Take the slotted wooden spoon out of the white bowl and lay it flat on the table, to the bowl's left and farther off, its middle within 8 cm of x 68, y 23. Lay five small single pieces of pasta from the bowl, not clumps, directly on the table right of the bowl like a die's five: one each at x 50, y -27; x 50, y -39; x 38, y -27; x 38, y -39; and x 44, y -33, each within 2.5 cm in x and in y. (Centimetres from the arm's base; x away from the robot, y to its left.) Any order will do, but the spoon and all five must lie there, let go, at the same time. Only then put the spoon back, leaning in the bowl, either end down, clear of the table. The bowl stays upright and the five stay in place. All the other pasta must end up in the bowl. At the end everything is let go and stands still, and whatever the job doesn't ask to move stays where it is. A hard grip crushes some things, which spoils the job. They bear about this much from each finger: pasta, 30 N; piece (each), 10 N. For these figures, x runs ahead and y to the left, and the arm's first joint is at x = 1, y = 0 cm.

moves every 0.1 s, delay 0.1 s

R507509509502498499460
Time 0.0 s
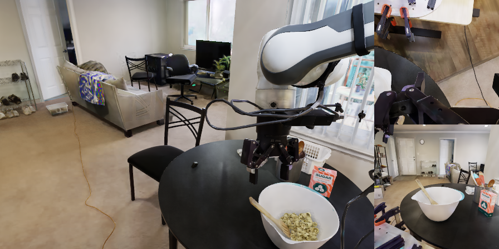C525 R548594360498595468408486464089e621499290

R514519517504497499460
R521528526507495498460
R526533532508494498460
R528535534509493498463
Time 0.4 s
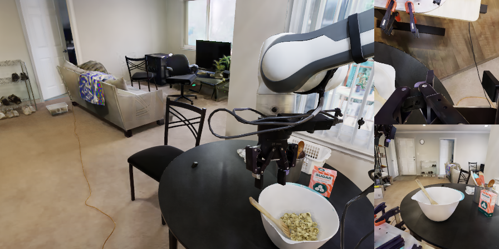C525 R551599363500596471408489462062e620499290

R521526526507495499473
R521525526507494499482
R522525528507494498492
R525529532509493498500
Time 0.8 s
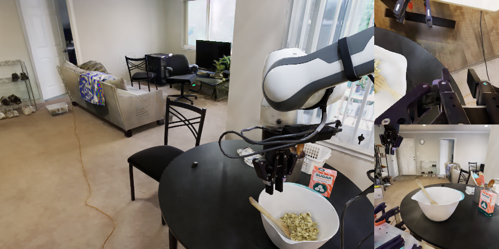C525 R557607371503597477410492457029e618498293

R520524526507494499500
R521525526507494499500
R522526528507494498500
R525530532508493498500
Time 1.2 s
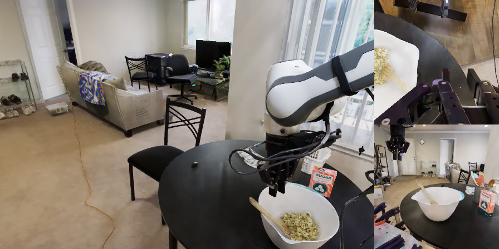C525 R562615378505599484412497452029e617498296

R521524526506494498500
R522526527507494498500
R522527529508494498500
R525530532509493498500
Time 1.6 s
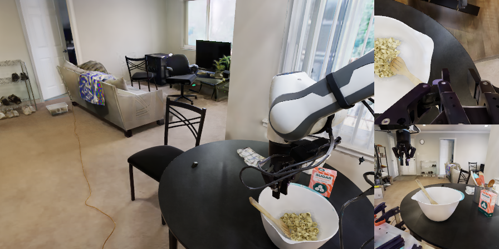C525 R568623385508599491415502448029e615498301

R521524525506494499500
R521525526506494499500
R522526528507494498500
R524530532508493498500
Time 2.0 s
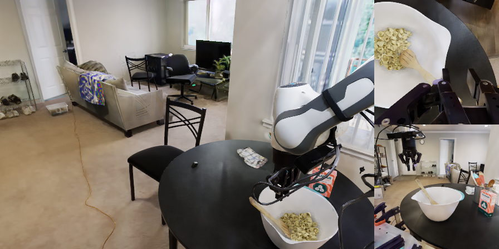C525 R574630392509600497417506444029e613498307

R520525525506494498500
R520526526506494499500
R521527528507494498500
R524530532508493498500
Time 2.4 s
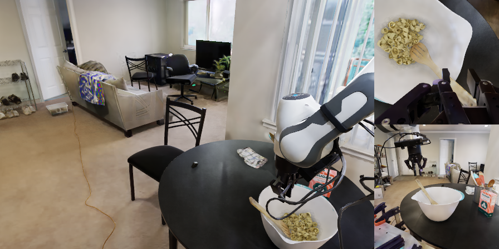C525 R579638399511599504420511441029e611498314

R520525525506495499500
R519526525506496499500
R519527528507495499500
R521530532509495499500
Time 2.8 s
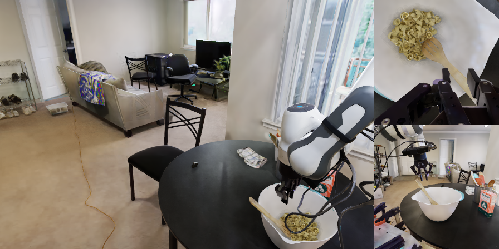C525 R586646406513599511424517437029e610500324

R517524527507496499500
R517526529506497499500
R517527532507496499500
R519530537508495499500
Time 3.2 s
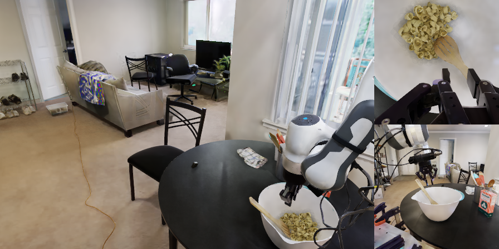C525 R592653412514597518428522434029e611503333

R515526531506496500500
R513528530506496499500
R510527530506496499500
R509526529507496499500
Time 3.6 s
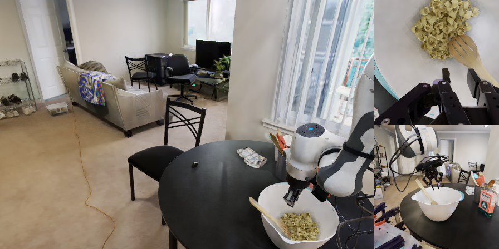C525 R598661419514596525431527433029e610508344

R508525527506497499500
R507521524505497500500
R503518521504497500500
R501515518504498500500
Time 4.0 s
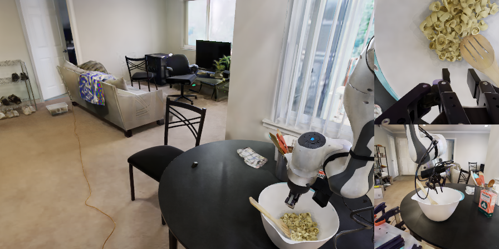C525 R602667424514594530434531432029e606513352

R500513516503498500500
R499511514503498500500
R499510513503498500500
R500510512503498501500
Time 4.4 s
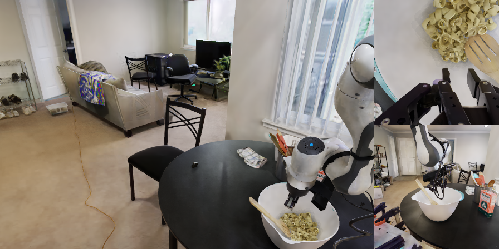C525 R602671426515593532435534432029e604517357

R499510512503498501500
R498508511
R498505510
R499502509
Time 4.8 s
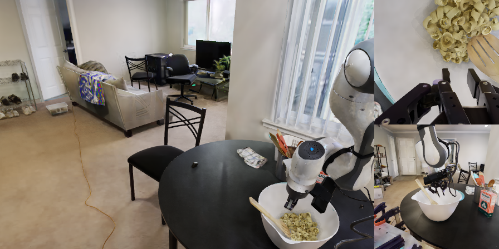C525 R602674427514593534437535431029e603520359

R499501507
R499500506
R499500506
R500500506
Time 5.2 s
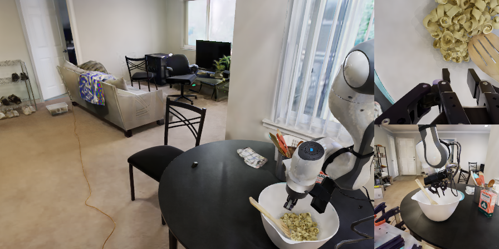C525 R602674428514593535437535431029e603521360

R500500504
hold
hold
hold
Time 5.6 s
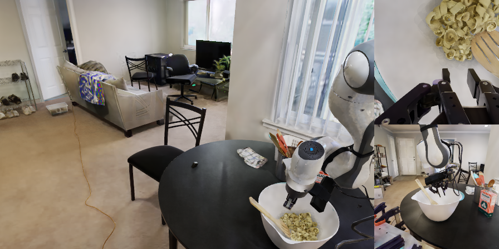C525 R602674430514593535436535431029e604521361

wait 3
R506507499
R511514499
R514518501
R514517502
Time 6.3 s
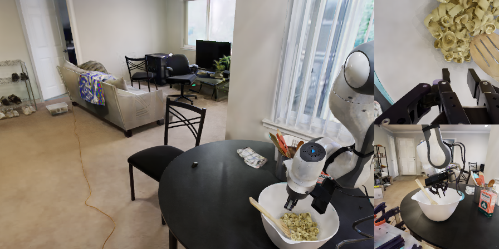C525 R603676429513593535437535431029e605522362

R511515503
R508513503
R506511503
R506510503
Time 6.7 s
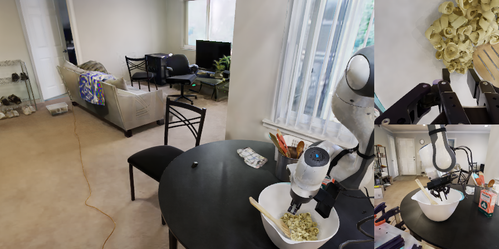C525 R607680429513593535436534431029e609525365

R506509503
R506509503
R506508502500501499500
R504506502
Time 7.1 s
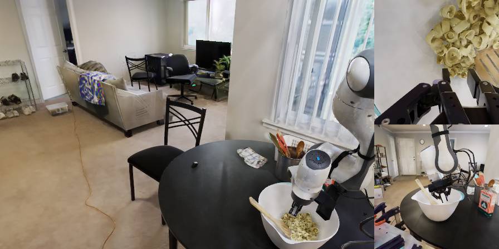C525 R609683429513593535436534431029e611526367

R502504501
R501502501
hold
hold
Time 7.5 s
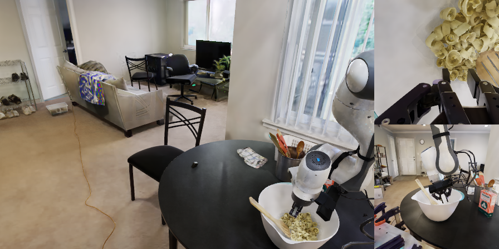C525 R609684429513593534436534431029e612527368

hold
R502507503
R502513505
R502513505
R502515505
R503515505
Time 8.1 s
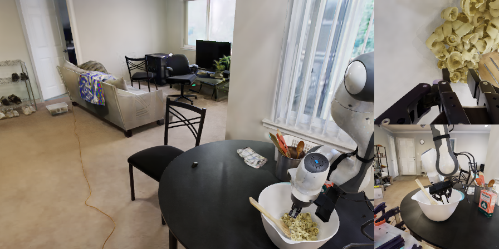C525 R610686430514593535436535432029e612529369

R502514506
R502511505
R501509504
R501509504
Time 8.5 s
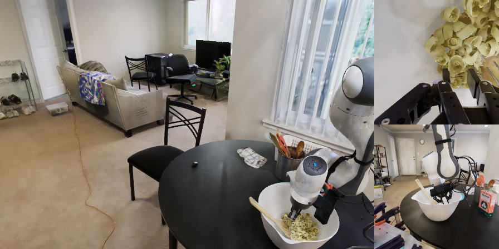C525 R610690431514593534436535432029e613532372

R501508504
R502508504
R502509504
R502507503
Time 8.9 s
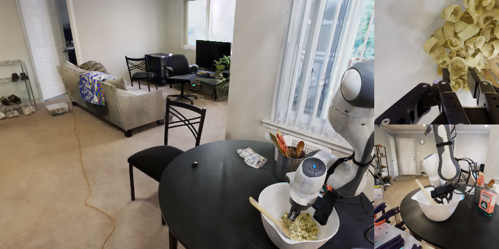C525 R611692432514593534436535432029e614534373

R501505502
R501503501
hold
hold
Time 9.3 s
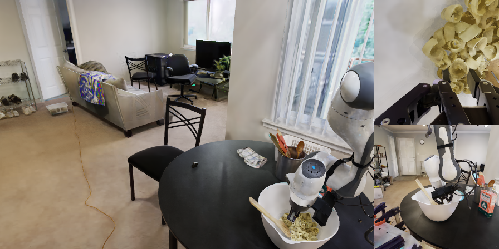C525 R611693433514593534436535432029e614536374

hold
hold
hold
hold
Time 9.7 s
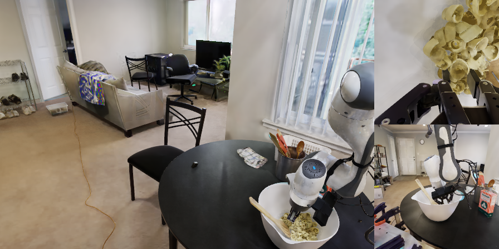C525 R611694433514593535436535432029e614536374

hold
hold
R500500500500500500492
R501500500500500500492
R500497499500500500494
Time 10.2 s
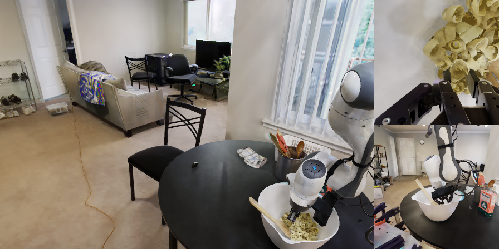C525 R611694433514593535436535432024e614536374

R499494499
R498488497
R496483496
R494477495
R492472493
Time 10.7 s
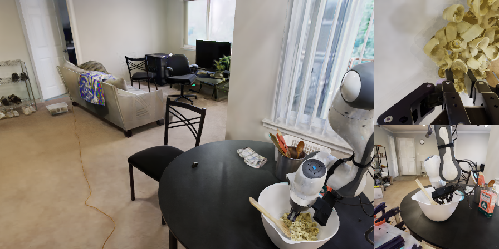C525 R611693434514593535436535432021e614535374

R493475491
R496479489
R499484489
R501488489
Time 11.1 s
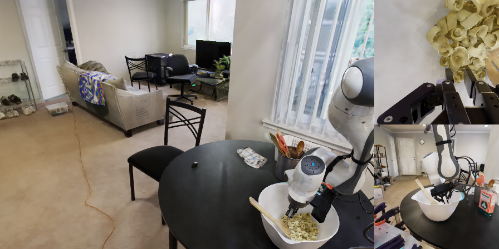C525 R609689434513592536436536432021e613533372

R502490490
R502490491
R501490492
R499492495
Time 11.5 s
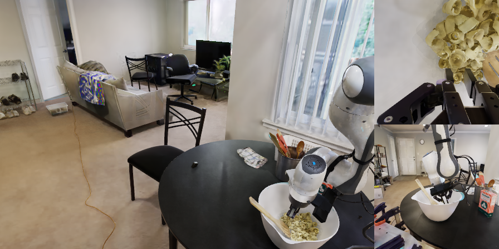C525 R609688432514593535436535432021e613531371

R499495497
R499498499
hold
R501502501
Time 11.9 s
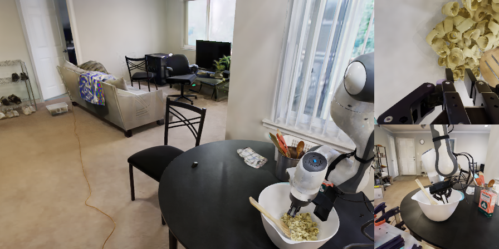C525 R609686431514593535436535432021e612529369

R501503501
R500503501
R500503501
R500503501
R500503501
R500503501
R500503501
R500503501500500500508
R500503501500500500508
R500502502501500500506
R500501502
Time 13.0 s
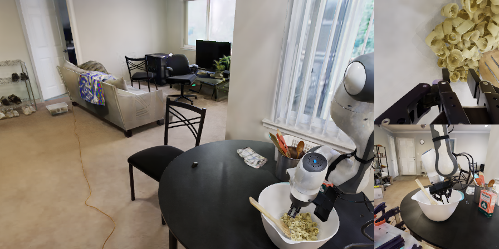C525 R609686431514593534436535431030e612529369

R500501503
R500500503
R500500503
R500500503
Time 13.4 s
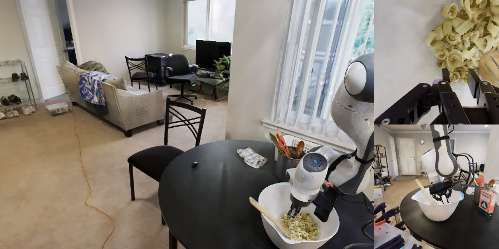C525 R609686431514593534436535432029e612529370

hold
hold
hold
hold
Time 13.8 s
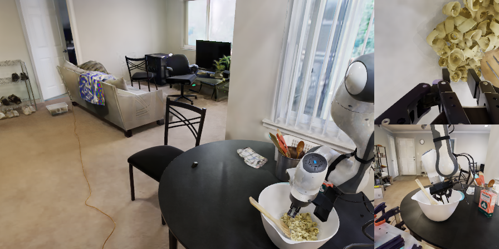C525 R609686432514592535436536432029e613530370

hold
hold
R502506500
R503510501
R504513501
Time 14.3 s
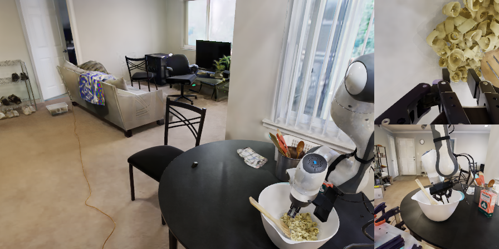C525 R609687432514592536436536432029e613530370

R503511501
R502510502
R502509503
R501509503
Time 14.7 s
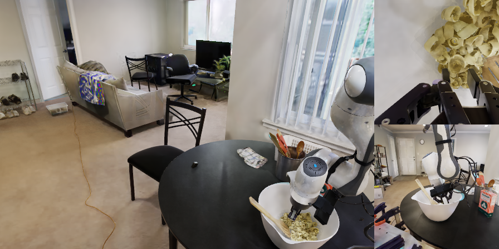C525 R610690432514592535436536432029e614532372

R501510503
R501510503
R501508503
R501505502
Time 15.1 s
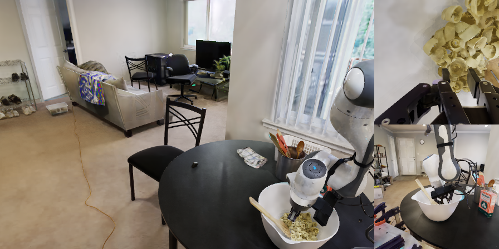C525 R611693433514592536436536432029e615534373

R500503501
hold
hold
hold
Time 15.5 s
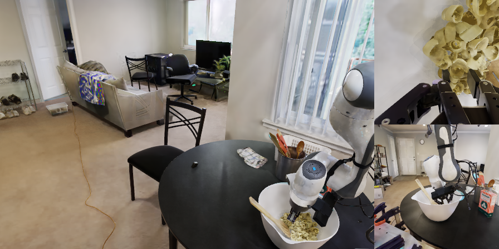C525 R611694433514592535436536432029e616535374

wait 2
R500500500499500500491
R500501500499500500491
R499497499499500500493
R498494498
R497489497
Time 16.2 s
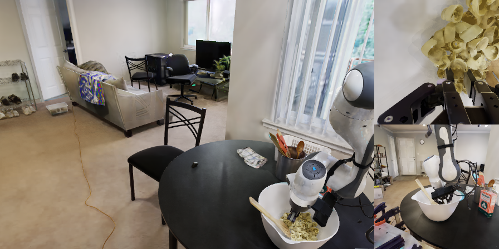C525 R611694433514592535436536432020e616535374

R495483496
R493478495
R493472493
R495475491
R498479490
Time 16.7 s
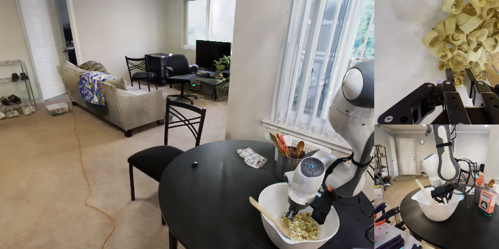C525 R609691434514592536436536432020e614534373

R500484490
R501488490
R501490490
R501490491
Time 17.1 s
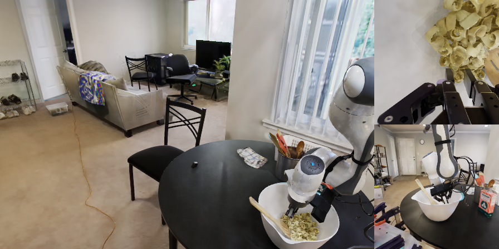C525 R609689434514592536436536432020e614532371

R500490493
R500492495
R500495497
R500498499
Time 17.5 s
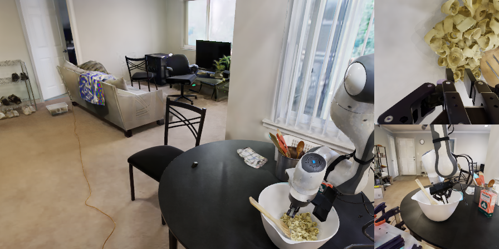C525 R609687432514593535436535432020e613530370

hold
R501502501
R500503501
R500503501
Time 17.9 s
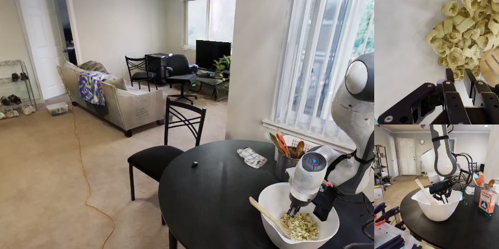C525 R609686431514593535436535432020e613529369

R500503501
R500503501
R500503501
R500503501
R500503501
R500503501500500500509
R500503501500500500509
R500502502500500500507
R500501502
R500501503
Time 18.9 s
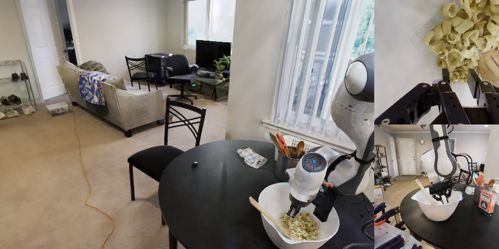C525 R609686431514593534436535432030e613529369

R500500503
R500500502
hold
hold
hold
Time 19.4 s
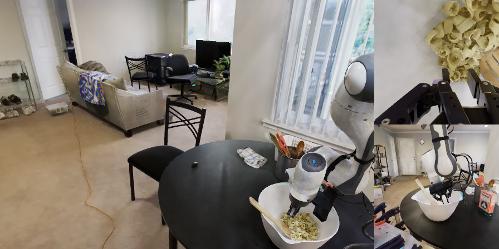C525 R609687432514593535436535432030e613530370

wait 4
R502506501
R504510502
R505513502
R504511502
R503510503
R502509505
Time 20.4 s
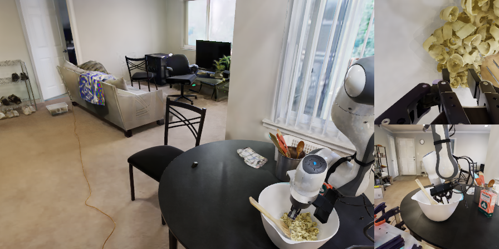C525 R610689431514593533435534432030e614532371

R501509505
R501509506
R501510506
R501508505
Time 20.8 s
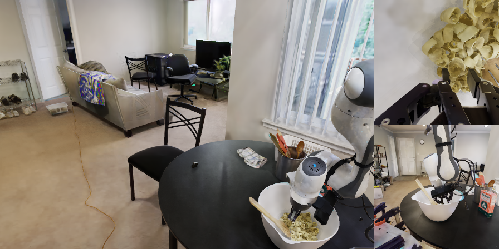C525 R611692432514593533436534431030e615534373

R501505504
R500503503
R500501503
R500500502
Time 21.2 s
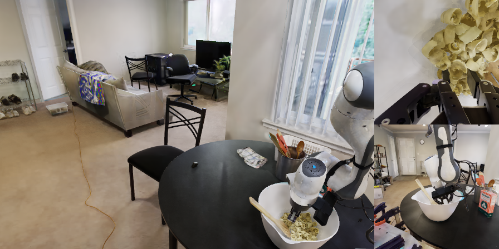C525 R611694433514593533436534431030e616535374

R499500502
hold
hold
hold
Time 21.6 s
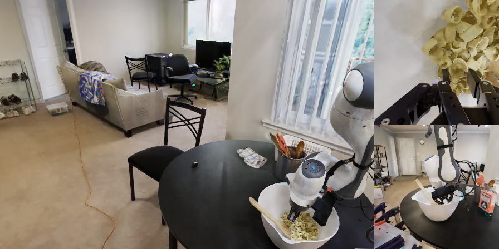C525 R611694433514593535436535432030e616535374

hold
hold
R500500500500500501490
R500500500500500501490
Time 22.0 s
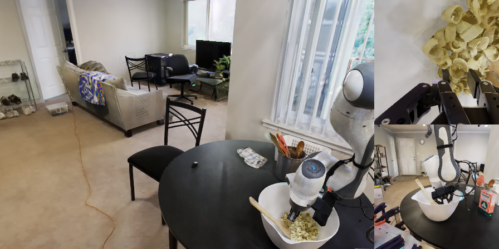C525 R611694433514593535436535432028e616535374

R499497499500500500493
R499494499
R497489498
R496483497
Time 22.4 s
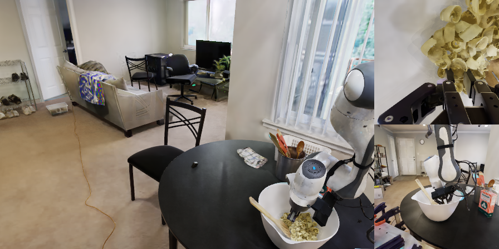C525 R611694433514593535436535432020e616535374

R494477495
R492472493
R494475491
R497480490
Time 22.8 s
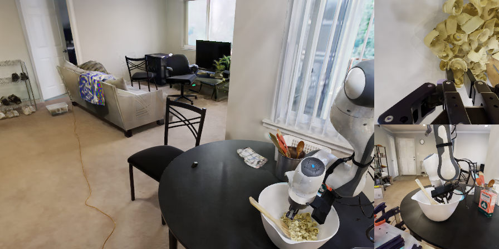C525 R609691434514592536436536432020e616534373

R499485489
R501489489
R501490490
R501490491
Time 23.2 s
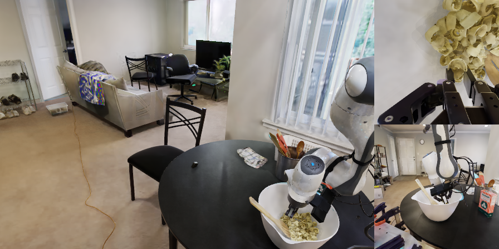C525 R609689434514592536436536432020e615532371

R500490492
R499492495
R499495497
hold
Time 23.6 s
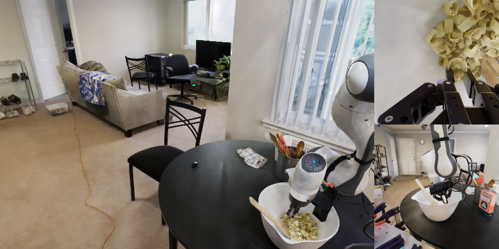C525 R609686432514593535436535432020e614530370

hold
R501503501
R501503501
R500503501
R500503501
R500503501
R500503501
R500503501
R500503501
R506491496499500499500
R513478490498501497500
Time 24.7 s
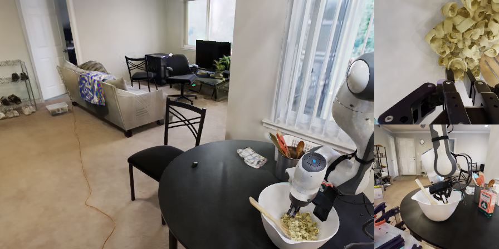C525 R609686431514593535436535432020e613528369

R523459482496501495500
R528443475495501493500
R519447478497501495500
R522444474497501494500
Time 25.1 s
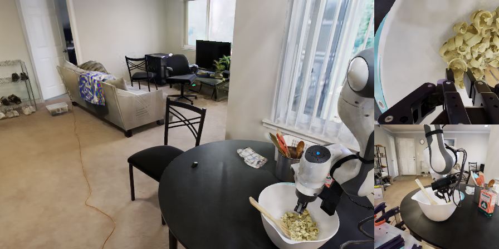C525 R616679429519593530437535431020e611524364

R516459475497500496500
R528455472496501493500
R537460475495501494500
R543463479494501495500
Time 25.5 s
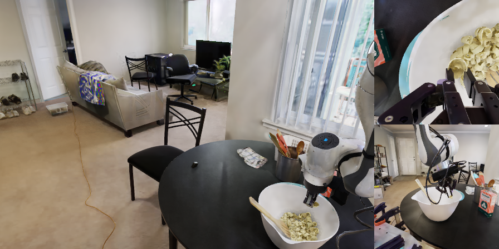C525 R622667426523593527438535430020e612514354

R547467482493501496500
R535476484495501497500
R533485488495501498500
R534492492494501499500
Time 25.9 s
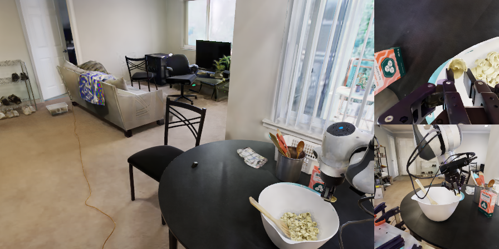C525 R635660424526594523438534430020e618509346

R540496496493501499500
R532496497494501499500
R532502500495501499500
R533509502494501500500
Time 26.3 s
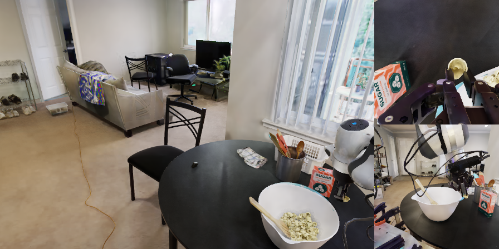C525 R646659423526595518437531429020e622508345

R538516504494501500500
R530516505494500500500
R528524505495500501500
R525531505495500503500
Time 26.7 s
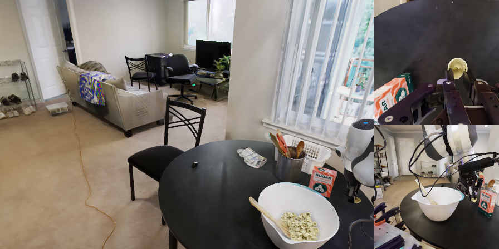C525 R657661423525596514436527428020e626511348

R527537505496501504500
R521532505497500503500
R519535506498500504500
R518538507498500504500
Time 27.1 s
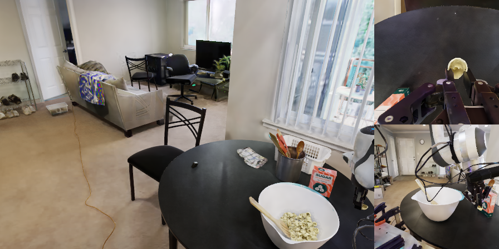C525 R666669422523597510434523428020e632516354

R519543507498500505500
R515536508499500504500
R516538508499500504500
R517539508498501504500
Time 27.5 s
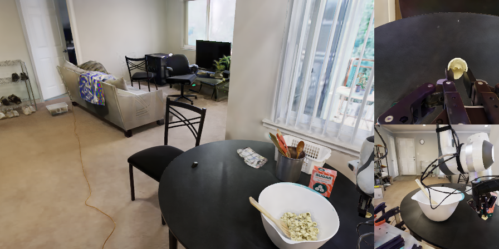C525 R672679422520598507433519428020e639523360

R518542508498501505500
R514535508499501504500
R513533507499500504500
R510530508499500504500
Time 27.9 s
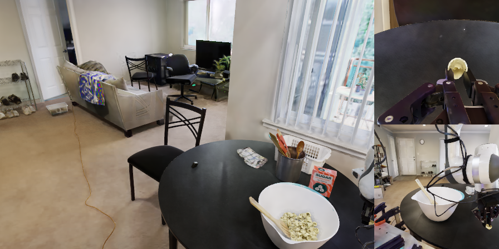C525 R678689422517598505432515428020e646531364

R508527509499500504500
R505521508500500503500
R503520507
R500518506
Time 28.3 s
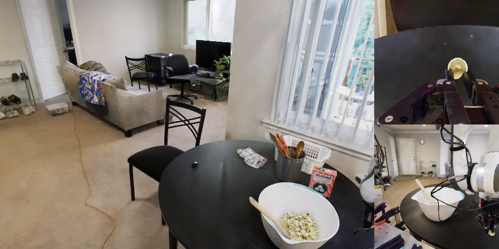C525 R682695422514599504432513428020e651536366

R498516507
R497513507
R498513507
R498512506
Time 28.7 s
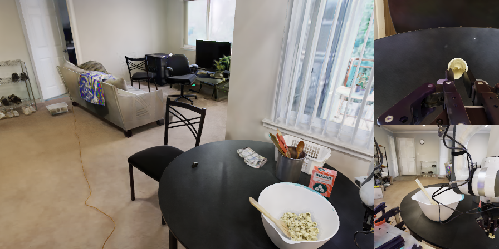C525 R682699422514599504432512428020e652539367

R498513506
R499514505
R499511505
R499509505
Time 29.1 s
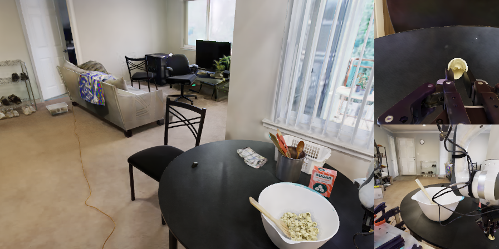C525 R682701423514599504432512428020e652542368

R499506505
R499504504
R499503504
R499503504
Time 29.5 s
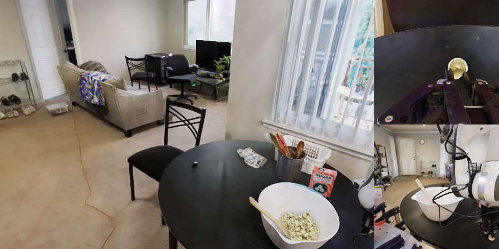C525 R682702423514599504432512428020e653543368

R499503503
R499503502
R498502501
R498501501
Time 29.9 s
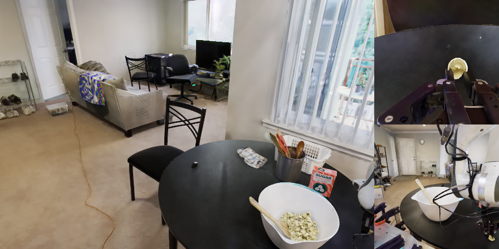C525 R682703424513599504432512428020e653543369

hold
hold
hold
hold
hold
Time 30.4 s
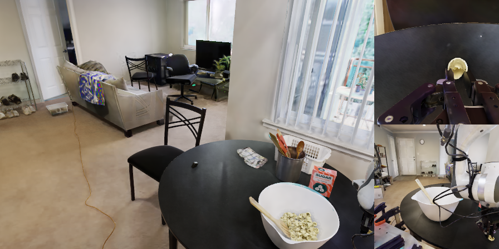C525 R682703424513599505432512428020e653544369

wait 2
R500499499499500500509
R500499499499500500509
R500499499499500500506
hold
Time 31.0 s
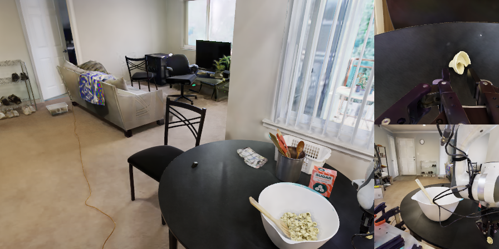C525 R682703424513599505432512428029e653544369

hold
hold
hold
hold
hold
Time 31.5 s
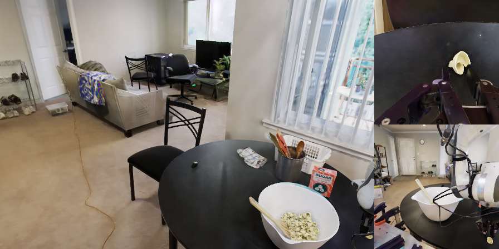C525 R682703424513599504432512428029e653544369

hold
hold
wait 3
R498484499
R496470499
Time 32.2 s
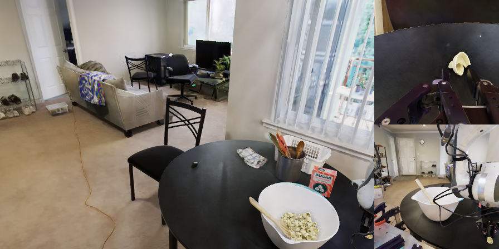C525 R682703424513599504432512428029e653543368

R485452499502499501500
R474440496503497502500
R461433493504494503492
R453430490505492503492
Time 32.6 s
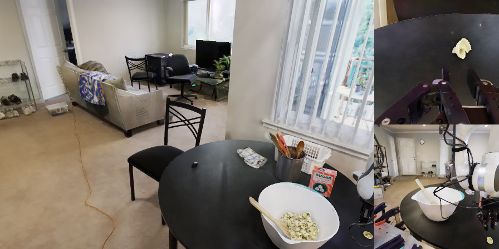C525 R679692427512599507433513427028e651535364

R448431488506492504495
R445433487506491504500
R448445487506492503500
R451457487505493503500
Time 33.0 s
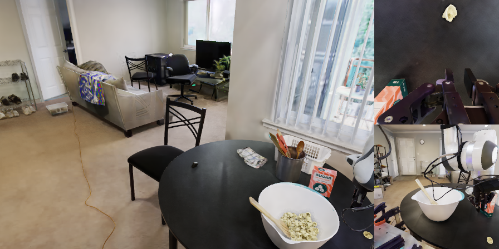C525 R664673429507599514439516422021e647521354

R454467488505494502500
R466479490504496502500
R466485493505496502500
R462489497506496502500
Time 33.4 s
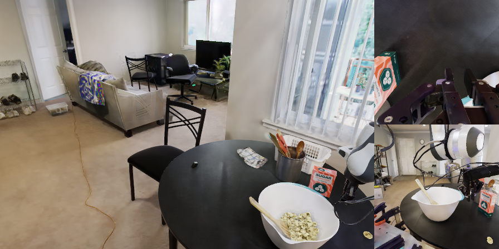C525 R651664427504598517444517419021e641513347

R456490499507495503500
R464492500506496502500
R461495501506497502500
R458498503507497502500
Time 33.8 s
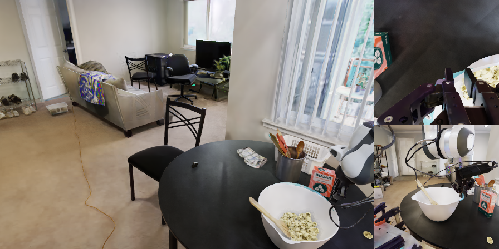C525 R641663427500598521449518416021e638512346

R452501504507497503500
R463501502506498502500
R465509504506498503500
R468517506507497503500
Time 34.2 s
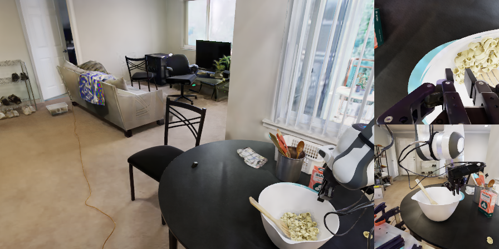C525 R628663428497597525453521414021e634512348

R464526508507496504500
R470524506506497503500
R472530507505497503500
R478531510505498503500
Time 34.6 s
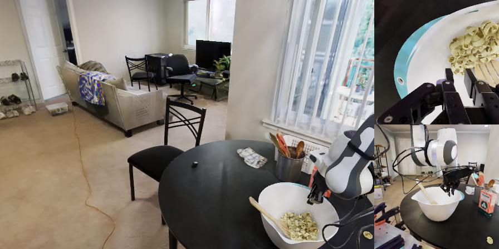C525 R619668428494596529457524413021e629515354

R481532513506498503500
R484531514505499503500
R487527513505499503500
R490523513505499502500
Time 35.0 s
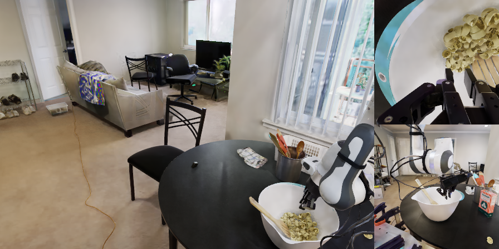C525 R614675429491595531459525412021e625521362

R492519512505499502500
R494516510504499501500
R494514509504499501500
R494513509504499501500
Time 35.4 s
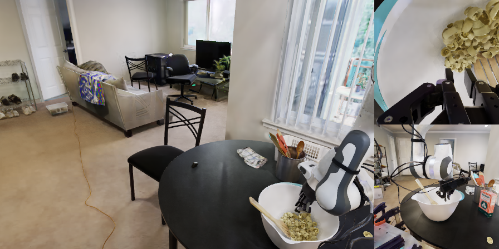C525 R611680431489594532460526412021e624526366

R494513508504499501500
R494513508504499500500
R496511507503499500500
R497508506503499500500
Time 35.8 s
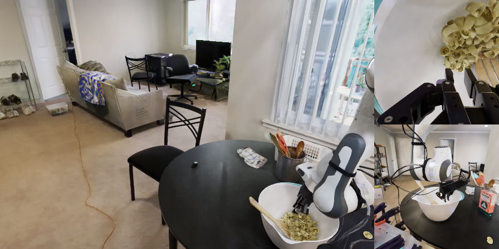C525 R610682432488594533461526412021e624528368

R499505506503500500500
R500504505503500500500
R500504505503500500500
R500504505503500500500
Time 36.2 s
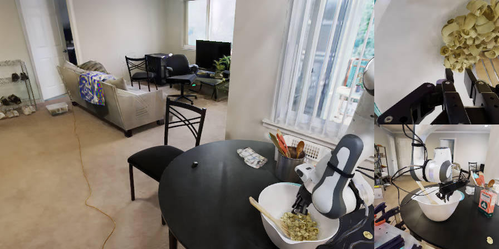C525 R609683432488594533461527412021e623529369

R499504504
R499503502
R499502501
hold
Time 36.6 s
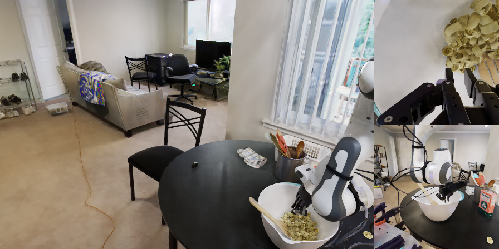C525 R609684433488593535462529412021e622531371

hold
hold
hold
hold
hold
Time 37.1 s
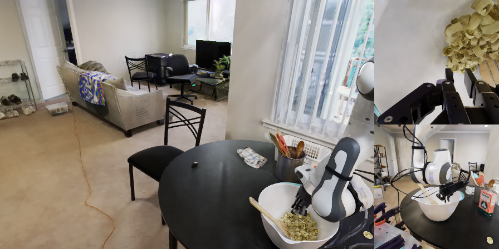C525 R609684433489593536461529412021e621531371

R495492494
R490486488
R485480482
R484475477
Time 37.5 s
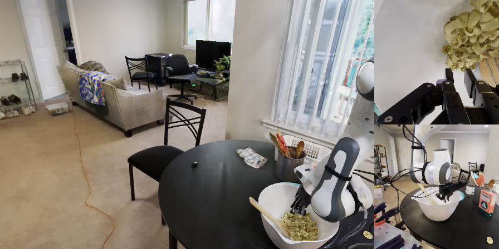C525 R608684433488593536461529413021e620531370

R489478480
R495482484
R500487488
R503491490
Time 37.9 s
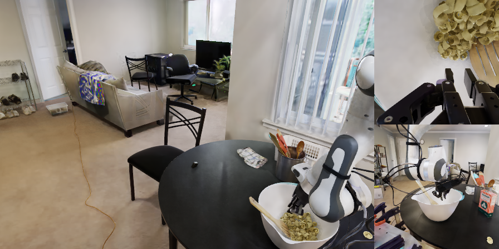C525 R604680430488592536461529413021e617527368

R503493491
R501494493
R500495495
R500497497
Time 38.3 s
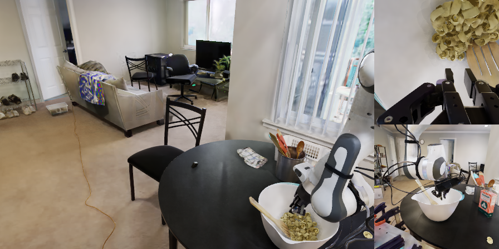C525 R604679428488593536460529413021e617526366

hold
hold
hold
R500502501
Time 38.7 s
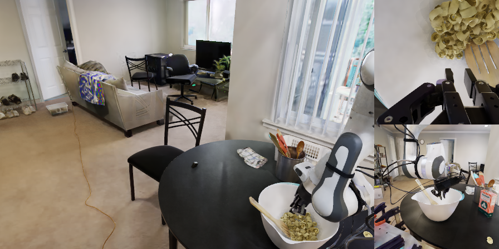C525 R604678427488593536460529413021e617524365

R500502501
R500502501
R500501502
R501501502
R501501502
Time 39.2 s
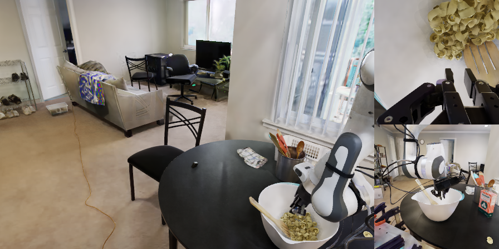C525 R604678427488593535461528413021e617524365

R501501503
R500498507
R499496511
R498495513
R497495510
R496495509
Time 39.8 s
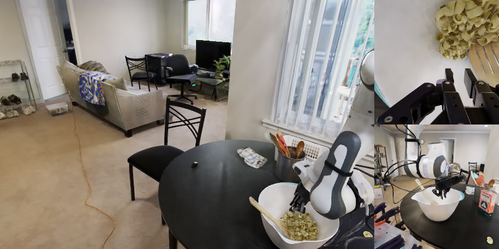C525 R605677430489593536461529413021e617524365

R495495508
R495495508
R495495508
R496496506
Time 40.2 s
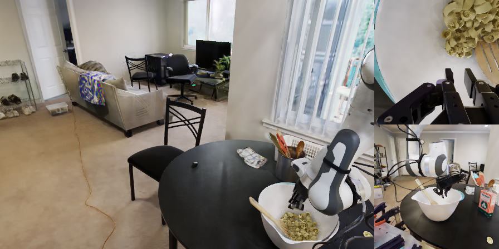C525 R604676432490593536462530413021e617524365

R496497503
R497498501
R497499500
R497499500
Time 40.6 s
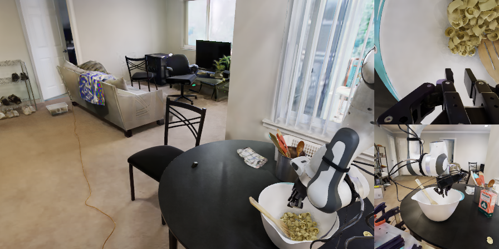C525 R604676434490593536462530413021e617524365

R497499500
R497499500
R498499500
hold
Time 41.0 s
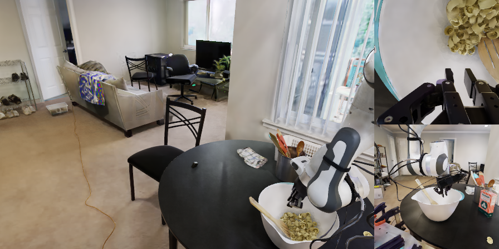C525 R604675434489593536461529413021e618524365

hold
hold
hold
hold
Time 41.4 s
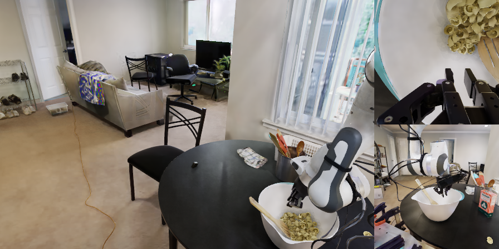C525 R603675434488593536461529413021e619524365

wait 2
R504501503
R507502505
R509502507
R508503506
R507504506
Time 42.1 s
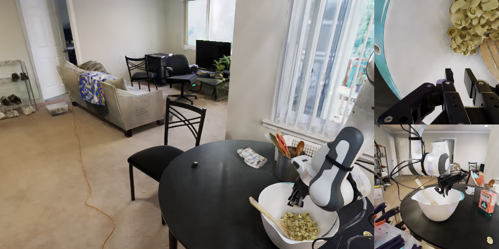C525 R605675435489593536461529413021e620524365

R506505506
R506506507
R506507507
R504507506
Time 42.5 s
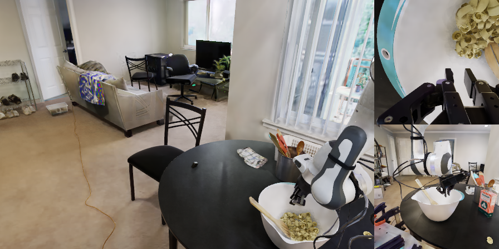C525 R608675436489593536461529413021e622524364

R502508504
R500508502
R498509502
R498509501
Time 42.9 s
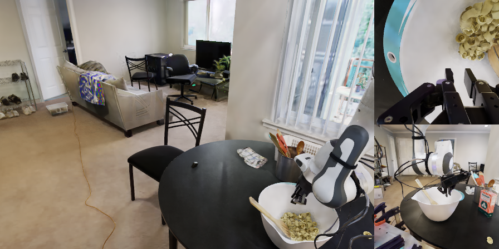C525 R609674437489593536461529413021e623524365

R498509502
R499508502
R499505502
R500502502
hold
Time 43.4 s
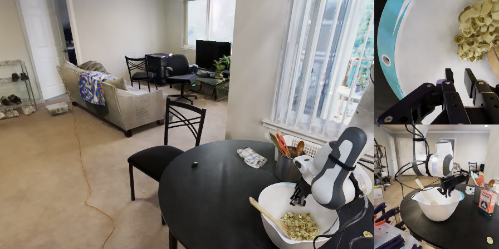C525 R608677437489593535461528412021e624525366

hold
R500498500
hold
hold
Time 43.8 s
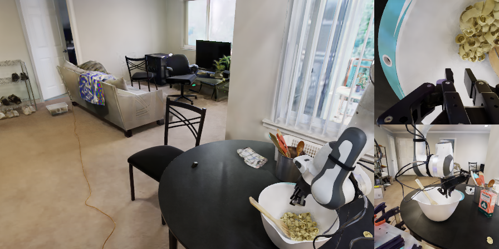C525 R608677438489593535460528413021e624526366

hold
R500500498
R500500498
R500500498
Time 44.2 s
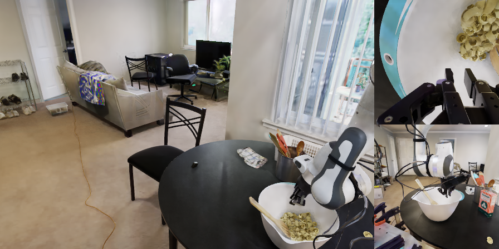C525 R608676438488593536461529413021e623526366

R500502497498498496506
R499505496496496492506
R498509496492494486500
R497511496489493481500
R497510500488492478500
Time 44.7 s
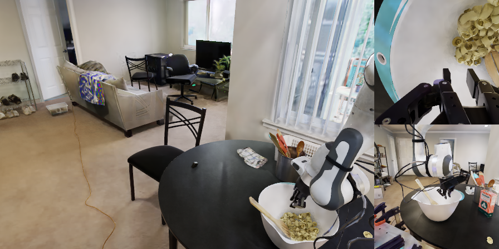C525 R608679436493595532468528410027e619526366

R496506503489492478500
R499503505492495482500
R501503505493496483500
R504506504493497484500
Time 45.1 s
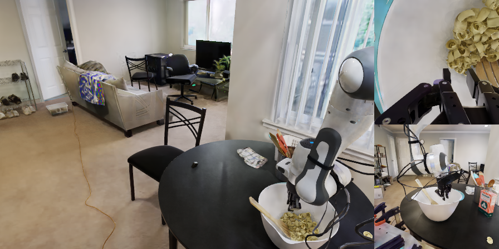C525 R605681435508597522482523404027e604526365

R504507504493497485500
R502507505494498485500
R502506505494498486500
R502503506496499489500
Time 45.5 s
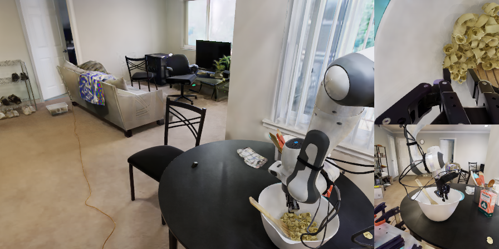C525 R606684434520597516491518402027e596527364

R502501507498501493500
R504499507499502495500
R505497506500503496500
R505496505500503496500
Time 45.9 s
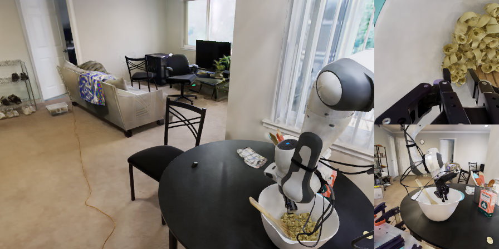C525 R605685434524596514494516401027e593529365

R503496505500503497500
R501497504500502497500
R499498503
hold
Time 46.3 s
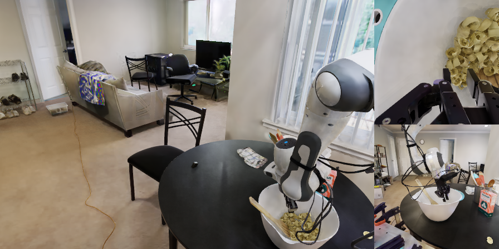C525 R606684435527595514493516402027e592529364

hold
hold
hold
hold
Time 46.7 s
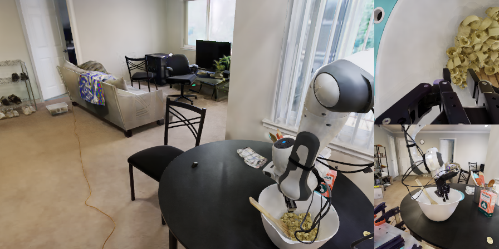C525 R606684436528595513492516402027e591529364

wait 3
R503506501
R506513502
R506512502
R506515503
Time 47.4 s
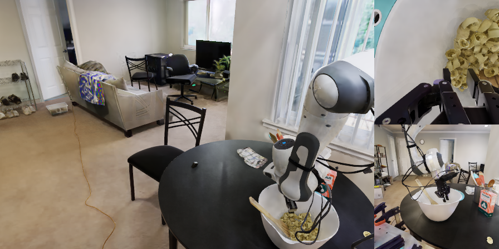C525 R607685435529595513492516402027e591530365

R506515504
R505515505
R504512505
R503510505502500502500
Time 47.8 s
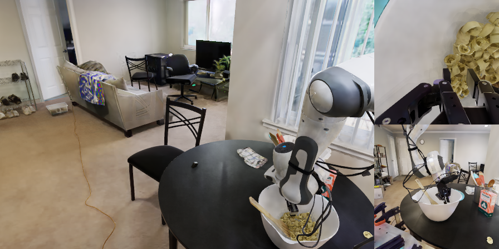C525 R609689435530595512492515401027e590533367

R502510505502500502500
R501509505502500502500
R501510505502499502500
R501510505502499503500
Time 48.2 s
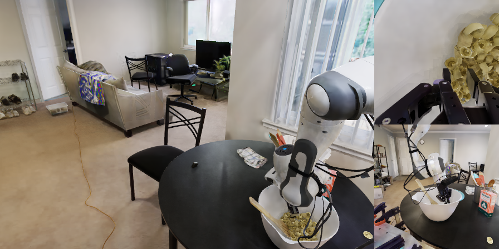C525 R610691436530595512492515401027e590535368

R501508505502500503500
R501506504
R500504504
R498503503
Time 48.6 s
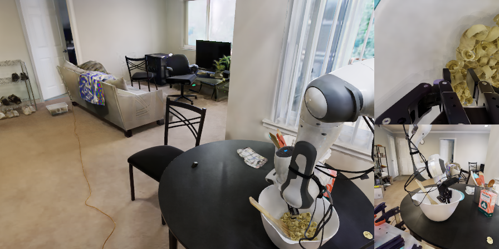C525 R611693436529595513492516402027e590537369

R497502503
R497502502
R498502501
R498502500
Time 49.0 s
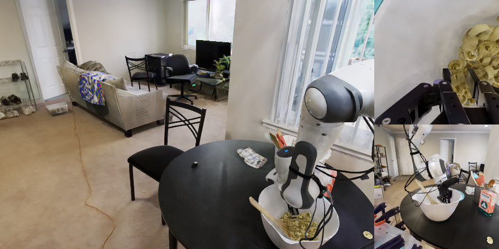C525 R611693437528595514492517402027e591537370

R498501499
R498501499
hold
hold
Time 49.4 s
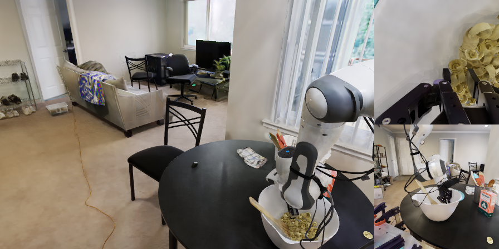C525 R611694437527595514491517402027e591537370

hold
hold
hold
hold
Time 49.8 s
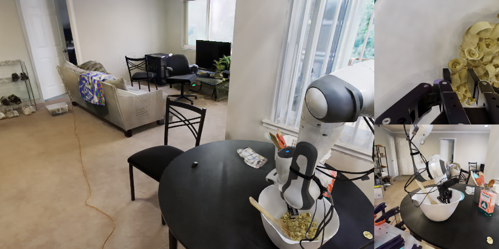C525 R610694437527595514492517402027e591537370

R500500500499499499493
R500500500499499499493
R499497499500500499495
R499494499
R497490498
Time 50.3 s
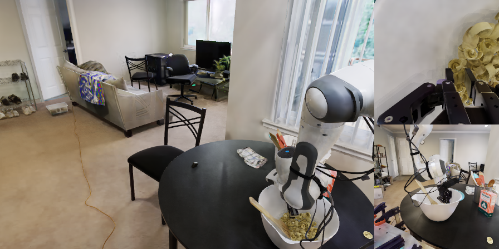C525 R610694437527595514492517402021e591537370

R495485498
R495485498
R496486497
R499488495
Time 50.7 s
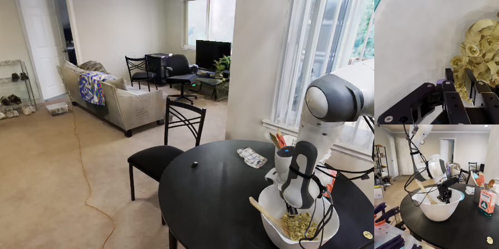C525 R609693438527595515492517402021e591537370

R500490493
R501492493
R502494494
R502496496
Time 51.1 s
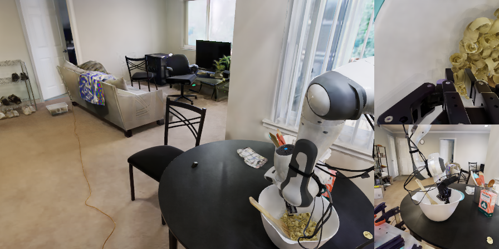C525 R608691437527595514492517402021e591535369

R502498498
hold
hold
R500502501
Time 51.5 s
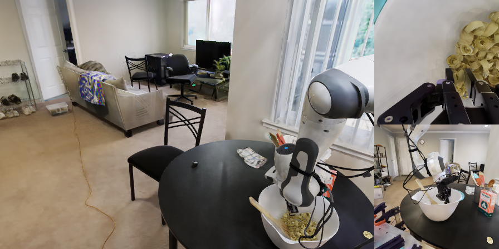C525 R609690436528595514492517402021e591534368

R500502502
R500502502
R500502502
R500502502
R500502502
R500502502
R500502502
R506488499499501503500
R513475497498503505500
R522455492496505508500
R527437487494506511500
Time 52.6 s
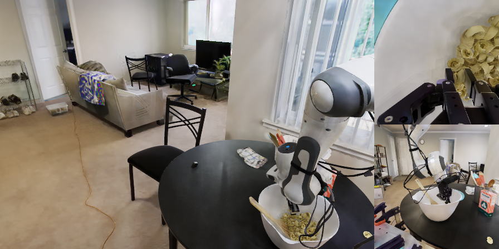C525 R611688436527595513489516402021e594531367

R532425484494507514500
R533419483494508515500
R533432488494507514500
R532448493495505513500
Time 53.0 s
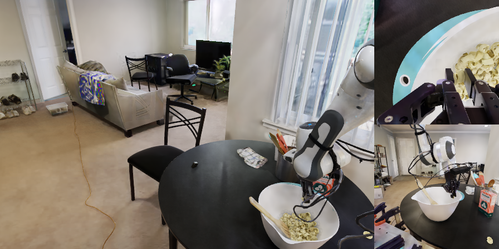C525 R623670436518598505479509403021e611519359

R530463499495505513500
R518479500497503510500
R519490510497502510500
R522498518497503510500
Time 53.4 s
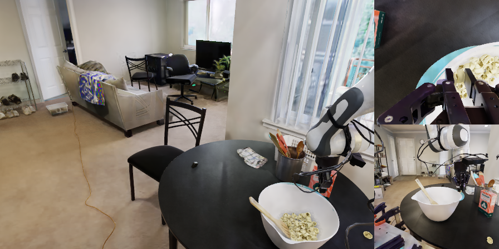C525 R634659435509600500471503404021e620513352

R528501525497503511500
R523504525498502509500
R521518524497503510500
R516531521496504511500
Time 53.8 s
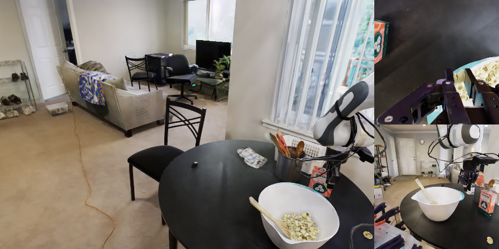C525 R643657439503600497467498406021e625515354

R516541522496505513500
R511535519498503510500
R507539516498503510500
R501542512498504510500
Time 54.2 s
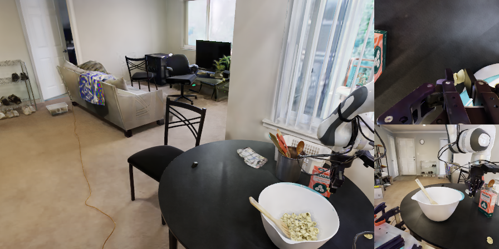C525 R649666441496600493462491408021e630522361

R497547510498504511500
R497538509499503510500
R498541509499503510500
R498542509499504510500
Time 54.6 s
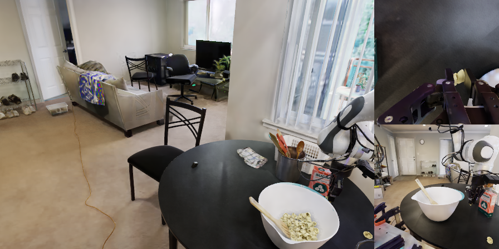C525 R650678441489599489458486410021e635530367

R498546509499504511500
R498538509500503510500
R498536509501503510500
R497532510501503509500
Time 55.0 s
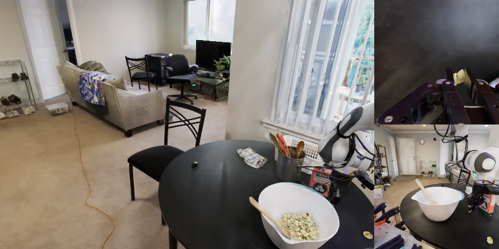C525 R650689440483598487455481413021e639538372

R496529510501503509500
R496522510501502507500
R494519510502501506500
R493516509502500506500
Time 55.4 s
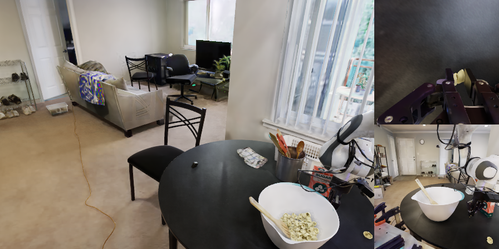C525 R651697440480597486454478414021e642545374

R492514509503500505500
R494511509503500505500
R495511508503500505500
R495511509503500504500
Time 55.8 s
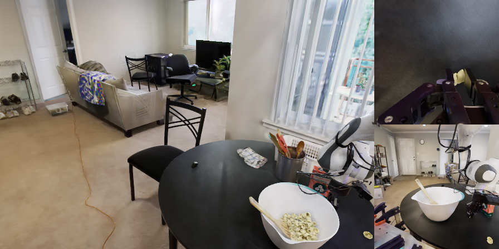C525 R650700440479597485454477414021e642547376

R494512508503500504500
R494513508503500504500
R495511509504500504500
R496509510504500504500
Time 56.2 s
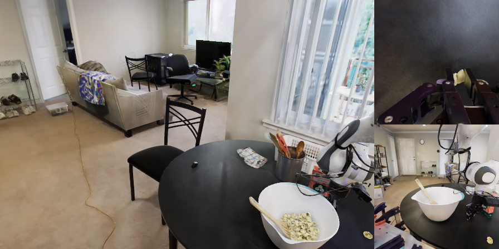C525 R649702439478596484454476414021e642549376

R496507510504501504500
R497505511504501503500
R497504510504501503500
R497504510504500503500
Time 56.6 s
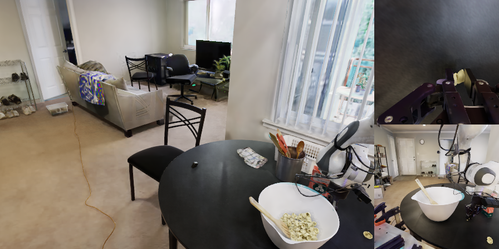C525 R649703439478596484454476415021e643550377

R498504509504500503500
R499504506503500502500
R500503503
hold
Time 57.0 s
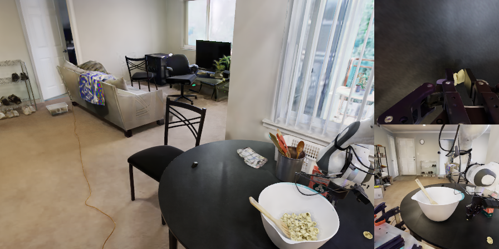C525 R648704441475596488455477414021e644551377

hold
hold
hold
hold
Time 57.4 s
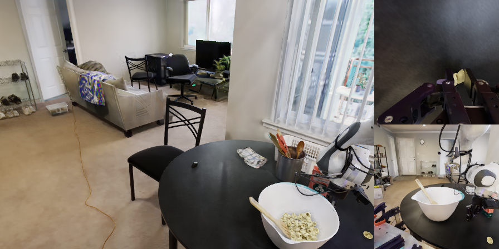C525 R648704442475596488455478414021e644551377

hold
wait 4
R500499499500500500511
R500499499500500500511
R500499499500500500508
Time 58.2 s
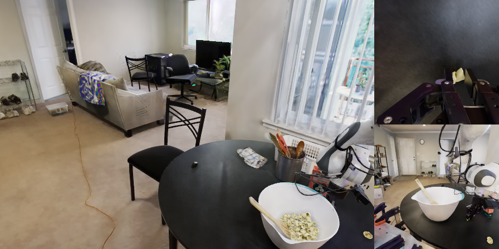C525 R648704442475596488455478414027e644551377

hold
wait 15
R504486501
R507472503
R508453504501499498500
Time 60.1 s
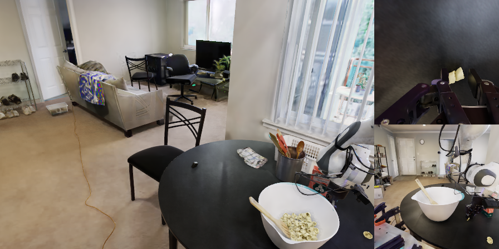C525 R648703442475596489455478414032e644550376

R506439502502499497500
R501428499504498495493
R497422496505497493493
R492421494506496491500
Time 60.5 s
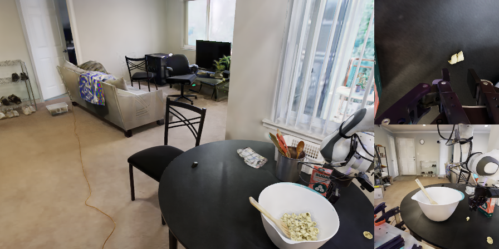C525 R650687446478597494455485412027e641539371

R490421493507495489500
R477432486509495488500
R466442479510496488500
R458464472510496490500
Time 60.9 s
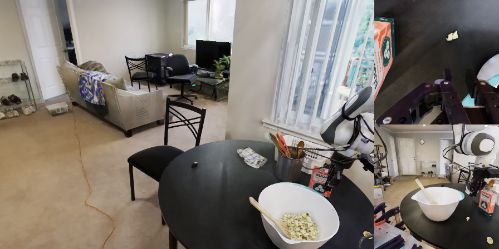C525 R646665447486599503459497409025e634522361

R455482470508497492500
R456494471508497493500
R458506477507498495500
R459514483508498496500
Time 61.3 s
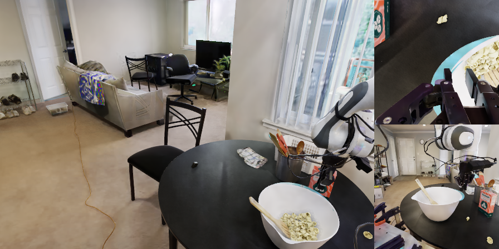C525 R632659439492599512462509408025e626513352

R459519488508498497500
R462526494508498498500
R464533499508498500500
R465540504507498501500
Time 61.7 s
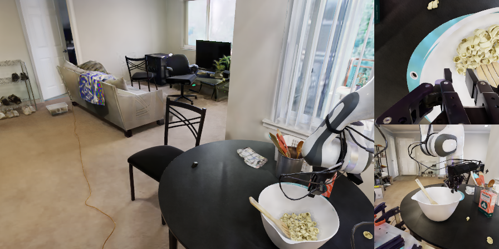C525 R621664433495598521466518408025e622513352

R475533507505499501500
R476535510505499502500
R476533512505499502500
R474532512505499502500
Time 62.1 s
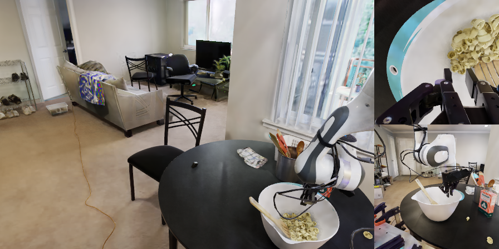C525 R615672432495596526468523408025e621518359

R474530512504499502500
R476527513503500503500
R478523514503500503500
R481520516503500503500
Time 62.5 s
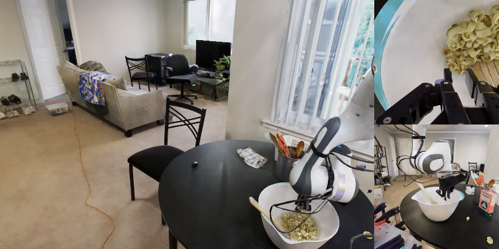C525 R611679431495595529469527409025e621523364

R483518516503500503500
R483517515503500503500
R482517515502500503500
R482517514502500503500
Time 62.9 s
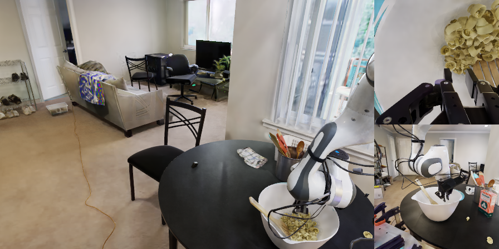C525 R609682431495595532470528409025e621526367

R482516515502500503500
R484514515502500503500
R486512514502500503500
R487510514501501503500
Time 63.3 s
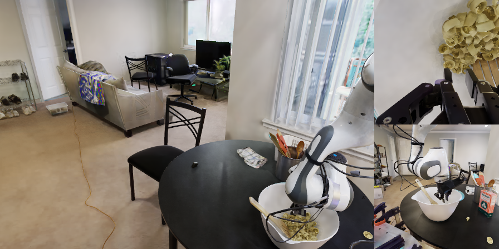C525 R607684431494594533470529409025e620529369

R487508514
R487508514
R488508513
R489508511
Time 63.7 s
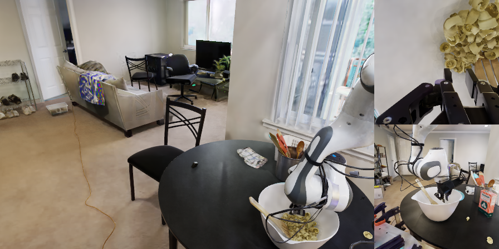C525 R606684433494594533469530410025e620530370

R493507507
R497504504
R499501501
hold
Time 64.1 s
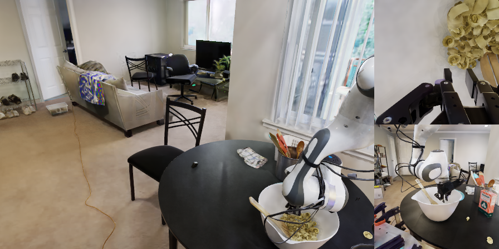C525 R604686435492594534468530410025e620532371

R501498498
R501498498
R501498498
R501498498
R501498498
R501498498
R501498498
R501498498
R501504500
R501511502
R501511502
R501516504
R502519506
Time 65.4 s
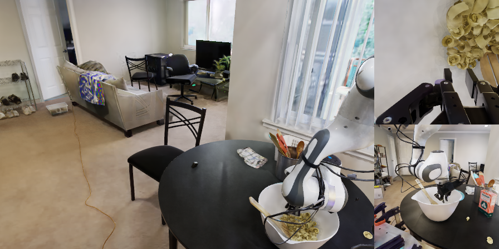C525 R604687435492594533469529410025e620533372

R502520508
R503518508
R503518508
R503517508
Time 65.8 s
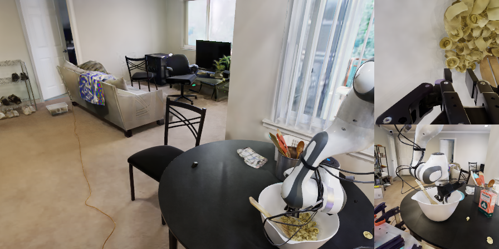C525 R604690435492594532468528409025e620535374

R503515508
R503516509
R502516509
R502514508
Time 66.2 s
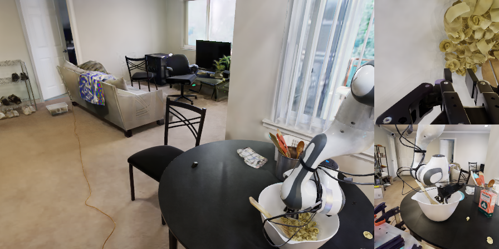C525 R604692436491594532468528409025e621537375

R502512507
R503510506
R503508506
R503507505
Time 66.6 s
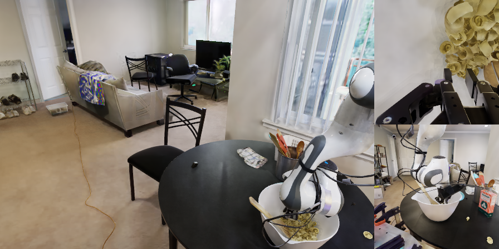C525 R604694437491594532468528409025e621539376

R501505504
R500503502
hold
hold
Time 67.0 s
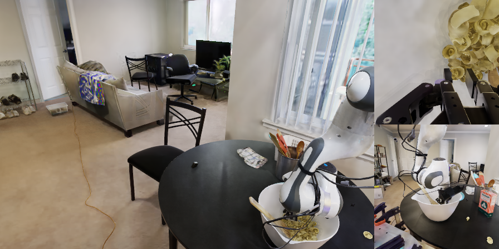C525 R604696438492594533468529410025e620541377

R500498500
R501498500
R501498499
R501498499
R500498499
R500498499
R500498499
R500498499
R500499499500499500494
R500500500500499500494
R500497498500499500495
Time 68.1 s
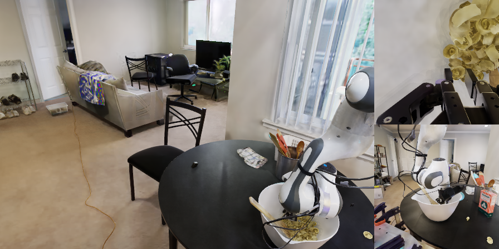C525 R604696438492594533469530410021e620541377

R500493496
R500488494
R500483492
R500485491
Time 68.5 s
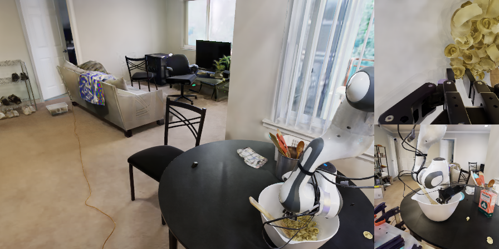C525 R604695438492594534469530410018e620541377

R500488491
R499493492
R499496492
R499497493
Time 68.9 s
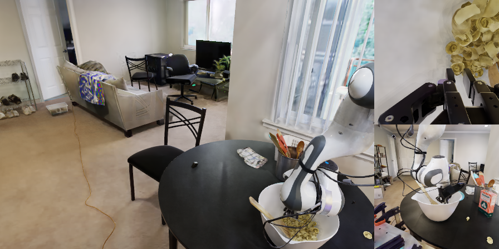C525 R604693438492594534469530410018e620538376

R499497494
R499497497
R499498499
hold
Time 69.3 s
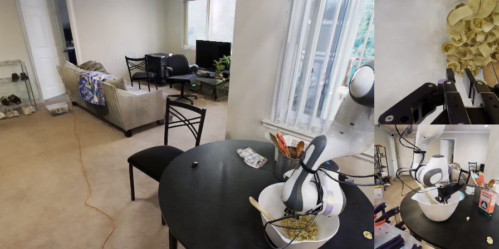C525 R604692436492594534470530409018e620537375

hold
hold
hold
hold
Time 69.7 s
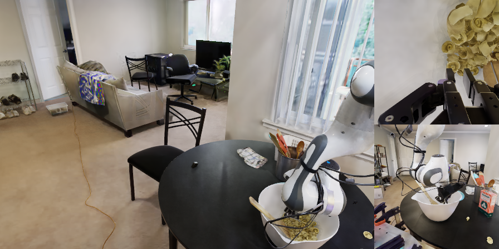C525 R604692436492594534470530410018e620537375

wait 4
R500495500500500500506
R500488500500500500506
R499483500
R499479499
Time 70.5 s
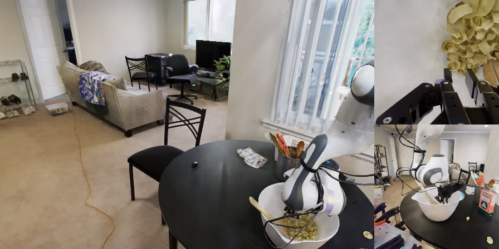C525 R604691436492594534469530410025e620536374

R500482498
R500487497
R501493497
R501496497
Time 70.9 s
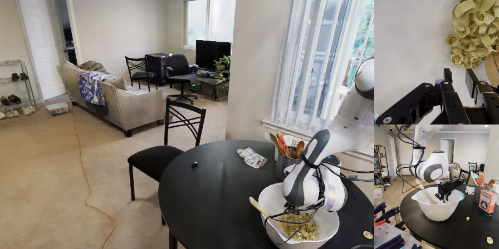C525 R604687437492594534469530410025e620533372

R501498497
R501498498
R500498499
R500498500
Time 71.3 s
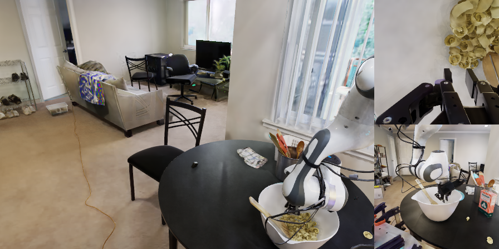C525 R604687436492594533469529409025e620533372

hold
hold
hold
hold
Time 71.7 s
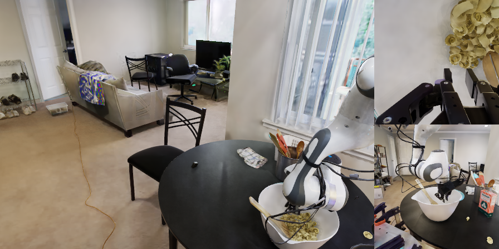C525 R604686436492594533469530410025e620532371

hold
R500502500499497498500
R500503500499493496500
R501505501498487492500
R503507502498483490500
R503507504499483490500
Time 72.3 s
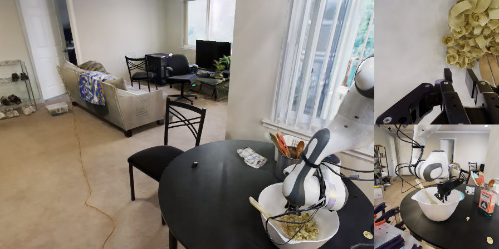C525 R604687434492595531476528407025e618532371

R503506507499484491500
R504505508500489493500
R504504508500493495500
R504503508501495496500
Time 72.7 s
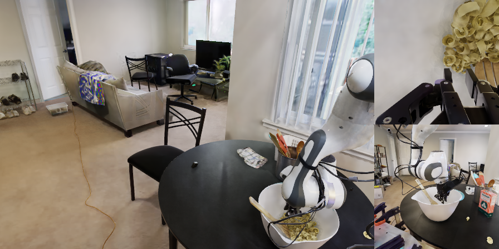C525 R603688434495596529488528405025e614532371

R504503508501496497500
R504502508501497498500
R504502508501497498500
R503503506501498498500
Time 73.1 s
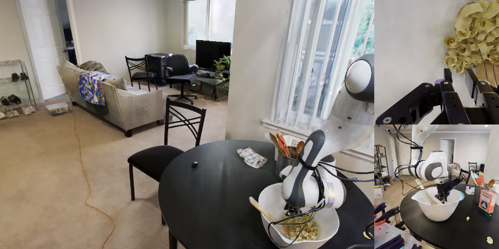C525 R604688435496596529491528405025e613532371

R501503504
R499504502
R499504501
R500504500
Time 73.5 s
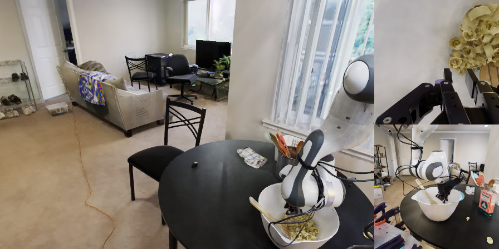C525 R604688436497596529493529405025e612532371

R501504500
R501503500
hold
hold
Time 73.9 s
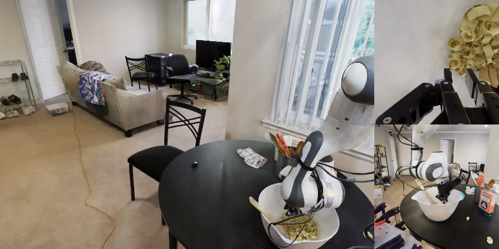C525 R604689436497596529493529404025e612533372

hold
hold
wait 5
R501505502
R501510503
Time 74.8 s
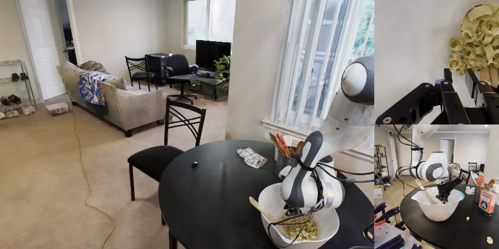C525 R604689436497596529493529405025e612533372

R501514504
R501512504
R501512505
R501511505
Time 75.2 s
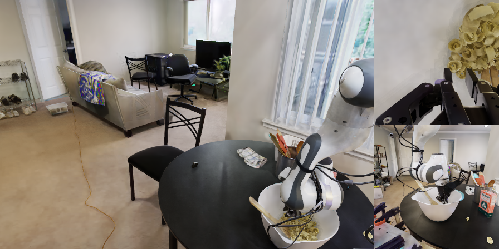C525 R604691436497596529493529405025e612535373

R502511505
R502509504
R502509504
R501510504
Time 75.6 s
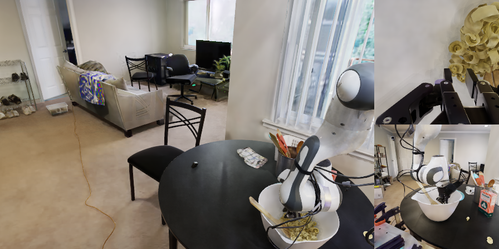C525 R604694437497596529493529405025e612537375

R501508504
R501506504
R501504503
R501503502
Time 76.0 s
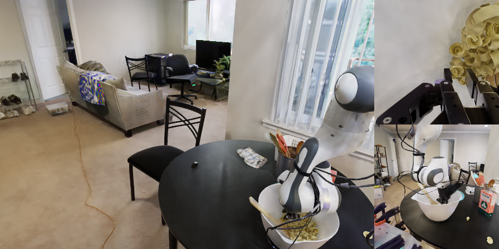C525 R604696438497596529492529405025e612539376

R501502502
R501502502
R501501501
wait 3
R500501502
R500502502
R500502502
R500502502
R500501503
R500501503
R500501503
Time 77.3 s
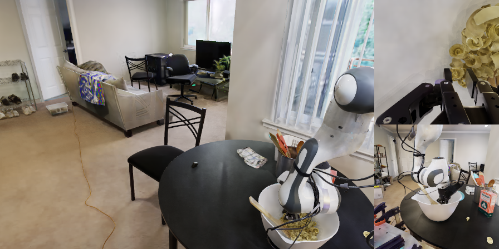C525 R605696438497596529492529405025e612540376

R500501503
R500500503
R500500503
R500500502
R500500502
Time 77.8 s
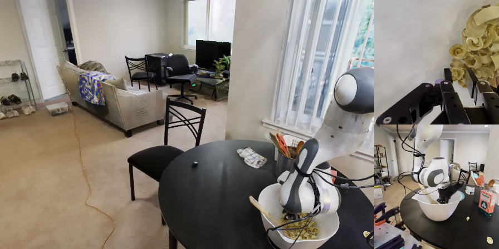C525 R605697438497596529493529405024e612540376

R500500502
R500500502
hold
R500500501500500500494
R500499500500500500494
R500496498500500500495
R500494495
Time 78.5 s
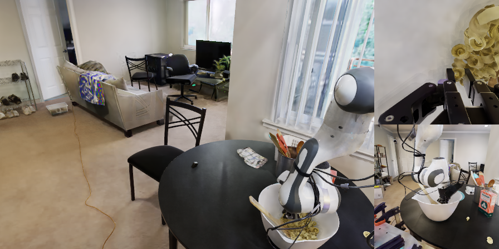C525 R605696438497595530493529405018e612540376

R500489493
R500483490
R500484490
R500484491
R500485490
R500485490
R500485490
R500485490
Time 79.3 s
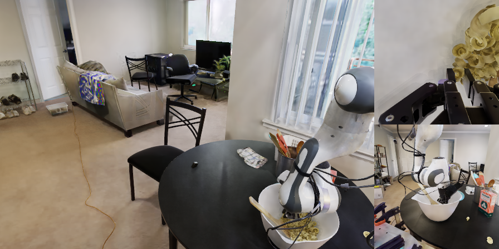C525 R605696439497595530493530405017e612539376

R500487489
R500491488
R500496488
R499500492
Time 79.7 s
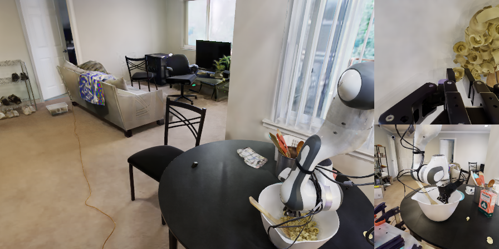C525 R605692438497595531493530405017e612536374

R499502496
R499503500
R499502502
R499502502
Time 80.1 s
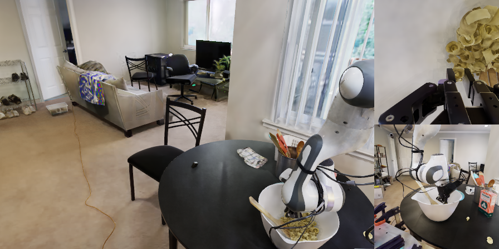C525 R605692435497595530493529405017e612535374

R499502502
R499502502
R499502502
R499502502
R499502502
R499502503
R499502502
R499502502
R499502501
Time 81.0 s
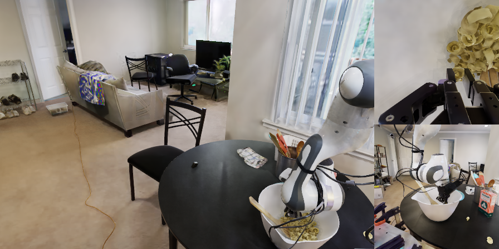C525 R605692436497596529493529405017e612535374

R499502500
R500502500
R500502500
hold
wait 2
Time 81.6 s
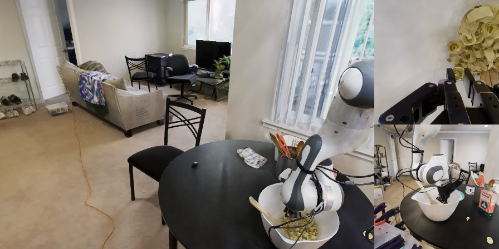C525 R604692436497596529493529404017e612535374

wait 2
R507487497498501499500
R513474493497501499500
R522455487494502497500
R528436481492502497500
R532423474491503496500
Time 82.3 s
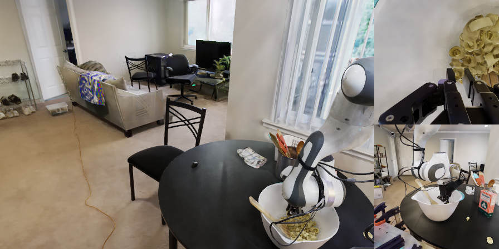C525 R608688436499596526492526404017e613532371

R523437474493502497500
R522436469493502497500
R525439466492502497500
R532435465490502497500
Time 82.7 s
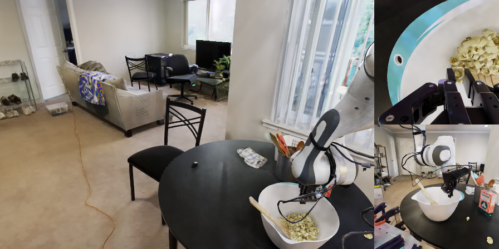C525 R617671434503598520490520402017e613517358

R539445470491502498500
R542456474492503499500
R543469476492502500500
R530483480494500501500
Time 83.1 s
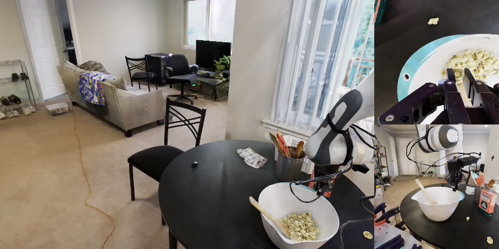C525 R629657429507599511486512402017e615509346

R531495483494499501500
R533505487494499502500
R539510488492500502500
R536523489493501503500
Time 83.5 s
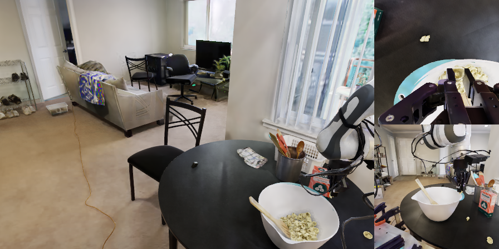C525 R639655424507600505485506401017e619508344

R529535490493501504500
R520544490493501505500
R510536494495500505500
R505538496496500505500
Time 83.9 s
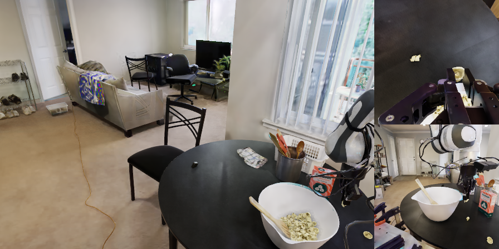C525 R649663420506600497482499402017e622511350

R504540497497500505500
R505544496497500505500
R505536498499500505500
R506538498499500505500
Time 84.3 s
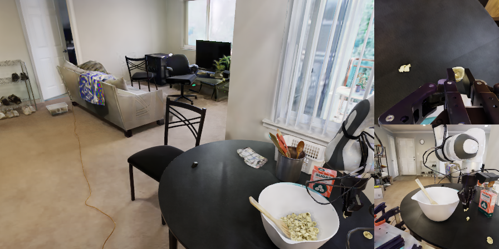C525 R652674417503600492481492402017e624517358

R506541497499501505500
R507543496498501505500
R505535499499500504500
R503533500500500504500
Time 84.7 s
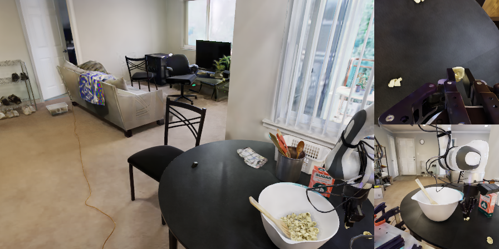C525 R655685414501599487480488403017e628524364

R501530502500500504500
R500527501501501505500
R500520502501500504500
R499518503502500504500
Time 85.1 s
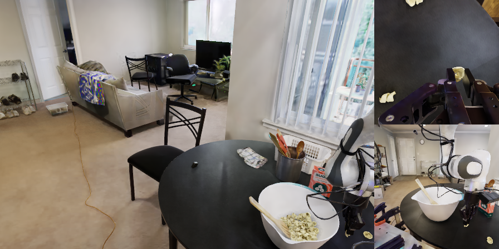C525 R656693413499599485479485403017e631530369

R498516504502500503500
R496515504503500503500
R496512504503500503500
R495511503503500503500
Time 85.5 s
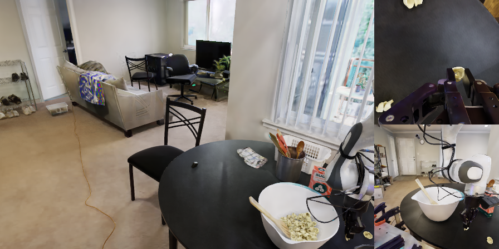C525 R657697413499599484479484404017e632534371

R496511503503500503500
R496511503503500503500
R496512503503500503500
R496509503503500503500
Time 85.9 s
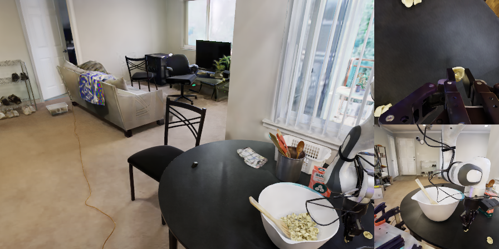C525 R657700412499599484479484404017e632536372

R496507503503499503500
R496504503503499503500
R496502504503500503500
R496502504503500503500
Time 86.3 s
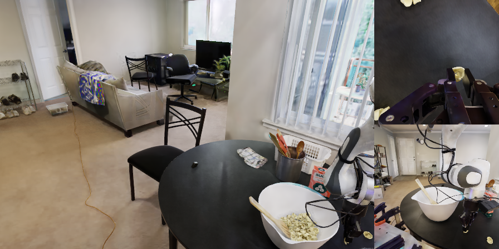C525 R657701412499599484479484403017e633537373

R496502504503500503500
R497502502502500503500
R498501501
hold
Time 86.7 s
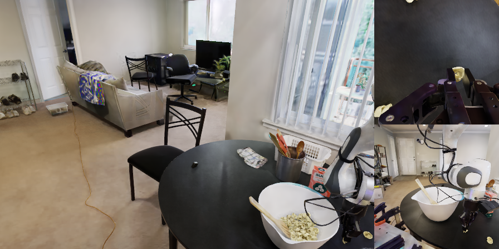C525 R656702413497599486479486403017e634537373

hold
hold
hold
hold
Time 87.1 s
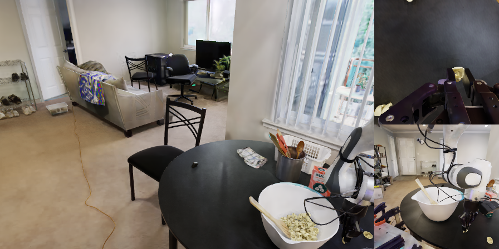C525 R656702413496599487480486403017e635537372

hold
hold
R501500499500500499509
R501500499500500499509
R501500499500500499506
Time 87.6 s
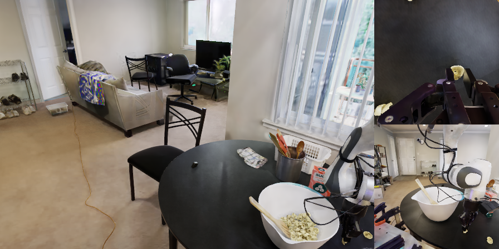C525 R656702413496599487480486403023e635537373

hold
hold
hold
hold
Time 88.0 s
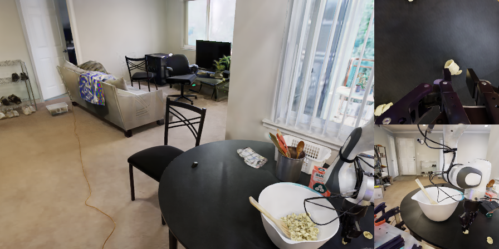C525 R656702413496599487480486403027e635537373

hold
hold
hold
hold
hold
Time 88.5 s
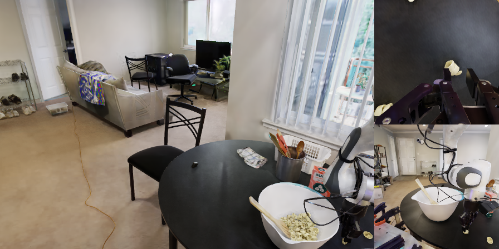C525 R656702413496599487480486403027e634537373

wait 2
R499484501
R500469504
R496447504502499502524
R491428502503498504524
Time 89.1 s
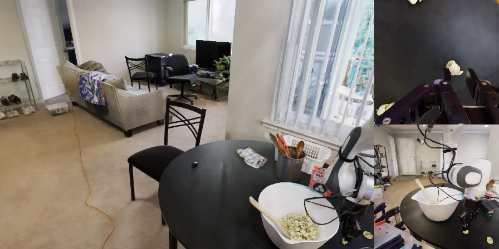C525 R656700414497599488479487403028e634535371

R484414497504497506521
R485431492503496506512
R481429489504495507500
R471431487505495508500
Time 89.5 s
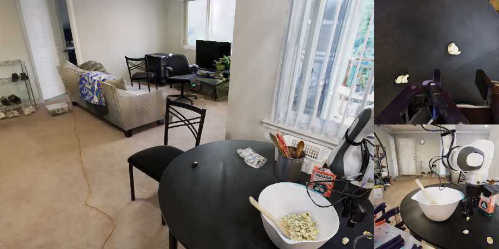C525 R654681417496600493480492402051e631522361

R461428487506494509500
R454437488506494509500
R451448487506494508500
R451459487505494507500
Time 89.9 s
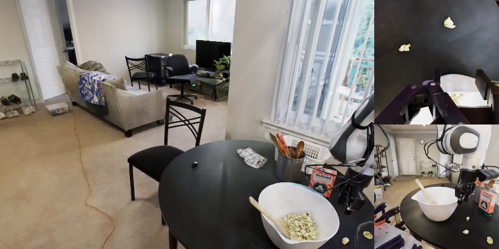C525 R644665417489599499484497401051e628511349

R463471487504495506500
R464477489503495505500
R462480490504495505500
R456481492505495505500
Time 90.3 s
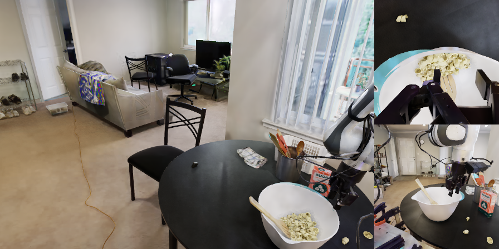C525 R632658415484599503486501401051e624506340

R464483494504495504500
R463483495505495503500
R461482496506496503500
R456481497507495503500
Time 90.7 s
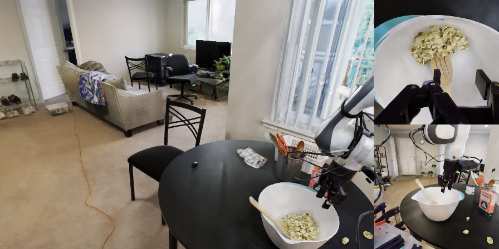C525 R620656413480598505489503401051e621504337

R464483497506496502500
R463483496506495502500
R462482496506495503500
R457482497506495503500
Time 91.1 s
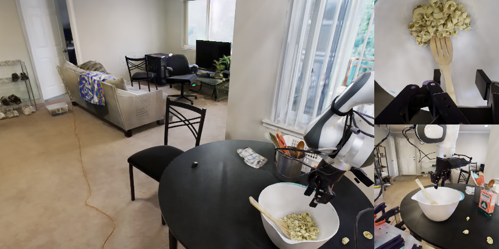C525 R608653413476597509490507401051e617503333

R465483498506496503500
R463483498506496502500
R461483497506495503500
R456482497507495503500
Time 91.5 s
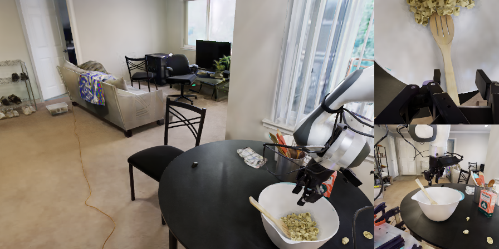C525 R596650412473595512492510401051e614502330

R464484498506495502500
R464483498506495502500
R466484499506496502500
R467484499506496503500
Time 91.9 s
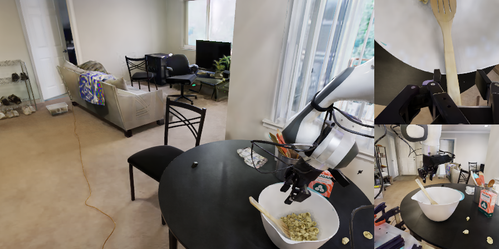C525 R584648411470594516493514401051e611501328

R470485499506496502500
R475486500505496502500
R479487501505496502500
R482488502504496502500
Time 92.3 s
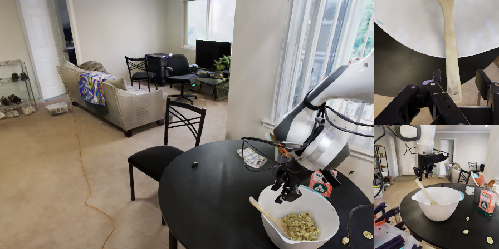C525 R576646410468593518494517402051e609501326

R485488503504496501500
R485489503504497501500
R485488504504497501500
R484488504504497502500
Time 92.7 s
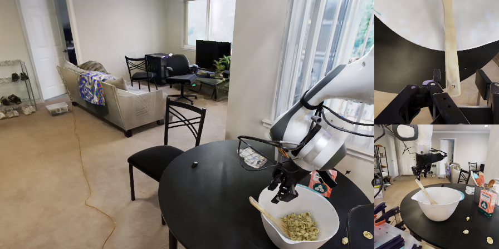C525 R573645410467592519495518402051e608501326

R485488505504497502500
R487489505504497501500
R490489506503497501500
R491490506503497501500
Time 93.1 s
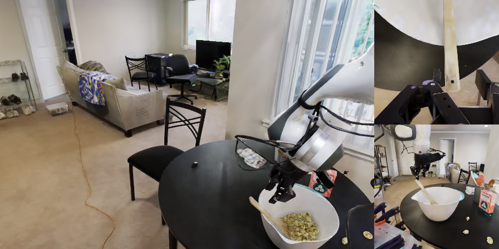C525 R570645409466592520495519402051e608501325

R493490506503497501500
R493490507503497501500
R493490507503497501500
R494491506502498501500
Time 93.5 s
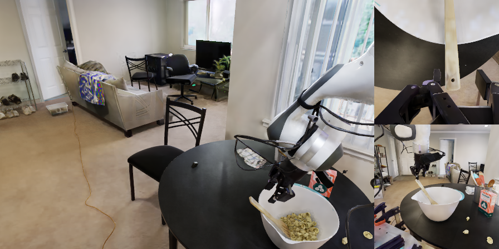C525 R570644409466592520497520402051e607501325

R496494503
R499497501
hold
hold
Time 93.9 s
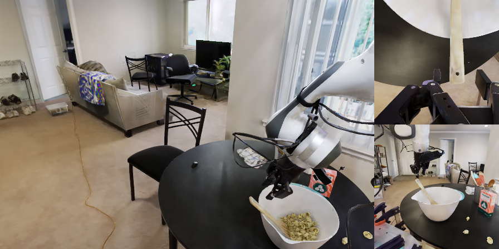C525 R568642411466591522498522403051e607500324

hold
hold
R499501498
R499501498
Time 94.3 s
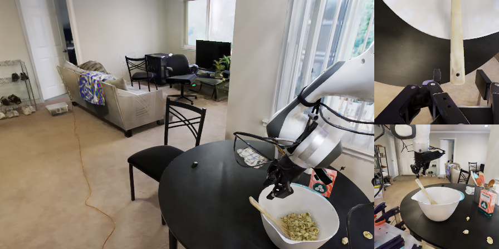C525 R569642411465591522498522403051e607500324

hold
hold
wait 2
R497513501
R494525502500499501500
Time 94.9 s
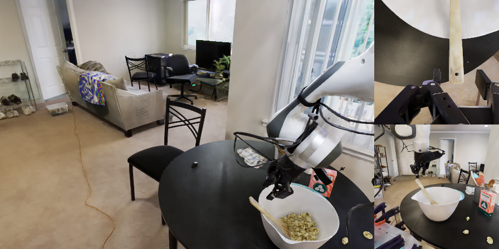C525 R568642410465591521498522402051e607500324

R492535504
R492540508
R493540510
R495532510
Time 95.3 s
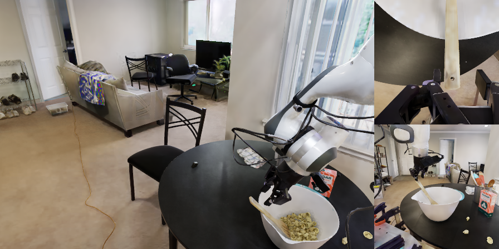C525 R566648409462590520499522402051e607502330

R496528510500500498500
R497523510
R497520510
R498517508
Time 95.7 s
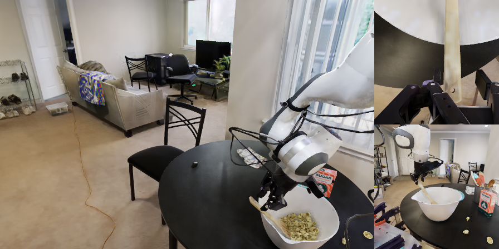C525 R564655410461590520499521402051e607506339

R499517508
R499517507
R499517507
R499517506
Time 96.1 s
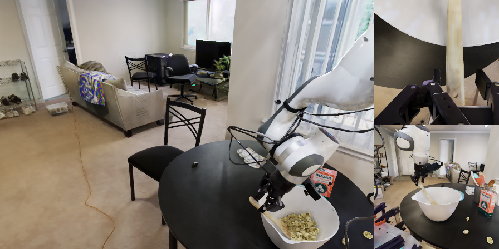C525 R563657411461590520499521402051e607508343

R500516506
R501513505500501497500
R502511505500501497500
R503509504500501497500
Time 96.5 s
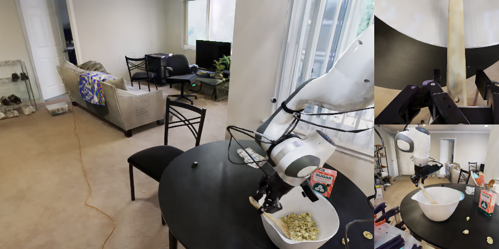C525 R562659412461590520499521402051e607509346

R504508504500501497500
R504508503500501497500
R505508503500501497500
R503508502
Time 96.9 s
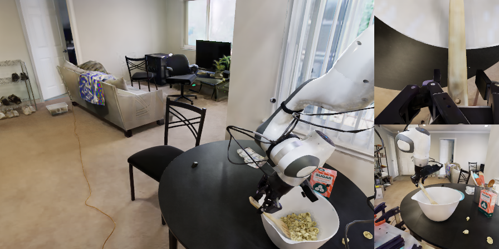C525 R562660412461590520499521402051e607510347

R502506502
R500503501
hold
hold
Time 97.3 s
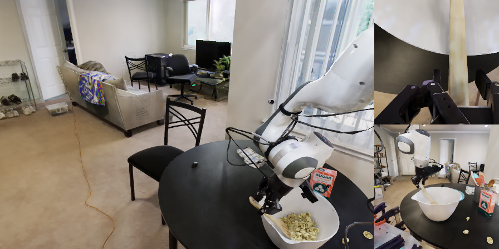C525 R563662413463591520499521402051e607511349

hold
hold
hold
hold
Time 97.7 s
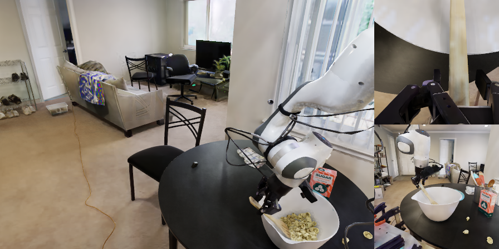C525 R563662413463591520499521402051e607511349

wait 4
R501499500500501500460
R501499500500501500460
R501499500500500500460
R501499499500500500463
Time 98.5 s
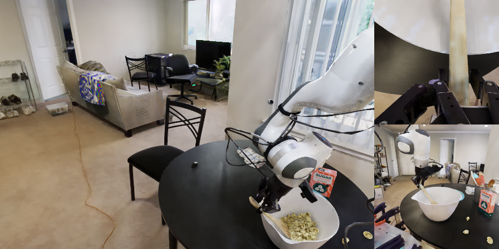C525 R563662413463591520499521402033e607511349

R500499499500500500473
R500499499500500500476
R500499499500500500476
R500499499500500500476
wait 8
R496494499
R493489498
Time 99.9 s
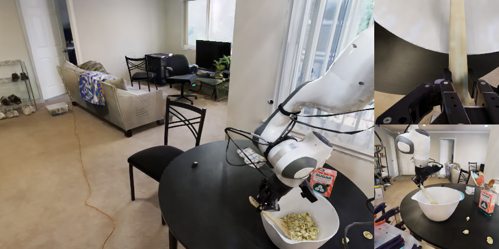C525 R563662413463591520499521402025e606511348

R489484497
R487481496
R484477495500498498490
R482474494499497496490
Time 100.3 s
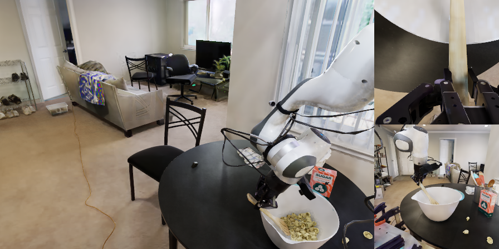C525 R560658413464591521498521402025e605509344

R480470493498496494490
R478467492497496492490
R479467490496496491490
R481467490496497491490
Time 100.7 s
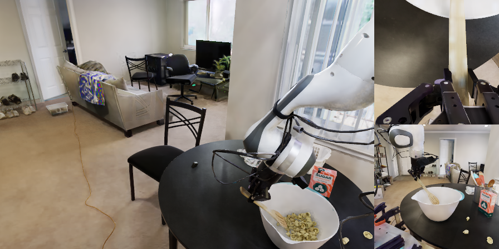C525 R553649413469593519503520402025e603505336

R490478491497498493490
R498488494498499496490
R504498497498499497490
R506503498
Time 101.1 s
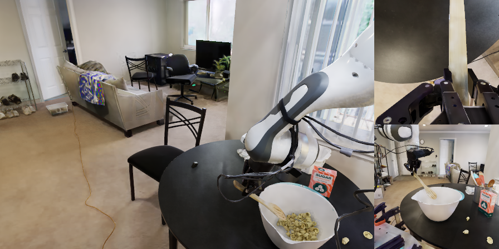C525 R548641411474595517505519402025e603502328

R505505499
R503504499
R501503500
R500502501
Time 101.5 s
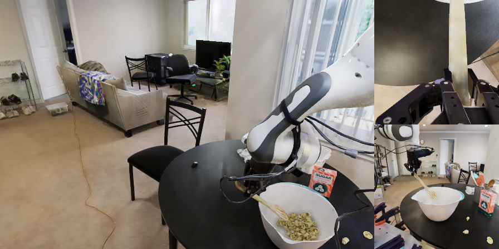C525 R550642410475596516505517402025e604502328

R499502501
R499502502
R499501502
R499501502
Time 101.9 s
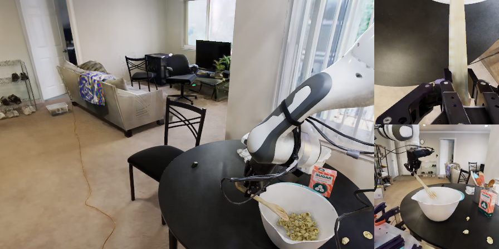C525 R550642410476596515506517402025e604502328

R499501502
R499501502
R499501502
R499501502
R499501503
R499501503
R499500502
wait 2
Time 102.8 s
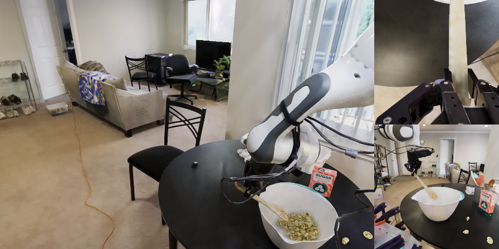C525 R550642411476596515506517402025e604502328

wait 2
R498499497500497496490
R495498494500493492490
R491497490499490486490
R488495488498487483490
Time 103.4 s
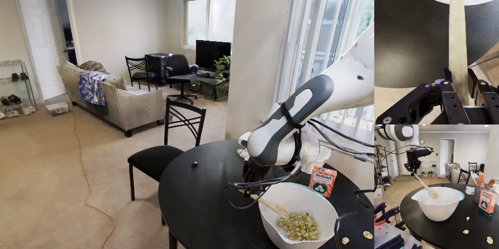C525 R549642410480597514512516402025e603502329

R486494487498486481490
R484493487498485480490
R484494490498484480490
R483496492498484479490
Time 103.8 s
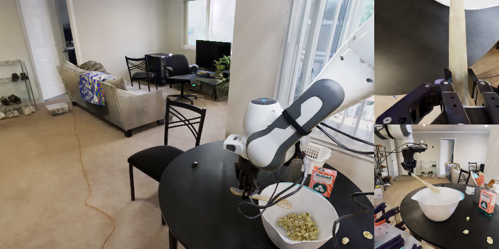C525 R546641406499599510530510405025e602502328

R473501501499485481490
R464505508500486483490
R457511518501489488490
R455516525501492491490
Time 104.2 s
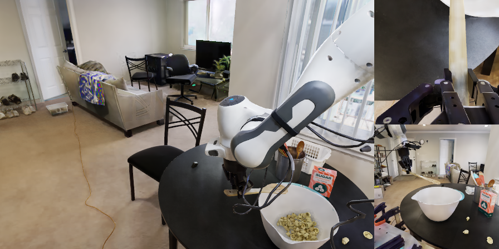C525 R541639406517598512546503411025e597505332

R455519530502494494490
R464517525501496496490
R464517525501496496490
R462516526502496495490
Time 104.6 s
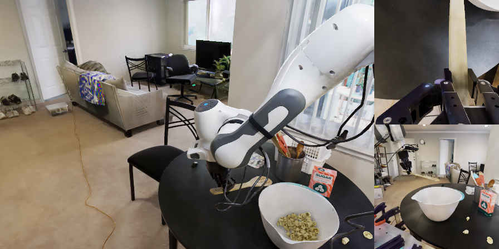C525 R531643413523596515551501414025e590511341

R458515529503495495490
R463514523502496496490
R462515523502496496490
R461515525502496496490
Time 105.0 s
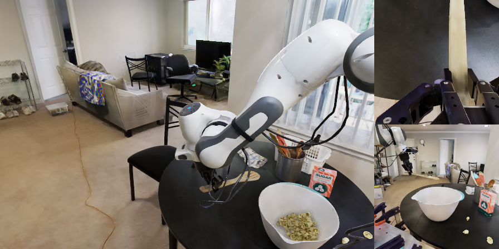C525 R522647422526595518555501416025e583519348

R457516528503495495490
R462514523502495496490
R461518523502495496490
R461520524502494495490
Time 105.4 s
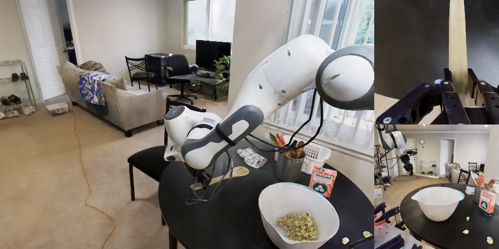C525 R514650429529593522557501418025e576527353

R458522527502493494490
R463519521502493495490
R467529516501493496490
R472537511501493496490
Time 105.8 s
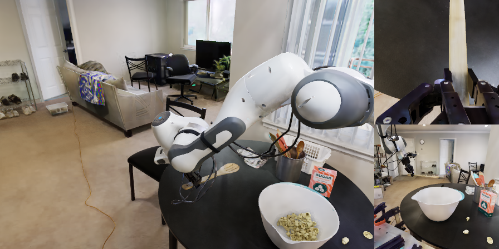C525 R506655437533591526560501420025e569538357

R475545510501493496490
R479537506501494497490
R483539501501494498490
R487540497501494498490
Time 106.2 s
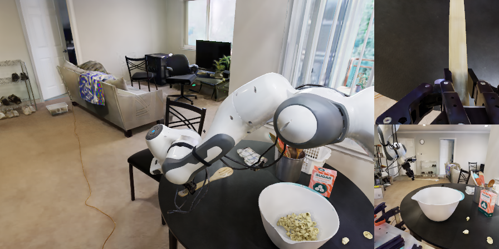C525 R502666440535589528562500422025e564549359

R490544494501494499490
R489538494501494500490
R490540493501495501490
R490542493502495501490
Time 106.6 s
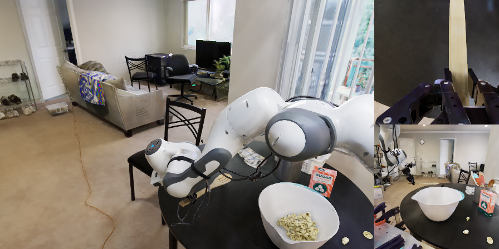C525 R504678439537588529565498424025e561556360

R491545492502495501490
R490538492502495502490
R489536493502496502490
R488532494502496502490
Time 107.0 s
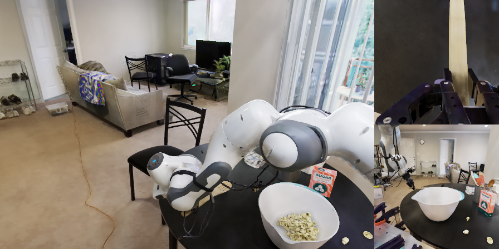C525 R505689437537588531567498426025e560562361

R488528495502496502490
R487521495501497502490
R487519496501497503490
R486516496500497503490
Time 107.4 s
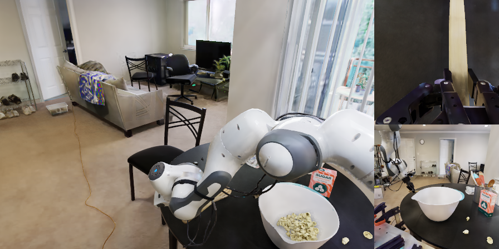C525 R506697437537587532568498427025e559567361

R486516497500497504490
R487513496500498503490
R487513496499498504490
R487513496499498504490
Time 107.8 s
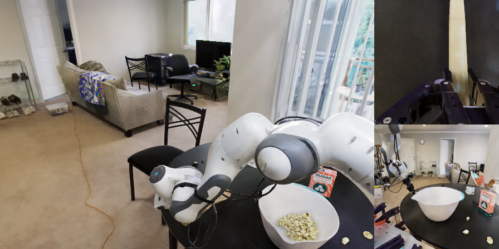C525 R505700436536588532568498427025e558569361

R487514496499498504490
R488515496498498504490
R488514496498498504490
R488511496499498504490
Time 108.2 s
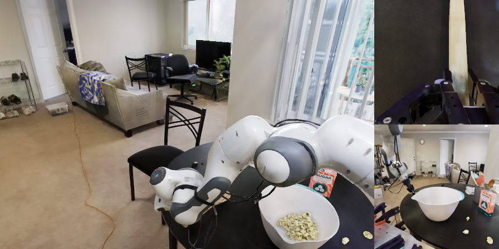C525 R505702437536588531568498427025e558571361

R487508496499498504490
R487506495499498504490
R487505495499498503490
R488505495499498503490
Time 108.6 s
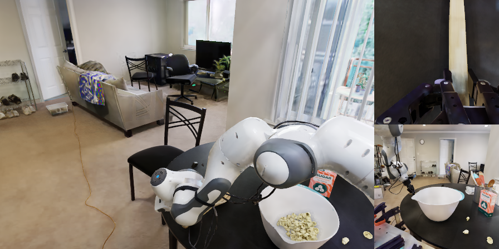C525 R505703437535588531568499427025e558572362

R490505495499498502490
R493504495
R495502496
R498500498
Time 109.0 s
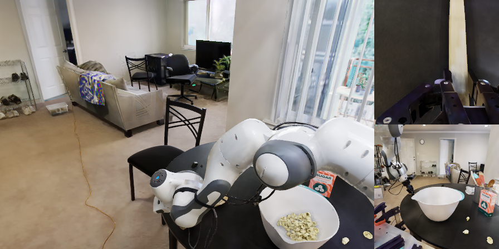C525 R503705436532589532569501428025e558573361

hold
R501499501
R502499501
hold
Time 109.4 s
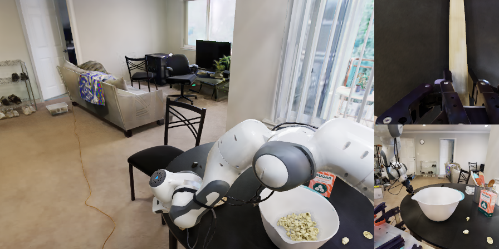C525 R502705436532589531570500428025e558573361

hold
hold
hold
R500500499500500500518
R500500499500500500518
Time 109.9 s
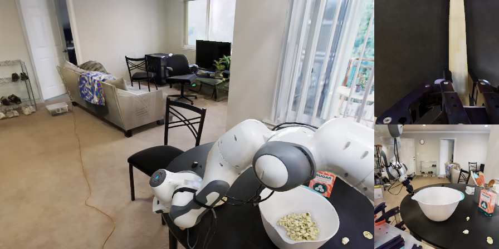C525 R502705436532589531570500428025e558573361

R501500499500500500518
R501500500500500500510
hold
hold
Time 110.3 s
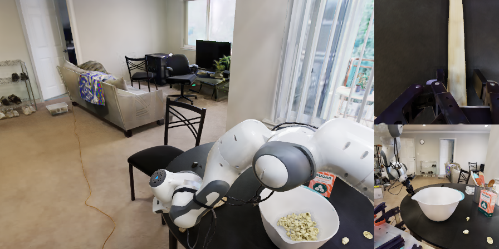C525 R502705436532589531570500428043e558573361

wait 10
R496486494
R491472489
R493452480499502501500
R498436472498504502500
R508424464497506503479
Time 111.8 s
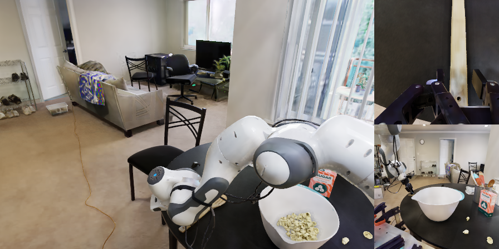C525 R499699435530590532570501429043e558568360

R518419459497508503480
R520438464497507502483
R529441462497507502493
R536442461497508503500
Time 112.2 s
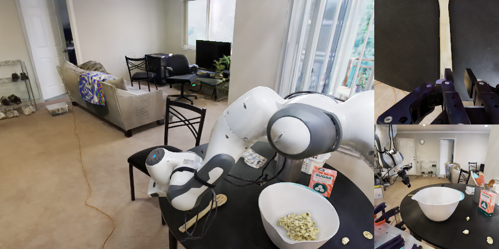C525 R499680428528591529567503426022e561549356

R544449464496508503500
R548455468496508504500
R550462472496507504500
R540473477497505504500
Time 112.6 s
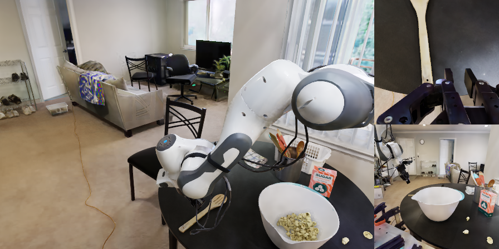C525 R510667421528593525562502421022e569534353

R540481480497505503500
R542487482497505503500
R546490484497505503500
R537491487498503503500
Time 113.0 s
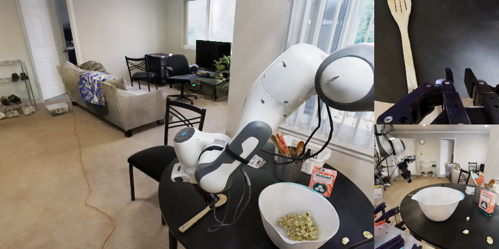C525 R522663418527594521557501418022e577525351

R539490489498503503500
R540490490498503503500
R545490490498503503500
R537490492498502503500
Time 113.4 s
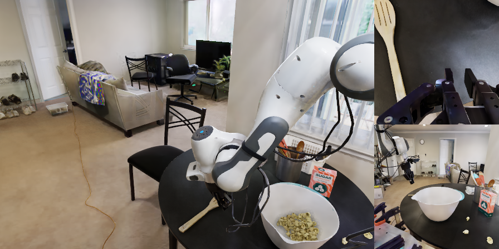C525 R534663416526595517553501416022e583520350

R539490492498502503500
R541491492498502503500
R545491492497502503500
R537491493498501502500
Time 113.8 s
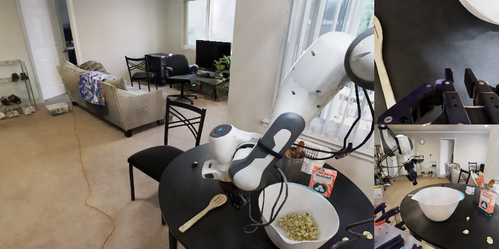C525 R546663415524596514550500413022e589516349

R538491494498502502500
R539491493498502503500
R543491493498502503500
R536491494499501502500
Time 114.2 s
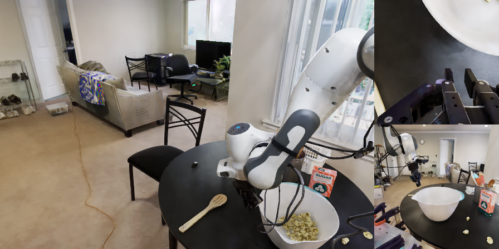C525 R558663414522597511547499412022e594513348

R538492494499501502500
R539493494498502503500
R543495494498502503500
R535495495498501502500
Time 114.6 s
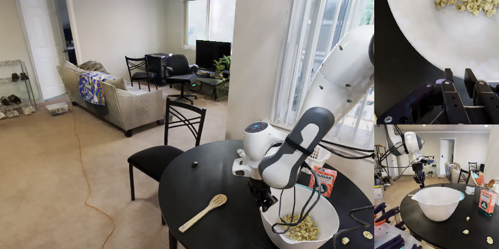C525 R570663414520598508544498410022e599511346

R535501495498502502500
R533507494498502503500
R536513494498503504500
R529511496498502503500
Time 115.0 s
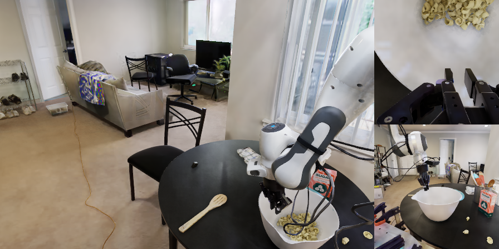C525 R582665413518598505540497408022e603510347

R525520497498502503500
R521529498499502503500
R520538497499502504500
R516534498499501503500
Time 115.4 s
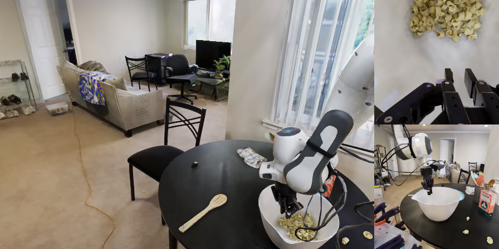C525 R591670411515599503536497407022e606512350

R515537499498501502500
R512536501499500502500
R510535504499499502500
R509533506500499501500
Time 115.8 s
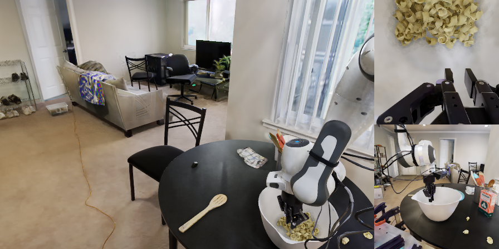C525 R596680409512599501532497405022e606517357

R507528507500499501500
R505524508
R503520508
R502517508500498501500
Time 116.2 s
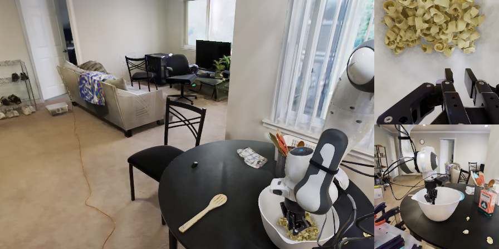C525 R599687409511599500530497405022e606522363

R501515507
R501514507
R501513507500498500500
R501514506
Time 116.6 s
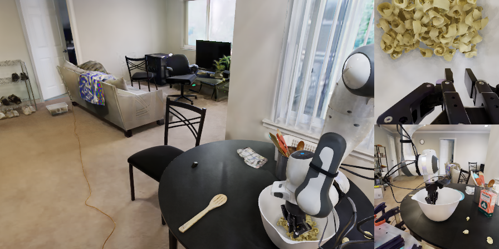C525 R600691409510599500529497404022e606525365

R500511506
R499509506
R498507507
R497505507
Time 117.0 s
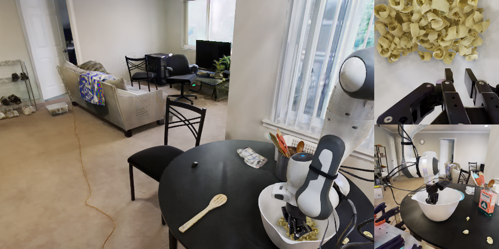C525 R601693409510599499529496404022e606527367

R497504507
R497504506
R498504505
R499503503
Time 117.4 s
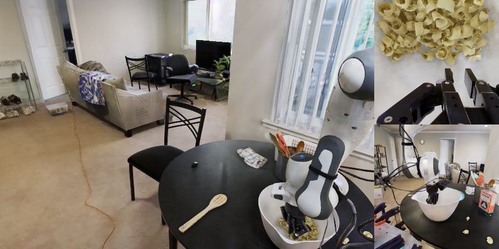C525 R601693410510599500531497405022e606527367

R500502501
hold
hold
hold
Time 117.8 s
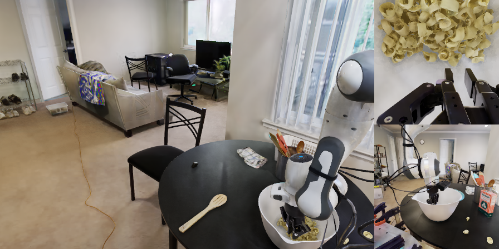C525 R601694411511599500532497405022e606528368

R498499499
R498499499
R498499499
hold
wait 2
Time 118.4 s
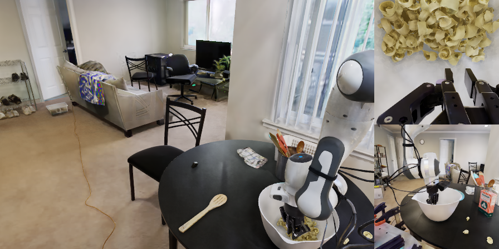C525 R600694410510599500531497405022e606529368

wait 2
R501506500502501501500
R502512500504501501500
R502512500504500501500
R503516499505500501500
R502517500505499500500
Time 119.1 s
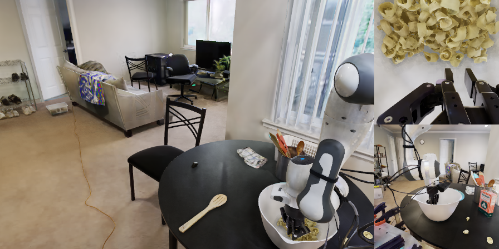C525 R601696411509600502530500405022e605530369

R502517501505499500500
R502513501504499500500
R502511502504499500500
R503510504504499500500
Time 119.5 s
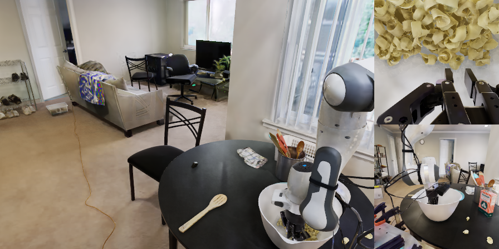C525 R601700410508600505530503405022e601534371

R503509505503499499500
R503510505
R502511505
R502509506
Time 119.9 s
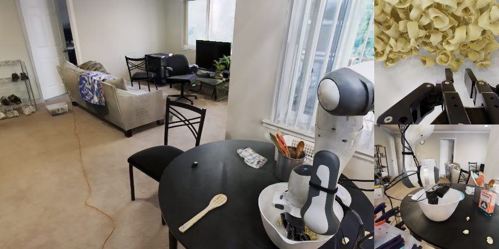C525 R601702410508599506531504405022e599536372

R503507505
R503505505
R503503505
R502502505
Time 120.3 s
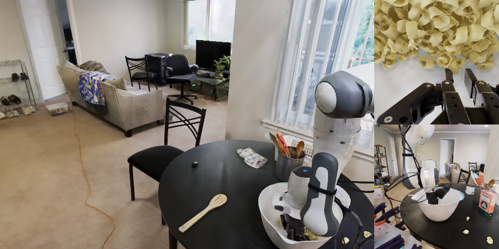C525 R601704410508599506531503405022e598538373

R502502505
R501502504
R501502503
hold
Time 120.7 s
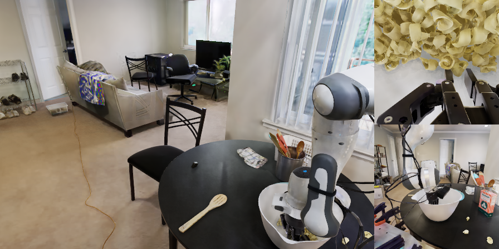C525 R601704411509599508531505405022e597539373

hold
hold
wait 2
R500499500500501500493
R500500500500501500493
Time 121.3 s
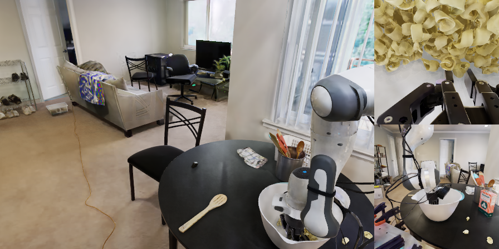C525 R602704411509599508532505405021e596539373

R497499498500501500495
R493499497
R491493496
R489488494
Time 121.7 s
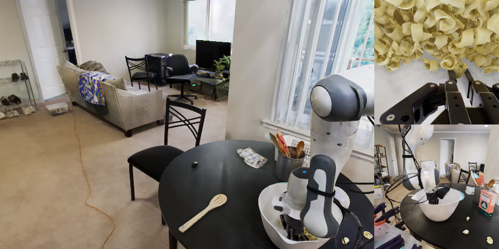C525 R601704411509599509531505405015e596539373

R490481494
R491474493
R494475492
R497479490
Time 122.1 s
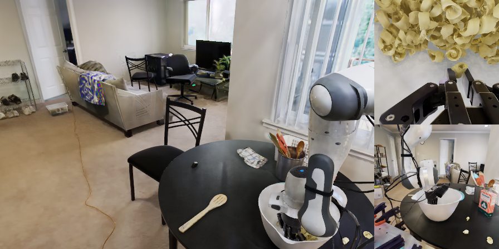C525 R598702412508599510531507405015e595538372

R500485489
R501489489
R501491489
R500492491
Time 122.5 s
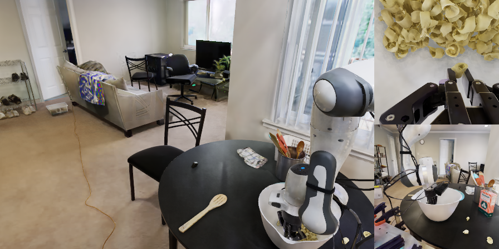C525 R598700411508599510531507405015e595535370

R498493494
R498496497
hold
hold
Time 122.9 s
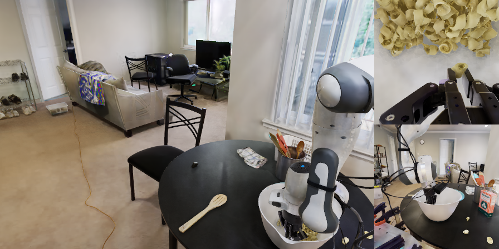C525 R598697409509599508531505405015e596532368

R500502501
R500502501
R500502501
R500502501
R501502501
R501502501
R501502501
R501502501
R508489505500501500500
R515476509500503500500
R526455515500506499500
R533437520500509499500
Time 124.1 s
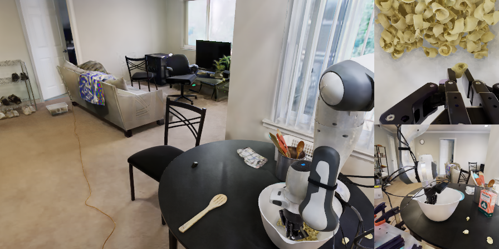C525 R600696410510599508529504404015e599530367

R538424521500510499500
R539418518500510499500
R542419514500511498500
R544423511499511498500
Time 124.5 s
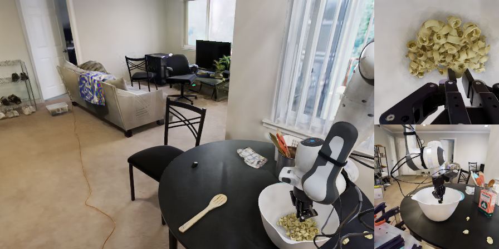C525 R611677419512599506518504402015e611518358

R544442508499510499500
R544459506499508500500
R544473506499507501500
R534484504499505501500
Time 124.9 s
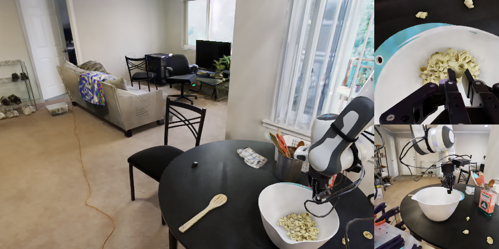C525 R624660422514599504508503400015e618509346

R534494507499505501500
R537500511499506501500
R542505513499507501500
R537506514500506501500
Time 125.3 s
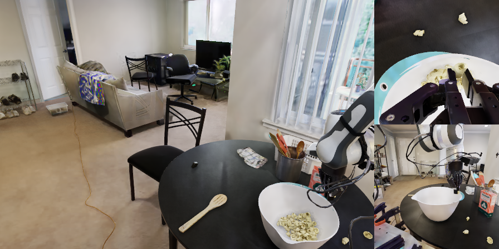C525 R635658423513599502501501400015e622508345

R535519515500506502500
R532529515500506503500
R533538517500506503500
R527534517501505503500
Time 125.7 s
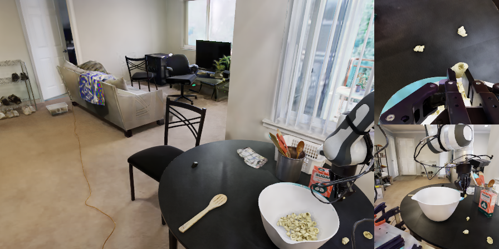C525 R644662424510599499495500400015e625511348

R525538519502505503500
R523542520503505503500
R523546521503506503500
R519540519503505503500
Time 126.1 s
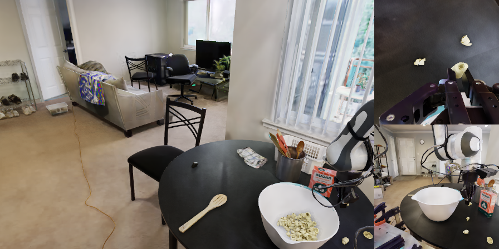C525 R651671425507600498489499401015e630517356

R519542519503505503500
R520544520503505503500
R522547521503506504500
R520541519503505503500
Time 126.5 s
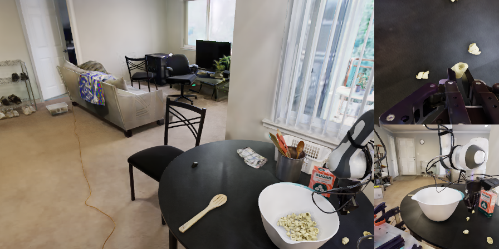C525 R656682427504600498483498401015e636525363

R519540518503505503500
R517537518503504502500
R515534517503504502500
R513527516503503502500
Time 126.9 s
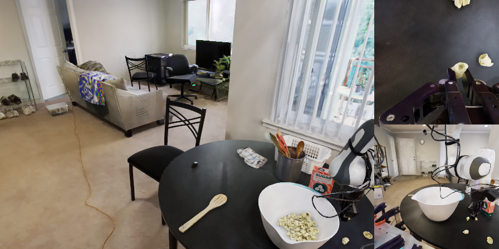C525 R660692429501600497478497402015e641533368

R510524514503502501500
R508521513503501500500
R507520512503501500500
R506516511503500500500
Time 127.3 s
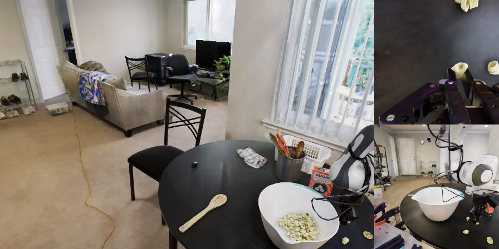C525 R662698430499600497476497403015e644539370

R506515510503500500500
R506515510503500500500
R505515509504500500500
R505516509504500500500
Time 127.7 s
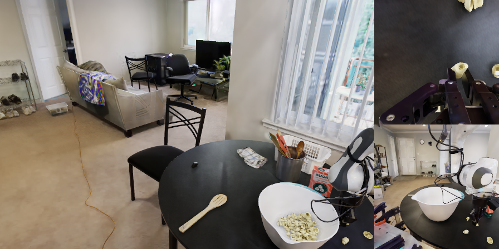C525 R662701431499600497476497403015e644541372

R505514509503500499500
R505511509
R505508509503500499500
R505507509503500499500
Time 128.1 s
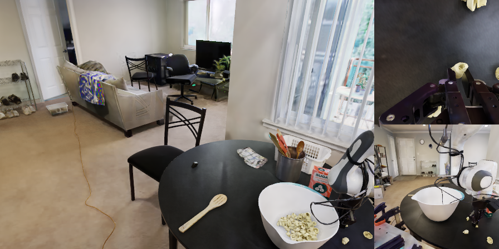C525 R662703431499600497476497403015e645543373

R505506508503500499500
R505506506
R504504504
R503503502
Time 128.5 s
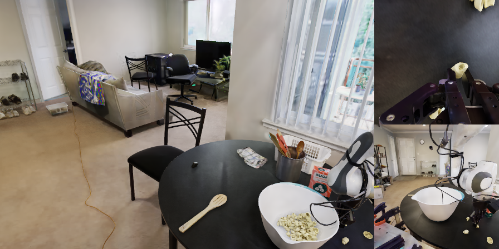C525 R662704433499600500476500403015e645545373

R503501500
R502499499
R502498499
R501498499
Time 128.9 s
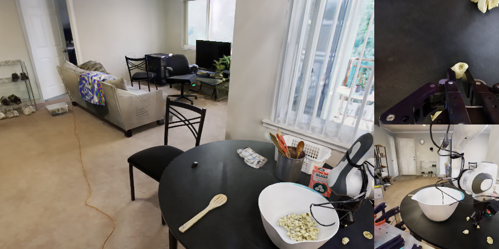C525 R663705433500600500476500403015e645546373

hold
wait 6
R500499499500500500509
R500499499500500500509
R500499499500500500506
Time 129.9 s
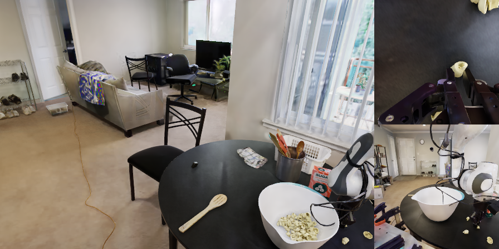C525 R663705433500600500476500403021e646546373

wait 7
R499499499
R499499499
R499499499
R499499499
hold
R499486499
R499472499
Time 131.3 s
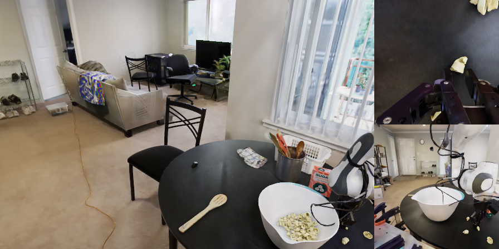C525 R663705433500600500476500403025e645544373

R494454498500498498500
R489440496499495497500
R480430493498492495476
R474425490498490493476
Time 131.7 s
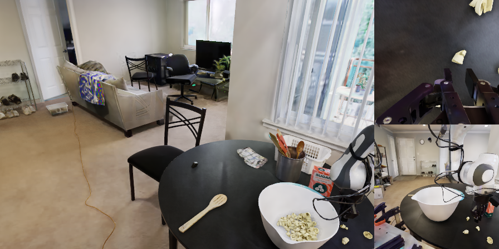C525 R663693434502600503480503402023e643536369

R467425487498489491479
R464428484498488490489
R455438480497488489500
R448447478496487489500
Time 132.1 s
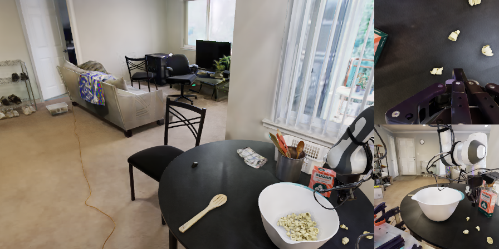C525 R654673433510599504493504400000e632521360

R447464478496489490500
R449478480496490492500
R454488482496492493500
R459498485495492493500
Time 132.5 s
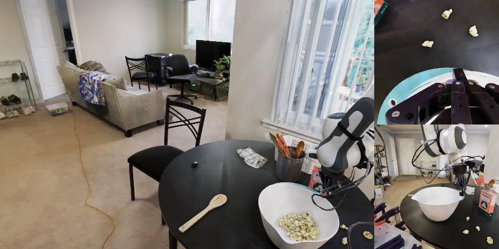C525 R637662428518598503508501400000e621512351

R461505488496493492500
R461508491496492492500
R462516493497492492500
R464523496498492492500
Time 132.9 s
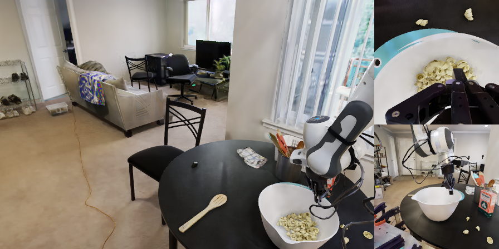C525 R623663423524597501518497402000e615511350

R467530498499492491500
R471537500500492491500
R473542504500493492500
R474545509501493493500
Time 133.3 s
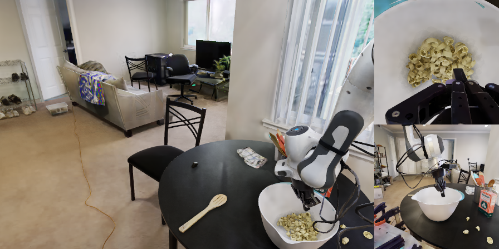C525 R612670418531595503527494404000e608514353

R475546513502493493500
R477544515502493494500
R480540515502494494500
R483534516502495495500
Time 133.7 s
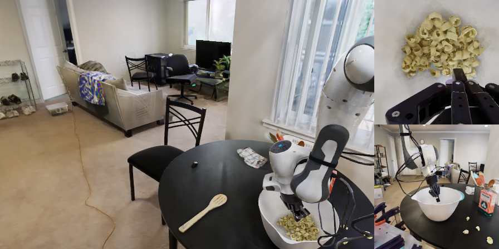C525 R605681416536593505534492406000e600520359

R487528517503496496500
R490524517503497497500
R492520516503497497500
R493518515502498498500
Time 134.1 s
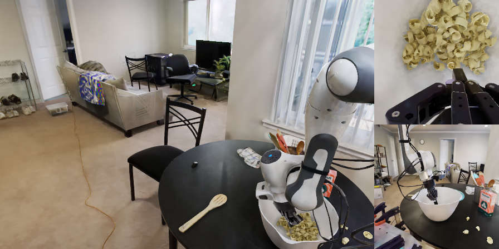C525 R601687416539592507538491408000e595526363

R492517515502498498500
R492517515502498498500
R492517514503498498500
R492516513503498498500
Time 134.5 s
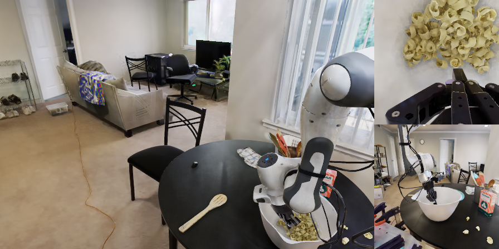C525 R599690416540591508540490409000e593528364

R494514513503499498500
R496511514
R497509514
R498508514
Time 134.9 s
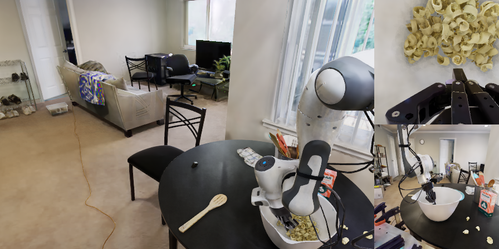C525 R598692416541591508541490409000e591530364

R498508514
R498508514
R497507511
R498506507
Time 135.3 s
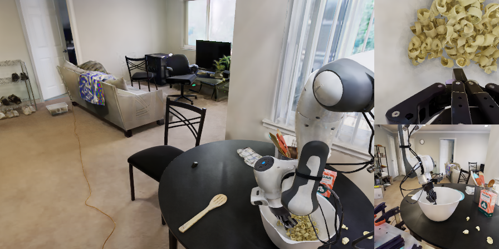C525 R598692418541591510541491409000e590531365

R499504504
R500501502
hold
R501498499
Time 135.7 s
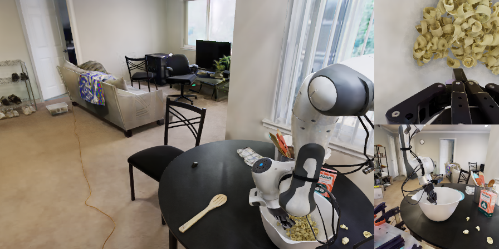C525 R597694420542590511541492409000e589533366

R500498498
R500498498
R500498498
R500498498
R500498498
R500498498
R500498498
R505501500502505499500
R510504502504509497500
R516508505506513495500
R519511507507515493500
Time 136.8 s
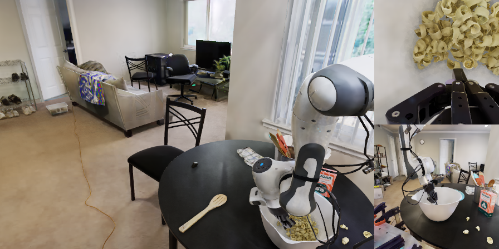C525 R599694420542590511536494407000e588533366

R515512507506512493500
R512512508505510493500
R510512508504508493500
R510512508502506494500
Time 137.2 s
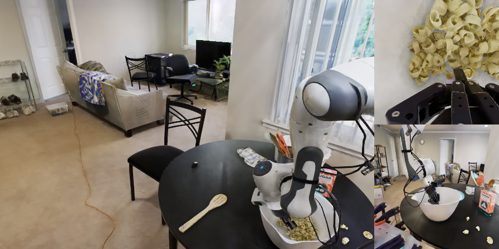C525 R603696421547588511525499403000e586535367

R509513507501504495500
R508512506500502496500
R508512505500502496500
R508512505500502497500
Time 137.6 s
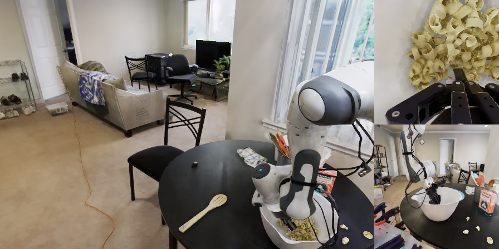C525 R605698422549587511522499402000e585538368

R507511505500501497500
R507511504500501497500
R507511503500501497500
R507511503500501497500
R507511503500501497500
R507511503500501497500
R507511503
R507511502
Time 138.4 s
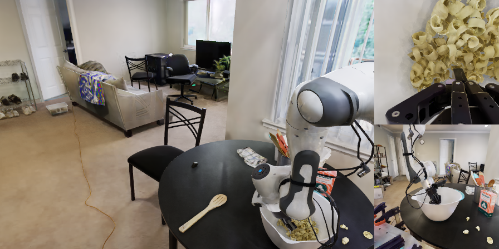C525 R605698423549586511522500402000e585539368

R508511502
R508510501
R509510501
R509510501
R509510501
R509510501
R504504500
R500498499
R500498499499502501500
R501498499498501505500
R501497499497501510500
R502497498496501514500
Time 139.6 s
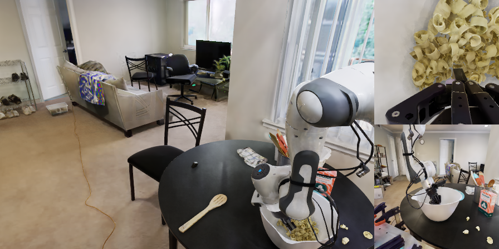C525 R604699423548587511522501402000e585539368

R501496496495501514500
R499493494495501512500
R496492494496501508500
R493491494497500506500
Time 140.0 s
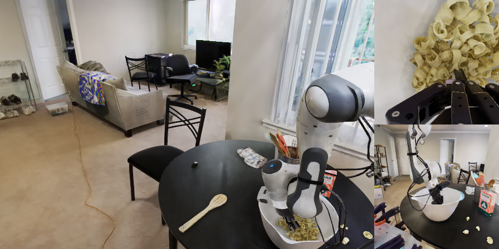C525 R607700424539592509521501402000e592538371

R492492494498500504500
R492492494498500503500
R493492494498500503500
R495493495
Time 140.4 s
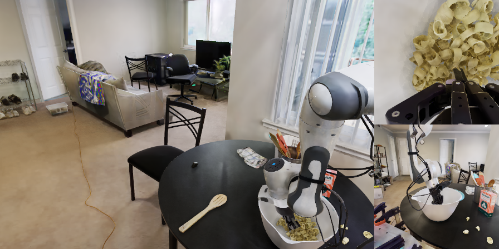C525 R605699424536593508521500402000e593537371

R499494497
R501497498
R502499499
hold
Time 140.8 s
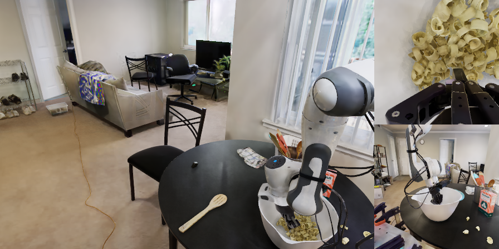C525 R605697423535594507521500402000e595535370

hold
R499502501
R499502501
R500502501
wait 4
R496491500
R492481499
R493471497500501499500
R496462493501503498500
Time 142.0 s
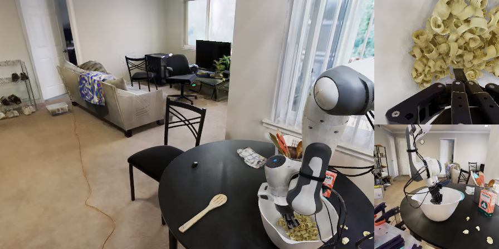C525 R603696423534594507521500402000e595534369

R512462485502509498526
R524467480503514498526
R524476480503513498523
R526482481503513498514
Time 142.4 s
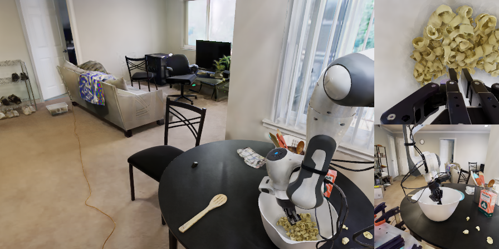C525 R605688421535593506514502401017e597528365

R524485483503512498500
R522487485503512498500
R519487488503511498500
R515488490503509498500
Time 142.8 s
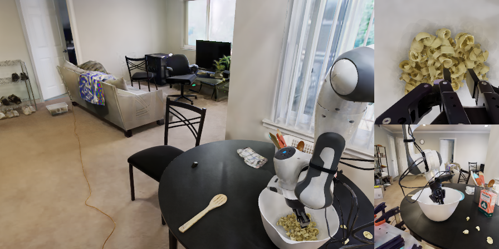C525 R612686417537593504502503400027e599525363

R512489492503507499500
R511490493503506499500
R510490493503506499500
R510490494503506499500
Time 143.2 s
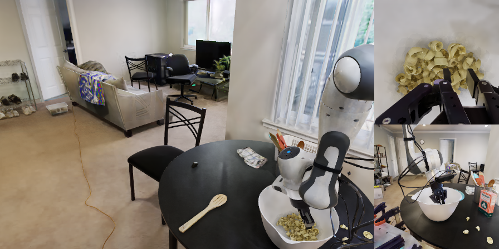C525 R616685415538593503496504400027e599524362

R509490494503506499500
R506491496503504499500
R504492497502503499500
R501492498
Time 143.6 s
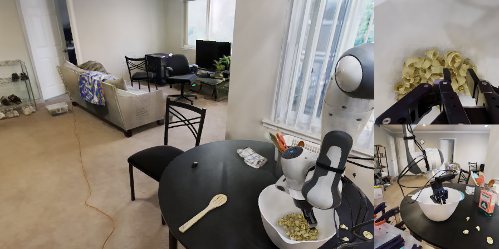C525 R618684414538592502492505401027e600523361

R501493499
R501493499
R501493498
R501494498
R501495498
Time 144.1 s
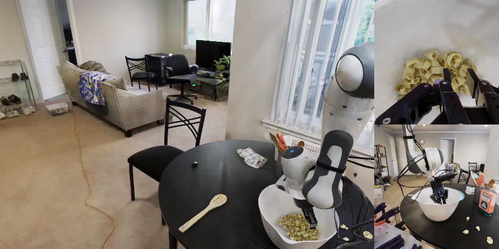C525 R618683413539592502490506401027e600522361

R501497499
hold
hold
hold
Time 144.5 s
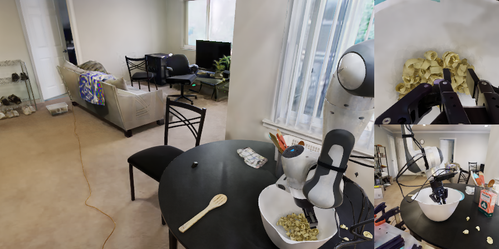C525 R618682413539592502490507401027e600521360

hold
hold
hold
hold
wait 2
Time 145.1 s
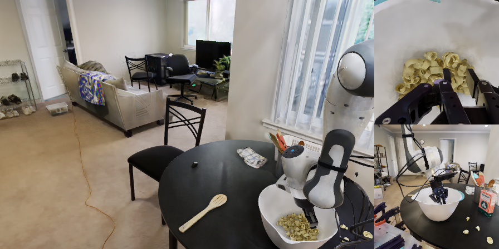C525 R618682413539592503490507401027e600521360

hold
R501502501499495501500
R502503501499491501500
R503505500498484502500
R502507500497480503500
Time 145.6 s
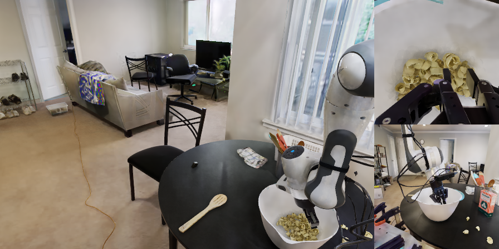C525 R619682413540592504495507400027e600521360

R501509498496476504500
R501511498495475504500
R500512497495475504500
R499512498495476504500
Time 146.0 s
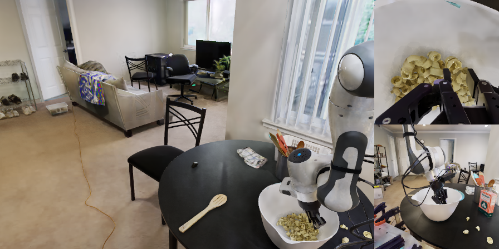C525 R621683413537592510516504401027e601521360

R498513499496482504500
R498514500497487504500
R498515501498491503500
R497513503499493503500
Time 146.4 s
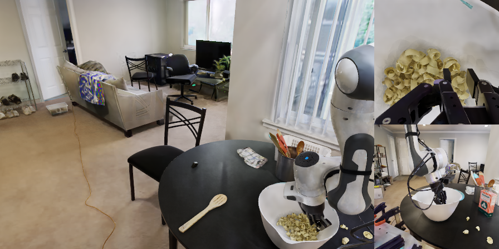C525 R622685412534593512532501405027e601523362

R496510504499495502500
R495508506500497502500
R495507506500497502500
R496507506500498502500
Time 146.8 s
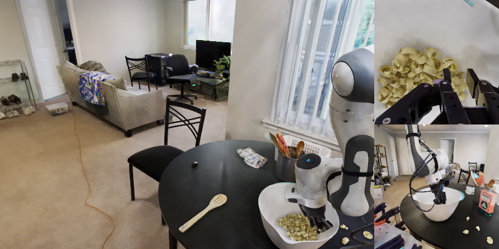C525 R622686411534593512534500406027e600524363

R496507506500498502500
R497506505
R498505503
R499503502
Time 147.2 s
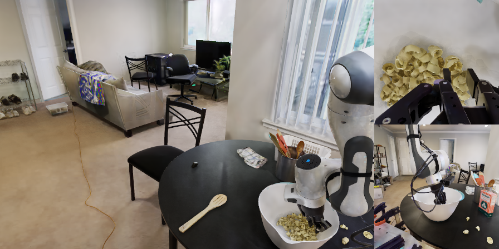C525 R621687412532594513536501407027e599525364

hold
hold
hold
hold
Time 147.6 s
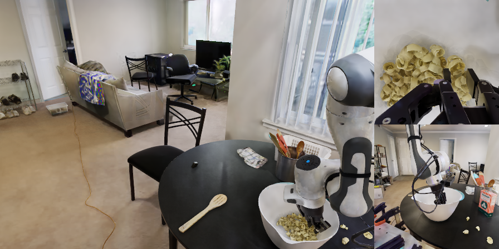C525 R621688413532594513537501407027e599526364

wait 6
R501502499
R502505500
R503507500
R503509500
R503511500
R503513501
R502513502
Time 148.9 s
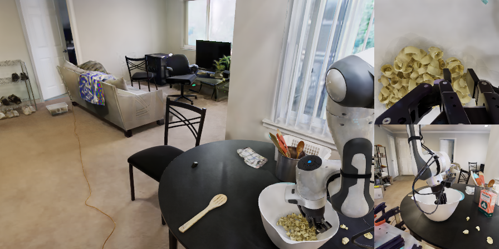C525 R622689413531594513536500407027e598527365

R501511502
R501509502
R500507502
R500505502
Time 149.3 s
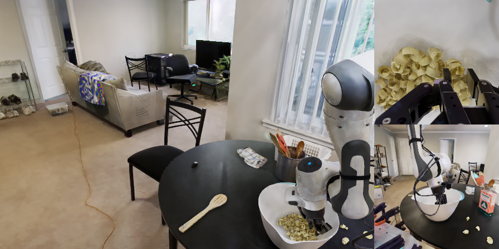C525 R623690413531594512537500407027e597529366

R500505502
R500505502
R500504501
R500504501
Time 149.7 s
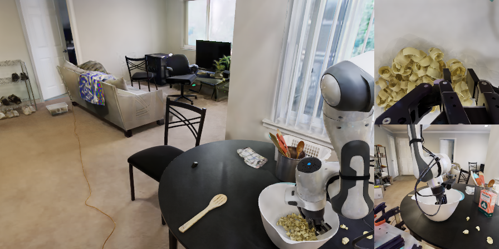C525 R622691413532594513536500407027e597529367

R500502501
hold
hold
hold
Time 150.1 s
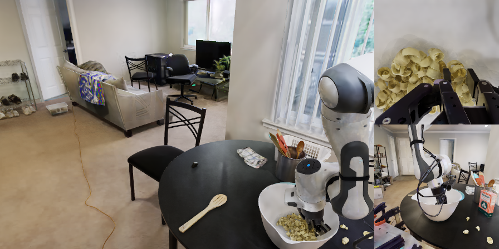C525 R622692413532594513536501407027e597530367

hold
R499500500
R499501500
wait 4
R500501500500500500495
R501501500500500500495
R500497500
R498494499
R497488499
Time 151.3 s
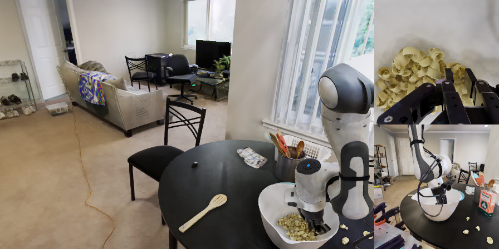C525 R622692413532594513536501407022e596530367

R495482499
R493476498
R492471496
R496475493
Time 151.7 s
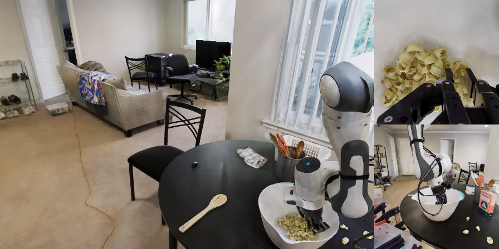C525 R621690415531594514537502407022e597529366

R499480490
R502485489
R503489488497501499500
R503491489497501499500
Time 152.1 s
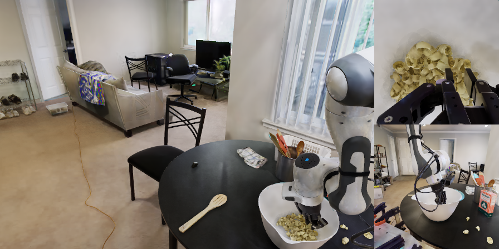C525 R620687415531594515537503407022e598526364

R502491491
R501492495
R501494498
R500497500
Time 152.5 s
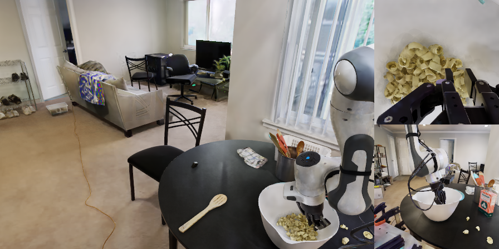C525 R620685413532594513536501407022e601523362

hold
R499503501
R500503501
R500503501
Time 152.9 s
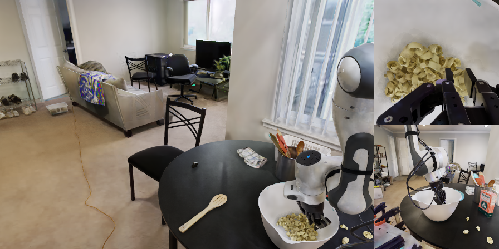C525 R620684412532594513536500407022e601522361

R500503502
R500503502
R500503502
R500503502
R500503502
R495503502500504502479
R490502504500508504479
R483500505500513507482
R480498506501516509492
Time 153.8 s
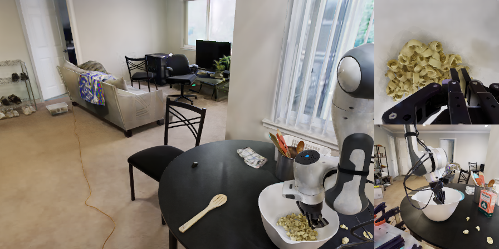C525 R618685412530595511531501405005e602522362

R479496507501518510500
R479495507501520511500
R476499507501520511500
R473504508501521511500
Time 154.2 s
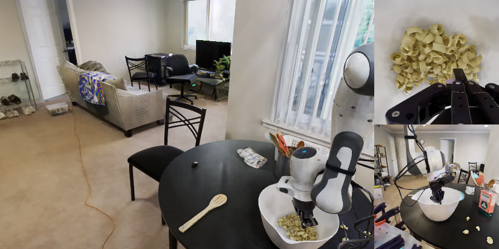C525 R611686413521598506511503401000e606523363

R475511508501518509500
R478516508501515507500
R483520507501512506500
R485520507501510505500
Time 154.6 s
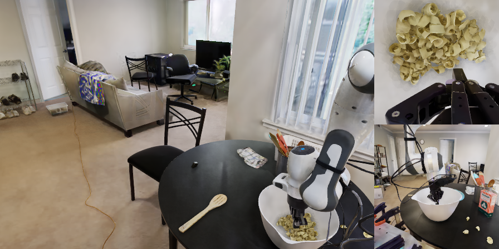C525 R604688414514599503494504400000e609524365

R487517508501509505500
R489515509502507505500
R490512509502507505500
R491511508502506504500
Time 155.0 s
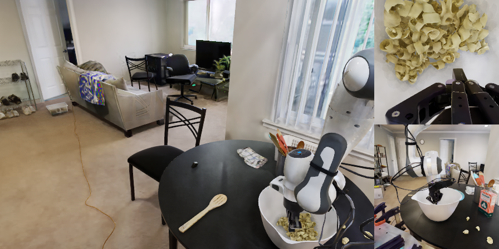C525 R601692415511599501487502401000e609528368

R491510508502506504500
R491510508502506504500
R492509508502505504500
R494507507502504503500
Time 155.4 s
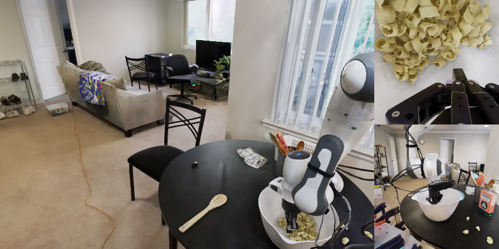C525 R599695415509600500483502402000e609530370

R495504506503503502500
R496503506503502502500
R497502506503502502500
R497501505502502501500
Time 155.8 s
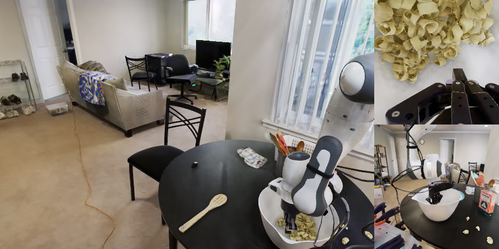C525 R598696416508600500481502402000e610531370

R498501505
R499501505
R499501504
R500501502
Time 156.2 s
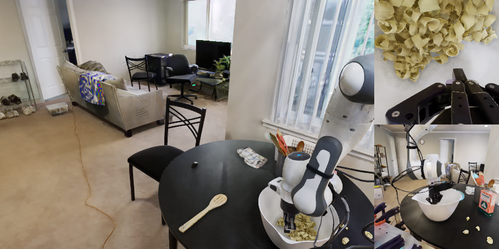C525 R598696416507600502479503402000e610531371

hold
hold
hold
hold
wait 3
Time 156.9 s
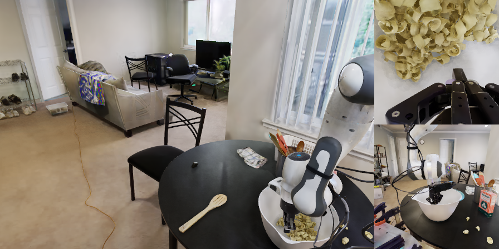C525 R598696417507600502479503402000e609532371

hold
hold
hold
R503507500
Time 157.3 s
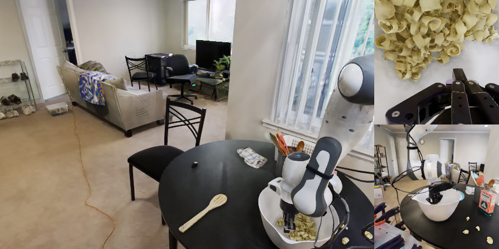C525 R598696417507600502479503402000e609532371

R505514499
R505514499
R504517499
R503518500
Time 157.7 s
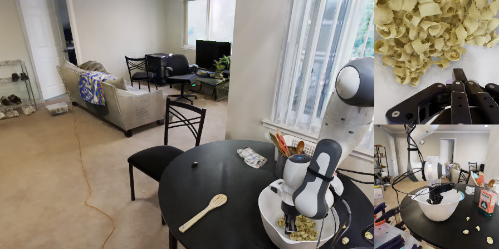C525 R599699416507600502479503402000e609533372

R502514501
R501514501
R500513502
R500510502
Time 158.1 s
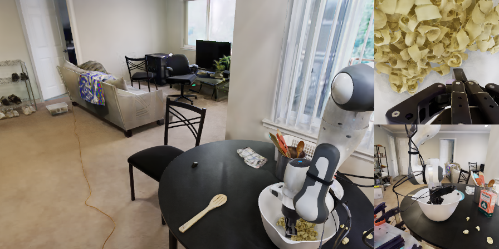C525 R600702416507600502479503402000e608537374

R499508503500498501500
R499506505500496501500
R498504506500492500500
R497504508500490500500
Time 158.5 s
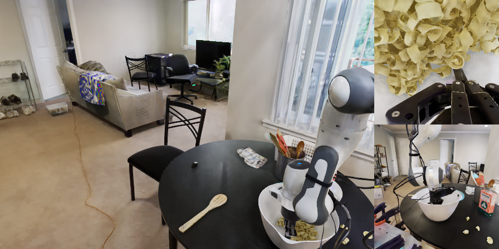C525 R600704417507600502481503402000e608538375

R497504508500489501500
R497504506500489501500
R498503503499492501500
R499502502499495501500
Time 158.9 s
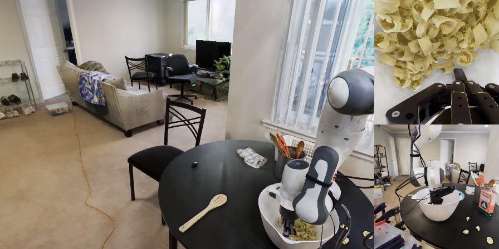C525 R599704419507600504490504401000e608539375

R499502501499497501500
hold
hold
R499502499
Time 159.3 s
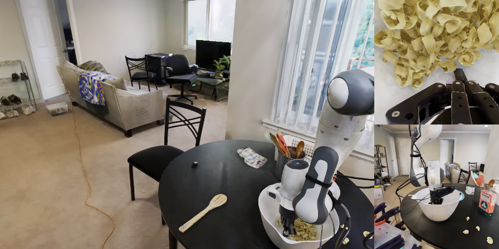C525 R599705419507600504492504400000e608539376

hold
hold
hold
hold
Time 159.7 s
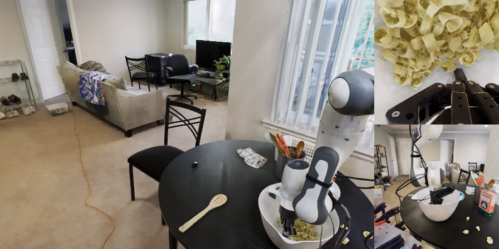C525 R598705419506600503493504400000e609540376

hold
hold
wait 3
R500499500499495499500
R499499500499490499500
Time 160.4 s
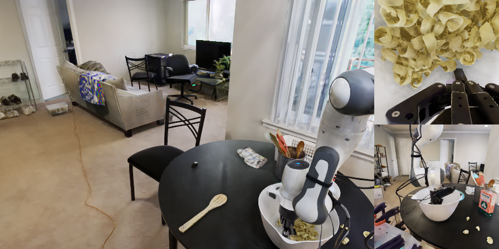C525 R598705419505600503494503400000e610540376

R497499501498483500500
R496499501498479500500
R497499502498476501525
R499499504498474501525
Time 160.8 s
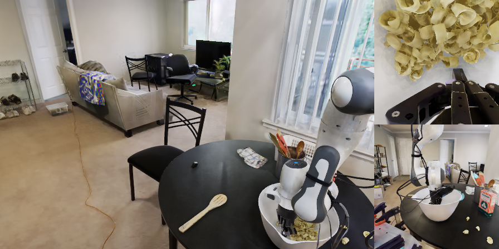C525 R597705419506600502510501401002e611540376

R501500504499476500522
R502500505500478500513
R503501504500484500500
R503502503500490500500
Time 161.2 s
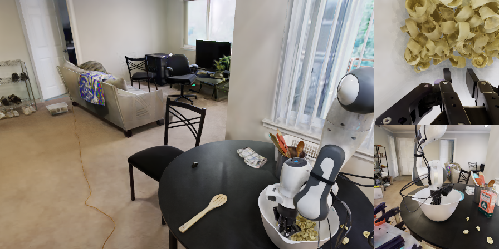C525 R598704420505600502533500405026e615540376

R504502503500494500500
R506501503500497500500
R506501503
R506501503
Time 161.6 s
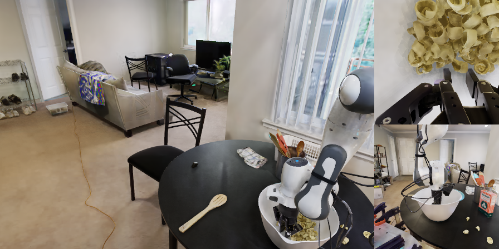C525 R599705421505600502538500408026e616540377

R504501502
R503501500
R502501500
hold
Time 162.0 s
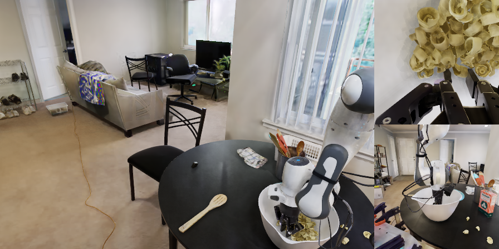C525 R600705422505600502538500408026e617541377

hold
hold
hold
hold
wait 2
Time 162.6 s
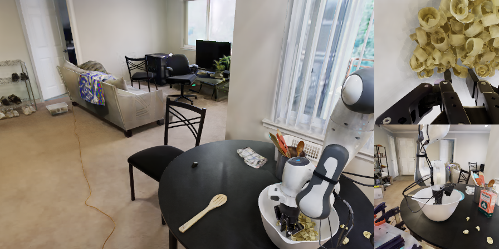C525 R600705422505600502539500408026e618541377

hold
hold
R499500499500496500500
R497501500500491500500
R495501501500489500500
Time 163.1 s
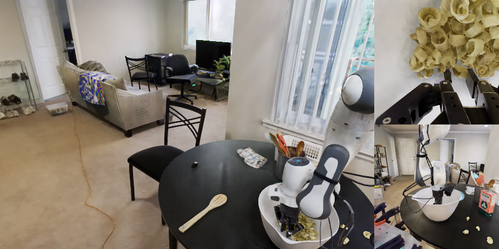C525 R600705422505600502541500409026e618541377

R494500502500488501500
R493500503500488501500
R491500504500488501500
R491500504500489500500
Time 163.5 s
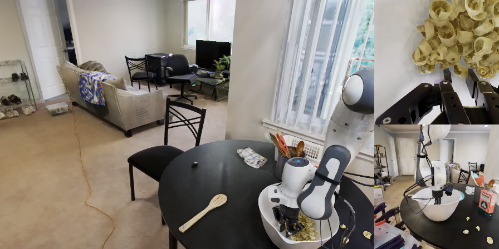C525 R599705422505600502551500414026e618541377

R490500504500491500500
R490500503500493500500
R492500502500496501500
R494500502
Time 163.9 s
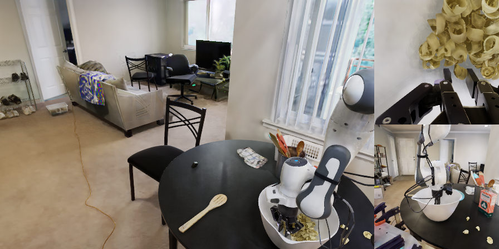C525 R598705423505600503558499418026e619541377

R494500501
R494500501
R494500501
R494500501
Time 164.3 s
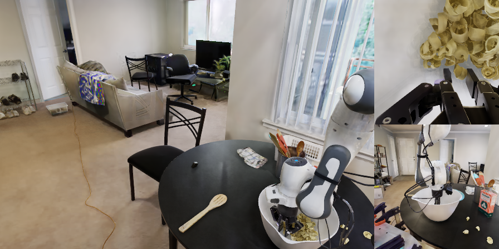C525 R598705423505600503558499419026e619541377

R495500501
R496500501
R497500501
R497500501
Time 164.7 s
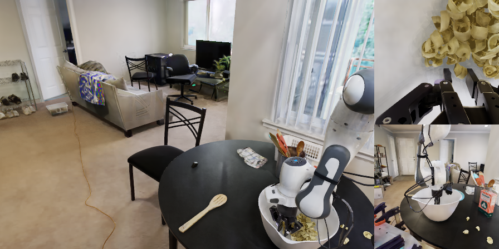C525 R597705423504600503559500419026e619542377

hold
hold
hold
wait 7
R502500500500505500500
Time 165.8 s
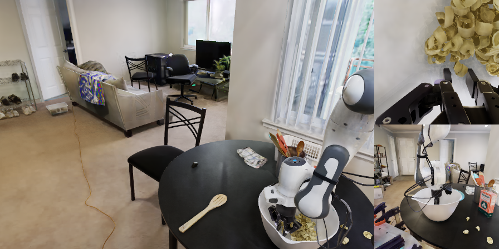C525 R596705423504600503559500419026e619542377

R502500501500510500500
R502499501500518499500
R503499502500523499500
R500500500500500500500
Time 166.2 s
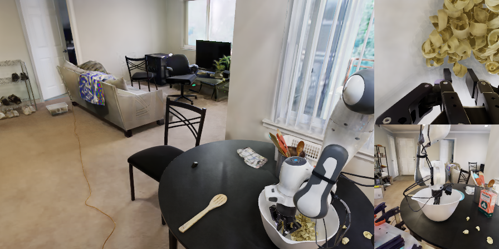C525 R597705423503600502552500414026e619542377

R500500500500500500500
R499500499500497500500
hold
R498500499
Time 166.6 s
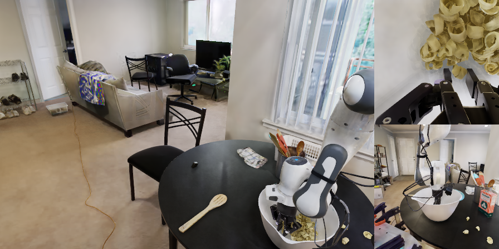C525 R597705424503600502549500413026e619542377

R498499500502501502500
R498498500504504503500
R499497500506510505500
R500497498507515506500
R499497496507516505500
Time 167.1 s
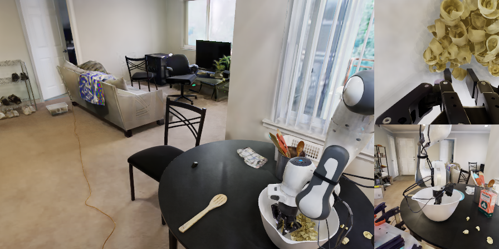C525 R597705425498600506544506410026e619542378

R498498495506516505500
R497498496504513503500
R496499496503510502500
R496499496502507501500
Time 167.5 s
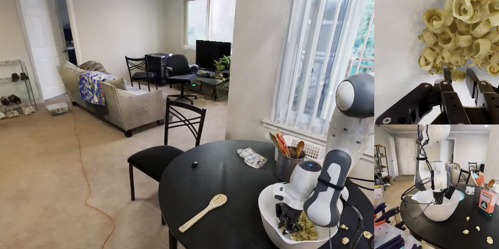C525 R598705425494599513531514406026e615543378

R495499495501504501500
R495499495
R495499495
R495499495
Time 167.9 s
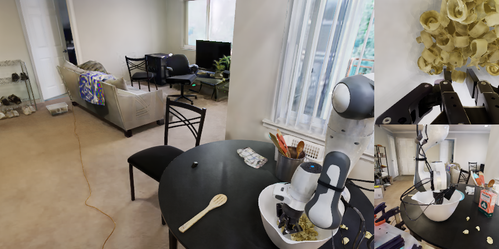C525 R598704426494599515528516405026e613543378

R495499495
R496499495
R497499496
R497499496
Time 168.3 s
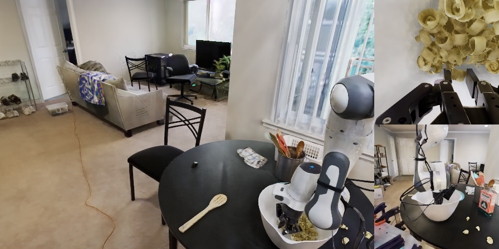C525 R598704425494599515526516405026e612543378

R497499496
R497499496
R498499497
R498499497
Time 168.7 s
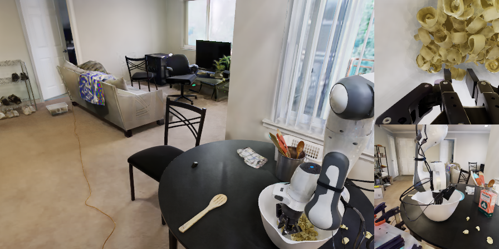C525 R598704425494599515526516405026e612543378

R499499498
hold
hold
hold
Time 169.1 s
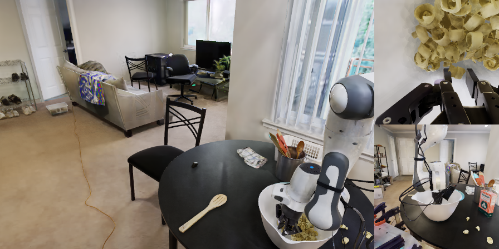C525 R597704424494599515526516405026e612543378

hold
R500499500500500500505
R500499501500500500505
hold
R502499502
R502499502
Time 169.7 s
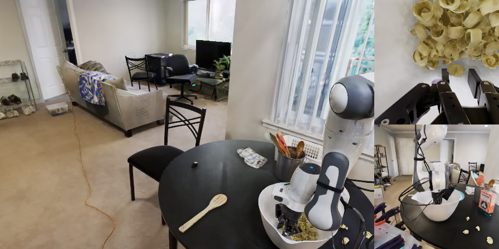C525 R597704424493599515526516405031e612543378

R502499502
R502499502
R502499502
R502499502
R502499502
R503499503500501499500
R504499504500502499500
R505499504500503499500
R505499504500504499500
R504500503
R503500502
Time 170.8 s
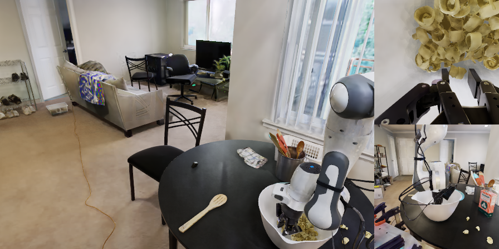C525 R597704425494599515524516404031e612543378

R503500501
R502500501
R502500501
R502500501
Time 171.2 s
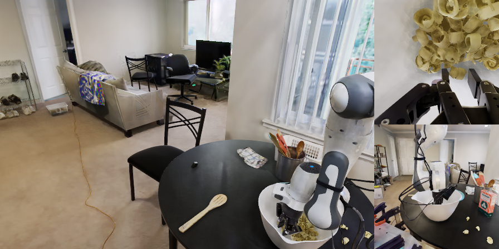C525 R598704425494599515523516404031e612542378

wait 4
R500502502
R499502503
R499502503
R499502503
R499502502500499500491
R499502502500499500491
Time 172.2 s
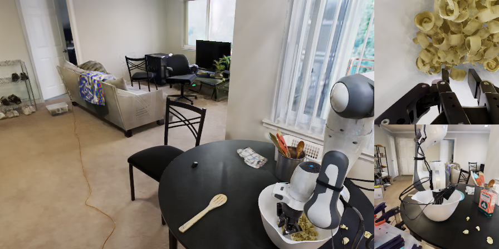C525 R598704425495599515522516404030e612542378

R499502502500499500493
R498502502
R498503501
R498503500
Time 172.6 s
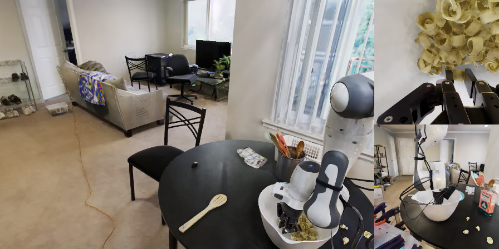C525 R598704426495599515523516404022e612542378

R499503500
R499503499
R500503499
R500503500
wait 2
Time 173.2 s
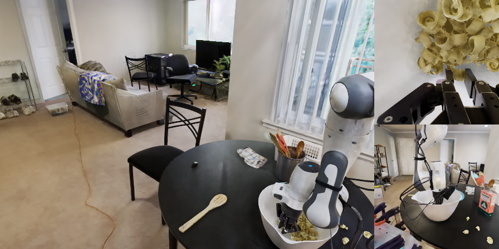C525 R598704426495599515523515404021e612543378

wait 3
R500500498
R500500496
R501500495
R501499493
R501499493
R501499493
R501499493
R501499493
R501499493
R501499493
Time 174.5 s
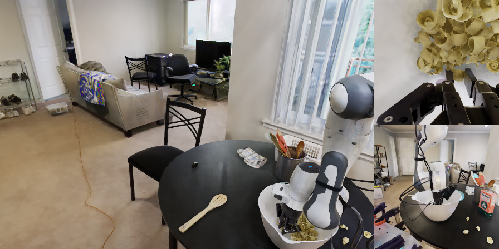C525 R598704425495599515523516404021e612543378

R501500494
R500499496
R500499498
hold
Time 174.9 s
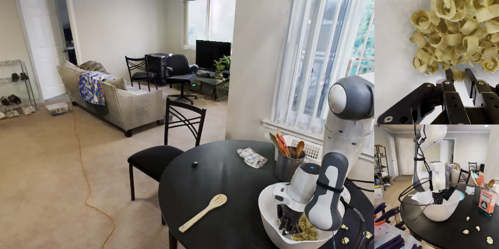C525 R598704424495599515524516404021e611543378

hold
hold
hold
hold
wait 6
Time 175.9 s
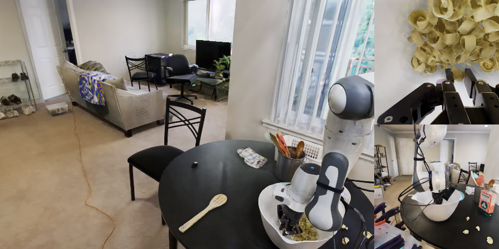C525 R598705424495599515523516404021e611543378

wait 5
R500499502500500500506
R500499502500500500506
hold
R500499502
R500499502
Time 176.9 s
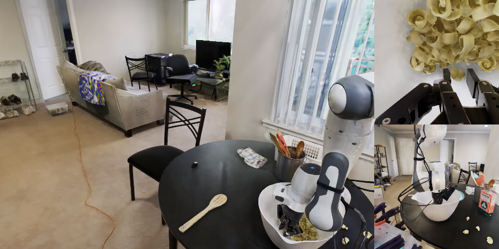C525 R598704423495599515523515404027e611543378

R500499502
R500499502
R500499502
R500499502
R500499503
R500499502
R500499502
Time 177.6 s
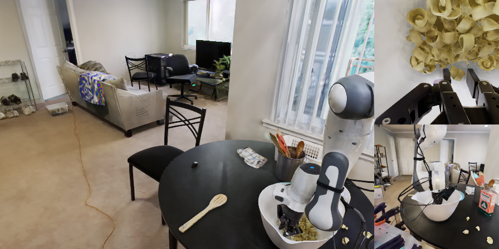C525 R598704423495599514523515404027e611543378

hold
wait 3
R501501501500504500500
R502501501500509500500
R503501502500510500500
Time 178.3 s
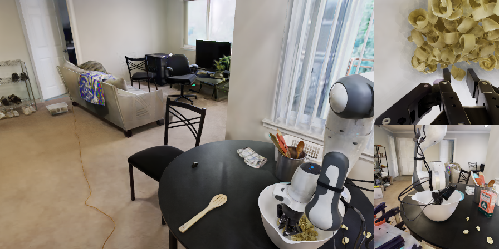C525 R598704424495599515522516404027e611542378

R504502502500510500500
R503502501500508499500
R503502501500505499500
R502502500500504499500
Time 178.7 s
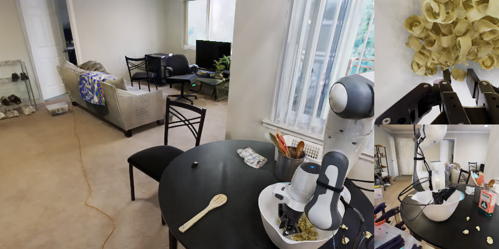C525 R599704424495599515514515402027e611542378

R502502500
R502502500
R502502499
R502501499
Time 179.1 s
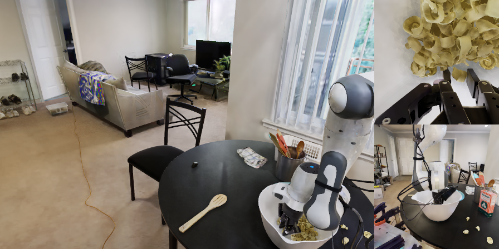C525 R599704424495599515512515402027e611542377

R502501499
R502501499
hold
hold
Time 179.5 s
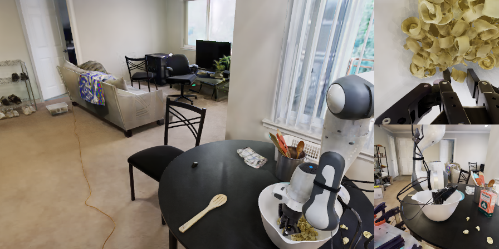C525 R599704424496599515511515402027e609542377

hold
hold
hold
hold
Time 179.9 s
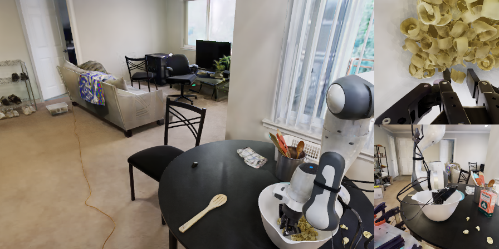C525 R599704424497599515511515402027e609542377

hold
hold
hold
R499500501500499500493
R499500501500500500493
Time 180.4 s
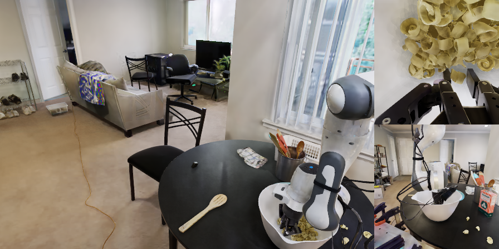C525 R599704424497599515512515402026e609542377

R499500501500500500495
hold
hold
hold
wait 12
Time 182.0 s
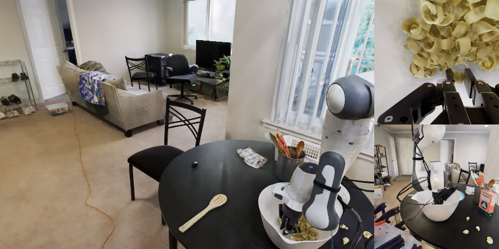C525 R599704424497599515512515402020e609542377

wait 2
R500498499
R500495498
R498490497
R497485496
R498485496
R500487495
R502490493
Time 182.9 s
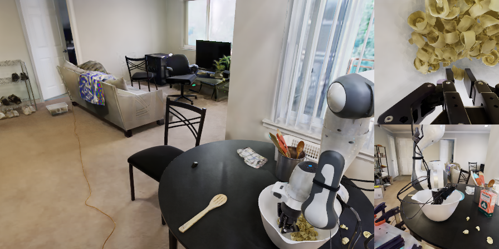C525 R598703425496599516512516402020e609541377

R503492492
R503493492
R503493492
R502493494
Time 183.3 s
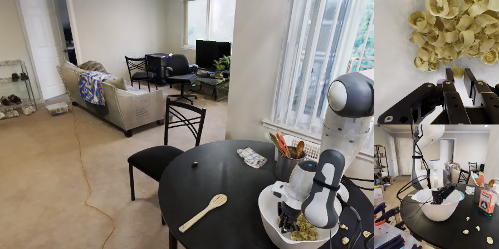C525 R598702425496599515512516402020e609540376

R502494496
R501496498
hold
hold
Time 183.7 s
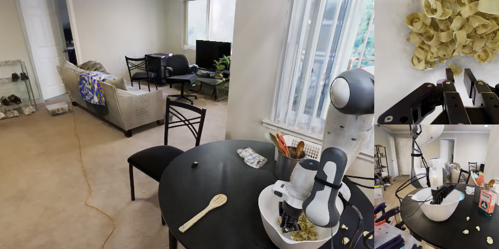C525 R598700423497599515512515402020e609538375

hold
R500502501
R499502501
R499502501
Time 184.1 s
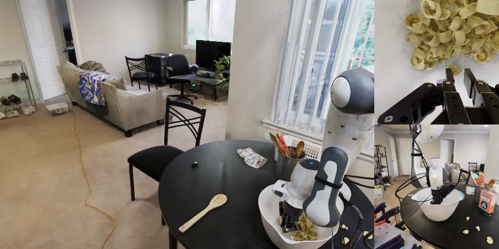C525 R598700423497599515512515402020e610538375

R499502501
R500502501
R500502501
R500502501
R500502501501499500508
R500502501501499500508
R500502501501499500506
R500502501
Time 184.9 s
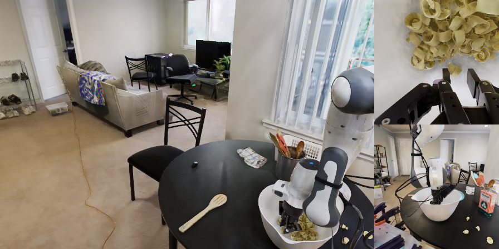C525 R598700423497599515512515402029e610538375

R500502501
R500502501
R499501502
R499500502
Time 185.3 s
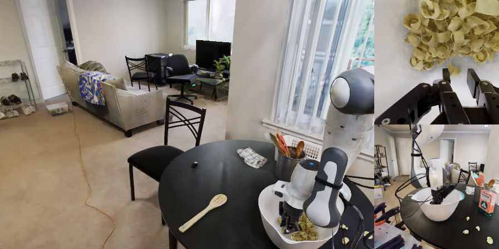C525 R598700423497599515512515402029e609538375

R499500502
hold
hold
hold
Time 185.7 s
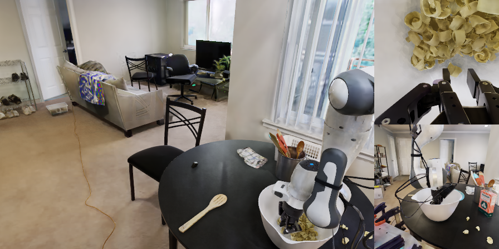C525 R598700423497599515513516402029e609539375

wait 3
R500500500499506501493
R500499500499511502493
R501497499498517502500
R501496499497522503500
R500495498496526503500
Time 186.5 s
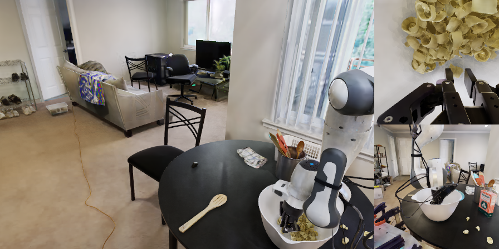C525 R598700424497599516502516401021e609539375

R500494496495528503500
R501493494495529503500
R501491494495529503500
R502489493495529503500
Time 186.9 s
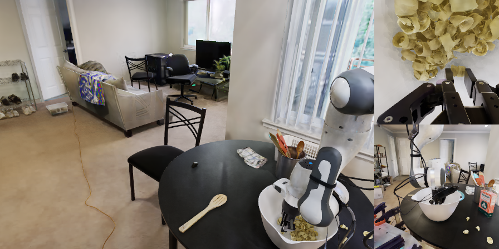C525 R598701425497599515475514404021e610539375

R502488491494529503500
R502487490494529503500
R502486488493529503500
R501486488493529503500
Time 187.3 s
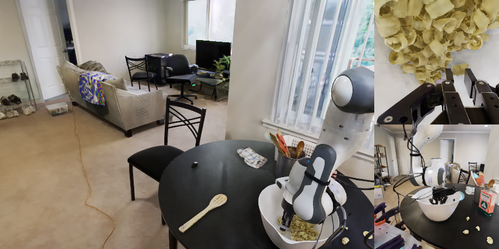C525 R598700426498599514449511415021e610538375

R501487487493529503500
R501487487494528503500
R500489486494528503500
R500489486493528504500
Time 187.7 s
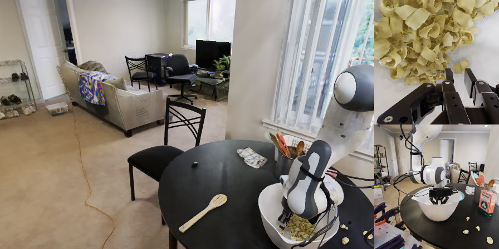C525 R599699426498599512427507432021e611537375

R500490486493529504500
R500489486493529504500
R500489487493529504500
R499490487493528504500
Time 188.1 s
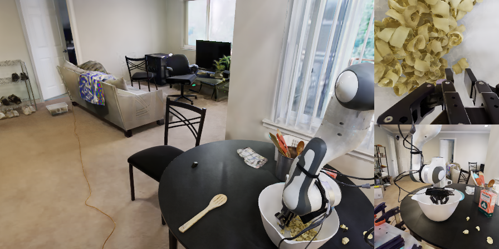C525 R599699426498599510410502456021e611537374

R498490487493528505500
R498490488493528505500
R498490488493528505500
R498490489493529505500
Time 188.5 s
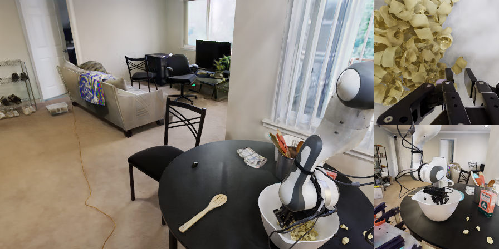C525 R599699426496600508402498482021e611536374

R497491489493529505500
R496491490493528505500
R496491490493527505500
R496491490494523505500
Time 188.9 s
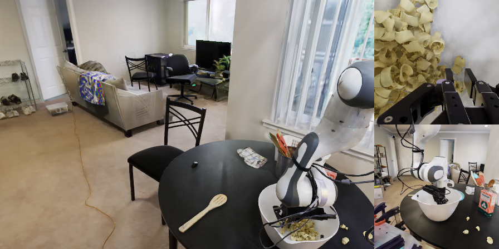C525 R600699426495600507401495511021e612536374

R496492490494519505500
R496492490495513504500
R496492490495508503500
R495492490495504503500
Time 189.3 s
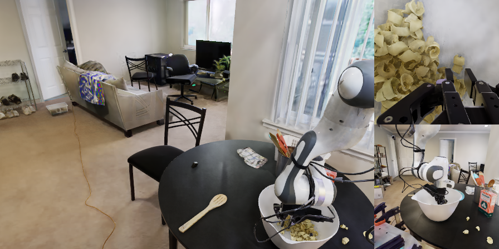C525 R600699426494600506404493528021e612536374

R494492490496502503500
R494492490496502503500
R494492490496502503500
R496492491496501502500
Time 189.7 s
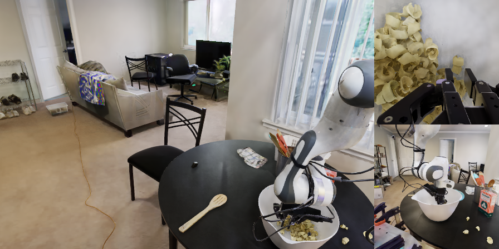C525 R600698425494600505405492531021e612535374

R499493493
R501495495
R501498495
R501500496
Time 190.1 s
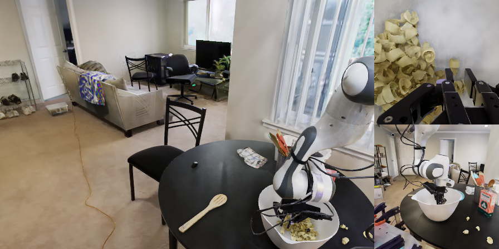C525 R599696424492600503406492532021e612534372

R501501497
hold
hold
R500501502
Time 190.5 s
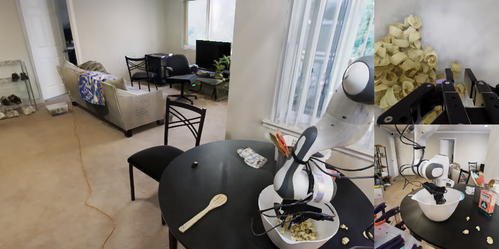C525 R599696423492600502405492531021e613533372

R500501502
R500500502
R500501502
R500501502
R500501502
R500501502
R498507501
R496512499
R496513499501501500500
R495517498
R495518498
R496516499
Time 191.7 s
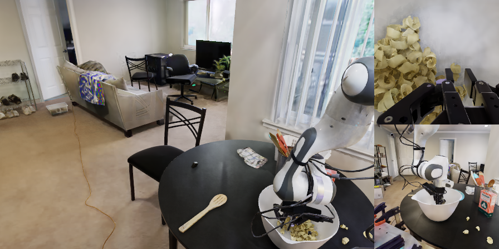C525 R598698422492600502405492531021e612534373

R497516501
R497517503
R497515504
R496516505
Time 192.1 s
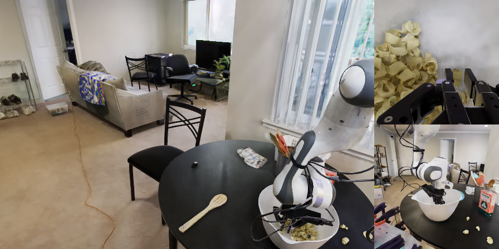C525 R598700421492600502405492531021e612536374

R496517505
R496516505
R497514504
R497512504
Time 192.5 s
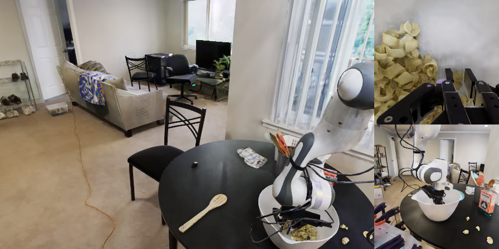C525 R598702421492600502405492531021e612538375

R497510504
R497509504
R497509504
R497508504
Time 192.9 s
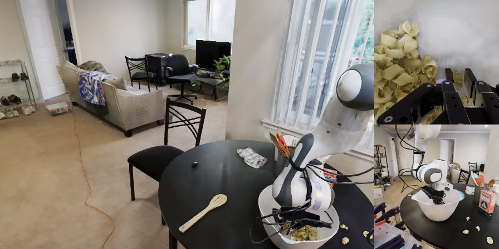C525 R598703422492600503405492531021e612539376

R498507503
R499504502
hold
hold
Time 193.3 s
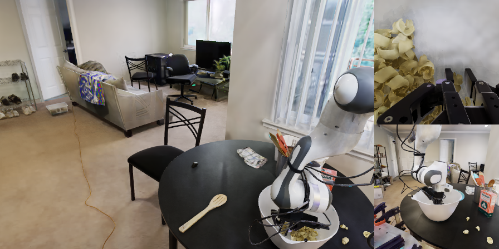C525 R597705422492600503405491531021e612541377

hold
R501499500
R502498499
R502498499
R502498499
R502498499
R502498499
R502498499
R502498499
R501498499
R501498499
R500498498
R500498498
R500498498
R500498498
R500498498
R500499499500500500492
R500499500500500500492
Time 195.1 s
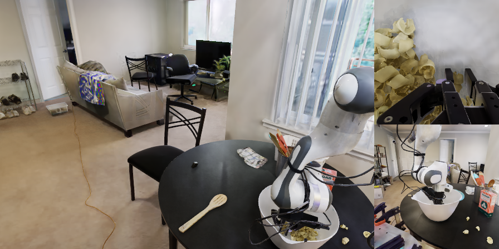C525 R597705423492600503406491532020e612541377

R499496499500500500495
R499493499
R499487499
R498483500
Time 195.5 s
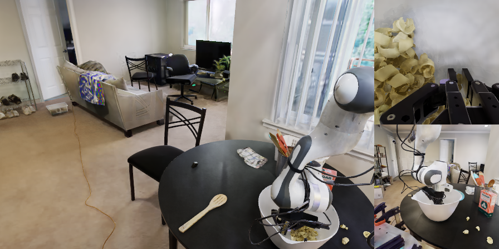C525 R597704423492600503406491532014e612540376

R499485499
R499490497
R499495496
R500498495
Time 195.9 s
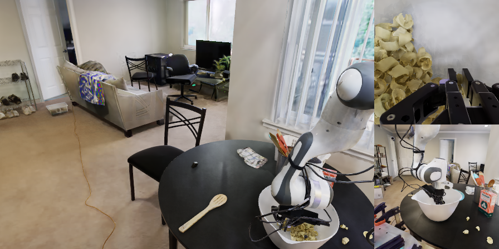C525 R597700424492600505406491532014e612537375

R500499496
R500499496
R500499497
R500499498
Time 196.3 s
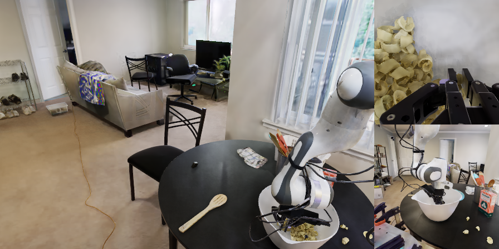C525 R597700423492600504406491532014e612537375

hold
hold
hold
hold
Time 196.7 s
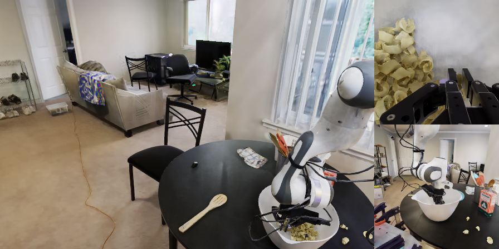C525 R597700423492600503406491532014e612536374

hold
R504486502500499500500
R508472503500498500500
R514450504500496499500
R519434505500495499500
R523423504500494499500
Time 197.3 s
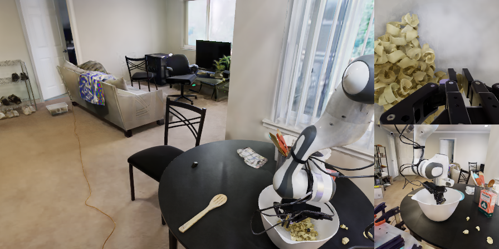C525 R599693424492600503406492532014e612531370

R526419503500493498500
R534423504500493498500
R542429505500492498500
R547448507500492498500
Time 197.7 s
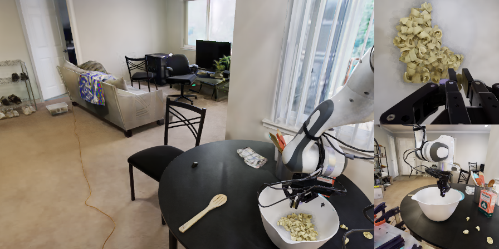C525 R606671427493600502405493529014e614516356

R551465510501492498500
R552479512500493497500
R539491510500494497500
R538497514500494498500
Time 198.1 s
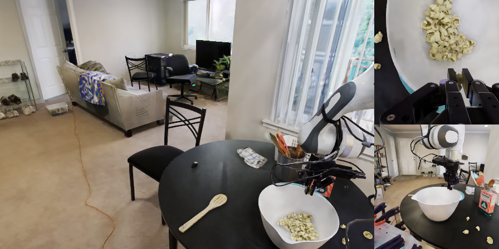C525 R619658429494600502403493525014e618510347

R540500519500493498500
R548501522500493498500
R542503521500494498500
R544507523500494498500
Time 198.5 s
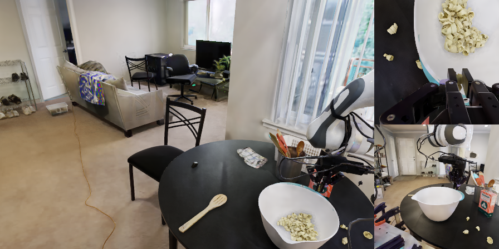C525 R629655431494600502403494523014e621509347

R545511524500494497500
R550513526499494497500
R542513523499494497500
R544518523499494498500
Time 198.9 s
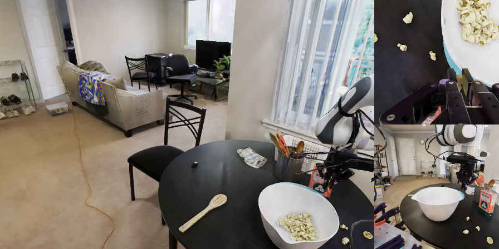C525 R639655435495600502402495521014e624511349

R545524524499494497500
R549528525499493497500
R541526522499494497500
R539533521499494498500
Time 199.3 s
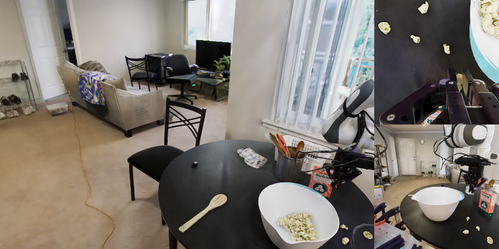C525 R650658439496600502402496518014e627515354

R537539521499494498500
R539545521500493498500
R533540519500494498500
R532544519501494497500
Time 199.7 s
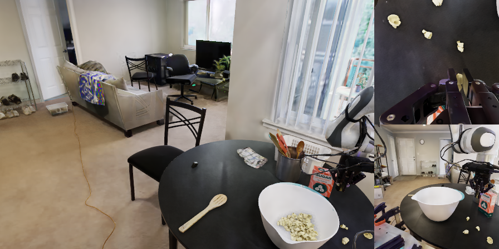C525 R658665441496600500401496516014e631521360

R530548520501494497500
R531553521502494497500
R527546519502494497500
R528548519502494497500
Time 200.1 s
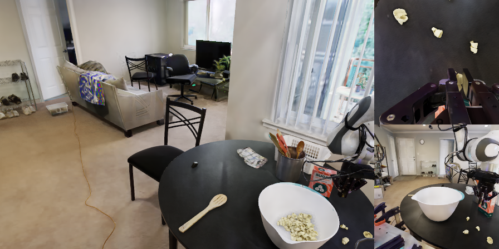C525 R663675443497600499401497513014e634528366

R529550519502494497500
R530553520502494497500
R527546518502495497500
R525545517502495498500
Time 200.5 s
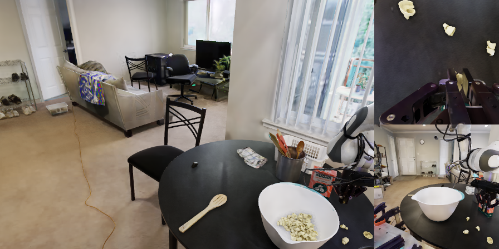C525 R668685445498600498401498511014e638536371

R523542516503495498500
R522540516503495498500
R519533514503495498500
R515531513503496498500
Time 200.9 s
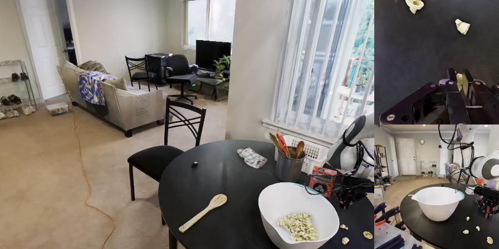C525 R672693446498600498400498509014e640543374

R513529512503496498500
R511528511503497498500
R511525510503497498500
R510524509503497499500
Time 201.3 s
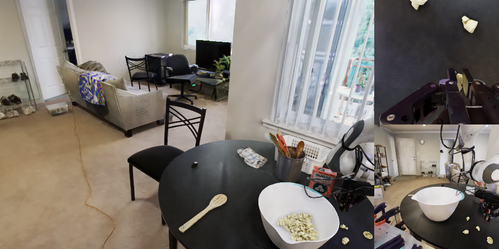C525 R673697447499600498400499509014e641547376

R510524509503497499500
R510524509503497499500
R509525509503497499500
R509522509503497499500
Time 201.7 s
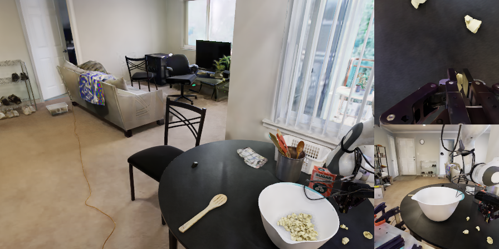C525 R673700447499600498400499509014e641550377

R508520508503497499500
R508517508503497499500
R508516508503497499500
R508515508503497499500
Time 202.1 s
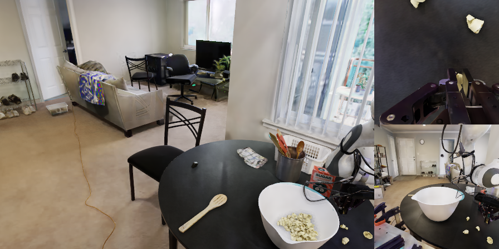C525 R673702448499600498400499509014e642551377

R508515508503497499500
R507514506503497499500
R505511504
R502506503
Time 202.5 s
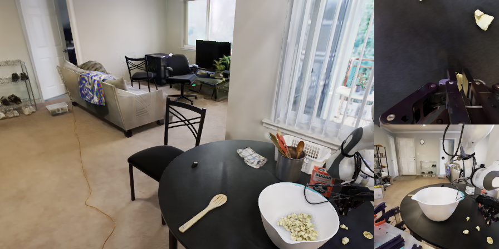C525 R675705449500600500400500507014e643554378

R500501502
R498497502
R498496501
R499497499
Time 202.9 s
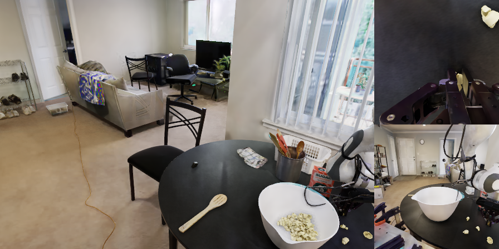C525 R676706450500600501400500506014e644555378

R499497497
R499497497
R499497497
R499497497
R499497497
R499497497
R499498497499500500536
R499498497499500500536
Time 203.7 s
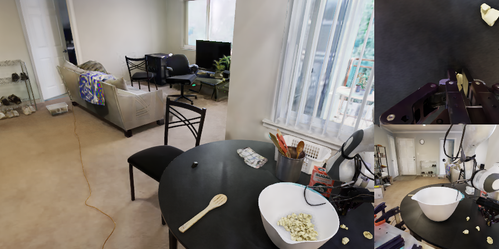C525 R676706450500600502400500506016e644555378

R499498496499500500533
R499498496499500500524
R500499497499501500515
R501499498499501500506
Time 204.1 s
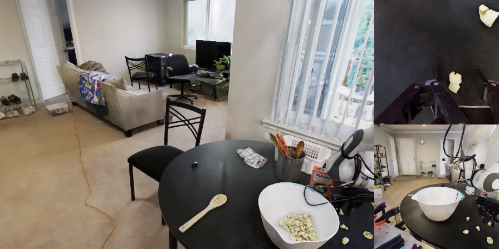C525 R675705450500600501400500506048e644555378

hold
hold
hold
hold
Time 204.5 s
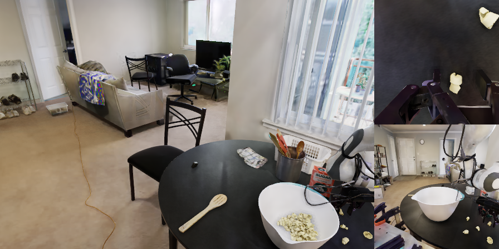C525 R675705449500600501400500506051e644555378

hold
hold
hold
hold
hold
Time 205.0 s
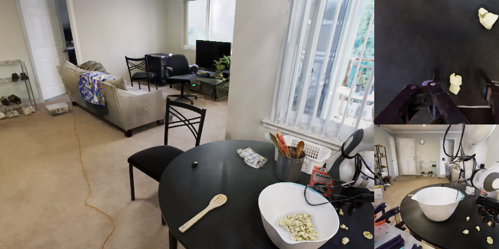C525 R675705449500600500400500506051e644554378

hold
hold
R499485501500500500472
R499470501500500500472
R490450499500494500504
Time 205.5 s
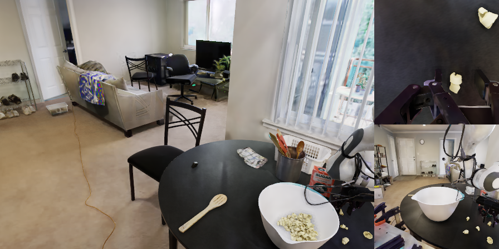C525 R676704450500600500400500506043e643553377

R480437495499488499513
R469429490499480498520
R461426486498475497511
R455429483498472497500
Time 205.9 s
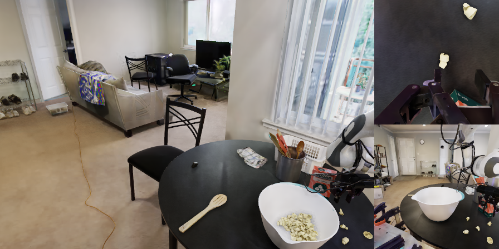C525 R671687452501600501400501496050e639542373

R451432481498470497500
R452447481498472497500
R453460482499475498500
R455471483499477498500
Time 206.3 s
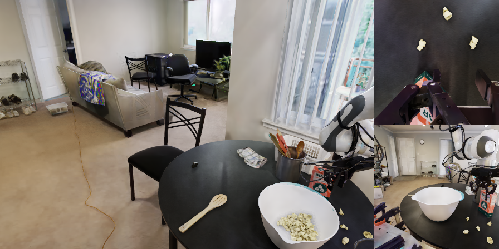C525 R657668450504600499404504471051e631526365

R455482485499478498500
R455488487499478498500
R453491489500478498500
R464494492500483499500
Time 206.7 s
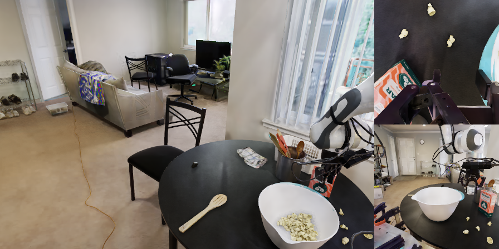C525 R643663447506600499412505453051e626520360

R464495493501483499500
R463497494501483499500
R458498494501481498500
R464498496501484499500
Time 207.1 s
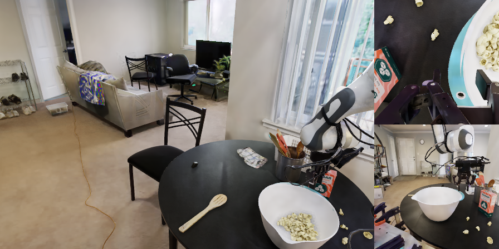C525 R631662444508600498419505441051e622518359

R461498497502483499500
R460497497502483499500
R456498497502481499500
R463498498502484499500
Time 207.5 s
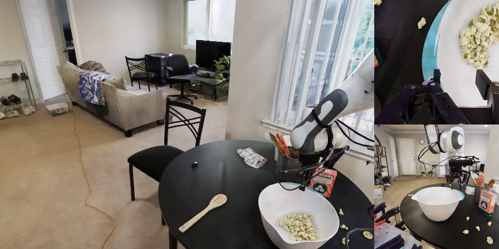C525 R619662442510600498428505430051e618517358

R462498498502484499500
R460498498502483499500
R456498497502481499500
R462498498502484500500
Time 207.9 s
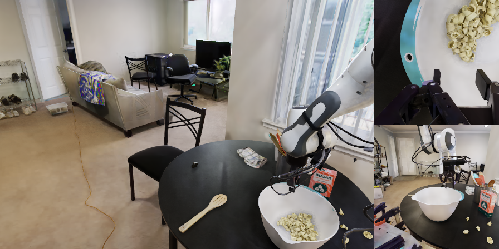C525 R607662441512599499439506421051e614517357

R461498497501484500500
R460497498501483500500
R456497497501481499500
R463498498501484499500
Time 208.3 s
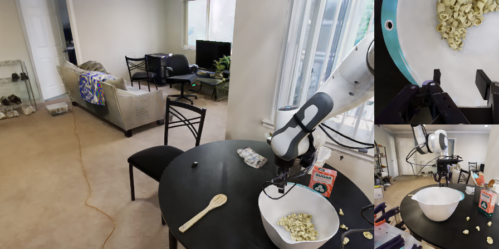C525 R595662439512599500450507414051e610517357

R461498498501483499500
R460498498500483499500
R455498499500481499500
R462498501500484499500
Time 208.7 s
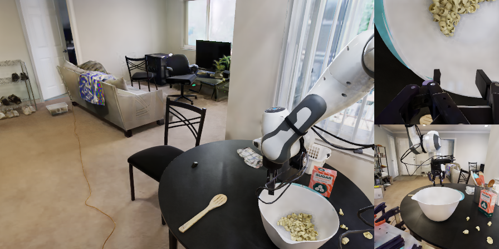C525 R583661437513599502462507408051e606517356

R460499503500484499500
R458500503500483499500
R453501504500481499500
R459503505500484499500
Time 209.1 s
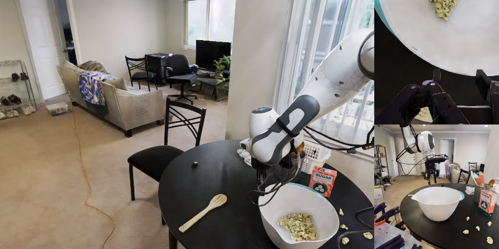C525 R572660435515599504475507403051e602517355

R457505505499484499500
R455506505499483499500
R450506506499481500500
R457506506500484500500
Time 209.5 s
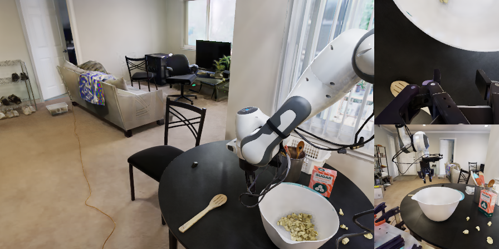C525 R560659433516599505489507401051e598518355

R455506506500484500500
R454507506499483499500
R449507505499481499500
R456507506499484500500
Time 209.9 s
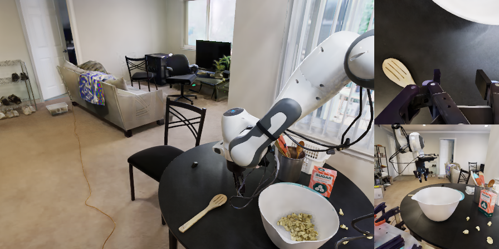C525 R548659431516598507503506400051e594520356

R454507506499484500500
R452507506499483500500
R448506506499481499500
R454507506499484500500
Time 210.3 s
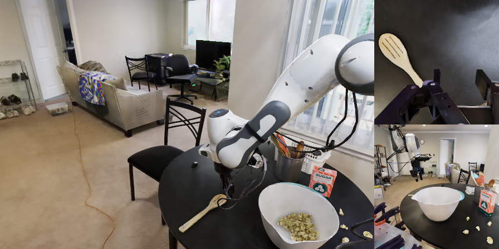C525 R537659430517598508517505402051e590522357

R453508506499484500500
R451510506499483500500
R447511506499481500500
R454511506499484500500
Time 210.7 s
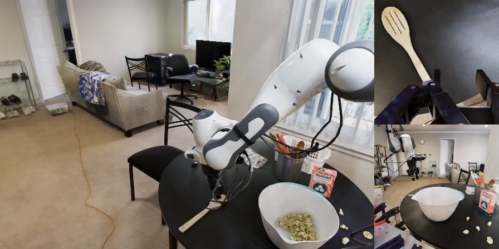C525 R525660429517598510531504405051e585526358

R454517507499484500500
R454523508499482500500
R450528509499480500500
R459525509499484500500
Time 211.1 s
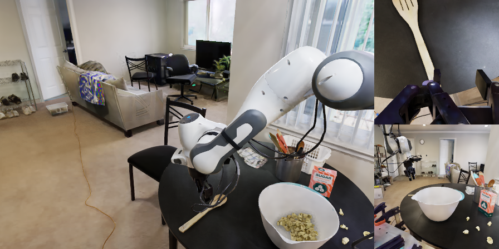C525 R514662428517598512544503410051e580531360

R461530509499485500500
R464532511499485500500
R465533511499485500500
R468532511499487501500
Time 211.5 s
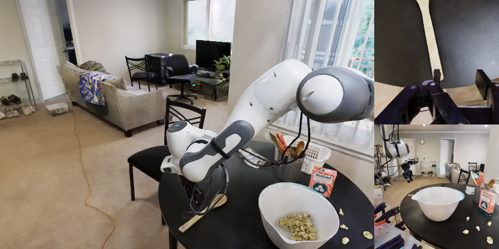C525 R505669428517598513556501417051e575539362

R472527510499489501500
R476523510499490501500
R478520510499491501500
R480517509500492501500
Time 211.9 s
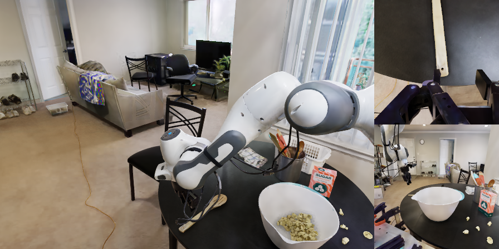C525 R499675428517598514563500422051e571546364

R482516509500493501500
R483515508500493501500
R484515507499494501500
R484515507499494501500
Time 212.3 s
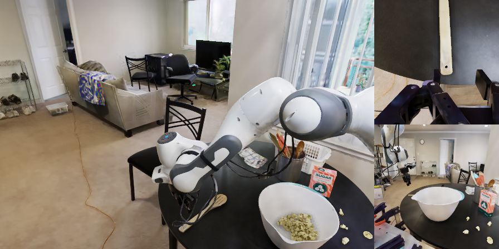C525 R497678429517598514566500425051e569549364

R485514507500494502500
R487511507500495502500
R489509507500496502500
R490508507500497502500
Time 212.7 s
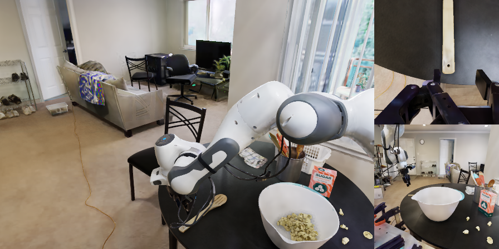C525 R495679429517597515568499427051e568551364

R490507506500497502500
R491507506500497502500
R492507504499497502500
R493506503
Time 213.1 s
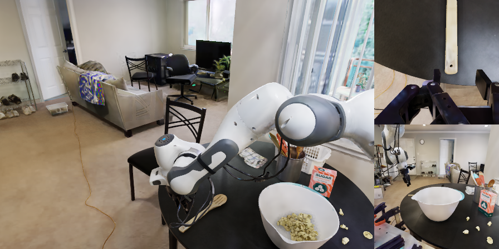C525 R494680430516597515569500428051e568553365

R495504502
R498501501
hold
R501498500
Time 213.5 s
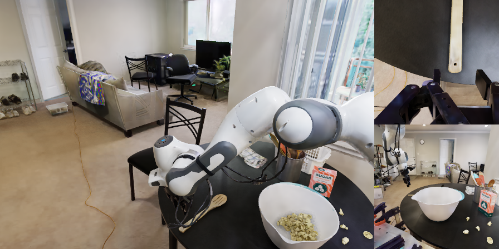C525 R493682430515598515570500429051e567555365

R501498500
hold
hold
R501499498
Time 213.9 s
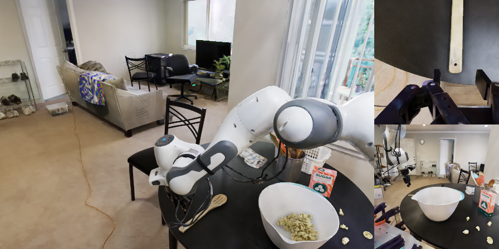C525 R493682431515598514570500429051e568556366

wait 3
R506512501
R511525504
R516538507
R519545509
R517542509
R513536509
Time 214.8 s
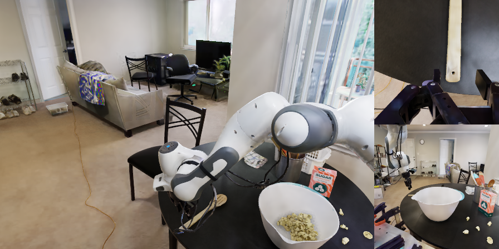C525 R497690431515598514570499429051e568559367

R509529510
R505523510
R503519511
R501517510
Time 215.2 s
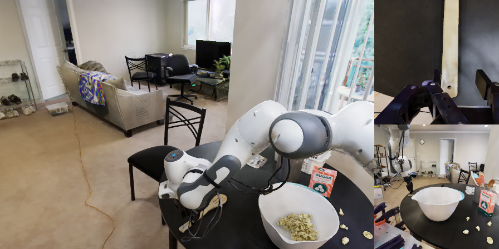C525 R501699432515598513570499429051e569564369

R501516510
R500515510
R500514510
R500514510
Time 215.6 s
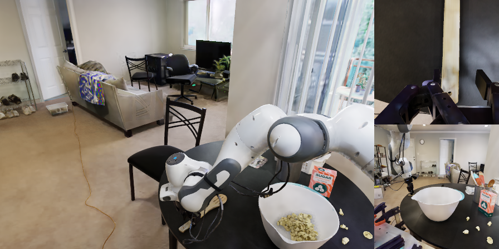C525 R502702433515598513570499429051e569566370

R500515510
R499512509
R499510508
R498507508
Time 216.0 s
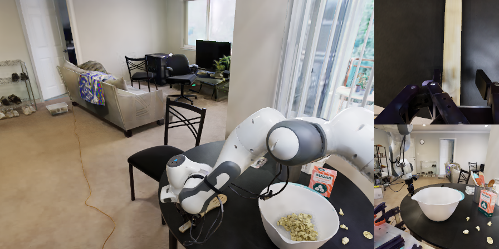C525 R502704433515598513570499429051e569568370

R498505508
R498504508
R499504507
R499505506
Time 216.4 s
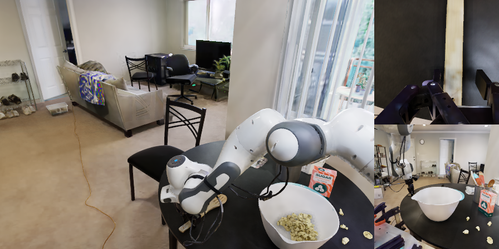C525 R502705434514598513570499429051e568569370

R499504504
R498502501
hold
hold
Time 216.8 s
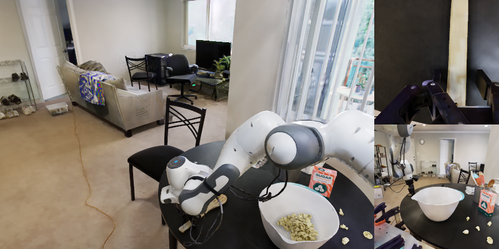C525 R502706435515598514570500429051e568571370

hold
hold
R502499500
R502499499
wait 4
R501499499500501500460
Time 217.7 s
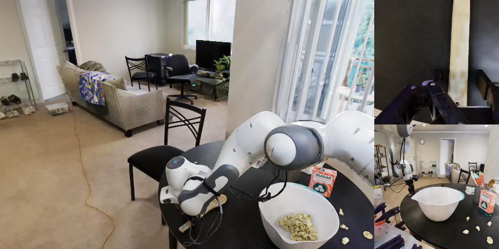C525 R501706435515598515571500429051e568571370

R501499499500501500460
R501499499500501500460
R501499499500501500463
R501499499500501500473
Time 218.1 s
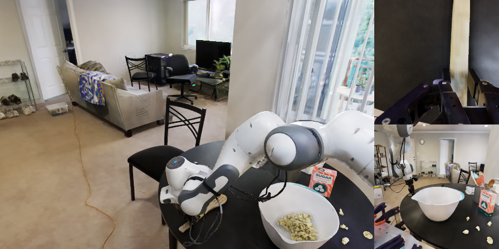C525 R501706435515598515571500429026e568571370

R501499499500501500477
R501499499500501500477
R501499499500500500477
hold
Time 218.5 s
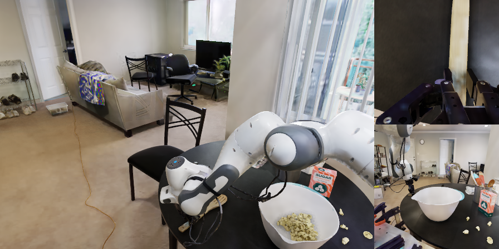C525 R501706435515598515570500429024e568571370

hold
hold
hold
hold
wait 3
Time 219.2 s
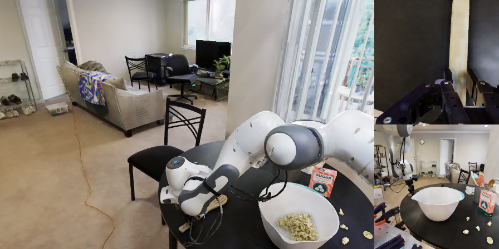C525 R502706435515598515570500429024e568571370

hold
hold
R499487500
R499474500
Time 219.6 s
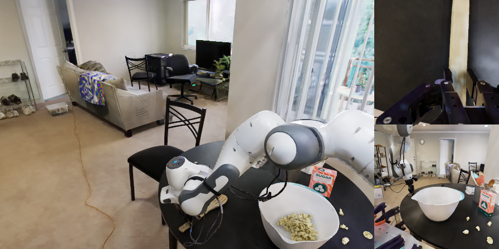C525 R502706435515598515570500429024e568570369

R498456502499501501490
R496442504499503501490
R495430504497504501490
R495423502496505500490
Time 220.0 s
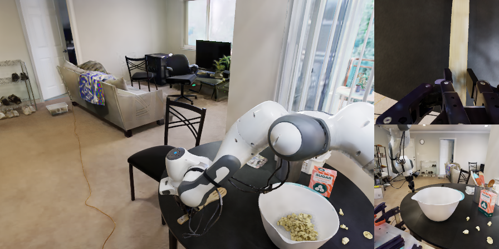C525 R500694438513598517569503428024e569563369

R494420500495504500490
R494421500494504500490
R502423493494504501490
R510426487493505502490
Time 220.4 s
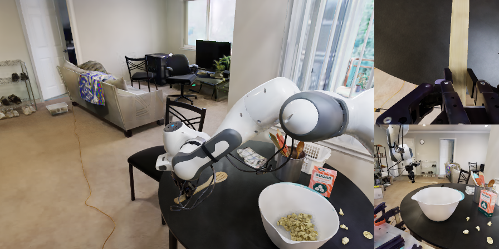C525 R497670441512598515565504424024e572550367

R522443477493505503490
R532458469492505504490
R538471463492505504490
R530482468494503504490
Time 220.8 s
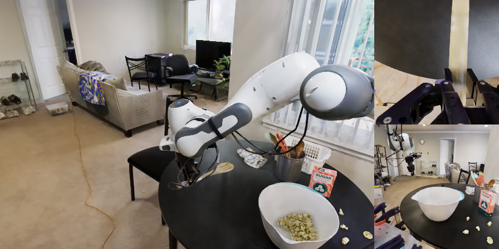C525 R502653438510599510559503419024e579537363

R528485468495503505490
R528486466496503506490
R530484463496504506490
R524485470497503505490
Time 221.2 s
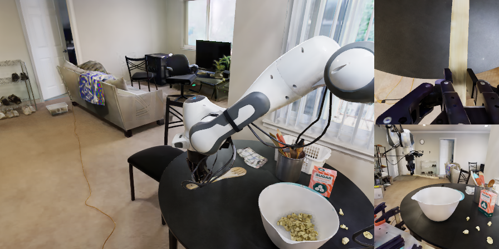C525 R512650430506600505555501416024e587526359

R526483470497503505490
R526482469497503506490
R528481466497503506490
R522483473498501505490
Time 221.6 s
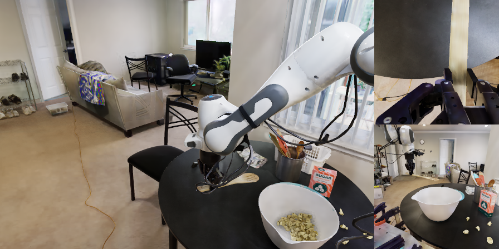C525 R521647422503600502549501413024e594518353

R523482472498501505490
R524481471497502506490
R527480469497503507490
R521482476498501506490
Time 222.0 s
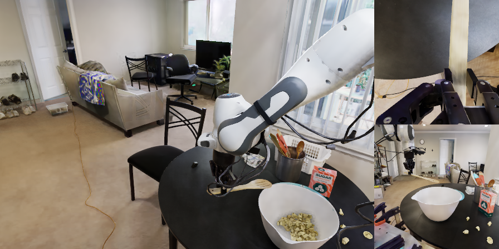C525 R530644414499600499545500411024e599511346

R524481479498503508490
R526481480498504511490
R519483486498503510490
R515485494498505513490
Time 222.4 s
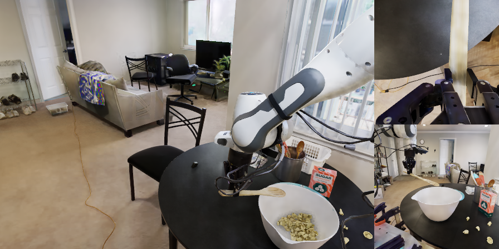C525 R540641407491599495538499408024e604505337

R507487500498507517490
R503489506497508521490
R503490510496509523490
R502492513496509524490
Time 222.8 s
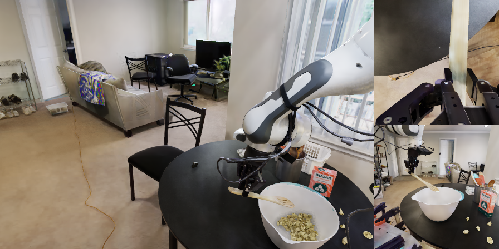C525 R547639406475596493527500404024e607502331

R500493514496509524490
R501499513497506523490
R502504512497504522490
R504514511497500520490
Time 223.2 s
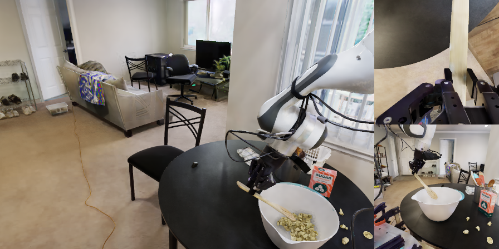C525 R553640409454589494514501401024e610503332

R504521511497497518490
R500520511498496516490
R496519512499496514490
R492515515500496513490
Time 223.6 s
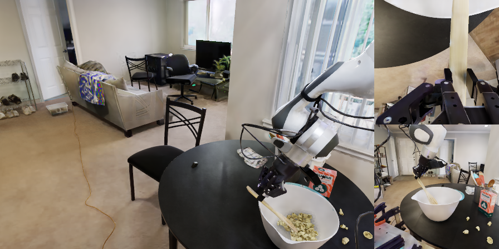C525 R561647409445583493511499401024e614505338

R488509517500496512490
R486506518501496510490
R486504518501496509490
R485502518502496509490
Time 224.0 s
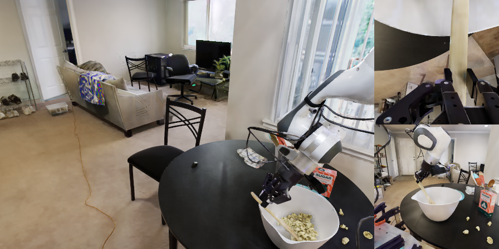C525 R564653409441581492511498401024e617508344

R484500518502496508490
R485500518502497508490
R485500518502497507490
R486501518502497507490
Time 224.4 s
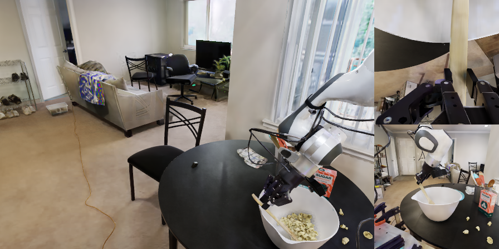C525 R566655409441580491512498401024e618509347

R487502519502497507490
R486501519502497507490
R485499519502497506490
R484497518502497506490
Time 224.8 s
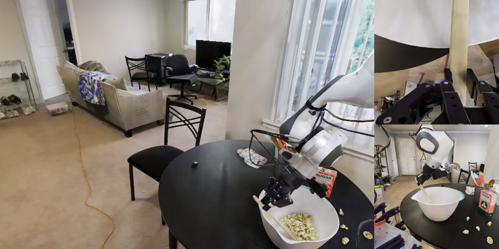C525 R566657409440580491512498401024e619510348

R484497518503497506490
R484496518503497506490
R484496518503497506490
R485496517502497506490
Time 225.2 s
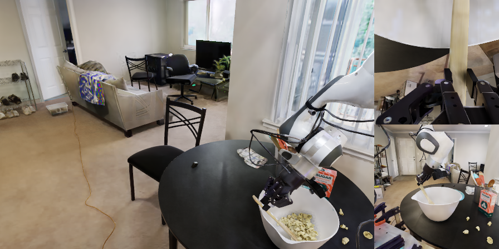C525 R566657409440579491512498401024e619510349

R487496514502498505490
R491497510501499503490
R495498505
R498498501
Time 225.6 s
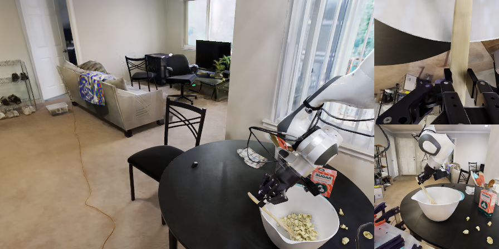C525 R563656413436577491514500401024e620512352

R500498498
R501498497
R501498496
R501498496
R502498496
R502498496
R502498496
R502498497
R501498497
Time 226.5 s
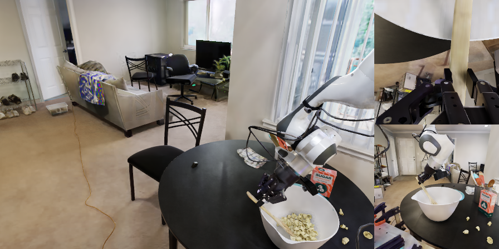C525 R562656414436576491515501401024e620513352

R501498498
R501498499
R501498499
hold
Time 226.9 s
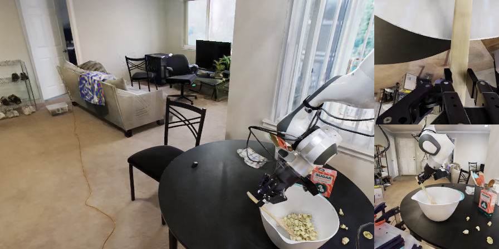C525 R562656413436576491514500401024e620512352

hold
hold
hold
hold
R499501500500499501529
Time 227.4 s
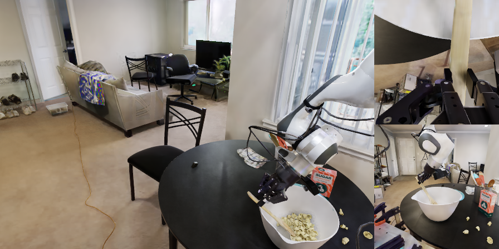C525 R563656413436577491514500401024e620512351

R499501500500499501529
R500501501500499500529
R500501501500500500520
R500501501501500500511
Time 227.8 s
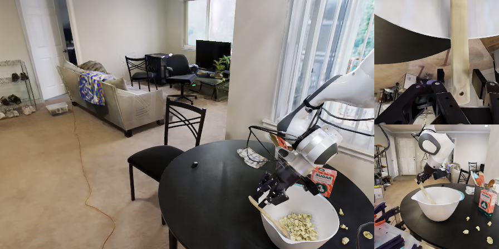C525 R562655413436576491514500401046e620512351

hold
hold
hold
hold
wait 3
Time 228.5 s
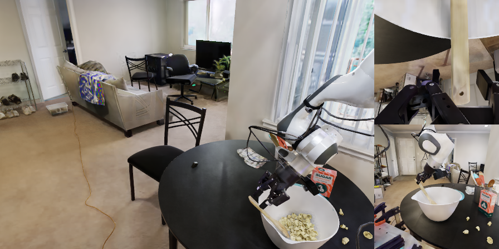C525 R562655413436576491514500401053e620512351

hold
R507494502
R513486503
R520476503
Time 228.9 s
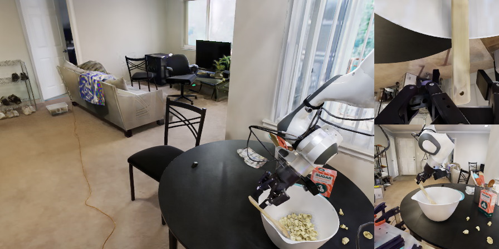C525 R563655413436576491514501401053e620512350

R523468502
R526459499
R527454496498498499500
R524457493497498498500
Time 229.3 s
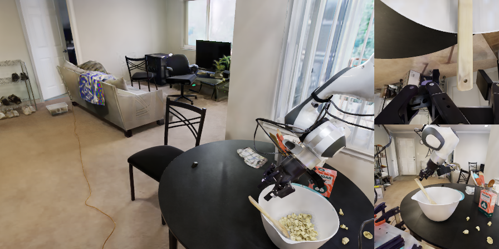C525 R567647417434575494513503401053e620508345

R521462491497499497500
R515475490496499497500
R511486489496499497500
R508494489496499498500
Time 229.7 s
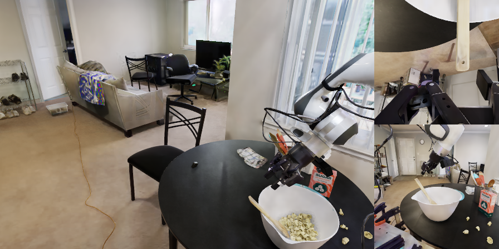C525 R572637418435575494514504401053e619504338

R507499490496499498500
R507499490496499498500
R507499492496499498500
R506498494497499498500
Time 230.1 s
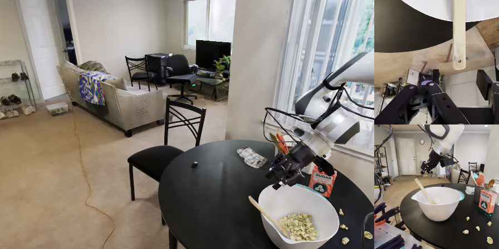C525 R572637416435576493514503401053e619504336

R503498496
R501498498
hold
hold
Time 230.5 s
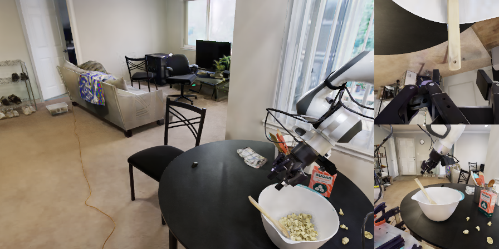C525 R574636415436576491515500401053e619504336

hold
hold
hold
hold
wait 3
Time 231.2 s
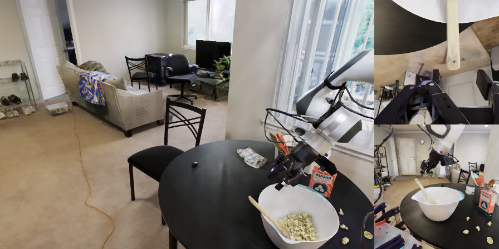C525 R574636415436577490515500401053e618503335

hold
hold
hold
hold
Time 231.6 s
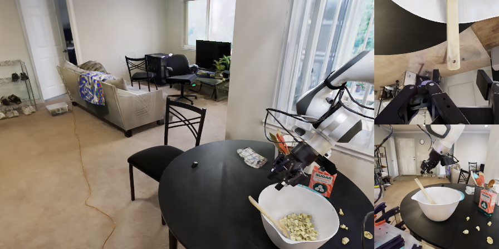C525 R574636415436577490515500401053e618503335

hold
hold
hold
hold
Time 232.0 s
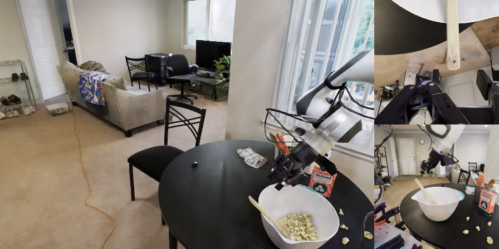C525 R574636415436577490515500401053e618503335

done
